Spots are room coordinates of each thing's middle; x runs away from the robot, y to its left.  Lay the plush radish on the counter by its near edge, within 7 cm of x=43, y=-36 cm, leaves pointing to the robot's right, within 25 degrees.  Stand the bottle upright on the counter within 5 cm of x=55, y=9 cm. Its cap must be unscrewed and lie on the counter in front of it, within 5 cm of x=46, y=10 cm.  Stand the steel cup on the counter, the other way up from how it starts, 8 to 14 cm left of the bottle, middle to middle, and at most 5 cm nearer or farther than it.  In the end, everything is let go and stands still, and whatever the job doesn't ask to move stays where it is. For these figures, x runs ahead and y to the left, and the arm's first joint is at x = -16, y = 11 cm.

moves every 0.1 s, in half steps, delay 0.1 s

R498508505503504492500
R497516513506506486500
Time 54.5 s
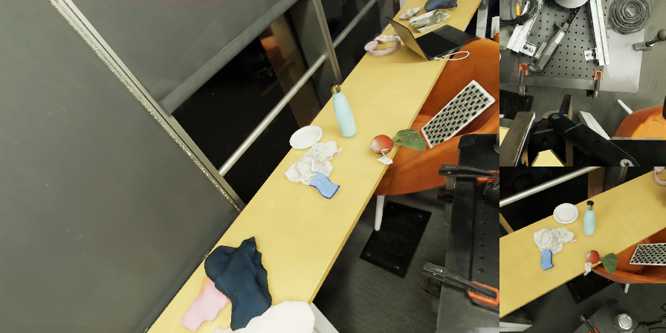C536 R553530315515595471453481414088e641469270

R496532522512512471500
R492542533518516460500
R490546539521520453500
R487546545522522451500
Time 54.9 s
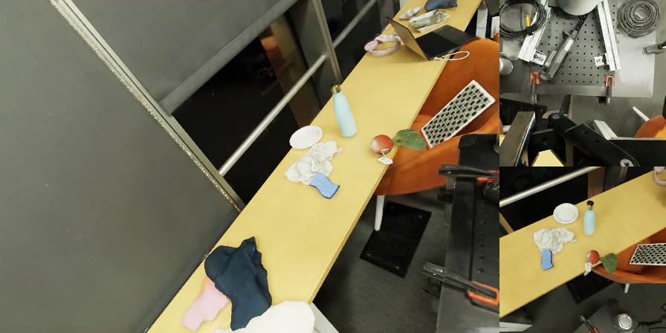C536 R553533316522594474449489415088e638468271

R489542548521524449500
R491540549521524449500
R493538548521524449500
R494536546521524449500
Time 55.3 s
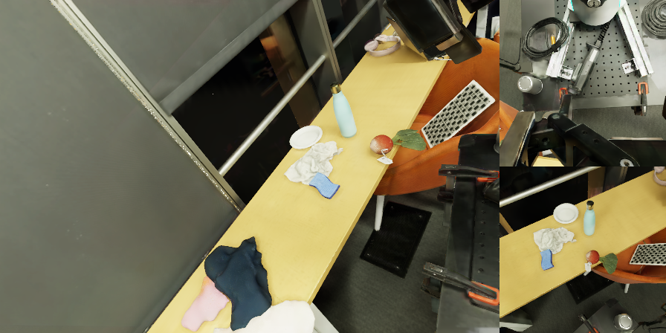C536 R552543322543588481439513422088e624466278

R496534545521526449500
R496534545523526448500
R494534546524526450500
R494534546524526450500
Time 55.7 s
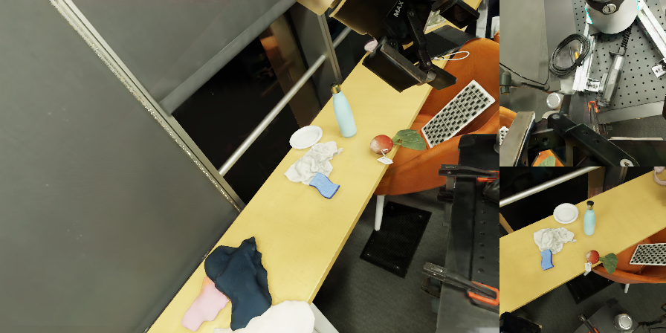C536 R552550327561578484436536432088e610466286

R494534546524526450500
R496534545524526450500
R497534547524526450500
R496534545527524451500
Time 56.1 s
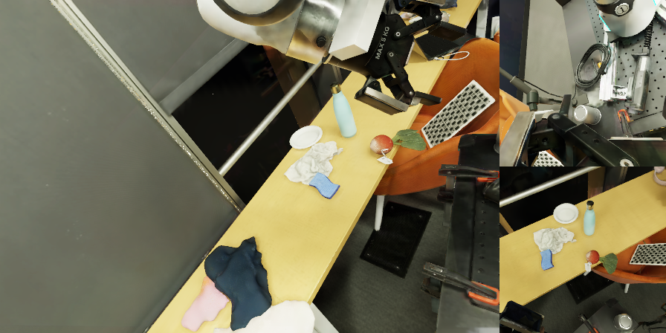C536 R552558333575564484440557444088e596470295

R498534544527524451500
R498532546527526451500
R500532545527526452500
R501532547527526452500
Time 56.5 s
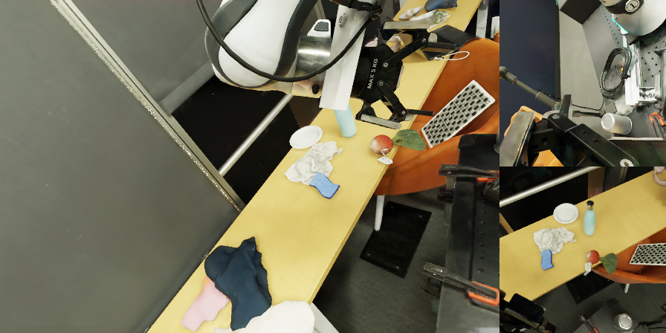C536 R553564338586547481449576459088e584477303

R500534545529526452500
R502532544529524452500
R501532542531524451500
R503532541532522452500
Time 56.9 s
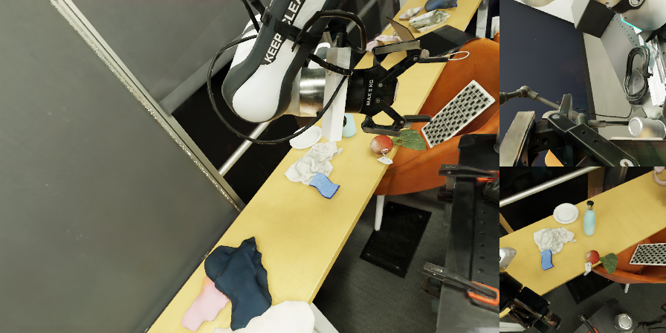C536 R555570342591533475461588474088e574486311

R506532542532522452500
R506532542533522454500
R508532543533522454500
R510532542533522454500
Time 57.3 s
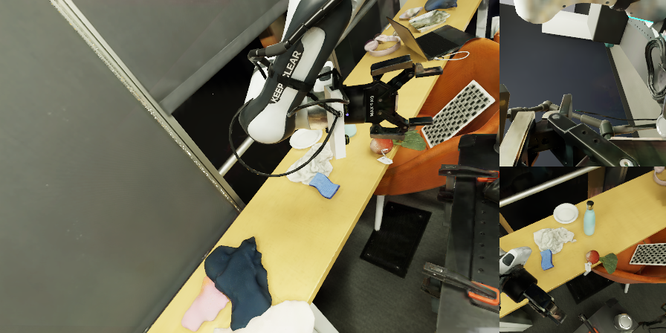C536 R558578348593515467482598493088e565498318

R511532539534524456500
R512532537534524456500
R511532535535526458500
R511534530536526460500
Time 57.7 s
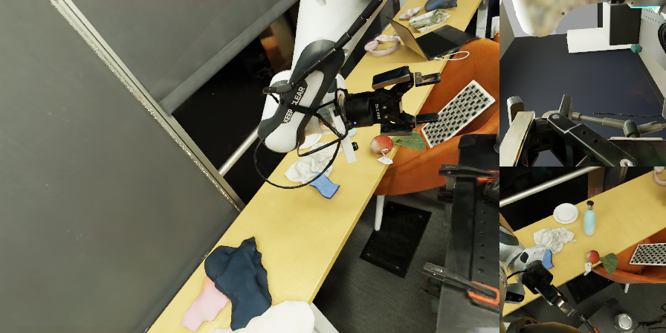C536 R562584354591501459503599510088e559510323

R511536530536528461500
R513536529536528461500
R514536529536528461500
R517536529537528463500
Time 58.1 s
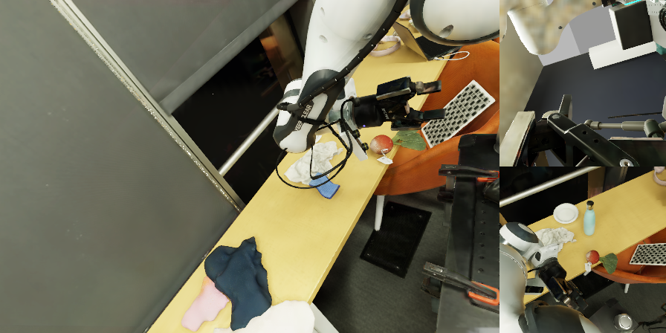C536 R565589358586494450521595524088e557521327

R518538531537530463500
R518538531538530465500
R521538532538530465500
R522538534538528465500
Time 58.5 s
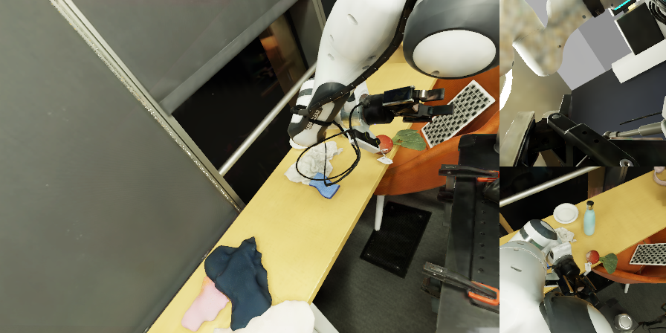C536 R571596363576489436544581539088e558532333

R523536533538528465500
R523536533537528468500
R523536531537528468500
R525536532539528467500
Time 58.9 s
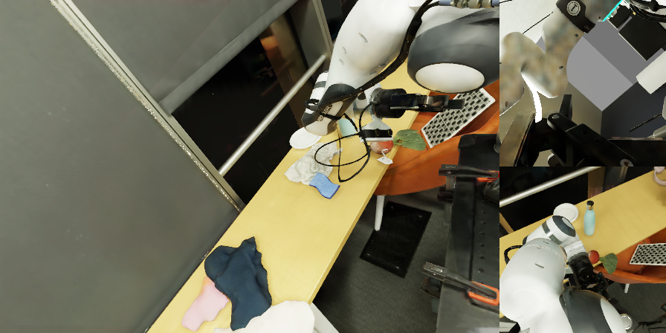C536 R577602368566491425561564546088e561541339

R525536532540526468500
R528536533540526468500
R530536532541526470500
R531540536541526470500
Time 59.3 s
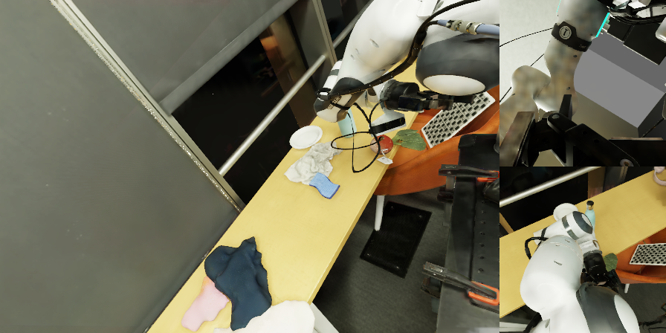C536 R582607372555497416576543548088e566546344

R534542536542524472500
R533542535541522475500
R523534527533518481500
R517528520528516484500
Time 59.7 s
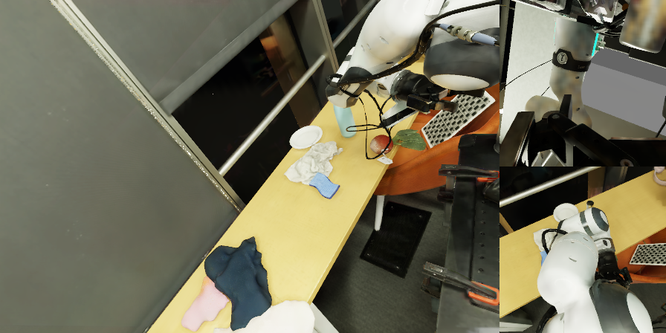C536 R588612376546505411585524546088e570547347

R513524516524514486500
R512522514521512487500
R513520512520512490500
R511516508516510492500
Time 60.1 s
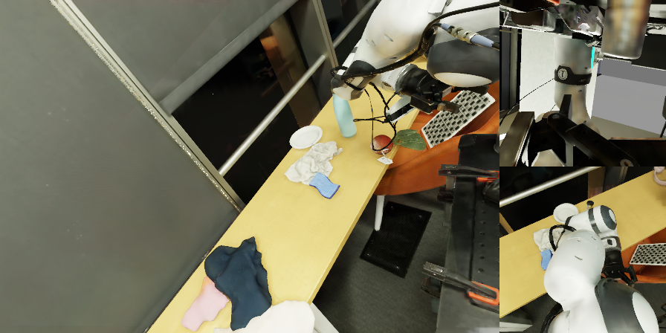C536 R591616380542513410590510543088e572547349

R510516506517512494500
R510514506515512495500
R510514506515512495500e492498493
R506510504512510496500e489502492
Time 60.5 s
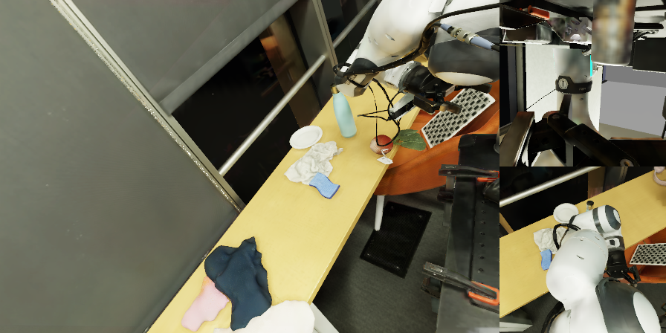C536 R593618381540516410591504541088e573547349

R503508501510508497500
R499506498506504499500
R496506496
R496504496
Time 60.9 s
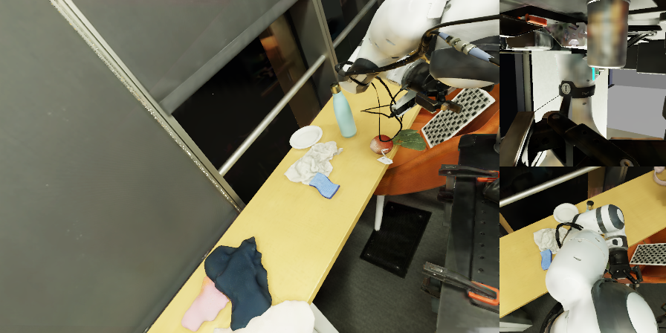C536 R594618382537519409592500538088e572548349

R496504497
hold
hold
hold
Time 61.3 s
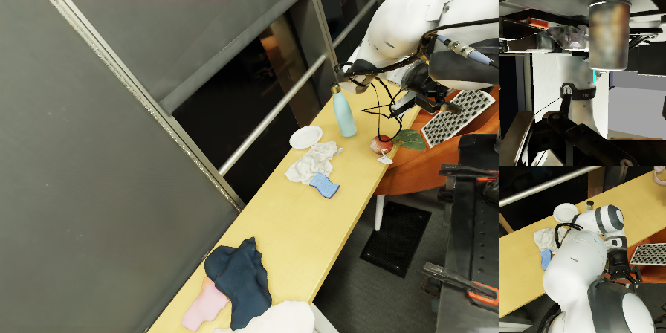C536 R594619381537520409593500538088e571548348

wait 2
R497496499
R497496499
R504510487496502500500
R511524474492506497500
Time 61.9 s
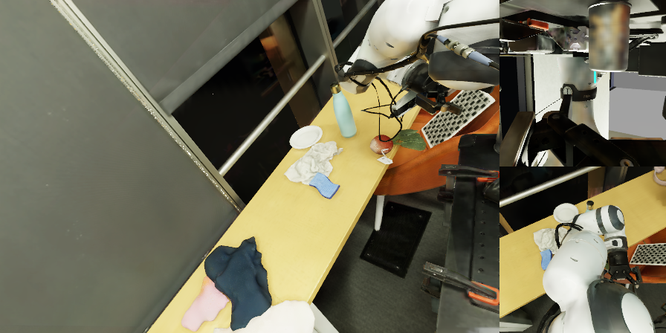C536 R594619381537520409593500537088e571548348

R522544455487510497500
R529562443484512495500
R529562447484510495500
R529560447484510495500
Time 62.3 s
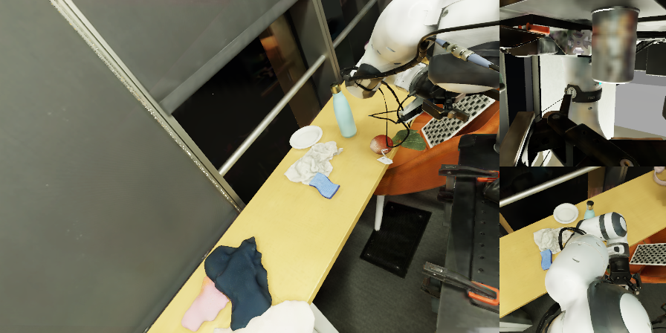C536 R596623377533517407594501533088e571549348

R526552453487508496500
R518540464489508496500
R516532470492506497500
R511526474495506498500
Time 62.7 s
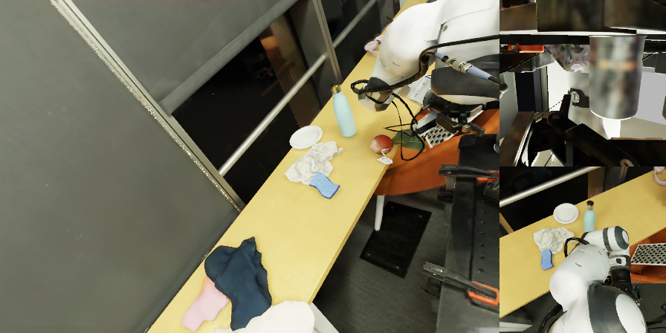C536 R600631368528509405596500529088e571554347

R511524477495504498500
R508520480
R507520483
R505518484496502497500
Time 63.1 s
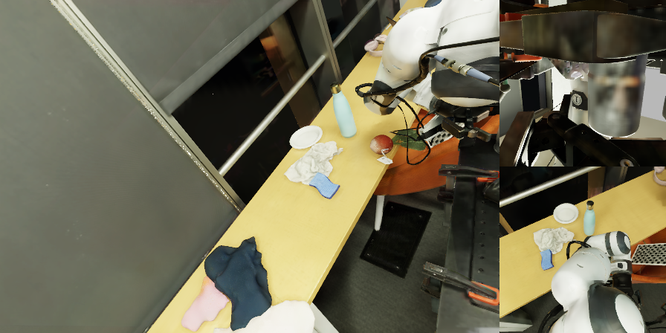C536 R601633365526507404596501526088e571555347

R504518482
R506518481
R507518483496502497500
R506516486
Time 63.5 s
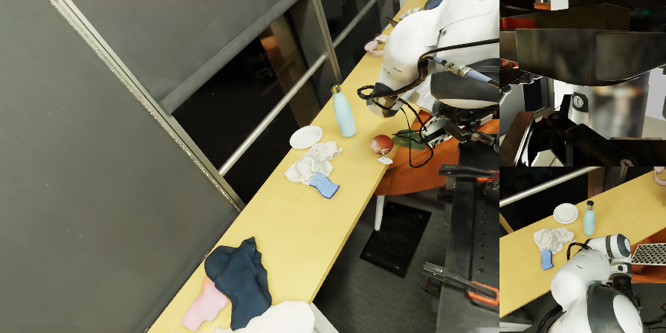C536 R601634363525507403597501525088e570555347

R504512491
R504510496
R502510499
R502510499499498498460
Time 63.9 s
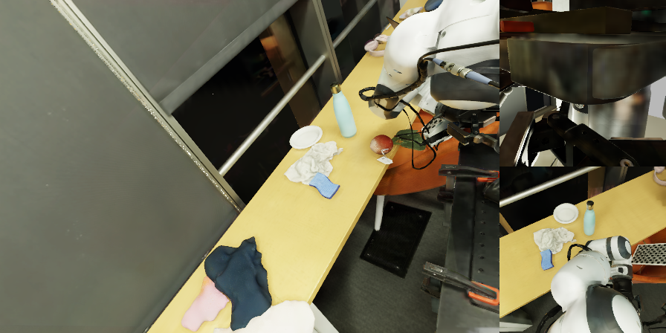C536 R602635362524506403597500524088e570555346

R502510499499498498460
R503508501499498498460
R503506501499498498460
R502504504499500498460
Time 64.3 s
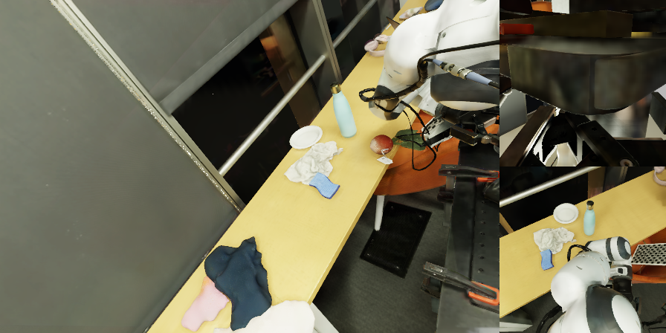C536 R602636361524506403597501524066e570555346

R500502504499500498460
R500502504500500500460
R500502504500500500460
R500502504500500500460
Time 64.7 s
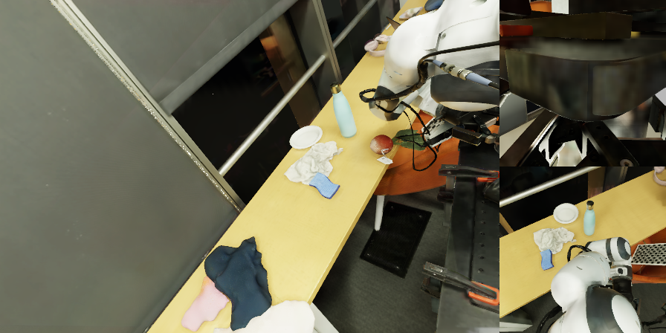C536 R602636361524505403597500524055e570556346

R500502504
R500502504
hold
hold
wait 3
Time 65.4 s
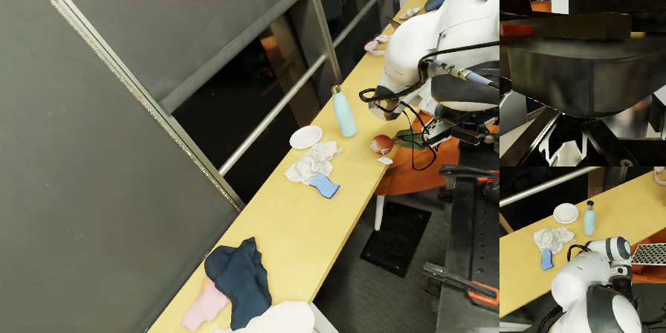C536 R602636362525505403597500525055e570556346

hold
hold
hold
hold
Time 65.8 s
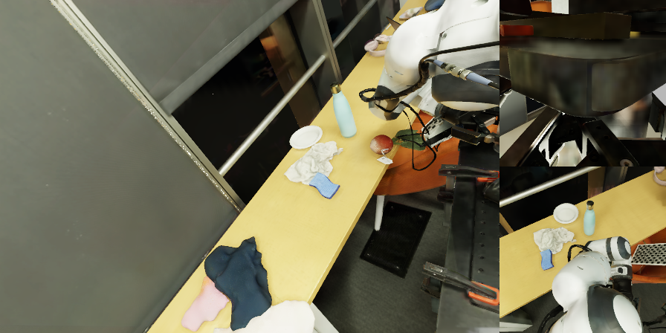C536 R602636362524505403597500524055e570556347

R497478499501500502490
R491454500502500504490
R466428504508504516490
R443402507514508529490
R418400506519514542490
R402408501524518551490
R398430493524520555490
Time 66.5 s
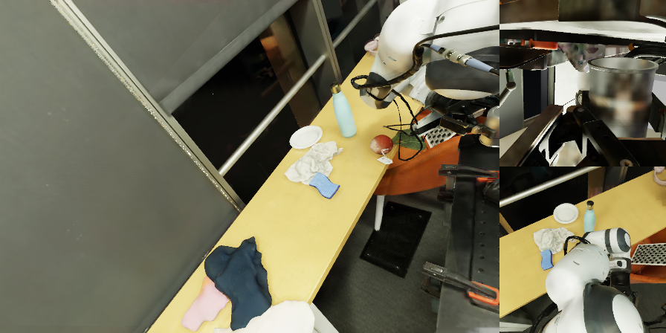C536 R597630365523512403597506524055e569550346

R402450489524520555490
R407466484524518555490
R410474481524518555490
R410478476525516554490
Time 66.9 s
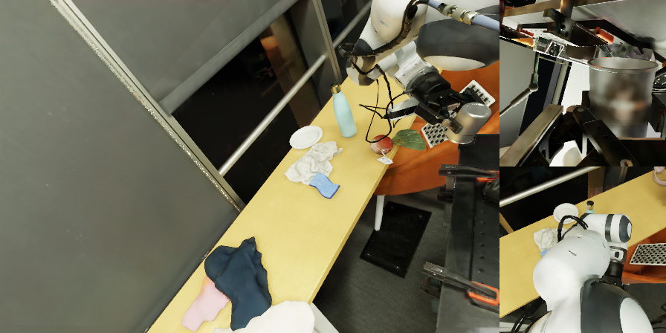C536 R582623368511527404595526518055e567536344

R408478473525516554490
R406478469527516554490
R406478465528516555490
R409480461528516555490
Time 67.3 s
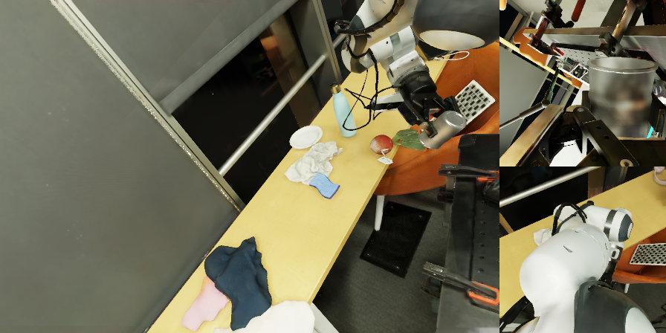C536 R567624370494542409587547516055e566526339

R409482457528516555490
R411484453530516554490
R411486449529514553490
R412488446531514552490
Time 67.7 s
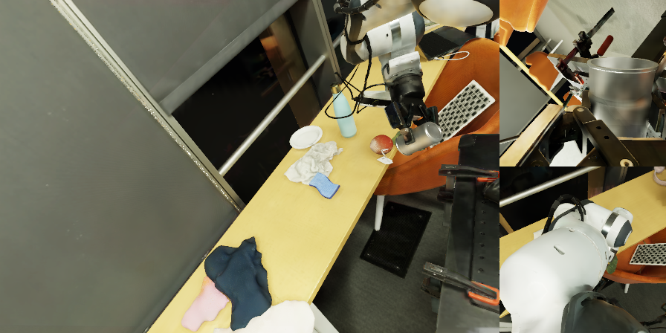C536 R555624370480550416577562518055e565517335

R411490444531512552490
R409494445533512553490
R410496447535510552490
R411500449536508549490
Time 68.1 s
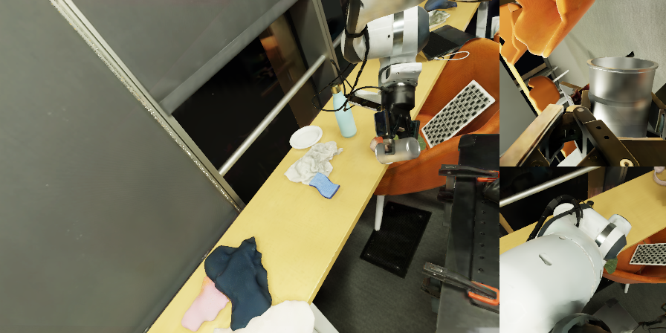C536 R541625368463556426562574525055e564510328

R412502450536508549490
R413506452537506546490
R415510456537504546490
R445504458528502533490
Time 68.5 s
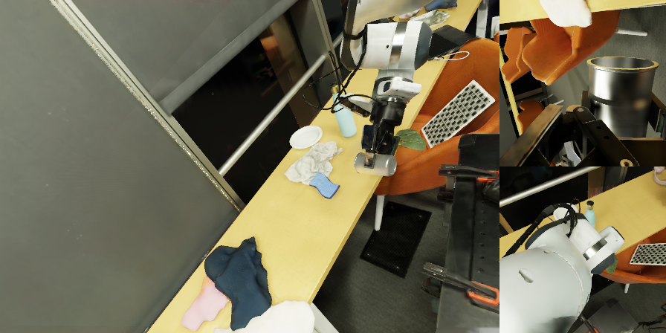C536 R524629365445558439544582537055e563505323

R447508462528502533490
R443510466531502534490
R455506469526502529490
R450510467530500528490
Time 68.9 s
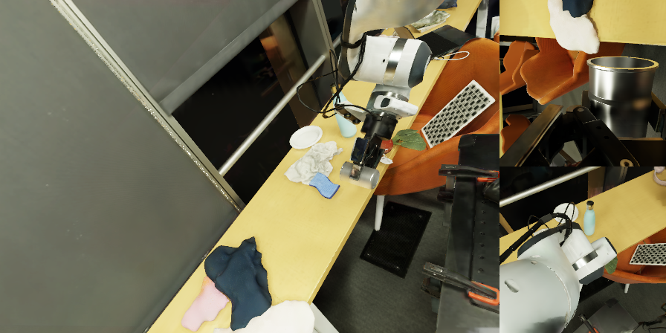C536 R514632364437556446533582546055e561504320

R442516469533500530490
R453514470529500526490e501486484
R450522467531498525490e495494487
R446530469534498528490
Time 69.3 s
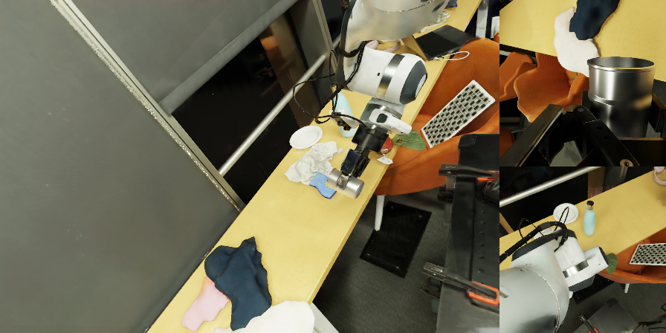C536 R502634363427552455521579557055e560505319

R459526476530498523490
R455532478531498525490
R446538482534498528490
R457532486530498523490
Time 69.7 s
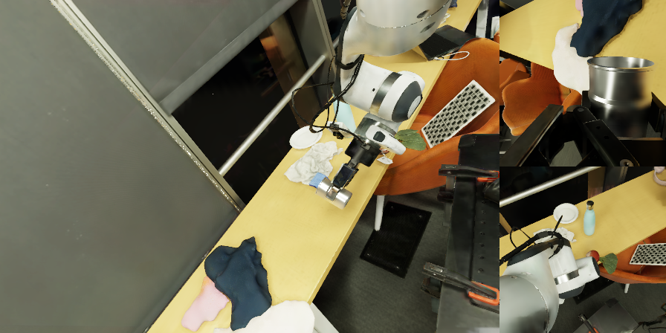C536 R492637361420547462512573567055e558508319

R452540484534498523490
R444544486538500526490
R435546486542500530490
R431552483545500531490
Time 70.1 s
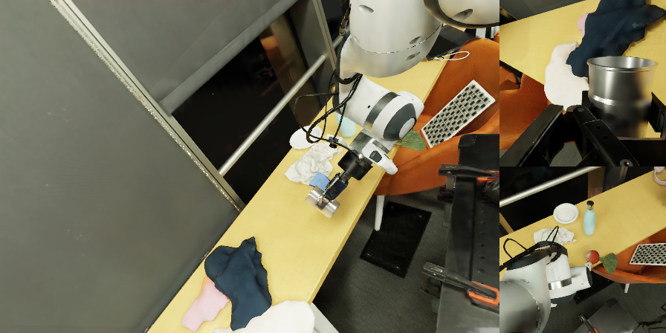C536 R484640361415542469504565576055e555512319

R436556481546500533490
R439556482548500532490
R447554480547502535490
R453550479548502536490e482576514
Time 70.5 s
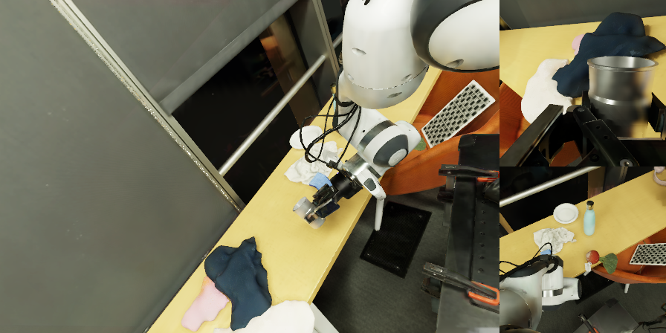C536 R471647360407531479496547588055e551522319

R464548478548504536490e488578515
R472548476548504536490
R479556477547506535490
R482566473547506535490
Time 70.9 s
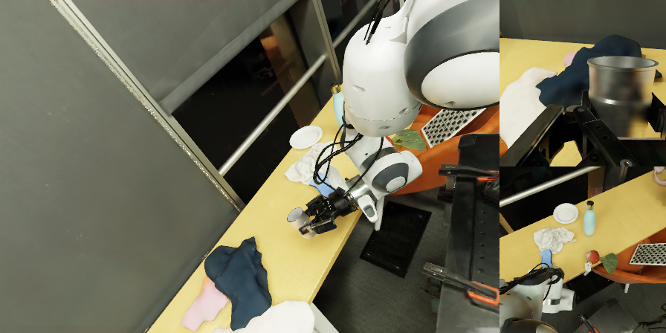C536 R463653358402517488493526596055e549533321

R486580473541506528490
R492584475534504523490
R495580478527502518490e514602522
R498568483522500513490e520584526
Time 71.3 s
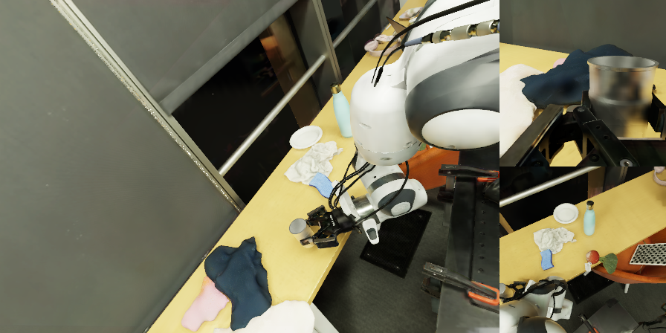C536 R460663355400505494494510599055e548547322

R501544488518500509490
R505534488513498504490
R506530481511494504490
R504530473510492502490
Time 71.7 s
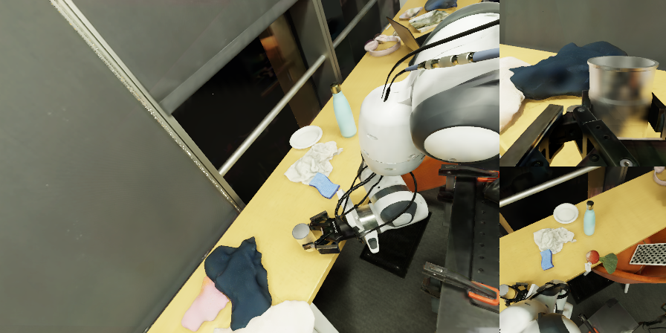C536 R459670357400500497497505600055e551556325

R507532470509492500490e512526510
R509530469509492500490e511520512
R511530470508494498490
R511532474509494495490
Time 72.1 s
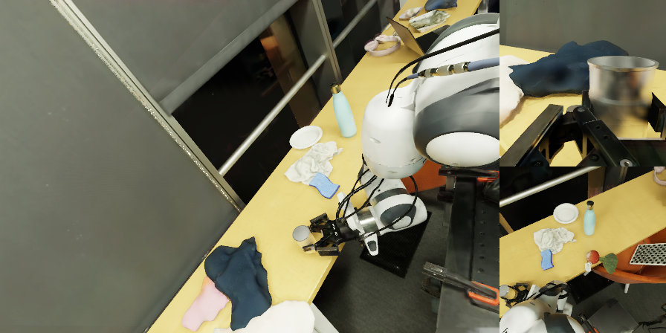C536 R459672357400498497497504600055e552561326

R511534472509494495490
R509532469508492494490
R508526467508492494490
R508522467508492494490
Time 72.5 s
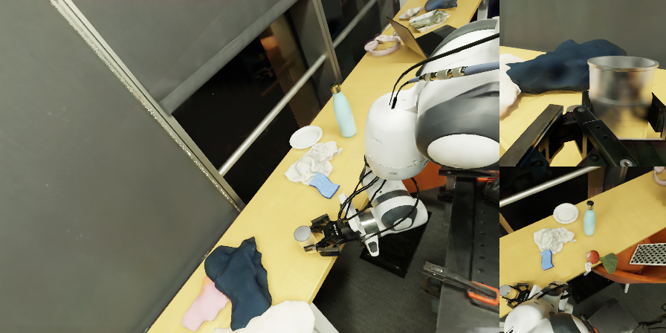C536 R459674358400497498498503600055e553563327

R509520469508492494490e502498504
R509520469508492494490e503496505
R511520470508492494490
R510516475506494495490
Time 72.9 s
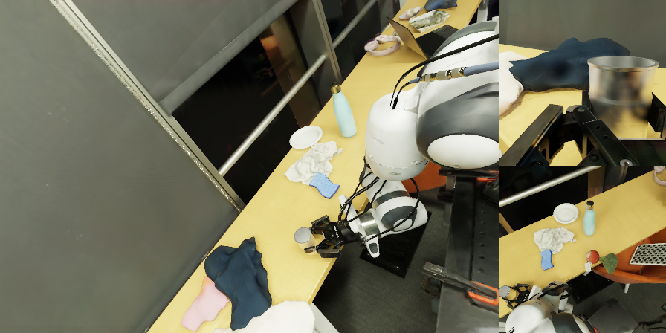C536 R459675356400498496496502600055e554564327

R507510483504496496490
R505504488
R504500494
R503498496
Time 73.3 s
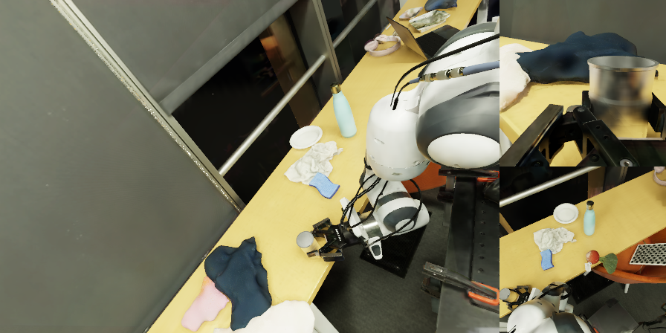C536 R460677354400499494494500600055e554564328

R503498496
R503498496
R503498496
R504498498
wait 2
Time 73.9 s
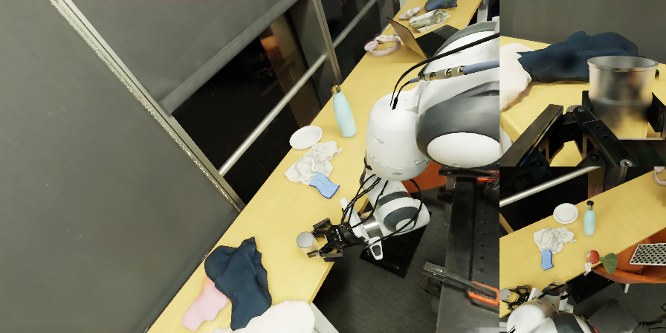C536 R460677354400500494494500600055e554564328

hold
hold
R498498501500500500534
R498498501500500500534
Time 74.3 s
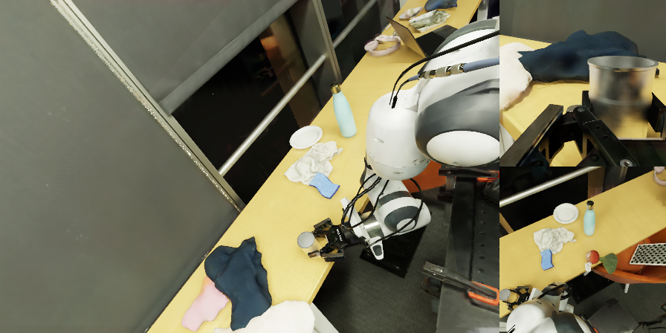C536 R460677353400500494494500600055e554563328

R498498501500500500534
R498500501500500500526
R498500501500500500517
R498500501500500500509
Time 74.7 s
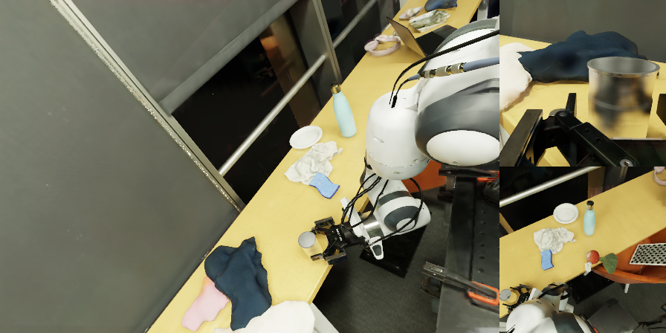C536 R460677353400500494494500600084e554563328

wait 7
R503476501500500496500
R505452502500500491500
R512410501498500483500
R516376501497498472500
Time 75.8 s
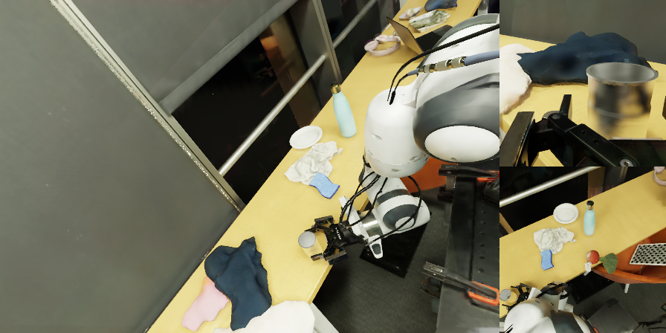C536 R460674354400502494494500600089e553558328

R523352497494496461500
R529338494490494454500
R539342502487496448500e529264456
R550354510485500447500e545286452
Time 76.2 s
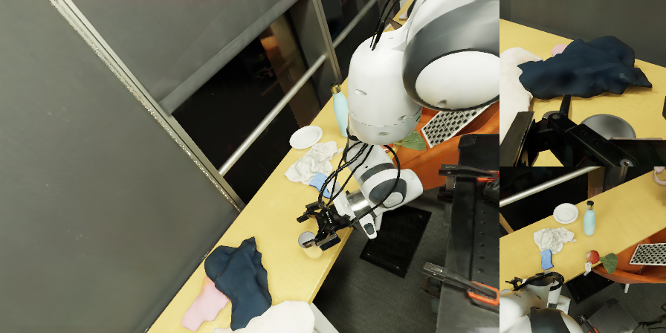C536 R460657356402519492492502600089e552534325

R566374541484510450500
R577390568484520454500
R576416578486524464500
R567436576488524472500
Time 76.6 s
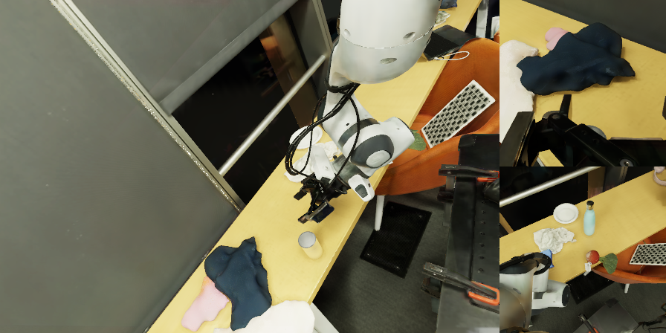C536 R466641362409541494497508600089e557510320

R558452569489522479500
R536470545491514487500
R531474547494514488500
R530474554494516488500
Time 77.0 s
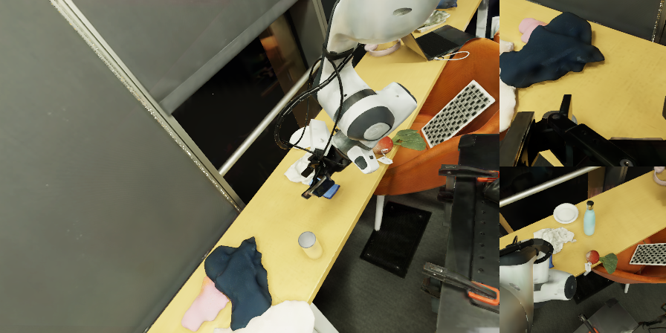C536 R476632375416554504511511599089e563499318

R534470568493520486500
R524470555495516489500
R522468561495516491500
R523468567495518491500
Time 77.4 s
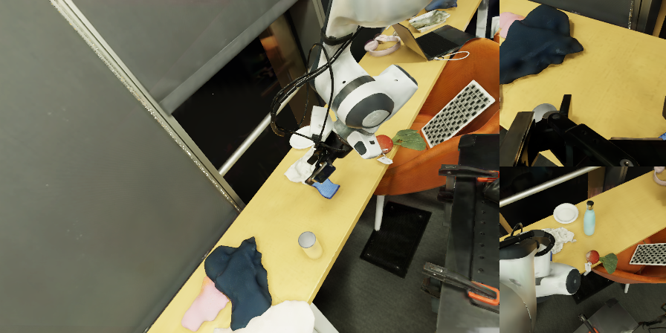C536 R483629384421560511521511597089e566496317

R528470578496520488500
R516474563495516491500
R514474567496516493500
R516474572495518491500
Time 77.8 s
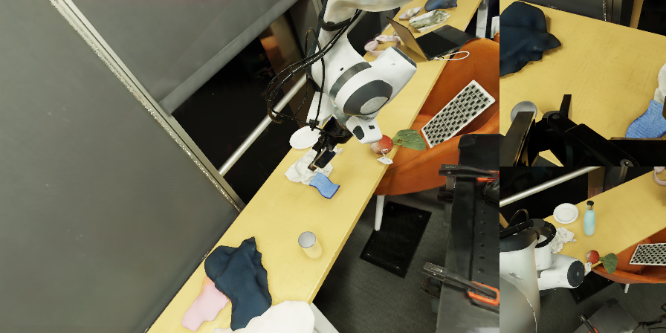C536 R489626392426565517530510595089e567495317

R525474584497520490500
R515476569496516493500
R515476573497516495500
R519476578496518493500
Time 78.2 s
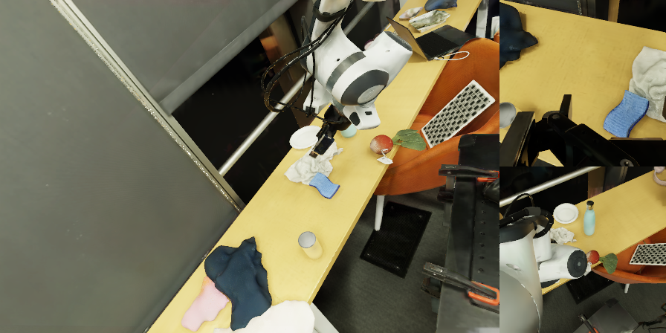C536 R495622402433570523540508591089e568494317

R525476588496522493500
R514480571497516495500
R515482573497516495500
R519484578496518493500
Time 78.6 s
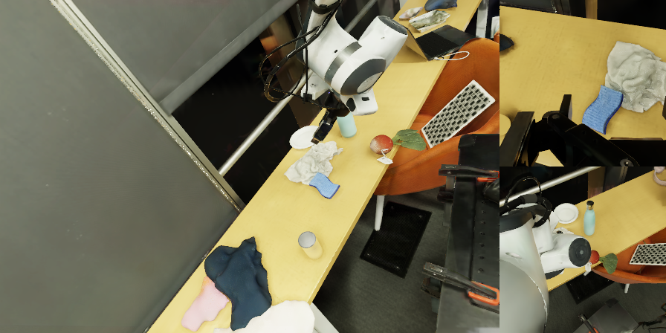C536 R500619412439574529549506587089e569494318

R526484588496520493500
R515490573496516496500
R517492577496516496500
R521496581495516494500
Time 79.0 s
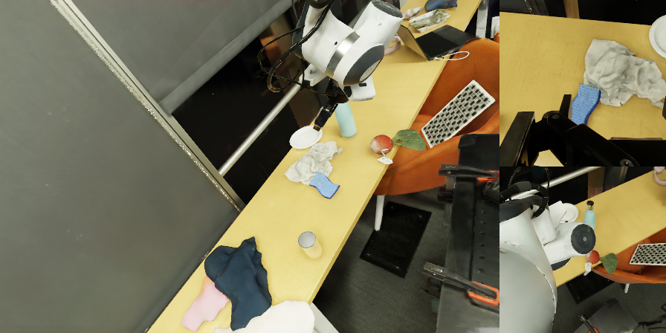C536 R506615422445577533557505582089e570494319

R526496592495520491500
R516502575497516495500
R517502577497516495500e489534530
R518502580496516493500
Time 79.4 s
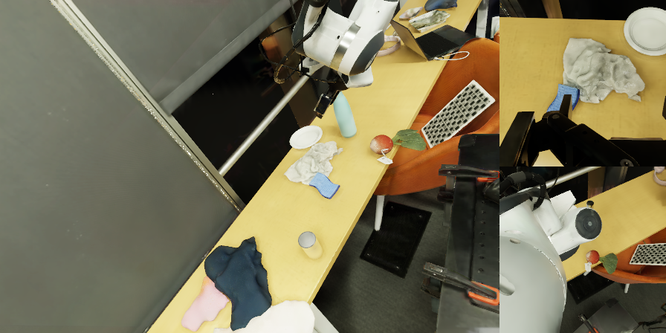C536 R512612431451579536563504578089e570495321

R526500592494518492500
R517502577496514496500
R518504576496514496500
R519506578494514496500
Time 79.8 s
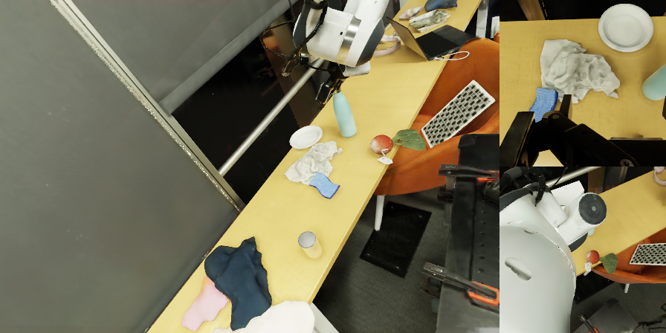C536 R519609442459582540571501571089e570497323

R525504586491516496500
R513508570492510497500
R514508571492510497500
R517510574489510496500
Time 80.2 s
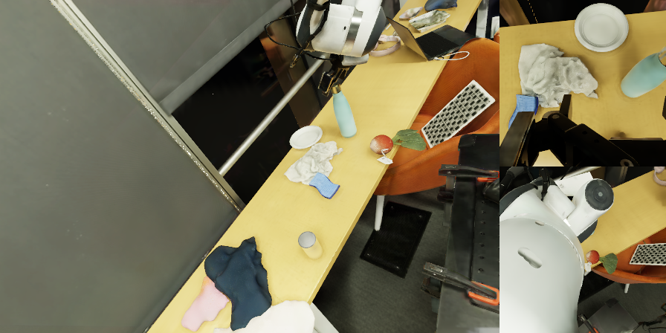C536 R526607451465583543576499565089e569500326

R525508584488514495500
R516510571489510496500
R515512569491510496500
R512514563490508498500
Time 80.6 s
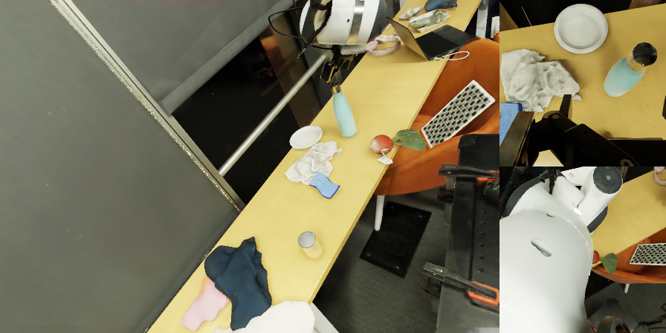C536 R532605461470585543581499559089e568504329

R511514562490508498500
R508516556490506498500
R505516549492504497500
R495518534492502497500
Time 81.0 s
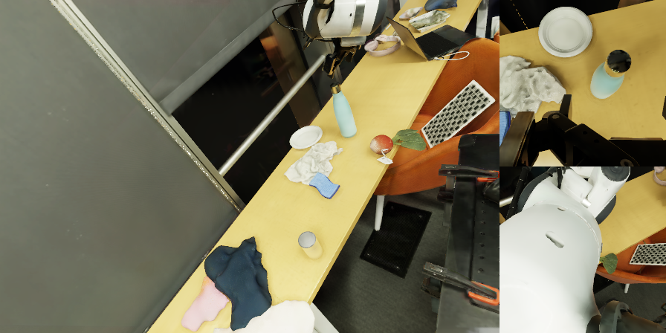C536 R536604468473586543584499554089e569507332

R489520528492500497500
R488520524492500497500
R489520523492500497500
R492520524491500500500
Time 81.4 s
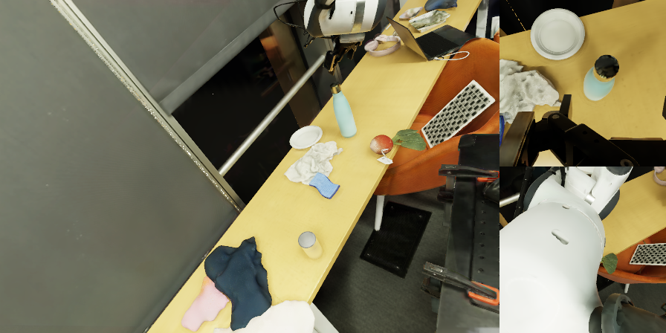C536 R539603472475587543585499552089e569510334

R494520523491500500500
R494520523491500500500
R492520520492500497500
R487520513492498497500
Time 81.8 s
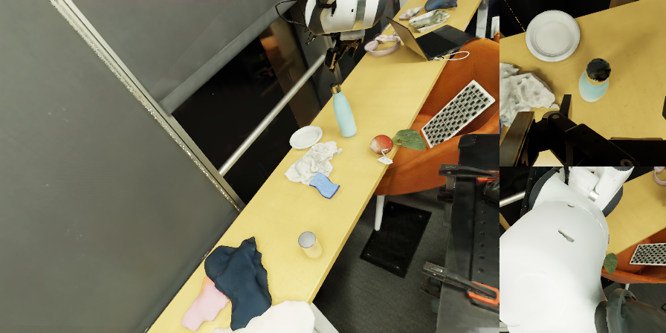C536 R541603475476587543586499550089e569512336

R481522507493498499500
R479522504493496499500
R481522503493496499500
R481522503493496499500
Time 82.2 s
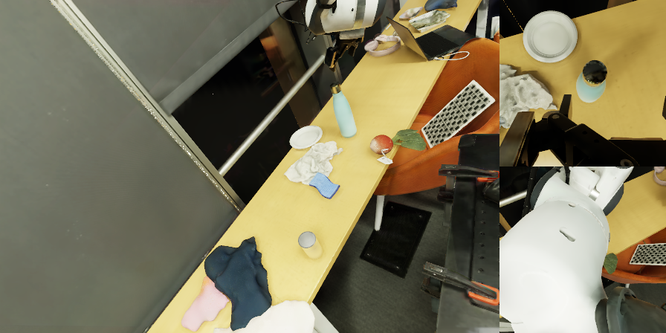C536 R541603476476587543587499550089e569513337

R483518506
R486510507
R490502507
R495498503
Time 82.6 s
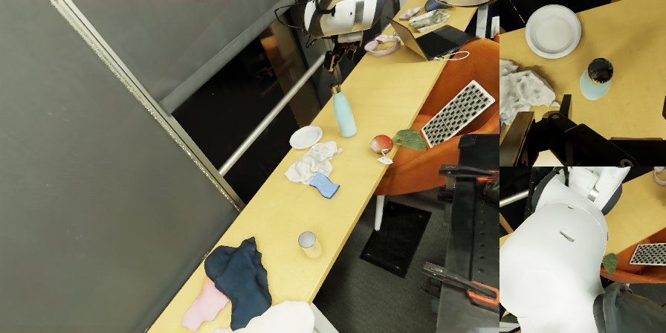C536 R539606476476589540586500551089e569516338

R498494501
R501494497
R501496497
R502498495
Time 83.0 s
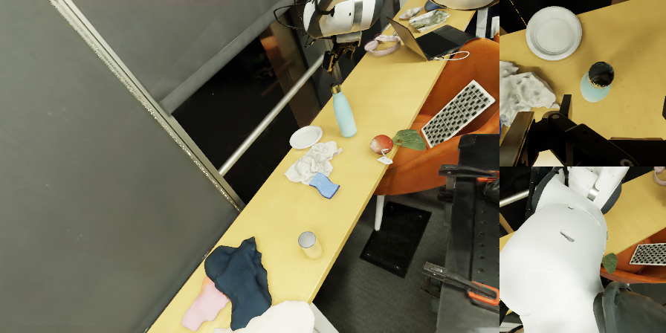C536 R538606477476588540586500551089e569516339

R500498496
R500498496
R500498496
R500498496
R500498496
R500498496
R500498496
R500498496
R500498496
R502498495
R502500495
R502500495
R502500495
R500500496
hold
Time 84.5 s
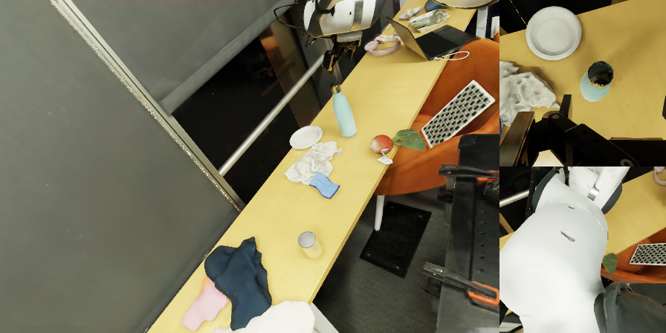C536 R539606477476588540586500551089e569516339

hold
hold
hold
hold
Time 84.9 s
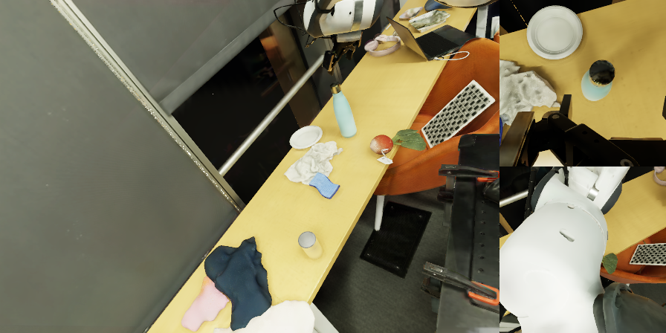C536 R539606476476589540586500551089e569516338

hold
R494522510500500500477
R486544516500500500477
R478570527500500500480
R475588539502500499490
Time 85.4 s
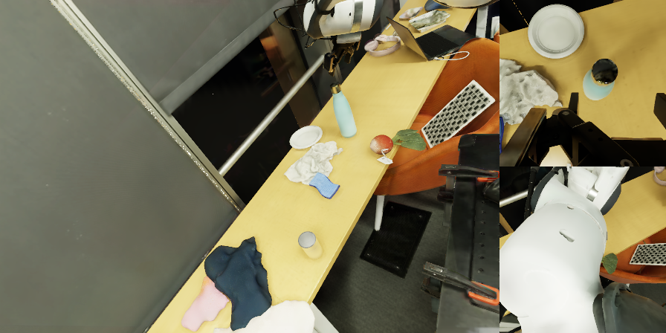C536 R538607475476589539586501551071e569517339

R475582548
R478576554
R478566554505504502500
R477556552505504502500
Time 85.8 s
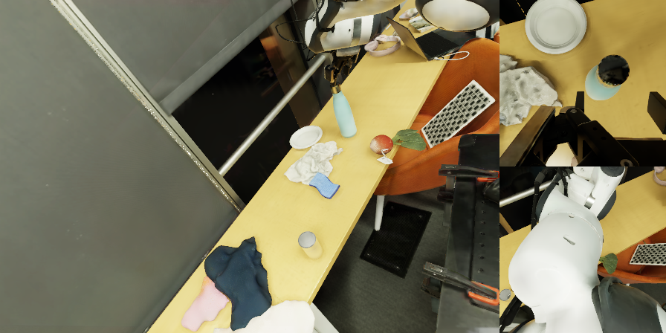C536 R536617477477590537585500552065e569524342

R479546547506502504500
R479542542506502504500
R481538537
R482536536
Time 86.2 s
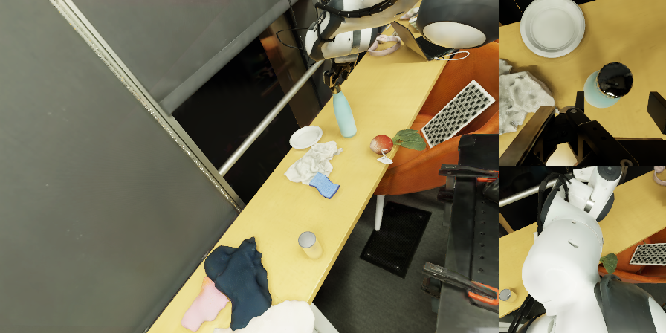C536 R534622480477590538586500552065e570531345

R483534533
R483534533
R484536530
R485532528
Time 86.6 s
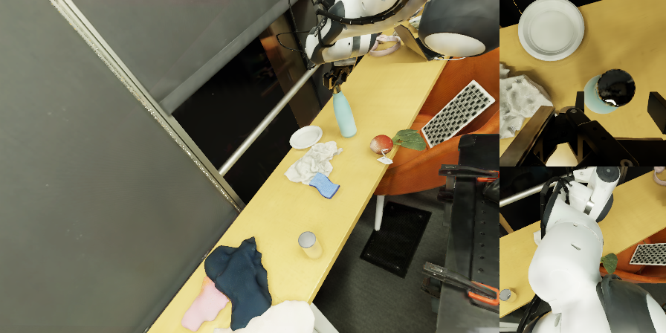C536 R533625482477589539586500551065e571534346

R487528522
R488522520
R488520517
R490518516
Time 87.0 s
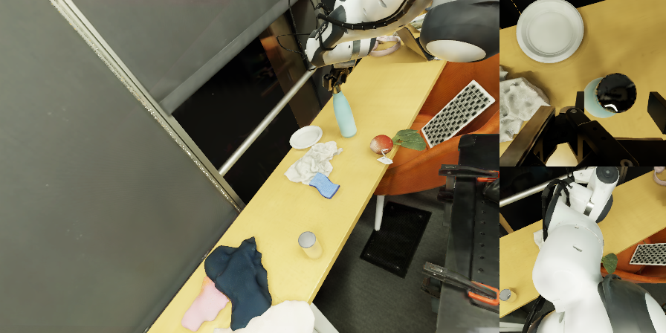C536 R533626483477589539586500551065e571537347

R490518516
R489516514
R487508513
R485496510
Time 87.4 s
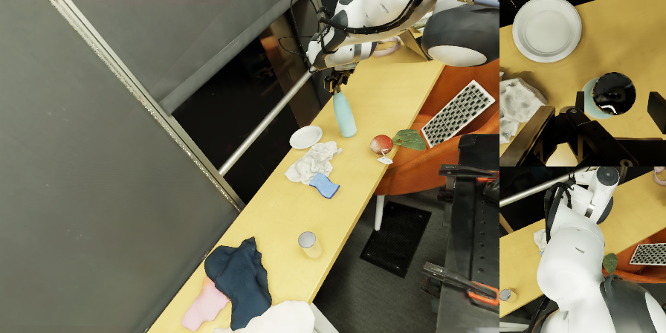C536 R534629484477589539586500550065e572539348

R486490507
R489488505
R496490502
R502496499
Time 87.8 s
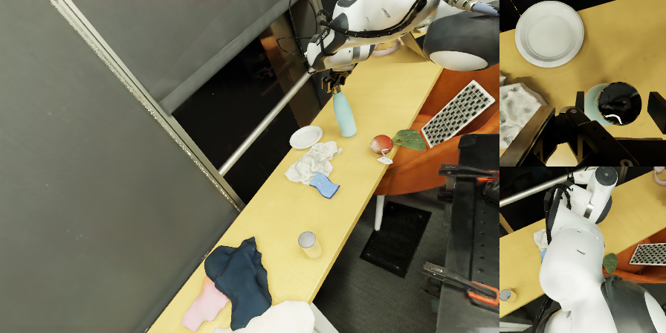C536 R532629485476589540586500551065e573541349

R504500498
R504500498
R503500496
R503500496
R503500496
R503502496
R503502496
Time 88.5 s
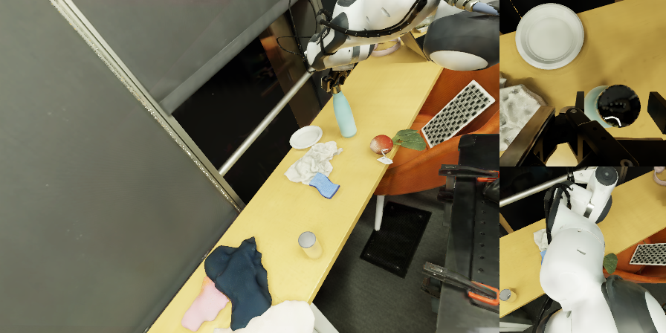C536 R531628486476588540586501551065e573541349

R503500496
R501500497
hold
R498498496
R498498496
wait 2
R502496499
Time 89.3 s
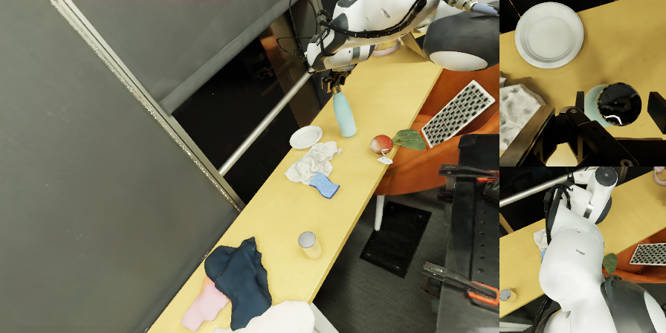C536 R531629485476588540586500551065e572541348

R502496499
R502496499
R502496499499498498460
R502498499499498498460
R502500499499500498460
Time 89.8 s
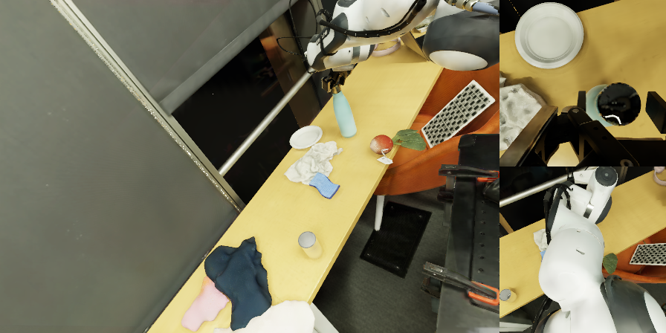C536 R532629485476588540586500551062e572541348

R501502497497500499460
R501502497497500499460
R501502497498500501462
R501502497498500501462
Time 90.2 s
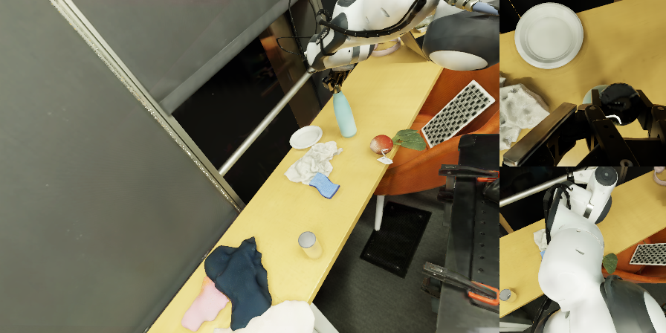C536 R532628485476588541586500551038e572541348

R501502497498500501462
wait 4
R496478493
R494456488
R479422468500494500490
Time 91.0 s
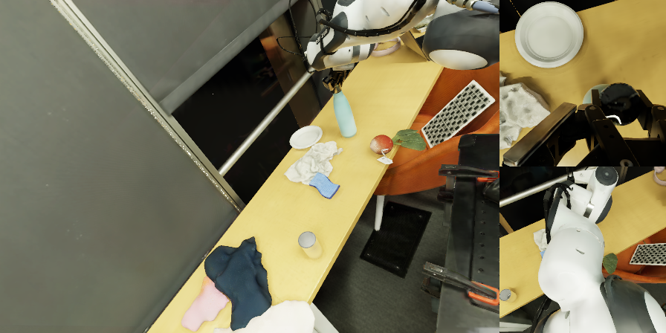C536 R532628485476589540586500551038e572539348

R466388450502488499490
R453388434502482499490
R448404419500478500490
R451426413500476500490
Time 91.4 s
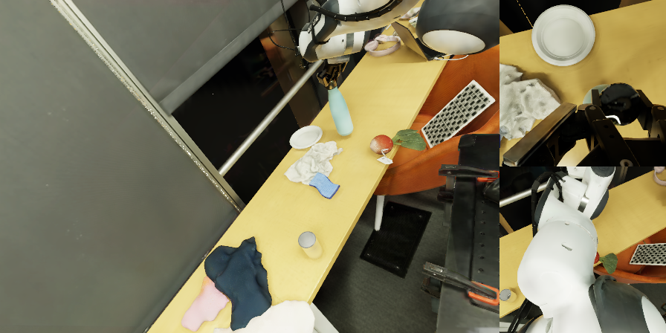C536 R528619480475589539584500555038e569532344

R453452412500474500490
R454468413501472502490
R450476415504470503490
R465476444504478504490
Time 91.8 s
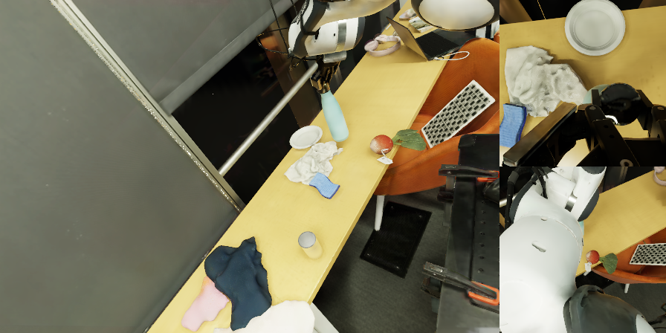C536 R519613467471590533576500565038e565520336

R465472448506478504490
R461468450508478503490
R453468443509474504490
R462468461509482504490
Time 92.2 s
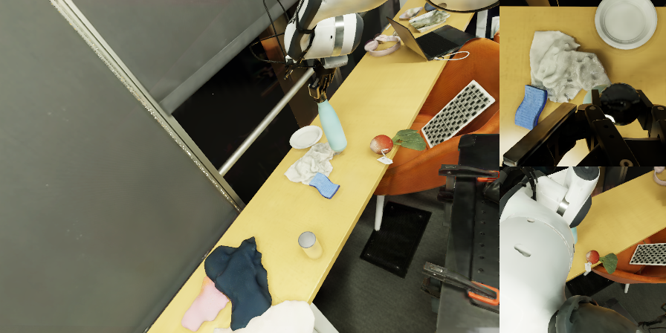C536 R513614455466590527566502575038e564514332

R463468458511482504490
R464468455511480504490
R458468447511476504490
R469468464511482504490
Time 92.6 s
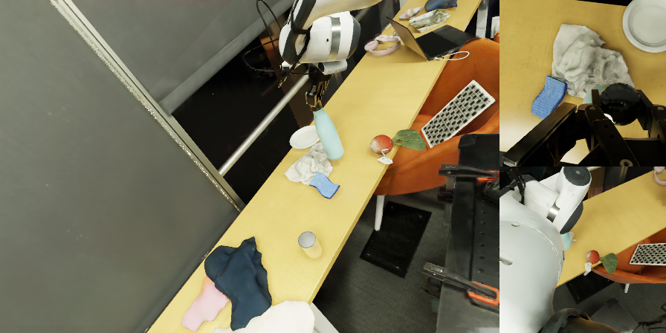C536 R506614444463590521555503584038e563509327

R467466461511482504490
R465466457512480505490
R460468448510478506490
R470468468510484506490
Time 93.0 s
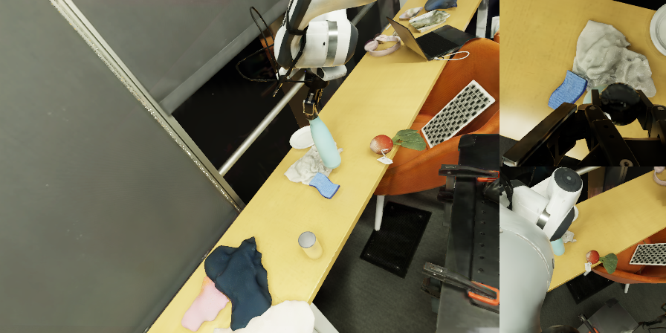C536 R500614433460590516544503590038e563505324

R470468463511484504490
R470468459511482504490
R466470450511478504490e520462481
R475468468511486504490
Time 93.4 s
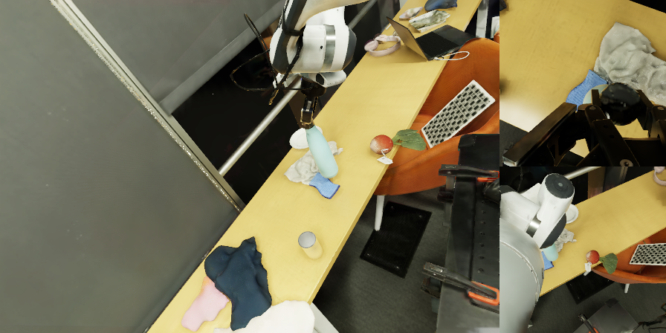C536 R496614424458590512535504594038e564502321

R476468465511484504490
R477468463511482504490
R474470453512478501490
R480470470512486501490
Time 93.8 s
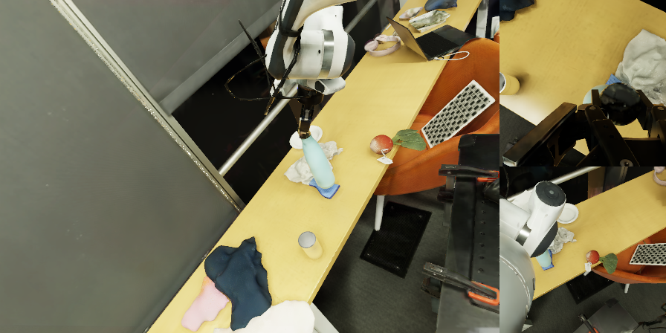C536 R490614412455589506522505597038e565498318

R478470466512484501490
R478472462512482501490
R474472453512478501490
R482472473512486501490
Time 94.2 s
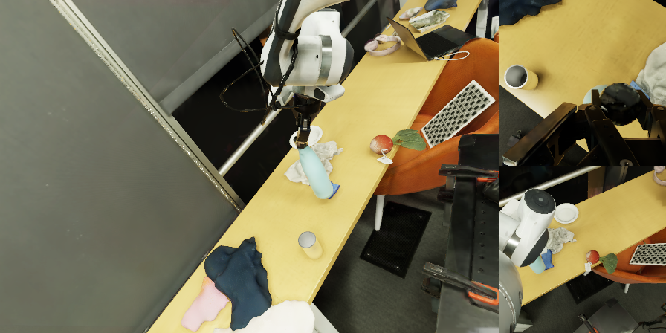C536 R486614402454589502513505599038e566495315

R481472471512484501490
R478472466512482501490
R474474457512478501490
R481472476510486502490
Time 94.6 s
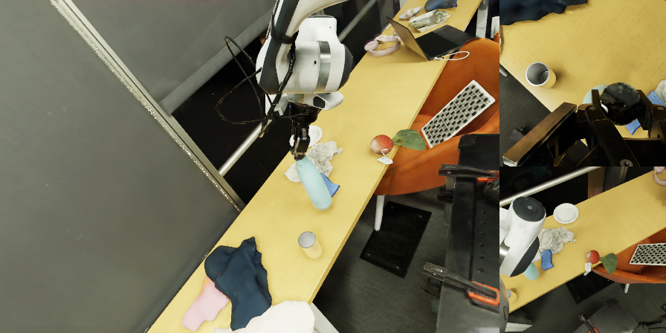C536 R481614390454588496500505600038e566493312

R479480472510484502490
R477486469510484502490
R481486480512486501490
R482506491512490501490
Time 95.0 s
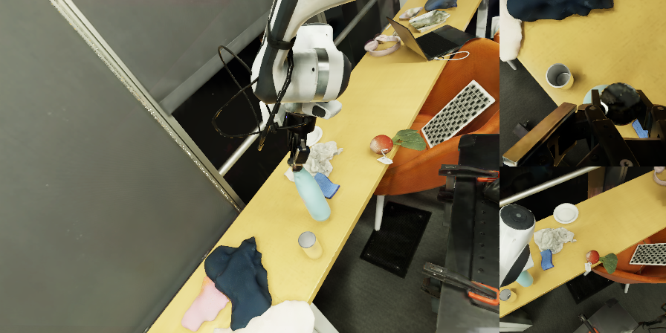C536 R478615380454588491489505599038e566491310

R484520504512494501490
R490516521512498501490
R490524534510504502490
R489528544511506504490
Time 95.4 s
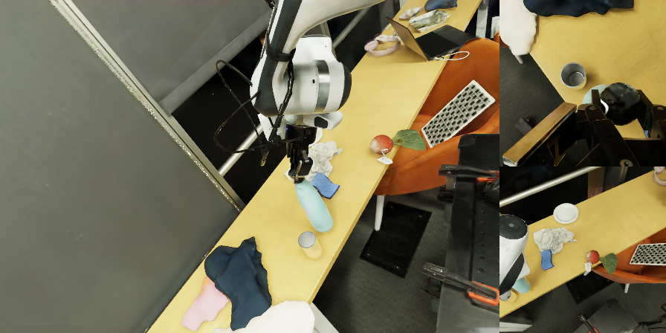C536 R477619373455589488483505598038e566492308

R488530547511508504490
R487524549511508504490
R485520550509508504490
R481512552509506504490
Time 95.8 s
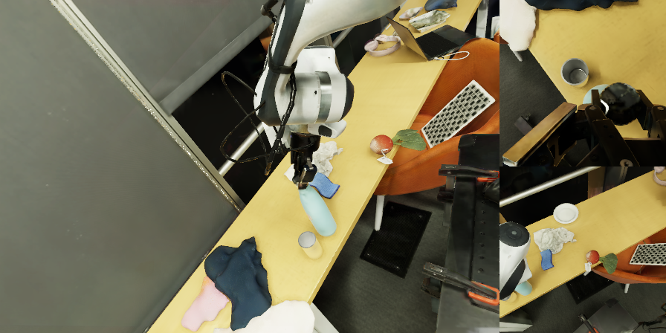C536 R477625371456589488482505598038e564494309

R481510555509506504490
R480502557510508506490
R478504558510508506490
R475506557510508506490
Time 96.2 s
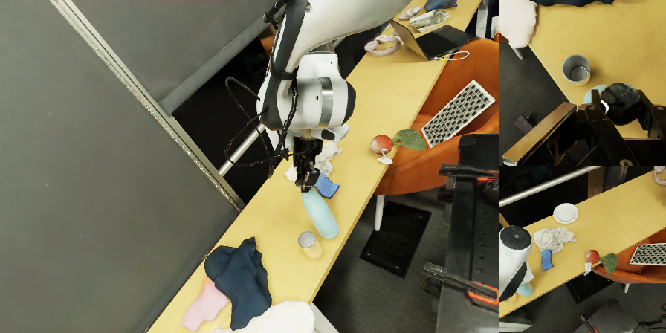C536 R478627371456589487482505598038e563495310

R475508557512508505490
R477508556511508504490
R479508556511508504490
R482508556508506503490
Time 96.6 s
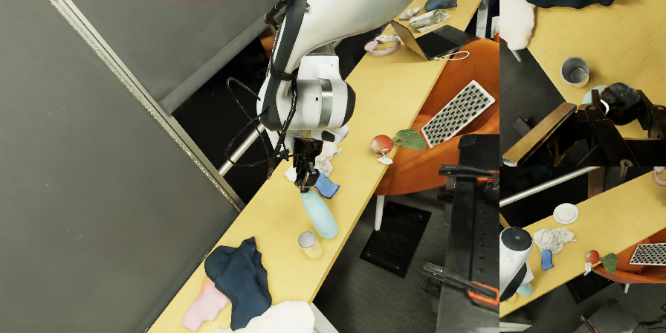C536 R477628371455589488482504598038e563495310

R482508556508506503490
R482508556508506503490
R481508555508506503490
R482508549508506503490
R487508540508506503490
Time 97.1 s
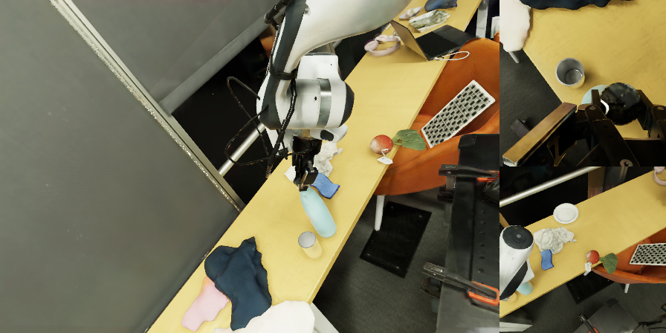C536 R476628374454588489484503599038e562496311

R490508525507504501490
R494508514
R496508511
R500508509
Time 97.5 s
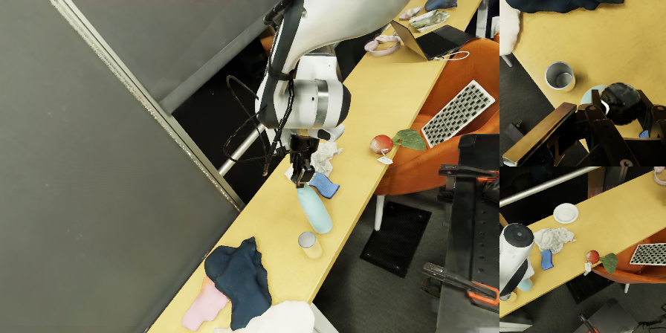C536 R475628377453588492485502599038e562498312

R501508506
R503508505
R504508504
R502502499
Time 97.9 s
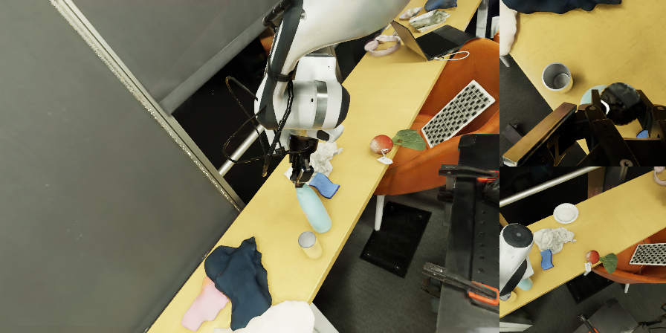C536 R474628378453588493486501599038e562498312

R500498496
R500498496501498497528
R501498497501498497528
R501498497501498497528
R500494496499498498521
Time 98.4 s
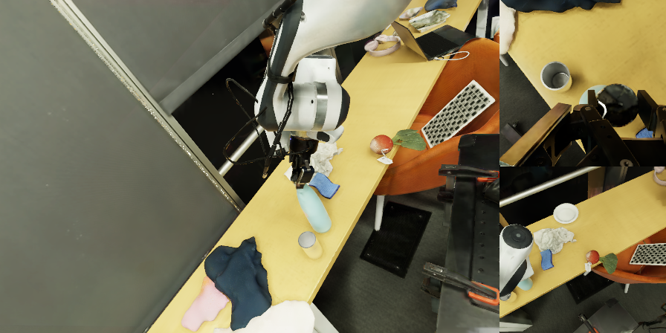C536 R475629378454588493486500599049e561498312

R497484495500498500512
R496480493
R499480494
R503484492
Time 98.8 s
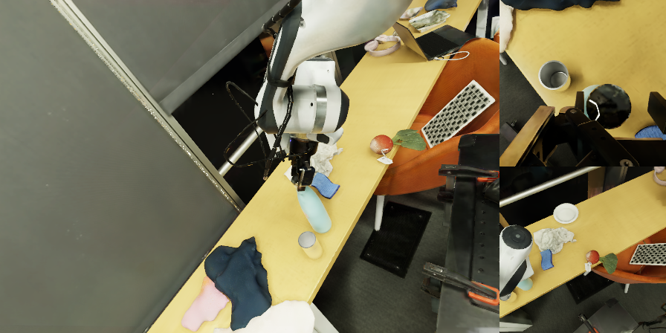C536 R474630378454588494485499599066e561499312

R505486493
R507490492
R509494491
R511500490
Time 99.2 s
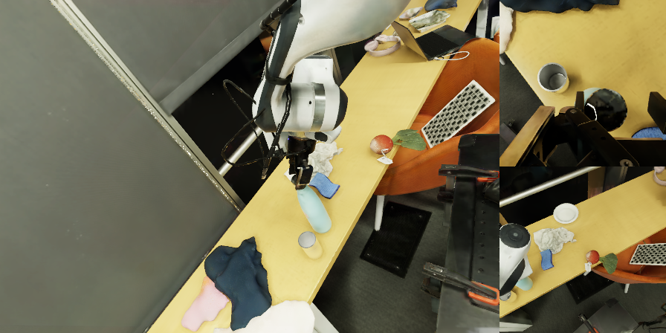C536 R473628378453588494485498599066e561499312

R509502491
R505502493498498492500
R504500494501494484500
R501500497504490473500
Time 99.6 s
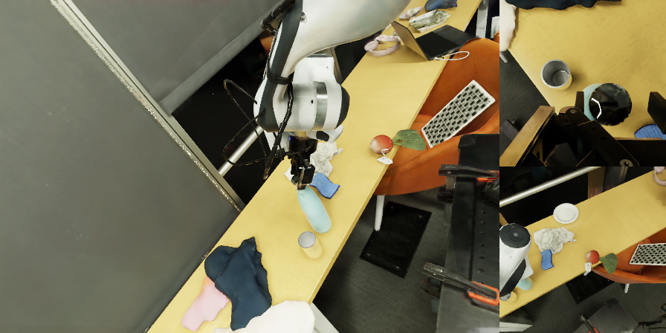C536 R475628377455589494485499599066e561498312

R495500498508486467500
R490502503511484461500
R484504508512482458500
R482512514514480457500
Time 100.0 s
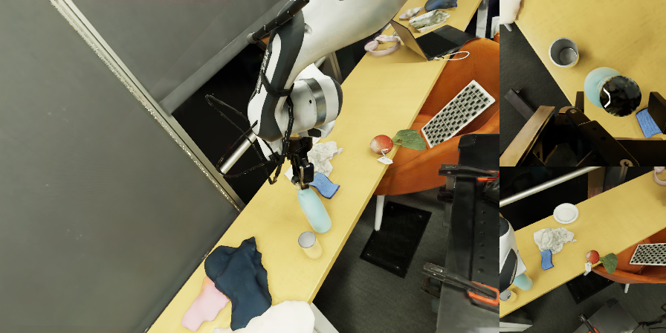C536 R478626375473596493477500597066e559498306

R480518517516480456500
R477522521515482463500
R474522520511486470500
R471522519509490482500
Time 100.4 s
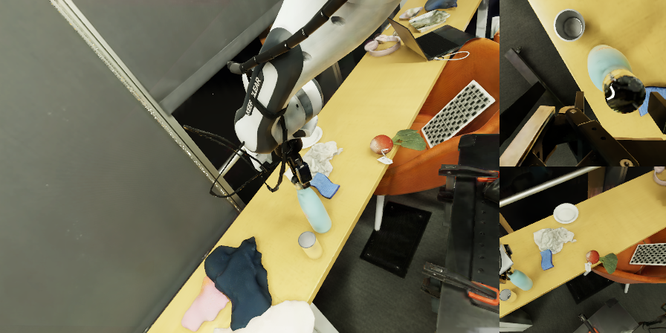C536 R479626375494600497468501595066e555501302

R473520518506494490500
R473518518504496496500
R476514514
R474512511
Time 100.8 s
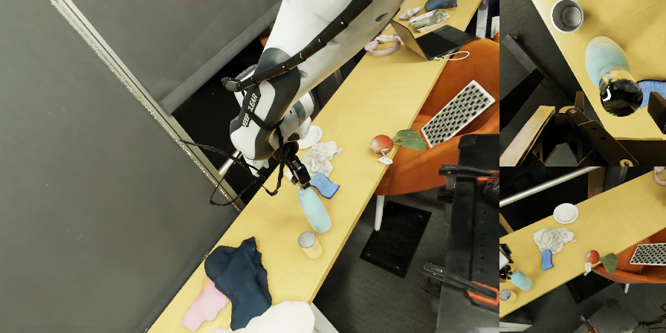C536 R479627376500600499467501594066e552505301

R475512508
R474512506
R480508505
R487504505
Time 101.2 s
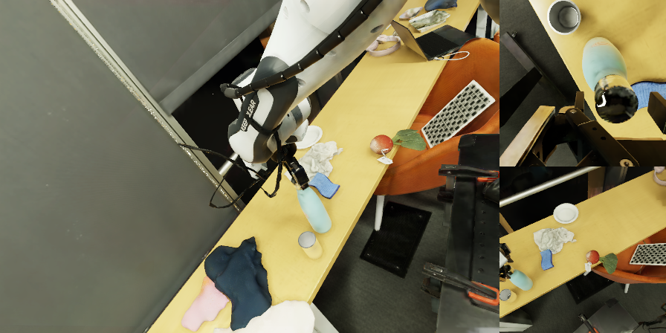C536 R477628377501600500466501594066e551507301

R493500504
R498496501
R500494500
R502496499
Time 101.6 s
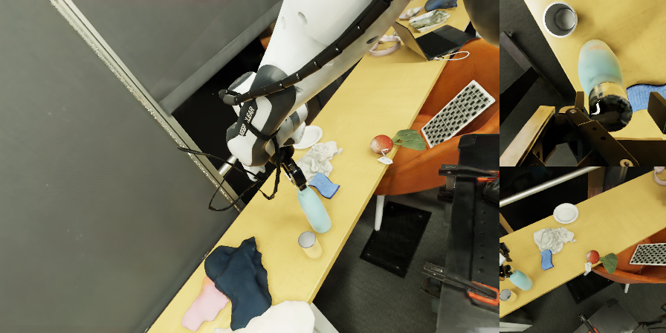C536 R476629377501600501465500594066e550509302

R503498496
R502498495
R501498493
R501498493
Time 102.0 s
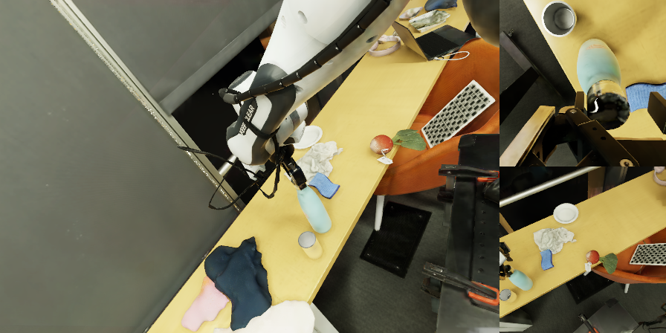C536 R476629378501600501465500594066e550509302

R499498494
R499498494
R501498493
R501498493
R502498495
R502498495
R503498496
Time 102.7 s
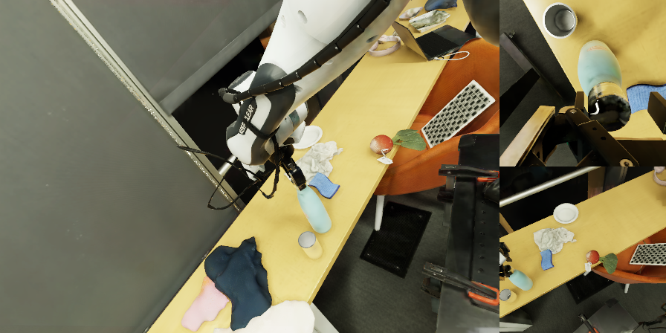C536 R475629378501600500466500594066e550509302

R504498498
hold
hold
hold
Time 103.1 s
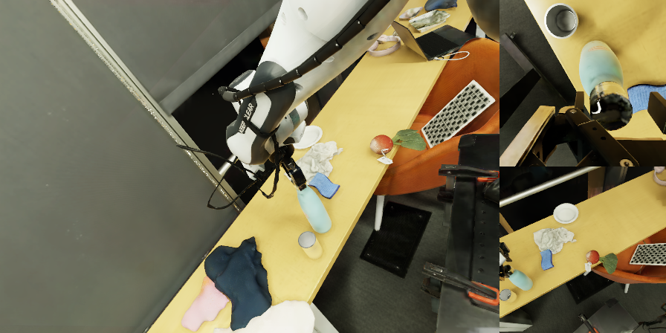C536 R476628377501600500466500594066e550508302

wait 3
R502502495
R503502487
R503500487
R503498492
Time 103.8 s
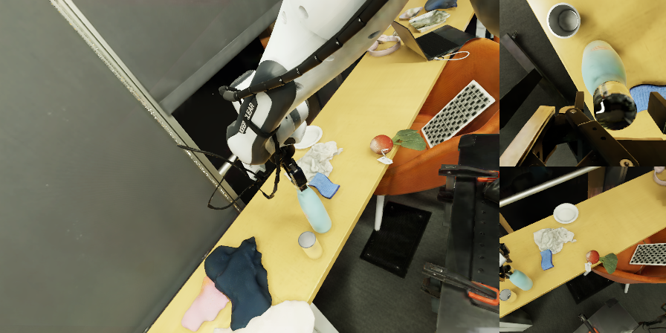C536 R476629376501600499466501594066e551508302

R501498497503498501460
R500498500503498501460
R500500500503498501460
R498500501503498501460
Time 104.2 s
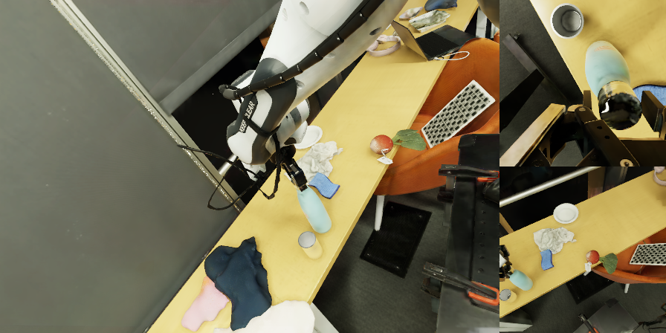C536 R476628375501600498466502594048e551507301

R498500501503498501460
R499500503503498501462
R499500503503500501462
R500502504503500501462
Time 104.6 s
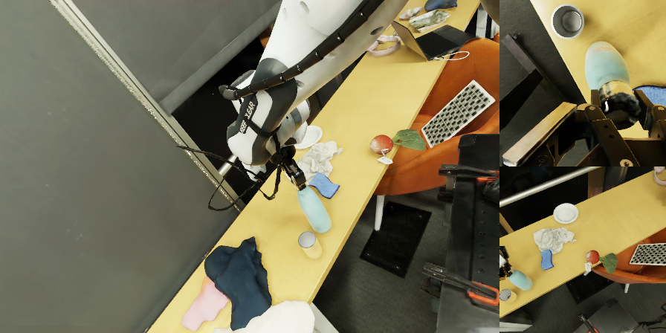C536 R476628375500600499465501594038e551507301

R500502504
R501502502
R501502502
hold
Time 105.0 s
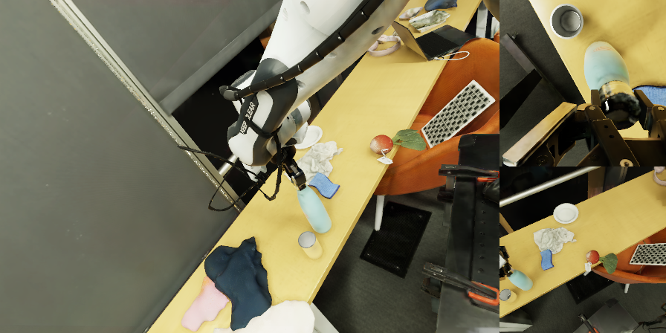C536 R476628375500600500465500594038e551507301

R499506503
R499510503
R499510503500456500490
R499510503500412500490
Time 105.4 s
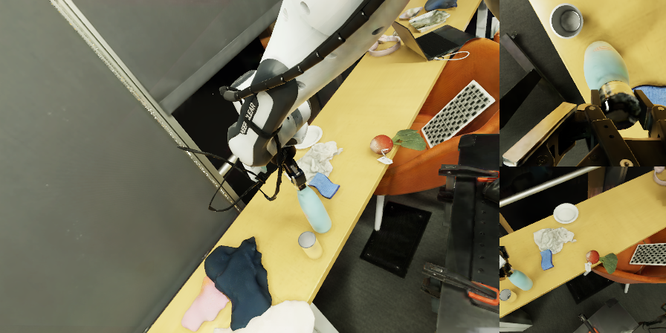C536 R476628375500600500465500594038e551506301

R501510502500378500490
R504510503499362498490
R506510504499356498490
R508510503499352498490
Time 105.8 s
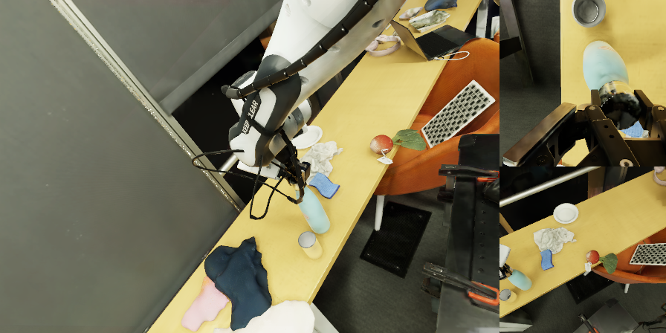C536 R475628375499600501418499558038e552506303

R510510502499350498490
R510510502501350497490
R510510502501350497490
R508510503501350497490
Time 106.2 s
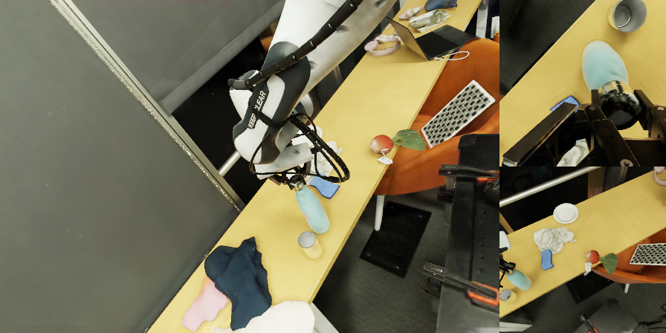C536 R475628375499600500401499485038e555504308

R508502503501394497490
R511496504501438497490
R512480505500472496490
R510464506501488497490
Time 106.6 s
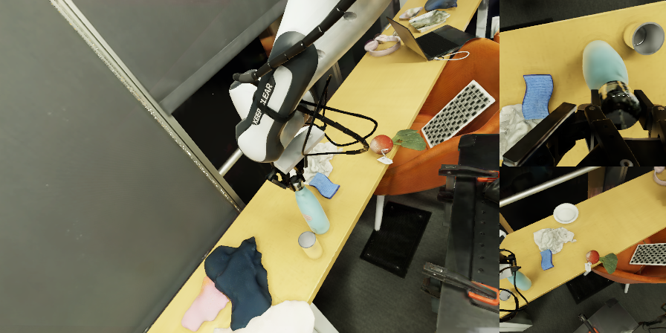C536 R475628375499600500421499438038e557503311

R510436506501494497490
R512412505
R515426503
R519448502499500494490
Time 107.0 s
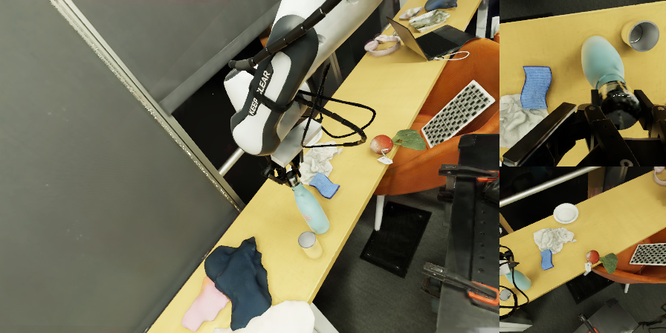C536 R474621375497600501424498435038e559500311

R522474504498500492490
R522492504498500492490
R522498507500500491490
R518498509500500491490
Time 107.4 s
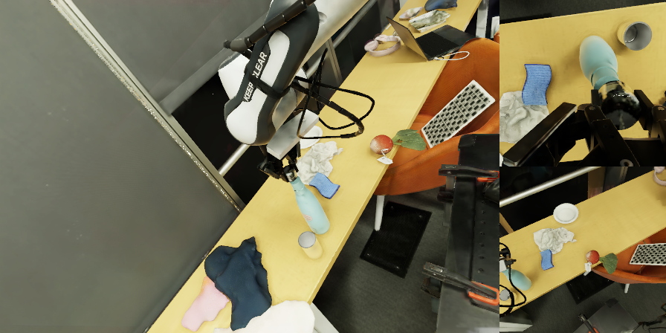C536 R474616374497600500424497435038e561497310

R513496509499500494490
R506494508
R498494505
R495494503
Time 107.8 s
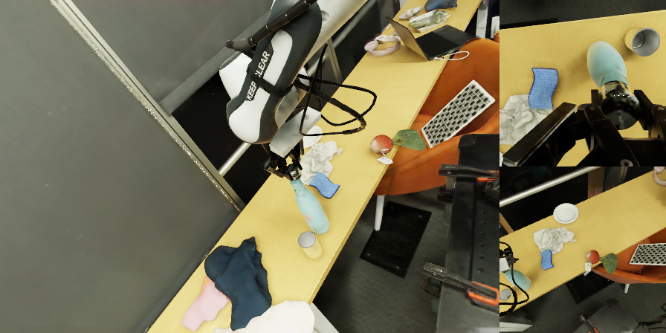C536 R477617375500600500425500434038e562497310

R491496500
R493500499
R496502500
R498504501
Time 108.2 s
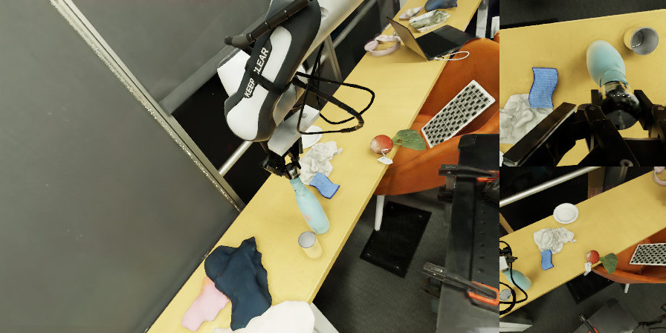C536 R477616375500600499424500435038e562497311

R499504503
R499504503
R498504501
R498504501
R498504501
R498504501
R498504501
R498504501
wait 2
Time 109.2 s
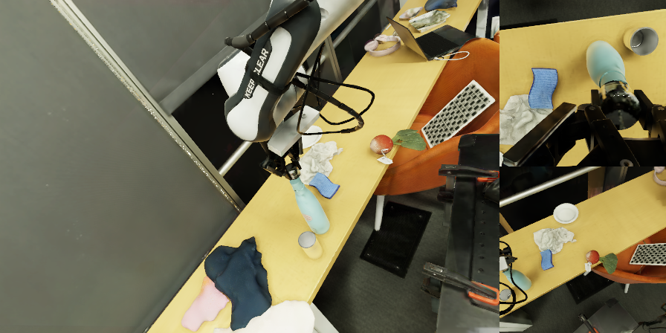C536 R477616375500600499424500435038e562497311

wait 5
R511500499504494503490
R521498498504486504490
R542498494506472508490
R563496491508460512490
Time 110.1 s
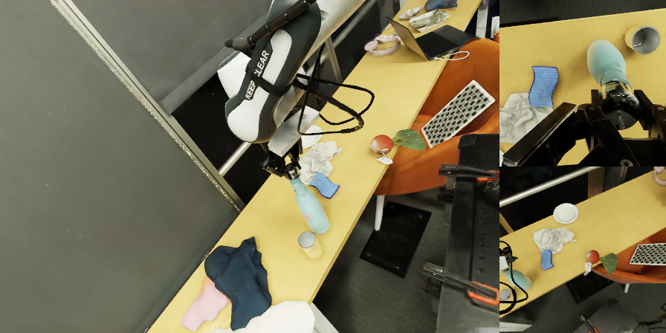C536 R477617376500600501426500433038e562497311

R580492484507452514490
R590484479507450514490
R595498474508448516490
R596516472510448515490
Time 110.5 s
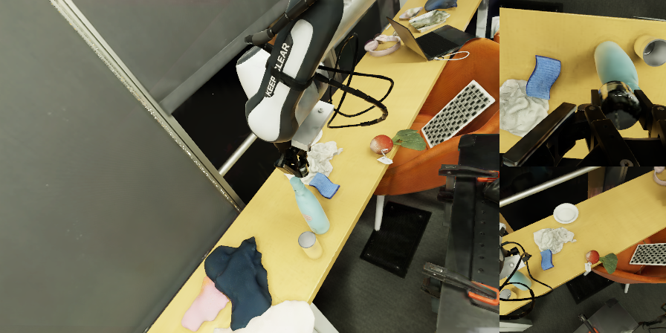C536 R484618377495600504441500419038e566492311

R578546472506460512490
R559568475505472509490
R537578479504482507490
R520586486504488507490
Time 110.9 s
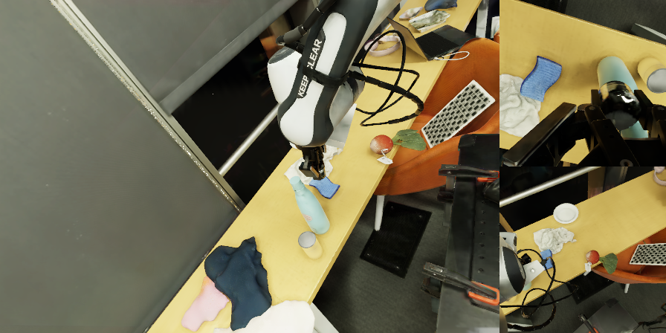C536 R493624375491599505455500411038e571489312

R510594493501492506490
R505598497501496506490
R504600503501496506490
R499600507503498505490
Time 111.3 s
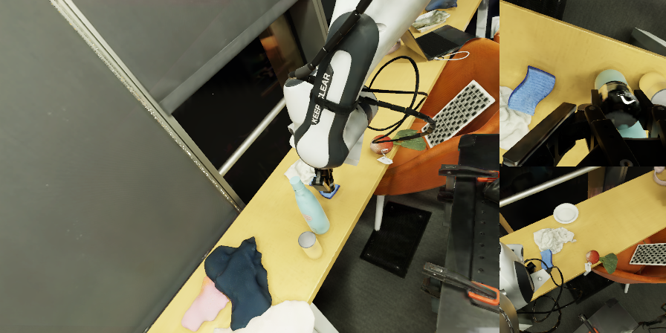C536 R495639372490599505459500409038e567495316

R494598510503498505490
R492598511503498505490
R490600512501498506490
R491600513501498506490
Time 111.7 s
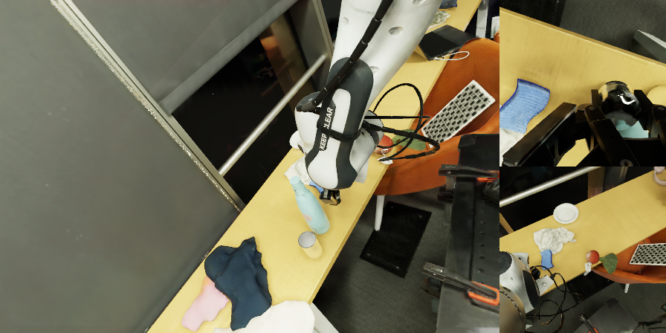C536 R496654372490599505459500409038e561504320

R492600515501498506490
R492600515503498505490
R492594515503498505490
R491570513503498505490
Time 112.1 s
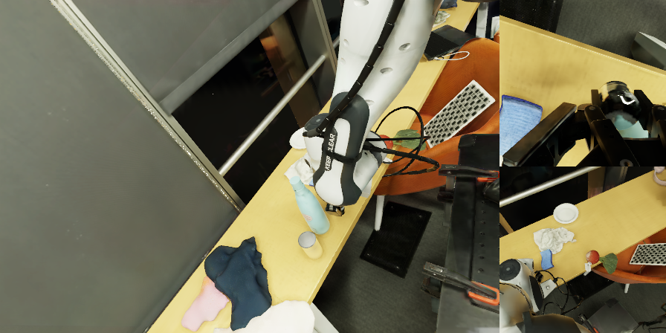C536 R496668372490599504459500409038e558515324

R491558513503498505490
R494546514503498505490
R494540514503498505490
R496536513503498505490
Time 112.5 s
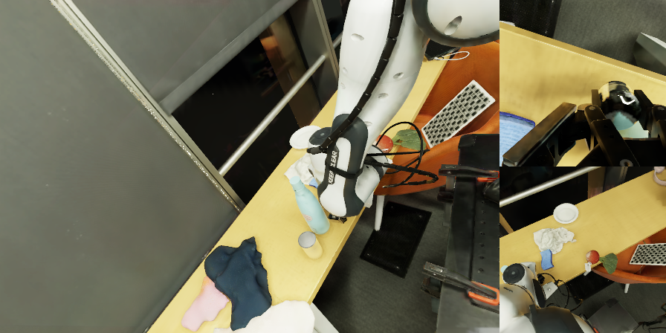C536 R495677372490599504459499409038e555523326

R497532513504498504490
R498528510504498504490
R498524510504498504490
R498520510504498504490
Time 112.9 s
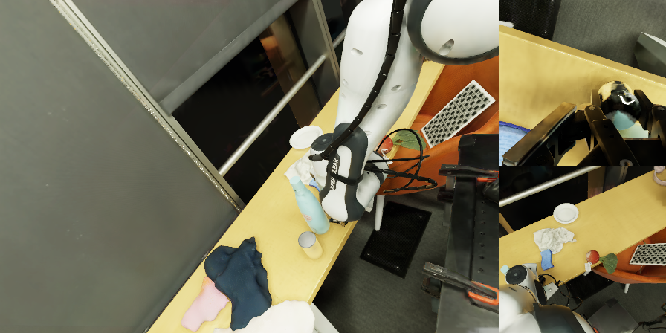C536 R495682372490599504459499409038e554527327

R498520510503498505490
R498518510503498505490
R498514510503498505490
R501508511504498504490
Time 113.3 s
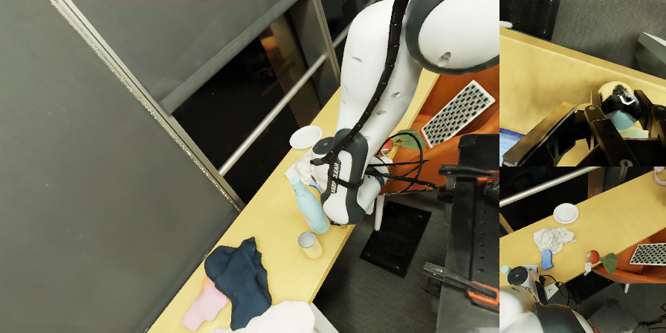C536 R494685372489599504459499409038e554530328

R501504511504498504490
R502500508504496503490
R502500508
R502498508
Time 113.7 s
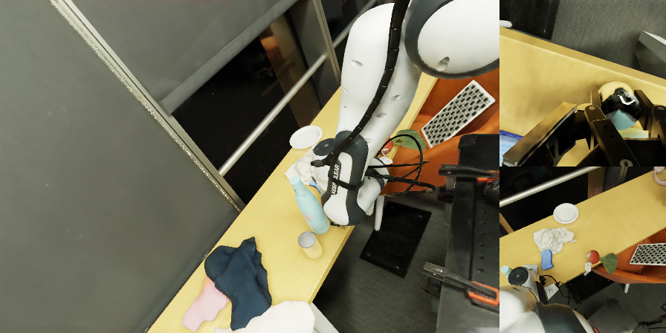C536 R494686373489599504459499409038e554531328

R504500507
R504500504
R505500502
R504500500
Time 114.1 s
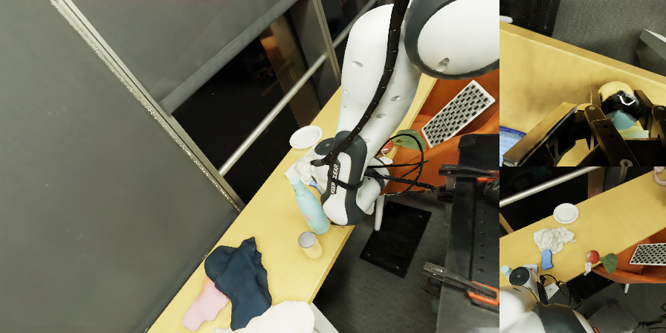C536 R494686373488599505460500408038e554531328

R504498500
R504498500
R504498500
R504498498
R504498498
R504498498
R504498498
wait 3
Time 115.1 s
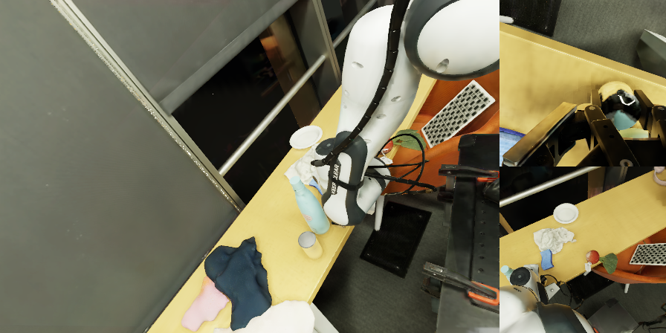C536 R494686374488599505460500408038e554532328

R499496498
R499496498
R499496498
R499496498
R499496498
R499496498500502500534
R500496500500502500534
R502498499500502500534
R502500499500502500527
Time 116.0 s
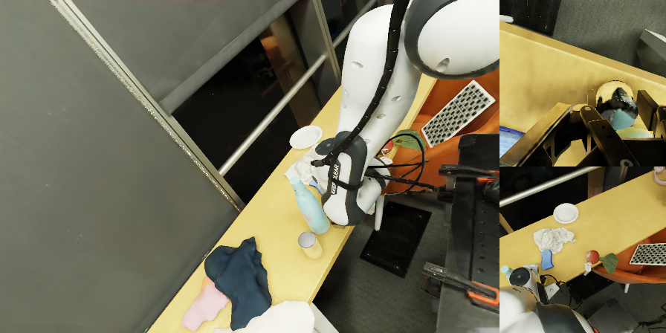C536 R494686373488599505461500408045e554531328

R502500499500502500518
R500502500500502500509
hold
hold
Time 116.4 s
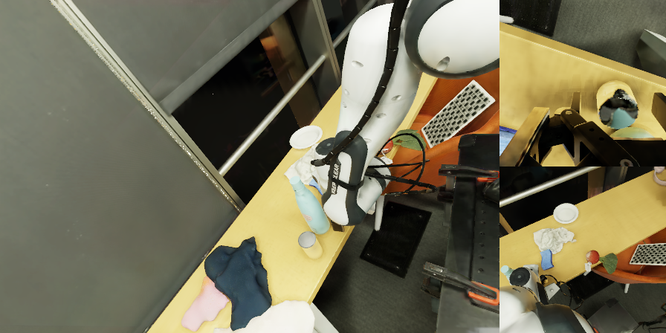C536 R494686373488599505460500408072e554531328

hold
hold
hold
hold
hold
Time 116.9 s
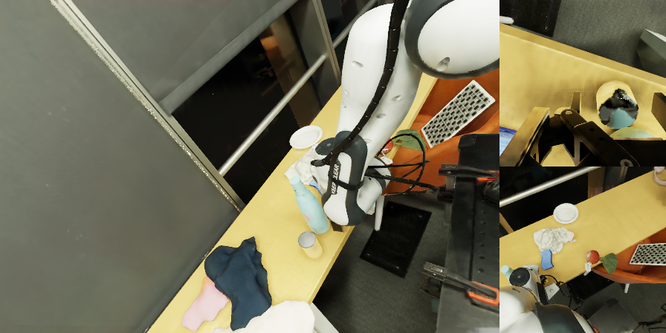C536 R494686373488599506460500408072e554530328

R505478502
R510454502501504502500
R524420508500518504500
R540394513499530507500
R552394519500540509500
R560404521498546510500
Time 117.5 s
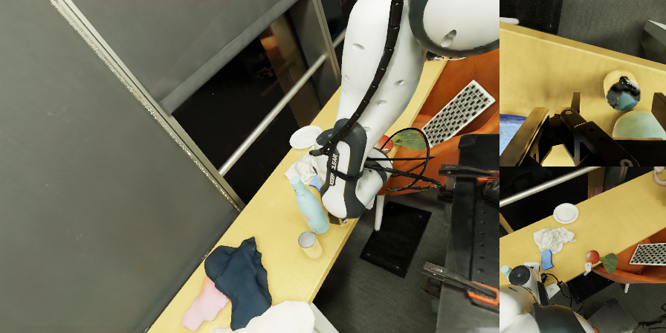C536 R496677376485599508451500413072e556524327

R562424520498548510500
R560440521499550512500
R556454523499550512500
R552462523499550512500
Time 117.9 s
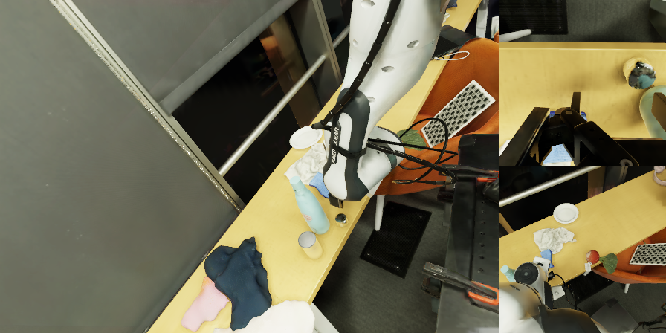C536 R503667381483598513433498426072e560514327

R548468525499550512500
R542472526500550513500
R540476527498550514500
R539480528498550514500
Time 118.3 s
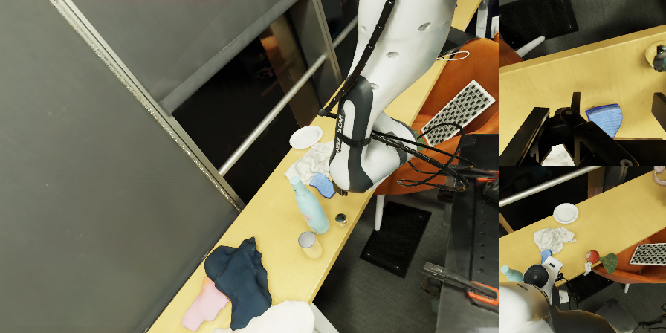C536 R512662386482596520414495448072e563510327

R537484528498550514500
R535484529499552516500
R533486530499552516500
R532488528499550516500
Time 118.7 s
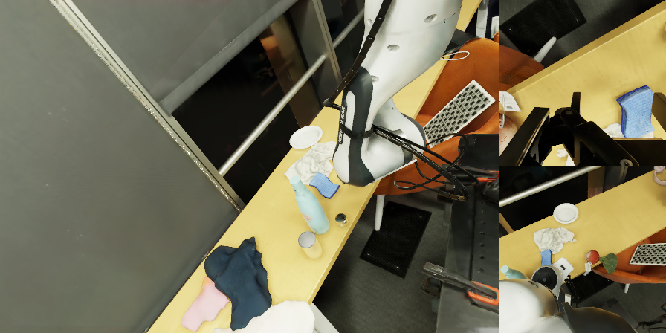C536 R518660391482595525405490470072e564509329

R531490531498550514500
R531492531498550514500
R530492532501550515500
R531494534501550515500
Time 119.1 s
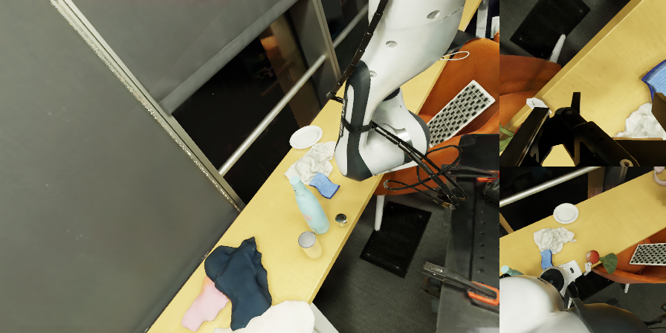C536 R524659396484594531401485496072e566509330

R531498536501550515500
R531502536498550514500
R530506537501550515500
R529506539501550515500
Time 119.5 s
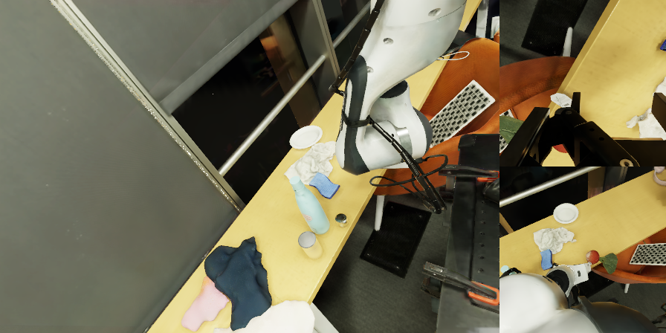C536 R532657402488592537406478524072e567509331

R527508545501550515500
R526512547501552515500
R524514553503552514500
R522518552503550514500
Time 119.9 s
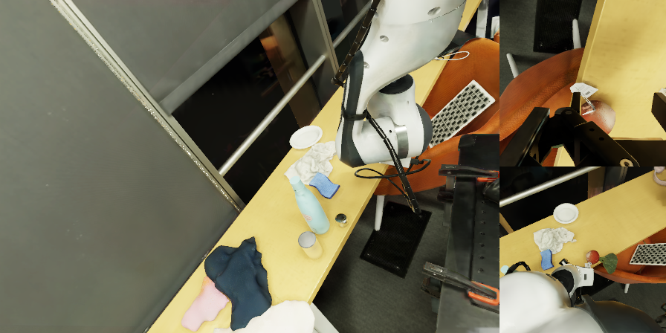C536 R539655406492591540417472548072e567509332

R518520549503550514500
R517522547503550514500
R517524547501550515500
R513526547501548515500
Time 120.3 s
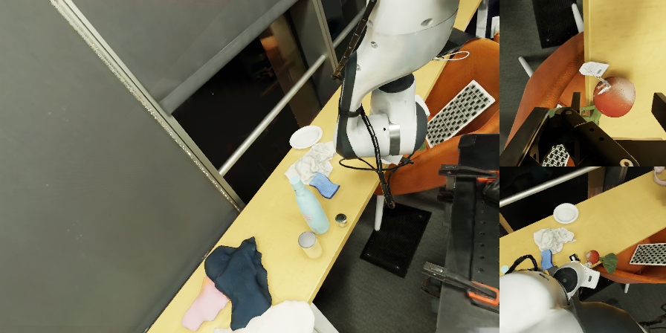C536 R546655412499590544435466568072e564512330

R513526547499548516500e433558451
R511526548501548515500e430564446
R511526548500546513500
R507528546502542513500
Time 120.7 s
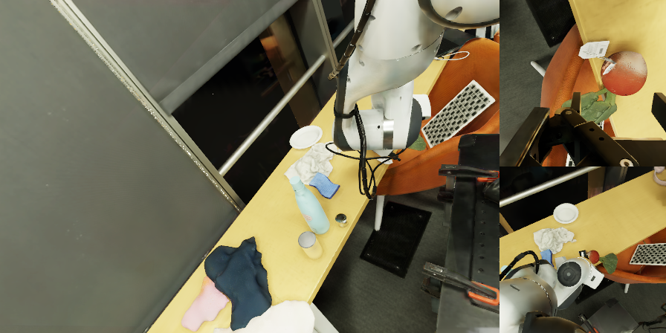C536 R552655417504589545455462581072e557515324

R505530536500532509500
R503532532499526507500
R501532529497522508500
R500530527496518506500
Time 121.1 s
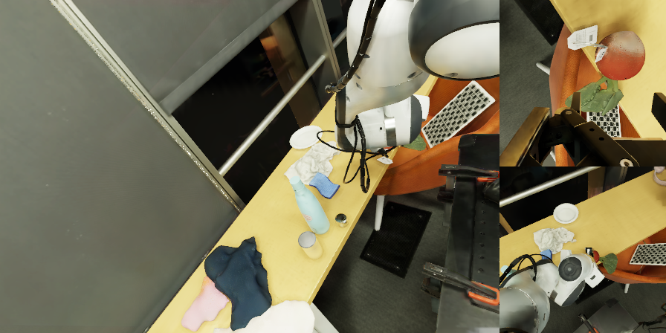C536 R556655422510589545477458588072e551521318

R497528524496516506500
R494526519496512504500
R491526518495510503500
R493528517495510503500
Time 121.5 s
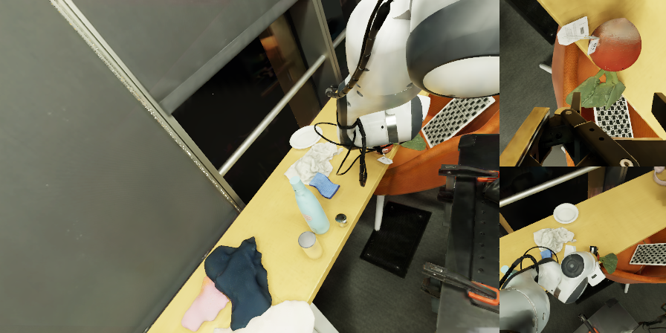C536 R558655425512588545488456589072e549524317

R492528515495508503500
R490528512494504501500
R487528509494498501500
R483528506493496499500
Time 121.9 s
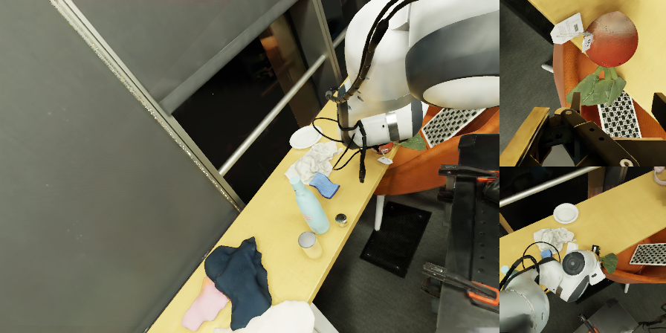C536 R559655426513588545495455589072e548526316

R482526505493494499500
R482526505493494499500
R485522505496496500500
R492518506
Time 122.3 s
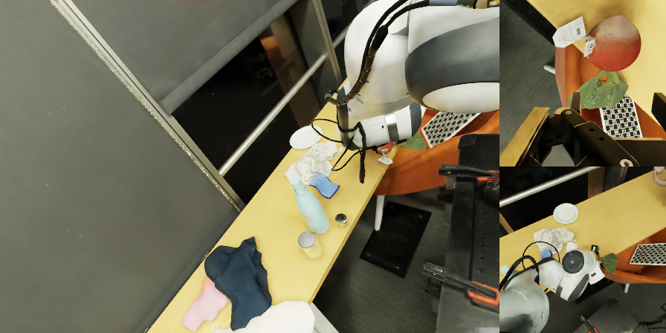C536 R558657426513589543494457590072e548527316

R498510505
R500504504
hold
hold
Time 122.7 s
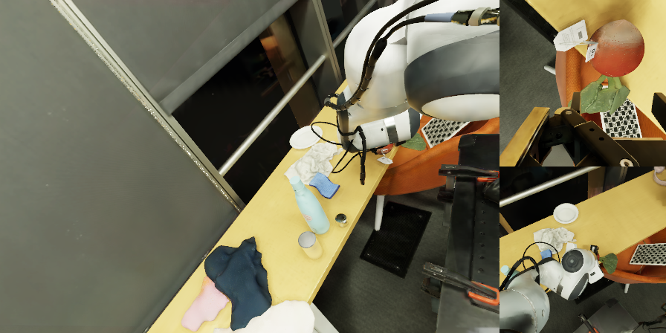C536 R557659427513589543493458590072e547530316

R498498496
R497498495
R497498495
R497498495
R497498495
R497498495
R498498496
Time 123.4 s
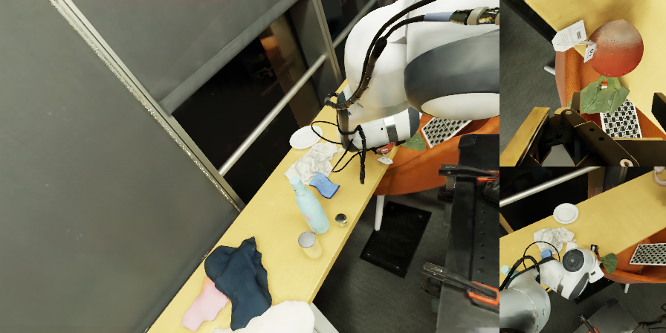C536 R557659428513589543493458590072e548530317

R500496496
R501496497
R501496497
R504496498
R504498498
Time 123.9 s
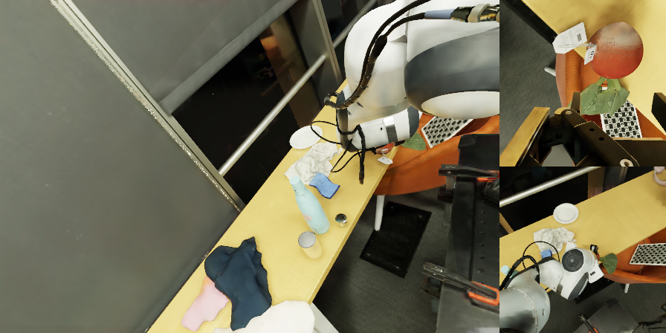C536 R557659427512590543493458590072e548529317

R505498497
R504500496
R503500496
hold
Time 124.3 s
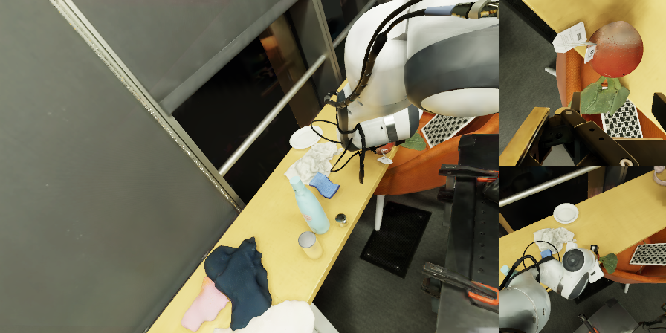C536 R557659427512590542494458591072e548529317

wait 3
R508514512
R514530524
R523554540
R527572558
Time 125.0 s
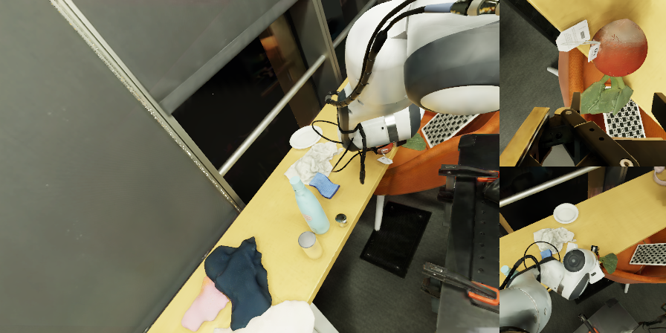C536 R558660427512590541494459591072e548530318

R525572563
R524578564505496497500
R517580561505496497500
R510580555505496497500
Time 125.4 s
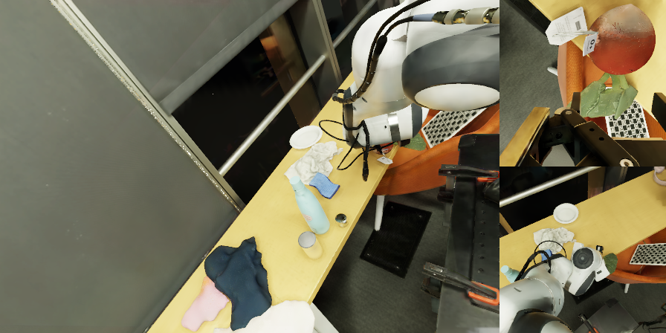C536 R562667432512591540495460592072e551534325

R507580553507496496500
R503564541507496496500
R501562538505498497500
R501558533
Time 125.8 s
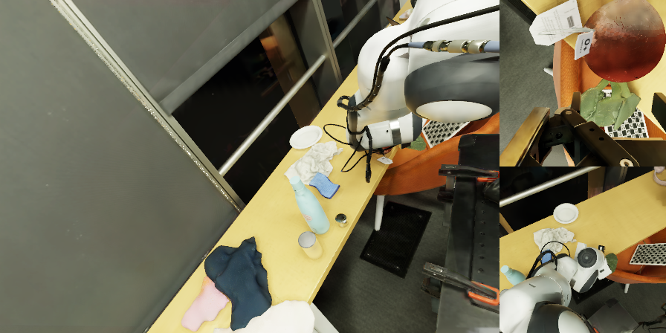C536 R564675437512591541494460591072e553543330

R500554531
R501550529
R502548526
R501546524
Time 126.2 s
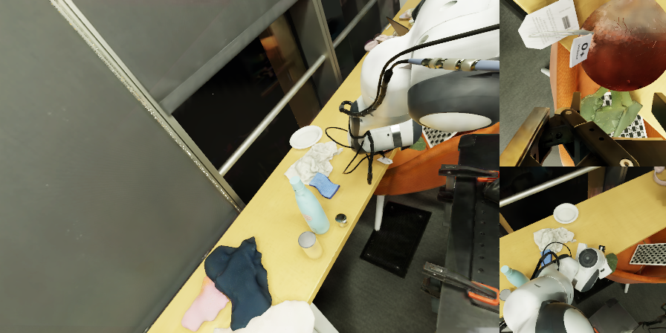C536 R565679440512590541493459591072e554548331

R500544522
R501544520
R501544520
R502540517e513542513
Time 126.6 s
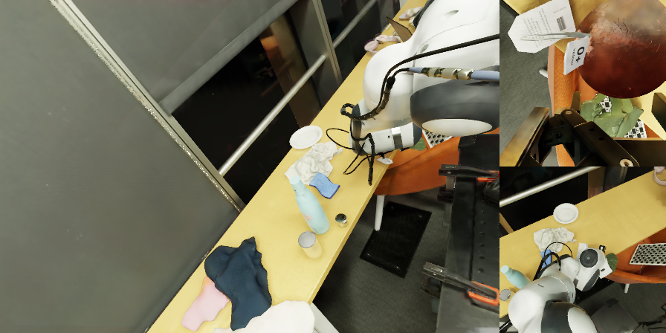C536 R565681441512590542494459591072e555551332

R502536513e513538512
R501532511
R500528509
R500526509
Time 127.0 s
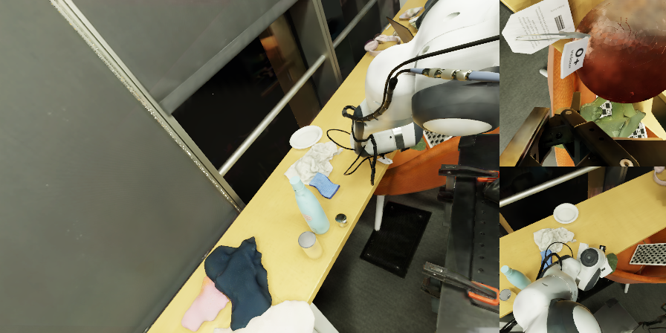C536 R565683442512590541493459591072e556552333

R499526507
R501524506
R503518505
R503510505
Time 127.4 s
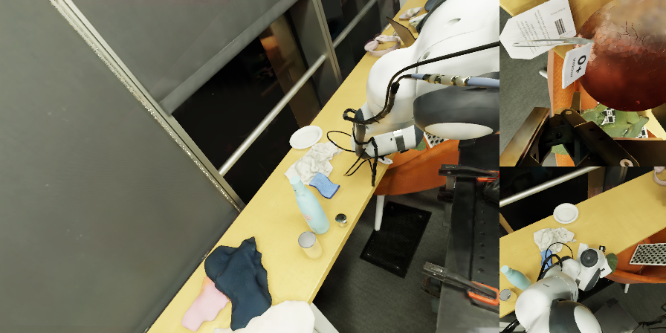C536 R565685443512590542494459591072e556554334

R500502504
R499496503
R499492503
R501492502
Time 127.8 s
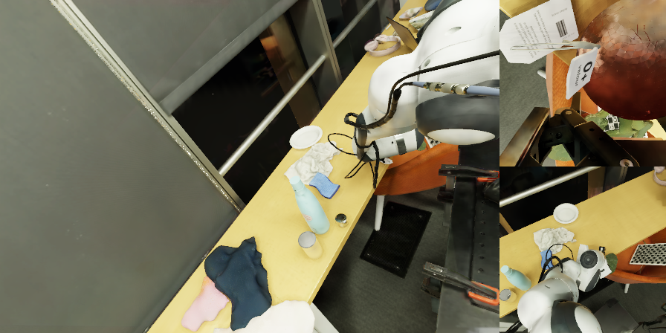C536 R565688443512590543493458590072e557557334

R502494499
R501496497
R500496496
R500498496
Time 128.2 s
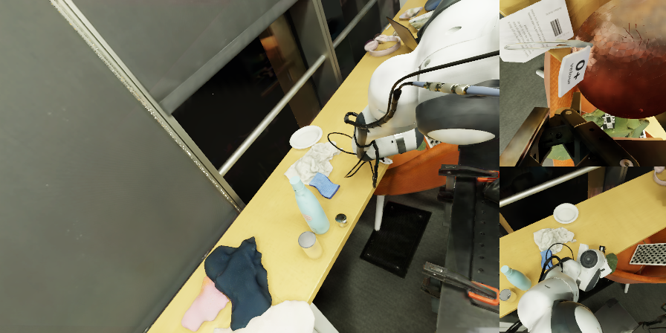C536 R565687444512589543493457590072e557557334

R500498496
R499498494
R499498494
R499498494
R499498494
R499498494
R500498496
R502498495
R502498495
R502500495
R503500496
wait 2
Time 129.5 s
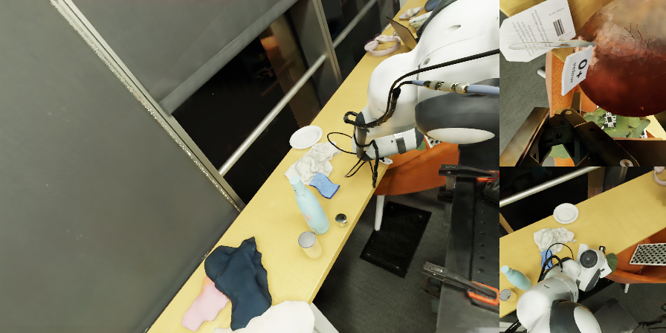C536 R565687443513590543494458590072e557556334

hold
hold
hold
R498500501500498500460
R498500501500498500460
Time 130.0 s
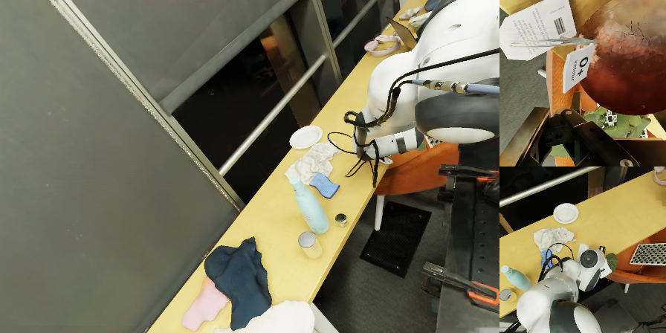C536 R565687443513590542494458591071e557556334

R498500501500498500460
R498500501500498500460
R498500501500498500460
R500500500500498500460
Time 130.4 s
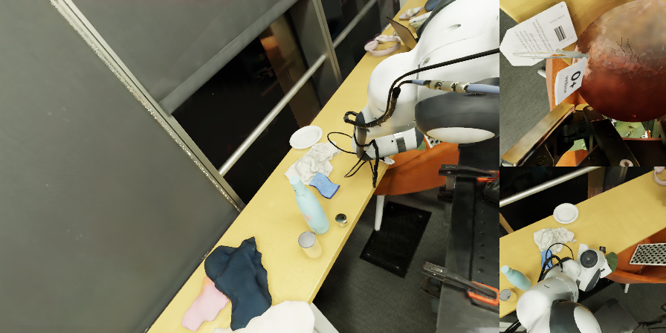C536 R565686443513590542494458591039e557556334

R500502500500498500463
R500502500500500500466
R500502500500500500466
R500502500500500500467
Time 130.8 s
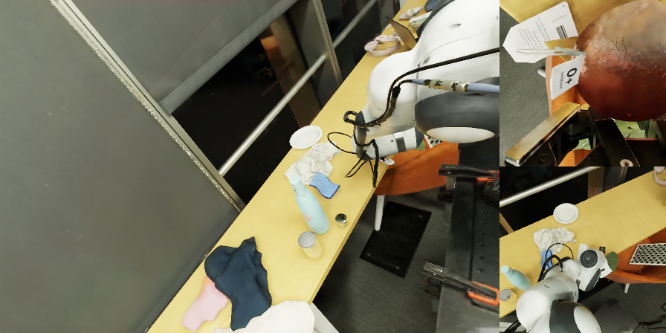C536 R565686443513590542493458591033e557556334

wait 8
R496478504499496498490
R491456509499494498490
R485422519495482494490
R480394528491474491490
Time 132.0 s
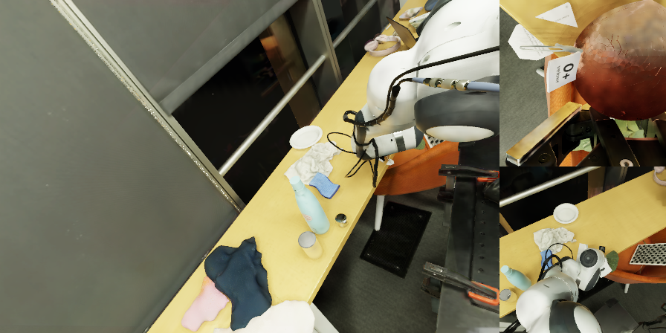C536 R564685444512590543490458590031e557554334

R483408529487464487470
R489432526484460486471
R493466522483456484471
R497490521485454483472
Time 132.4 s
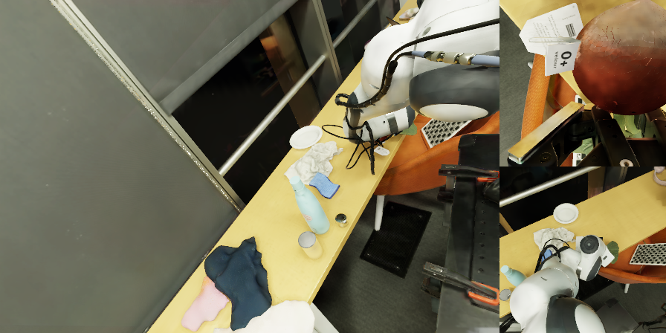C536 R561673449510591540472464589027e557547335

R497502529485454483473
R489506537486452485479
R483506542486452485482
R481508543488454486482
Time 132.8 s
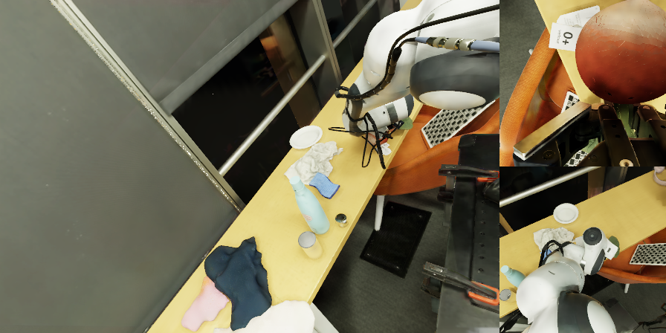C536 R561673451510594534449476582018e560545338

R483510538493464490482
R485514532494470492490
R486518530494472492490
R486518530493472490490
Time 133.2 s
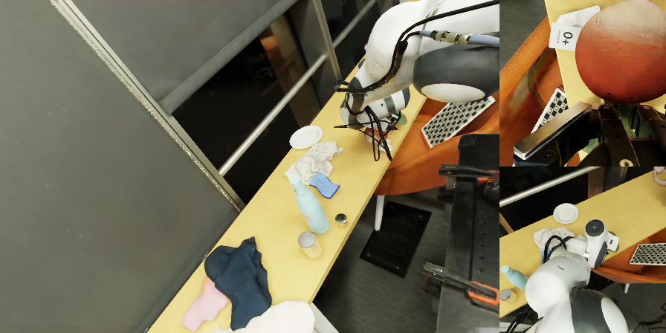C536 R560672455508595530434483573017e563546341

R487518527495476491490
R487516527496478493490
R489516526496478493490
R490514521497484495490
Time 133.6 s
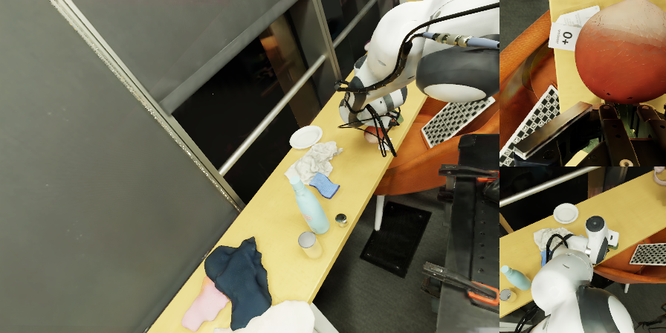C536 R559673457509596528426487566016e565548342

R491514518500490496490
R491512513501494497490
R492512511
R493512508
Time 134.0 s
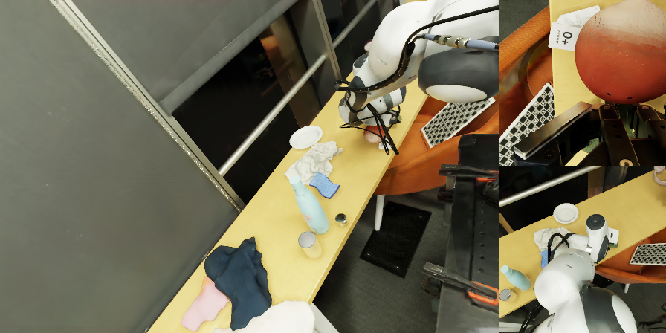C536 R558673459508596527422489562016e566549344

R493512508
R496510509
R499508507
R501502506
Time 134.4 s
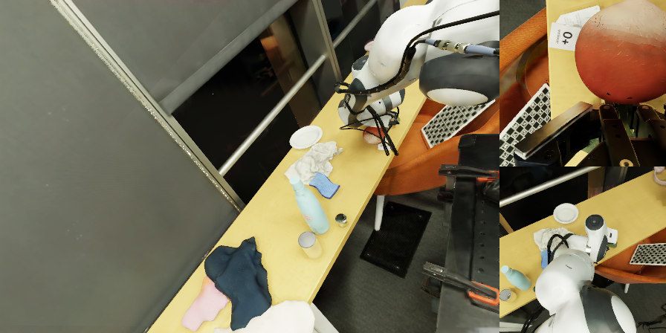C536 R557675459508596527421489561016e566551344

R502500504
hold
hold
hold
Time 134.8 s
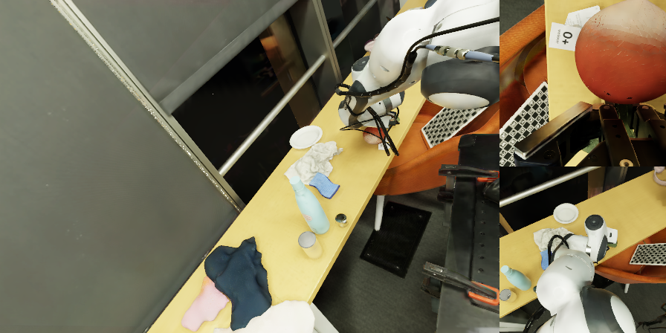C536 R558675460509596528421490560016e566552344

hold
hold
hold
hold
hold
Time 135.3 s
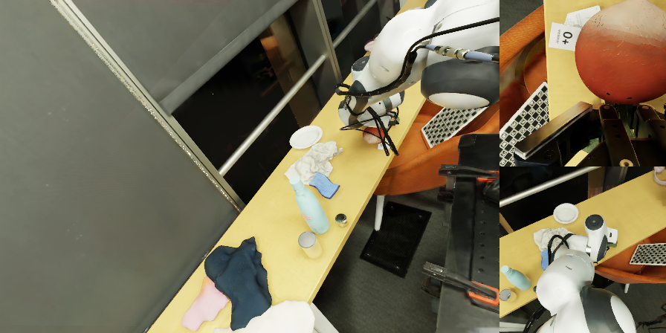C536 R558675460509596528421490561016e566552344

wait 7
R501510497498494496490
R501520497497490495490
R499520498499490494490
R499524503499488494490
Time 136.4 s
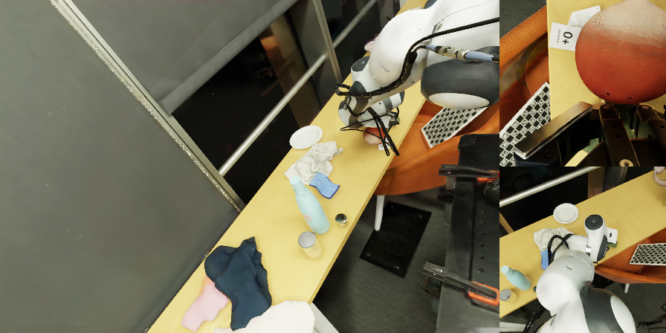C536 R558676459510596527421491560016e566552344

R496528504499486494490
R496528506499486494490
R496524509499486494490
R497524513500488496490
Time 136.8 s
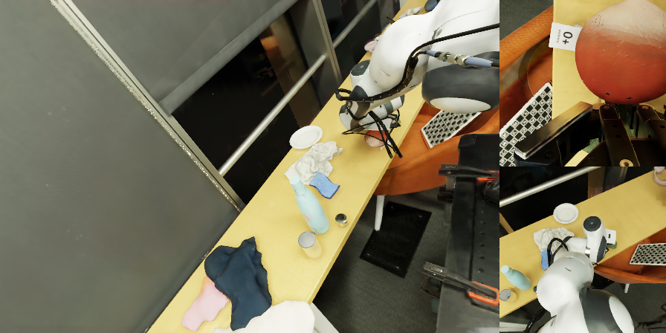C536 R558678458511596526419494558016e566554344

R498524514501490497490
R500524513501492497490e521524514
R500520513502492499490e521520514
R498514514
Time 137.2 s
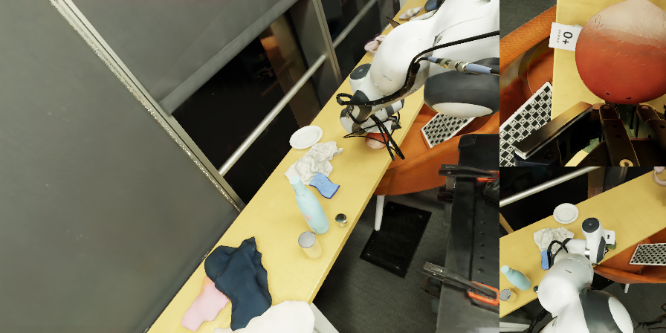C536 R558680458513596526417496555016e567556344

R497512515
R496512511
R495512512
R496510509
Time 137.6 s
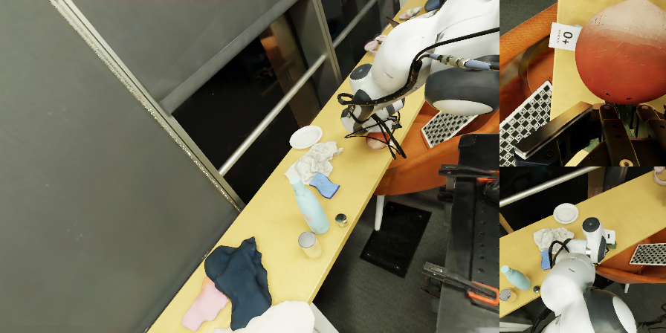C536 R558681458513596526416497554016e568556345

R496510509
R498510505
R499508503
R500506500
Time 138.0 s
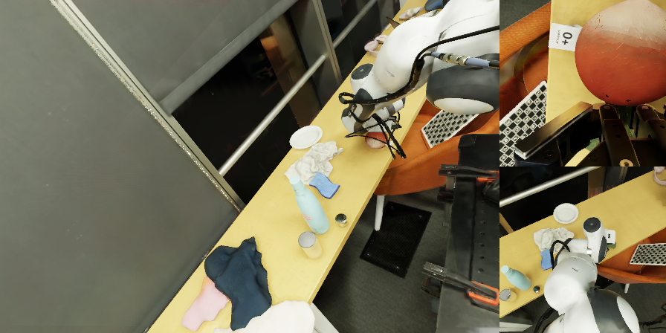C536 R558681460512596527416495554016e569557345

R499504498
R500504496499500498540
R500504496499500498540
R500504496499500498540
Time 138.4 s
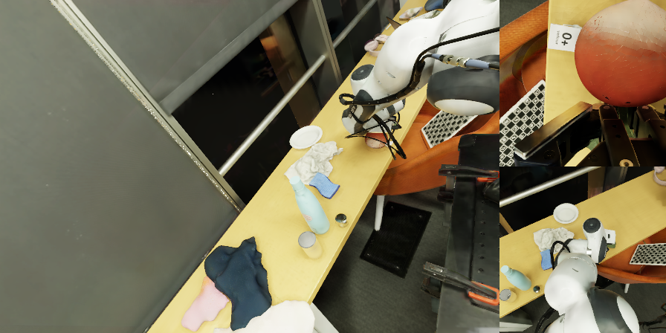C536 R557682460511595528416495554021e569558345

R501500497499500498540
R501492502500500500532
R499488503500502500523
R502488504500502500514
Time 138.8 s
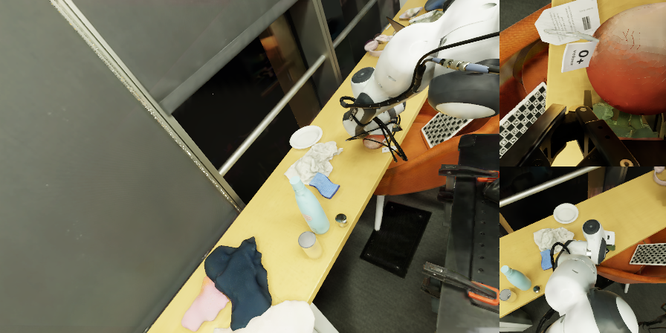C536 R557683459512595527415495553056e569559345

R503488501500502500505
R504490500
R503494496
R500494496
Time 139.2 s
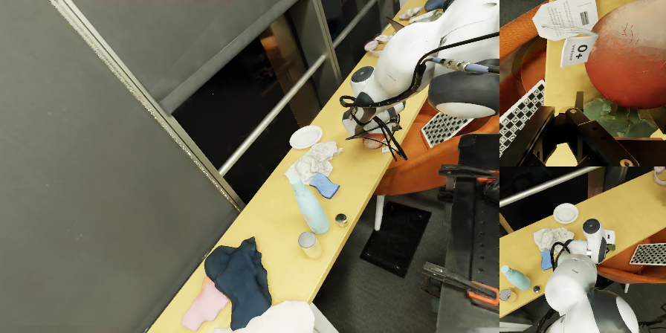C536 R557683460512595528415495553066e569559345

R502496495
R501498493
R503500492
R503500492
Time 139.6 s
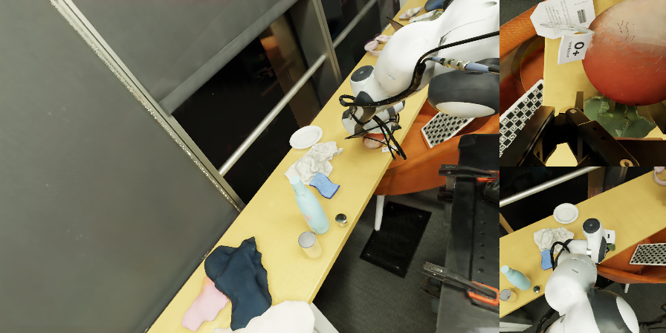C536 R557682461512595528416494553066e569558345

R499480485497500499523
R494458479497500499523
R485420465498500501520
R479390454498498501511
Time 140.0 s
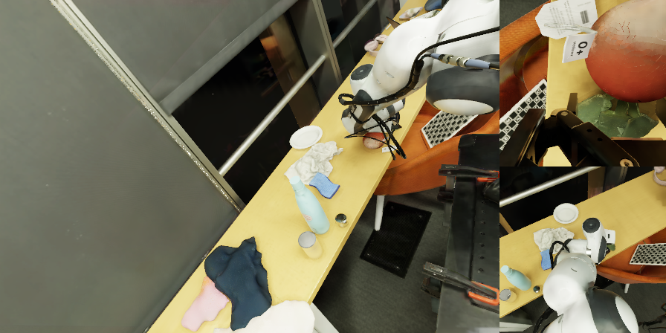C536 R557680460512595528416495554082e568555344

R480372447
R481364440
R490384445
R495406451
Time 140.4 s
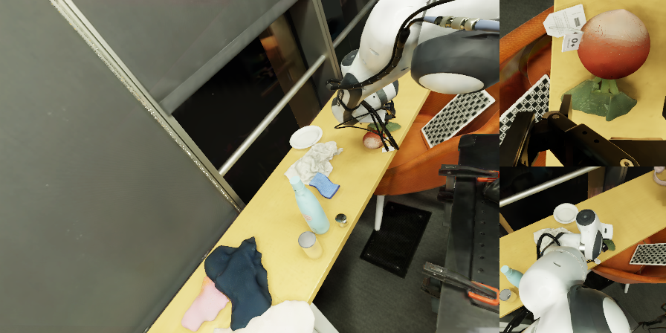C536 R553665456512595528416495555089e562542340

R504442464
R509470478
R511488490
R509496500
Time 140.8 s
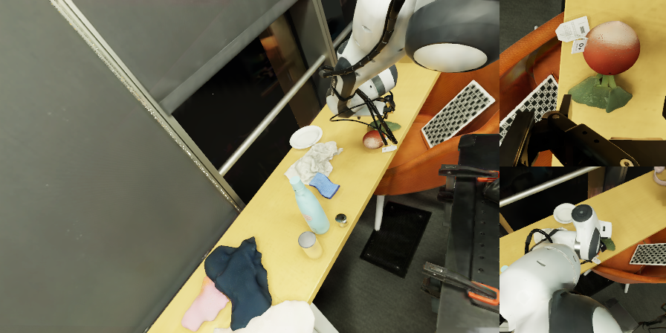C536 R552654449512596527417495555089e560530335

R505496506
R500494509
R496494509
R495496507
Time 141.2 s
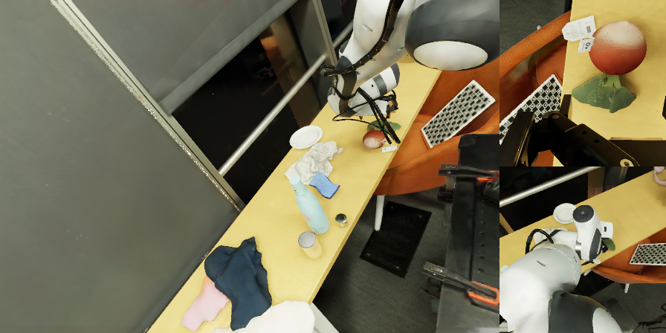C536 R553654449512596526416496554089e560529335

R495498507
R496498506
R497500504
R497500504
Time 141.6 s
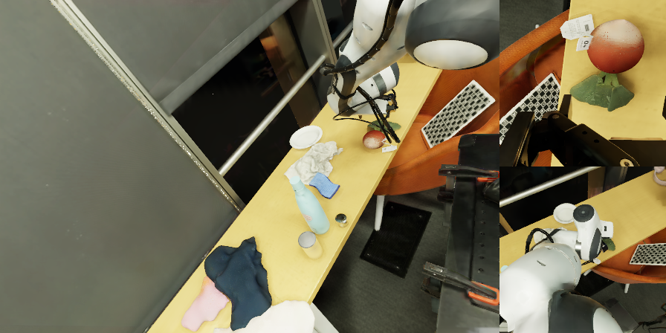C536 R553653449511596527416495553089e560529334

hold
hold
hold
hold
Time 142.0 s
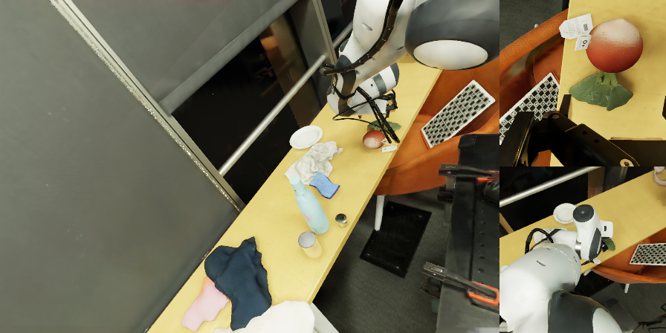C536 R553653449511596527415495553089e560529334

hold
hold
hold
hold
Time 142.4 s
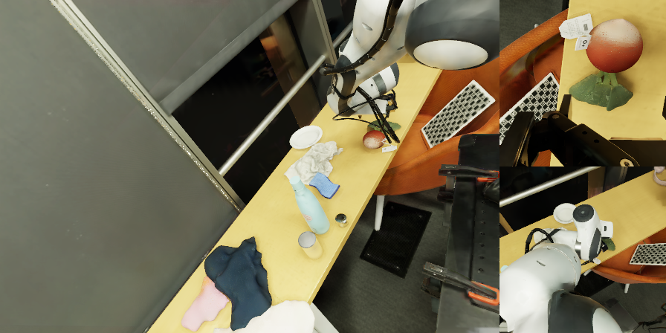C536 R553653449511596527415495553089e560529334

hold
hold
hold
hold
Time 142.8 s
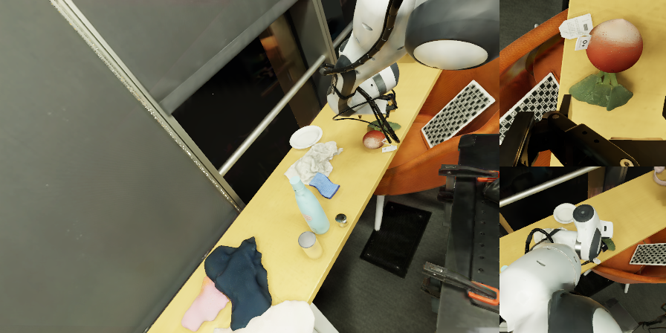C536 R553653449511596527415495553089e560529334

done
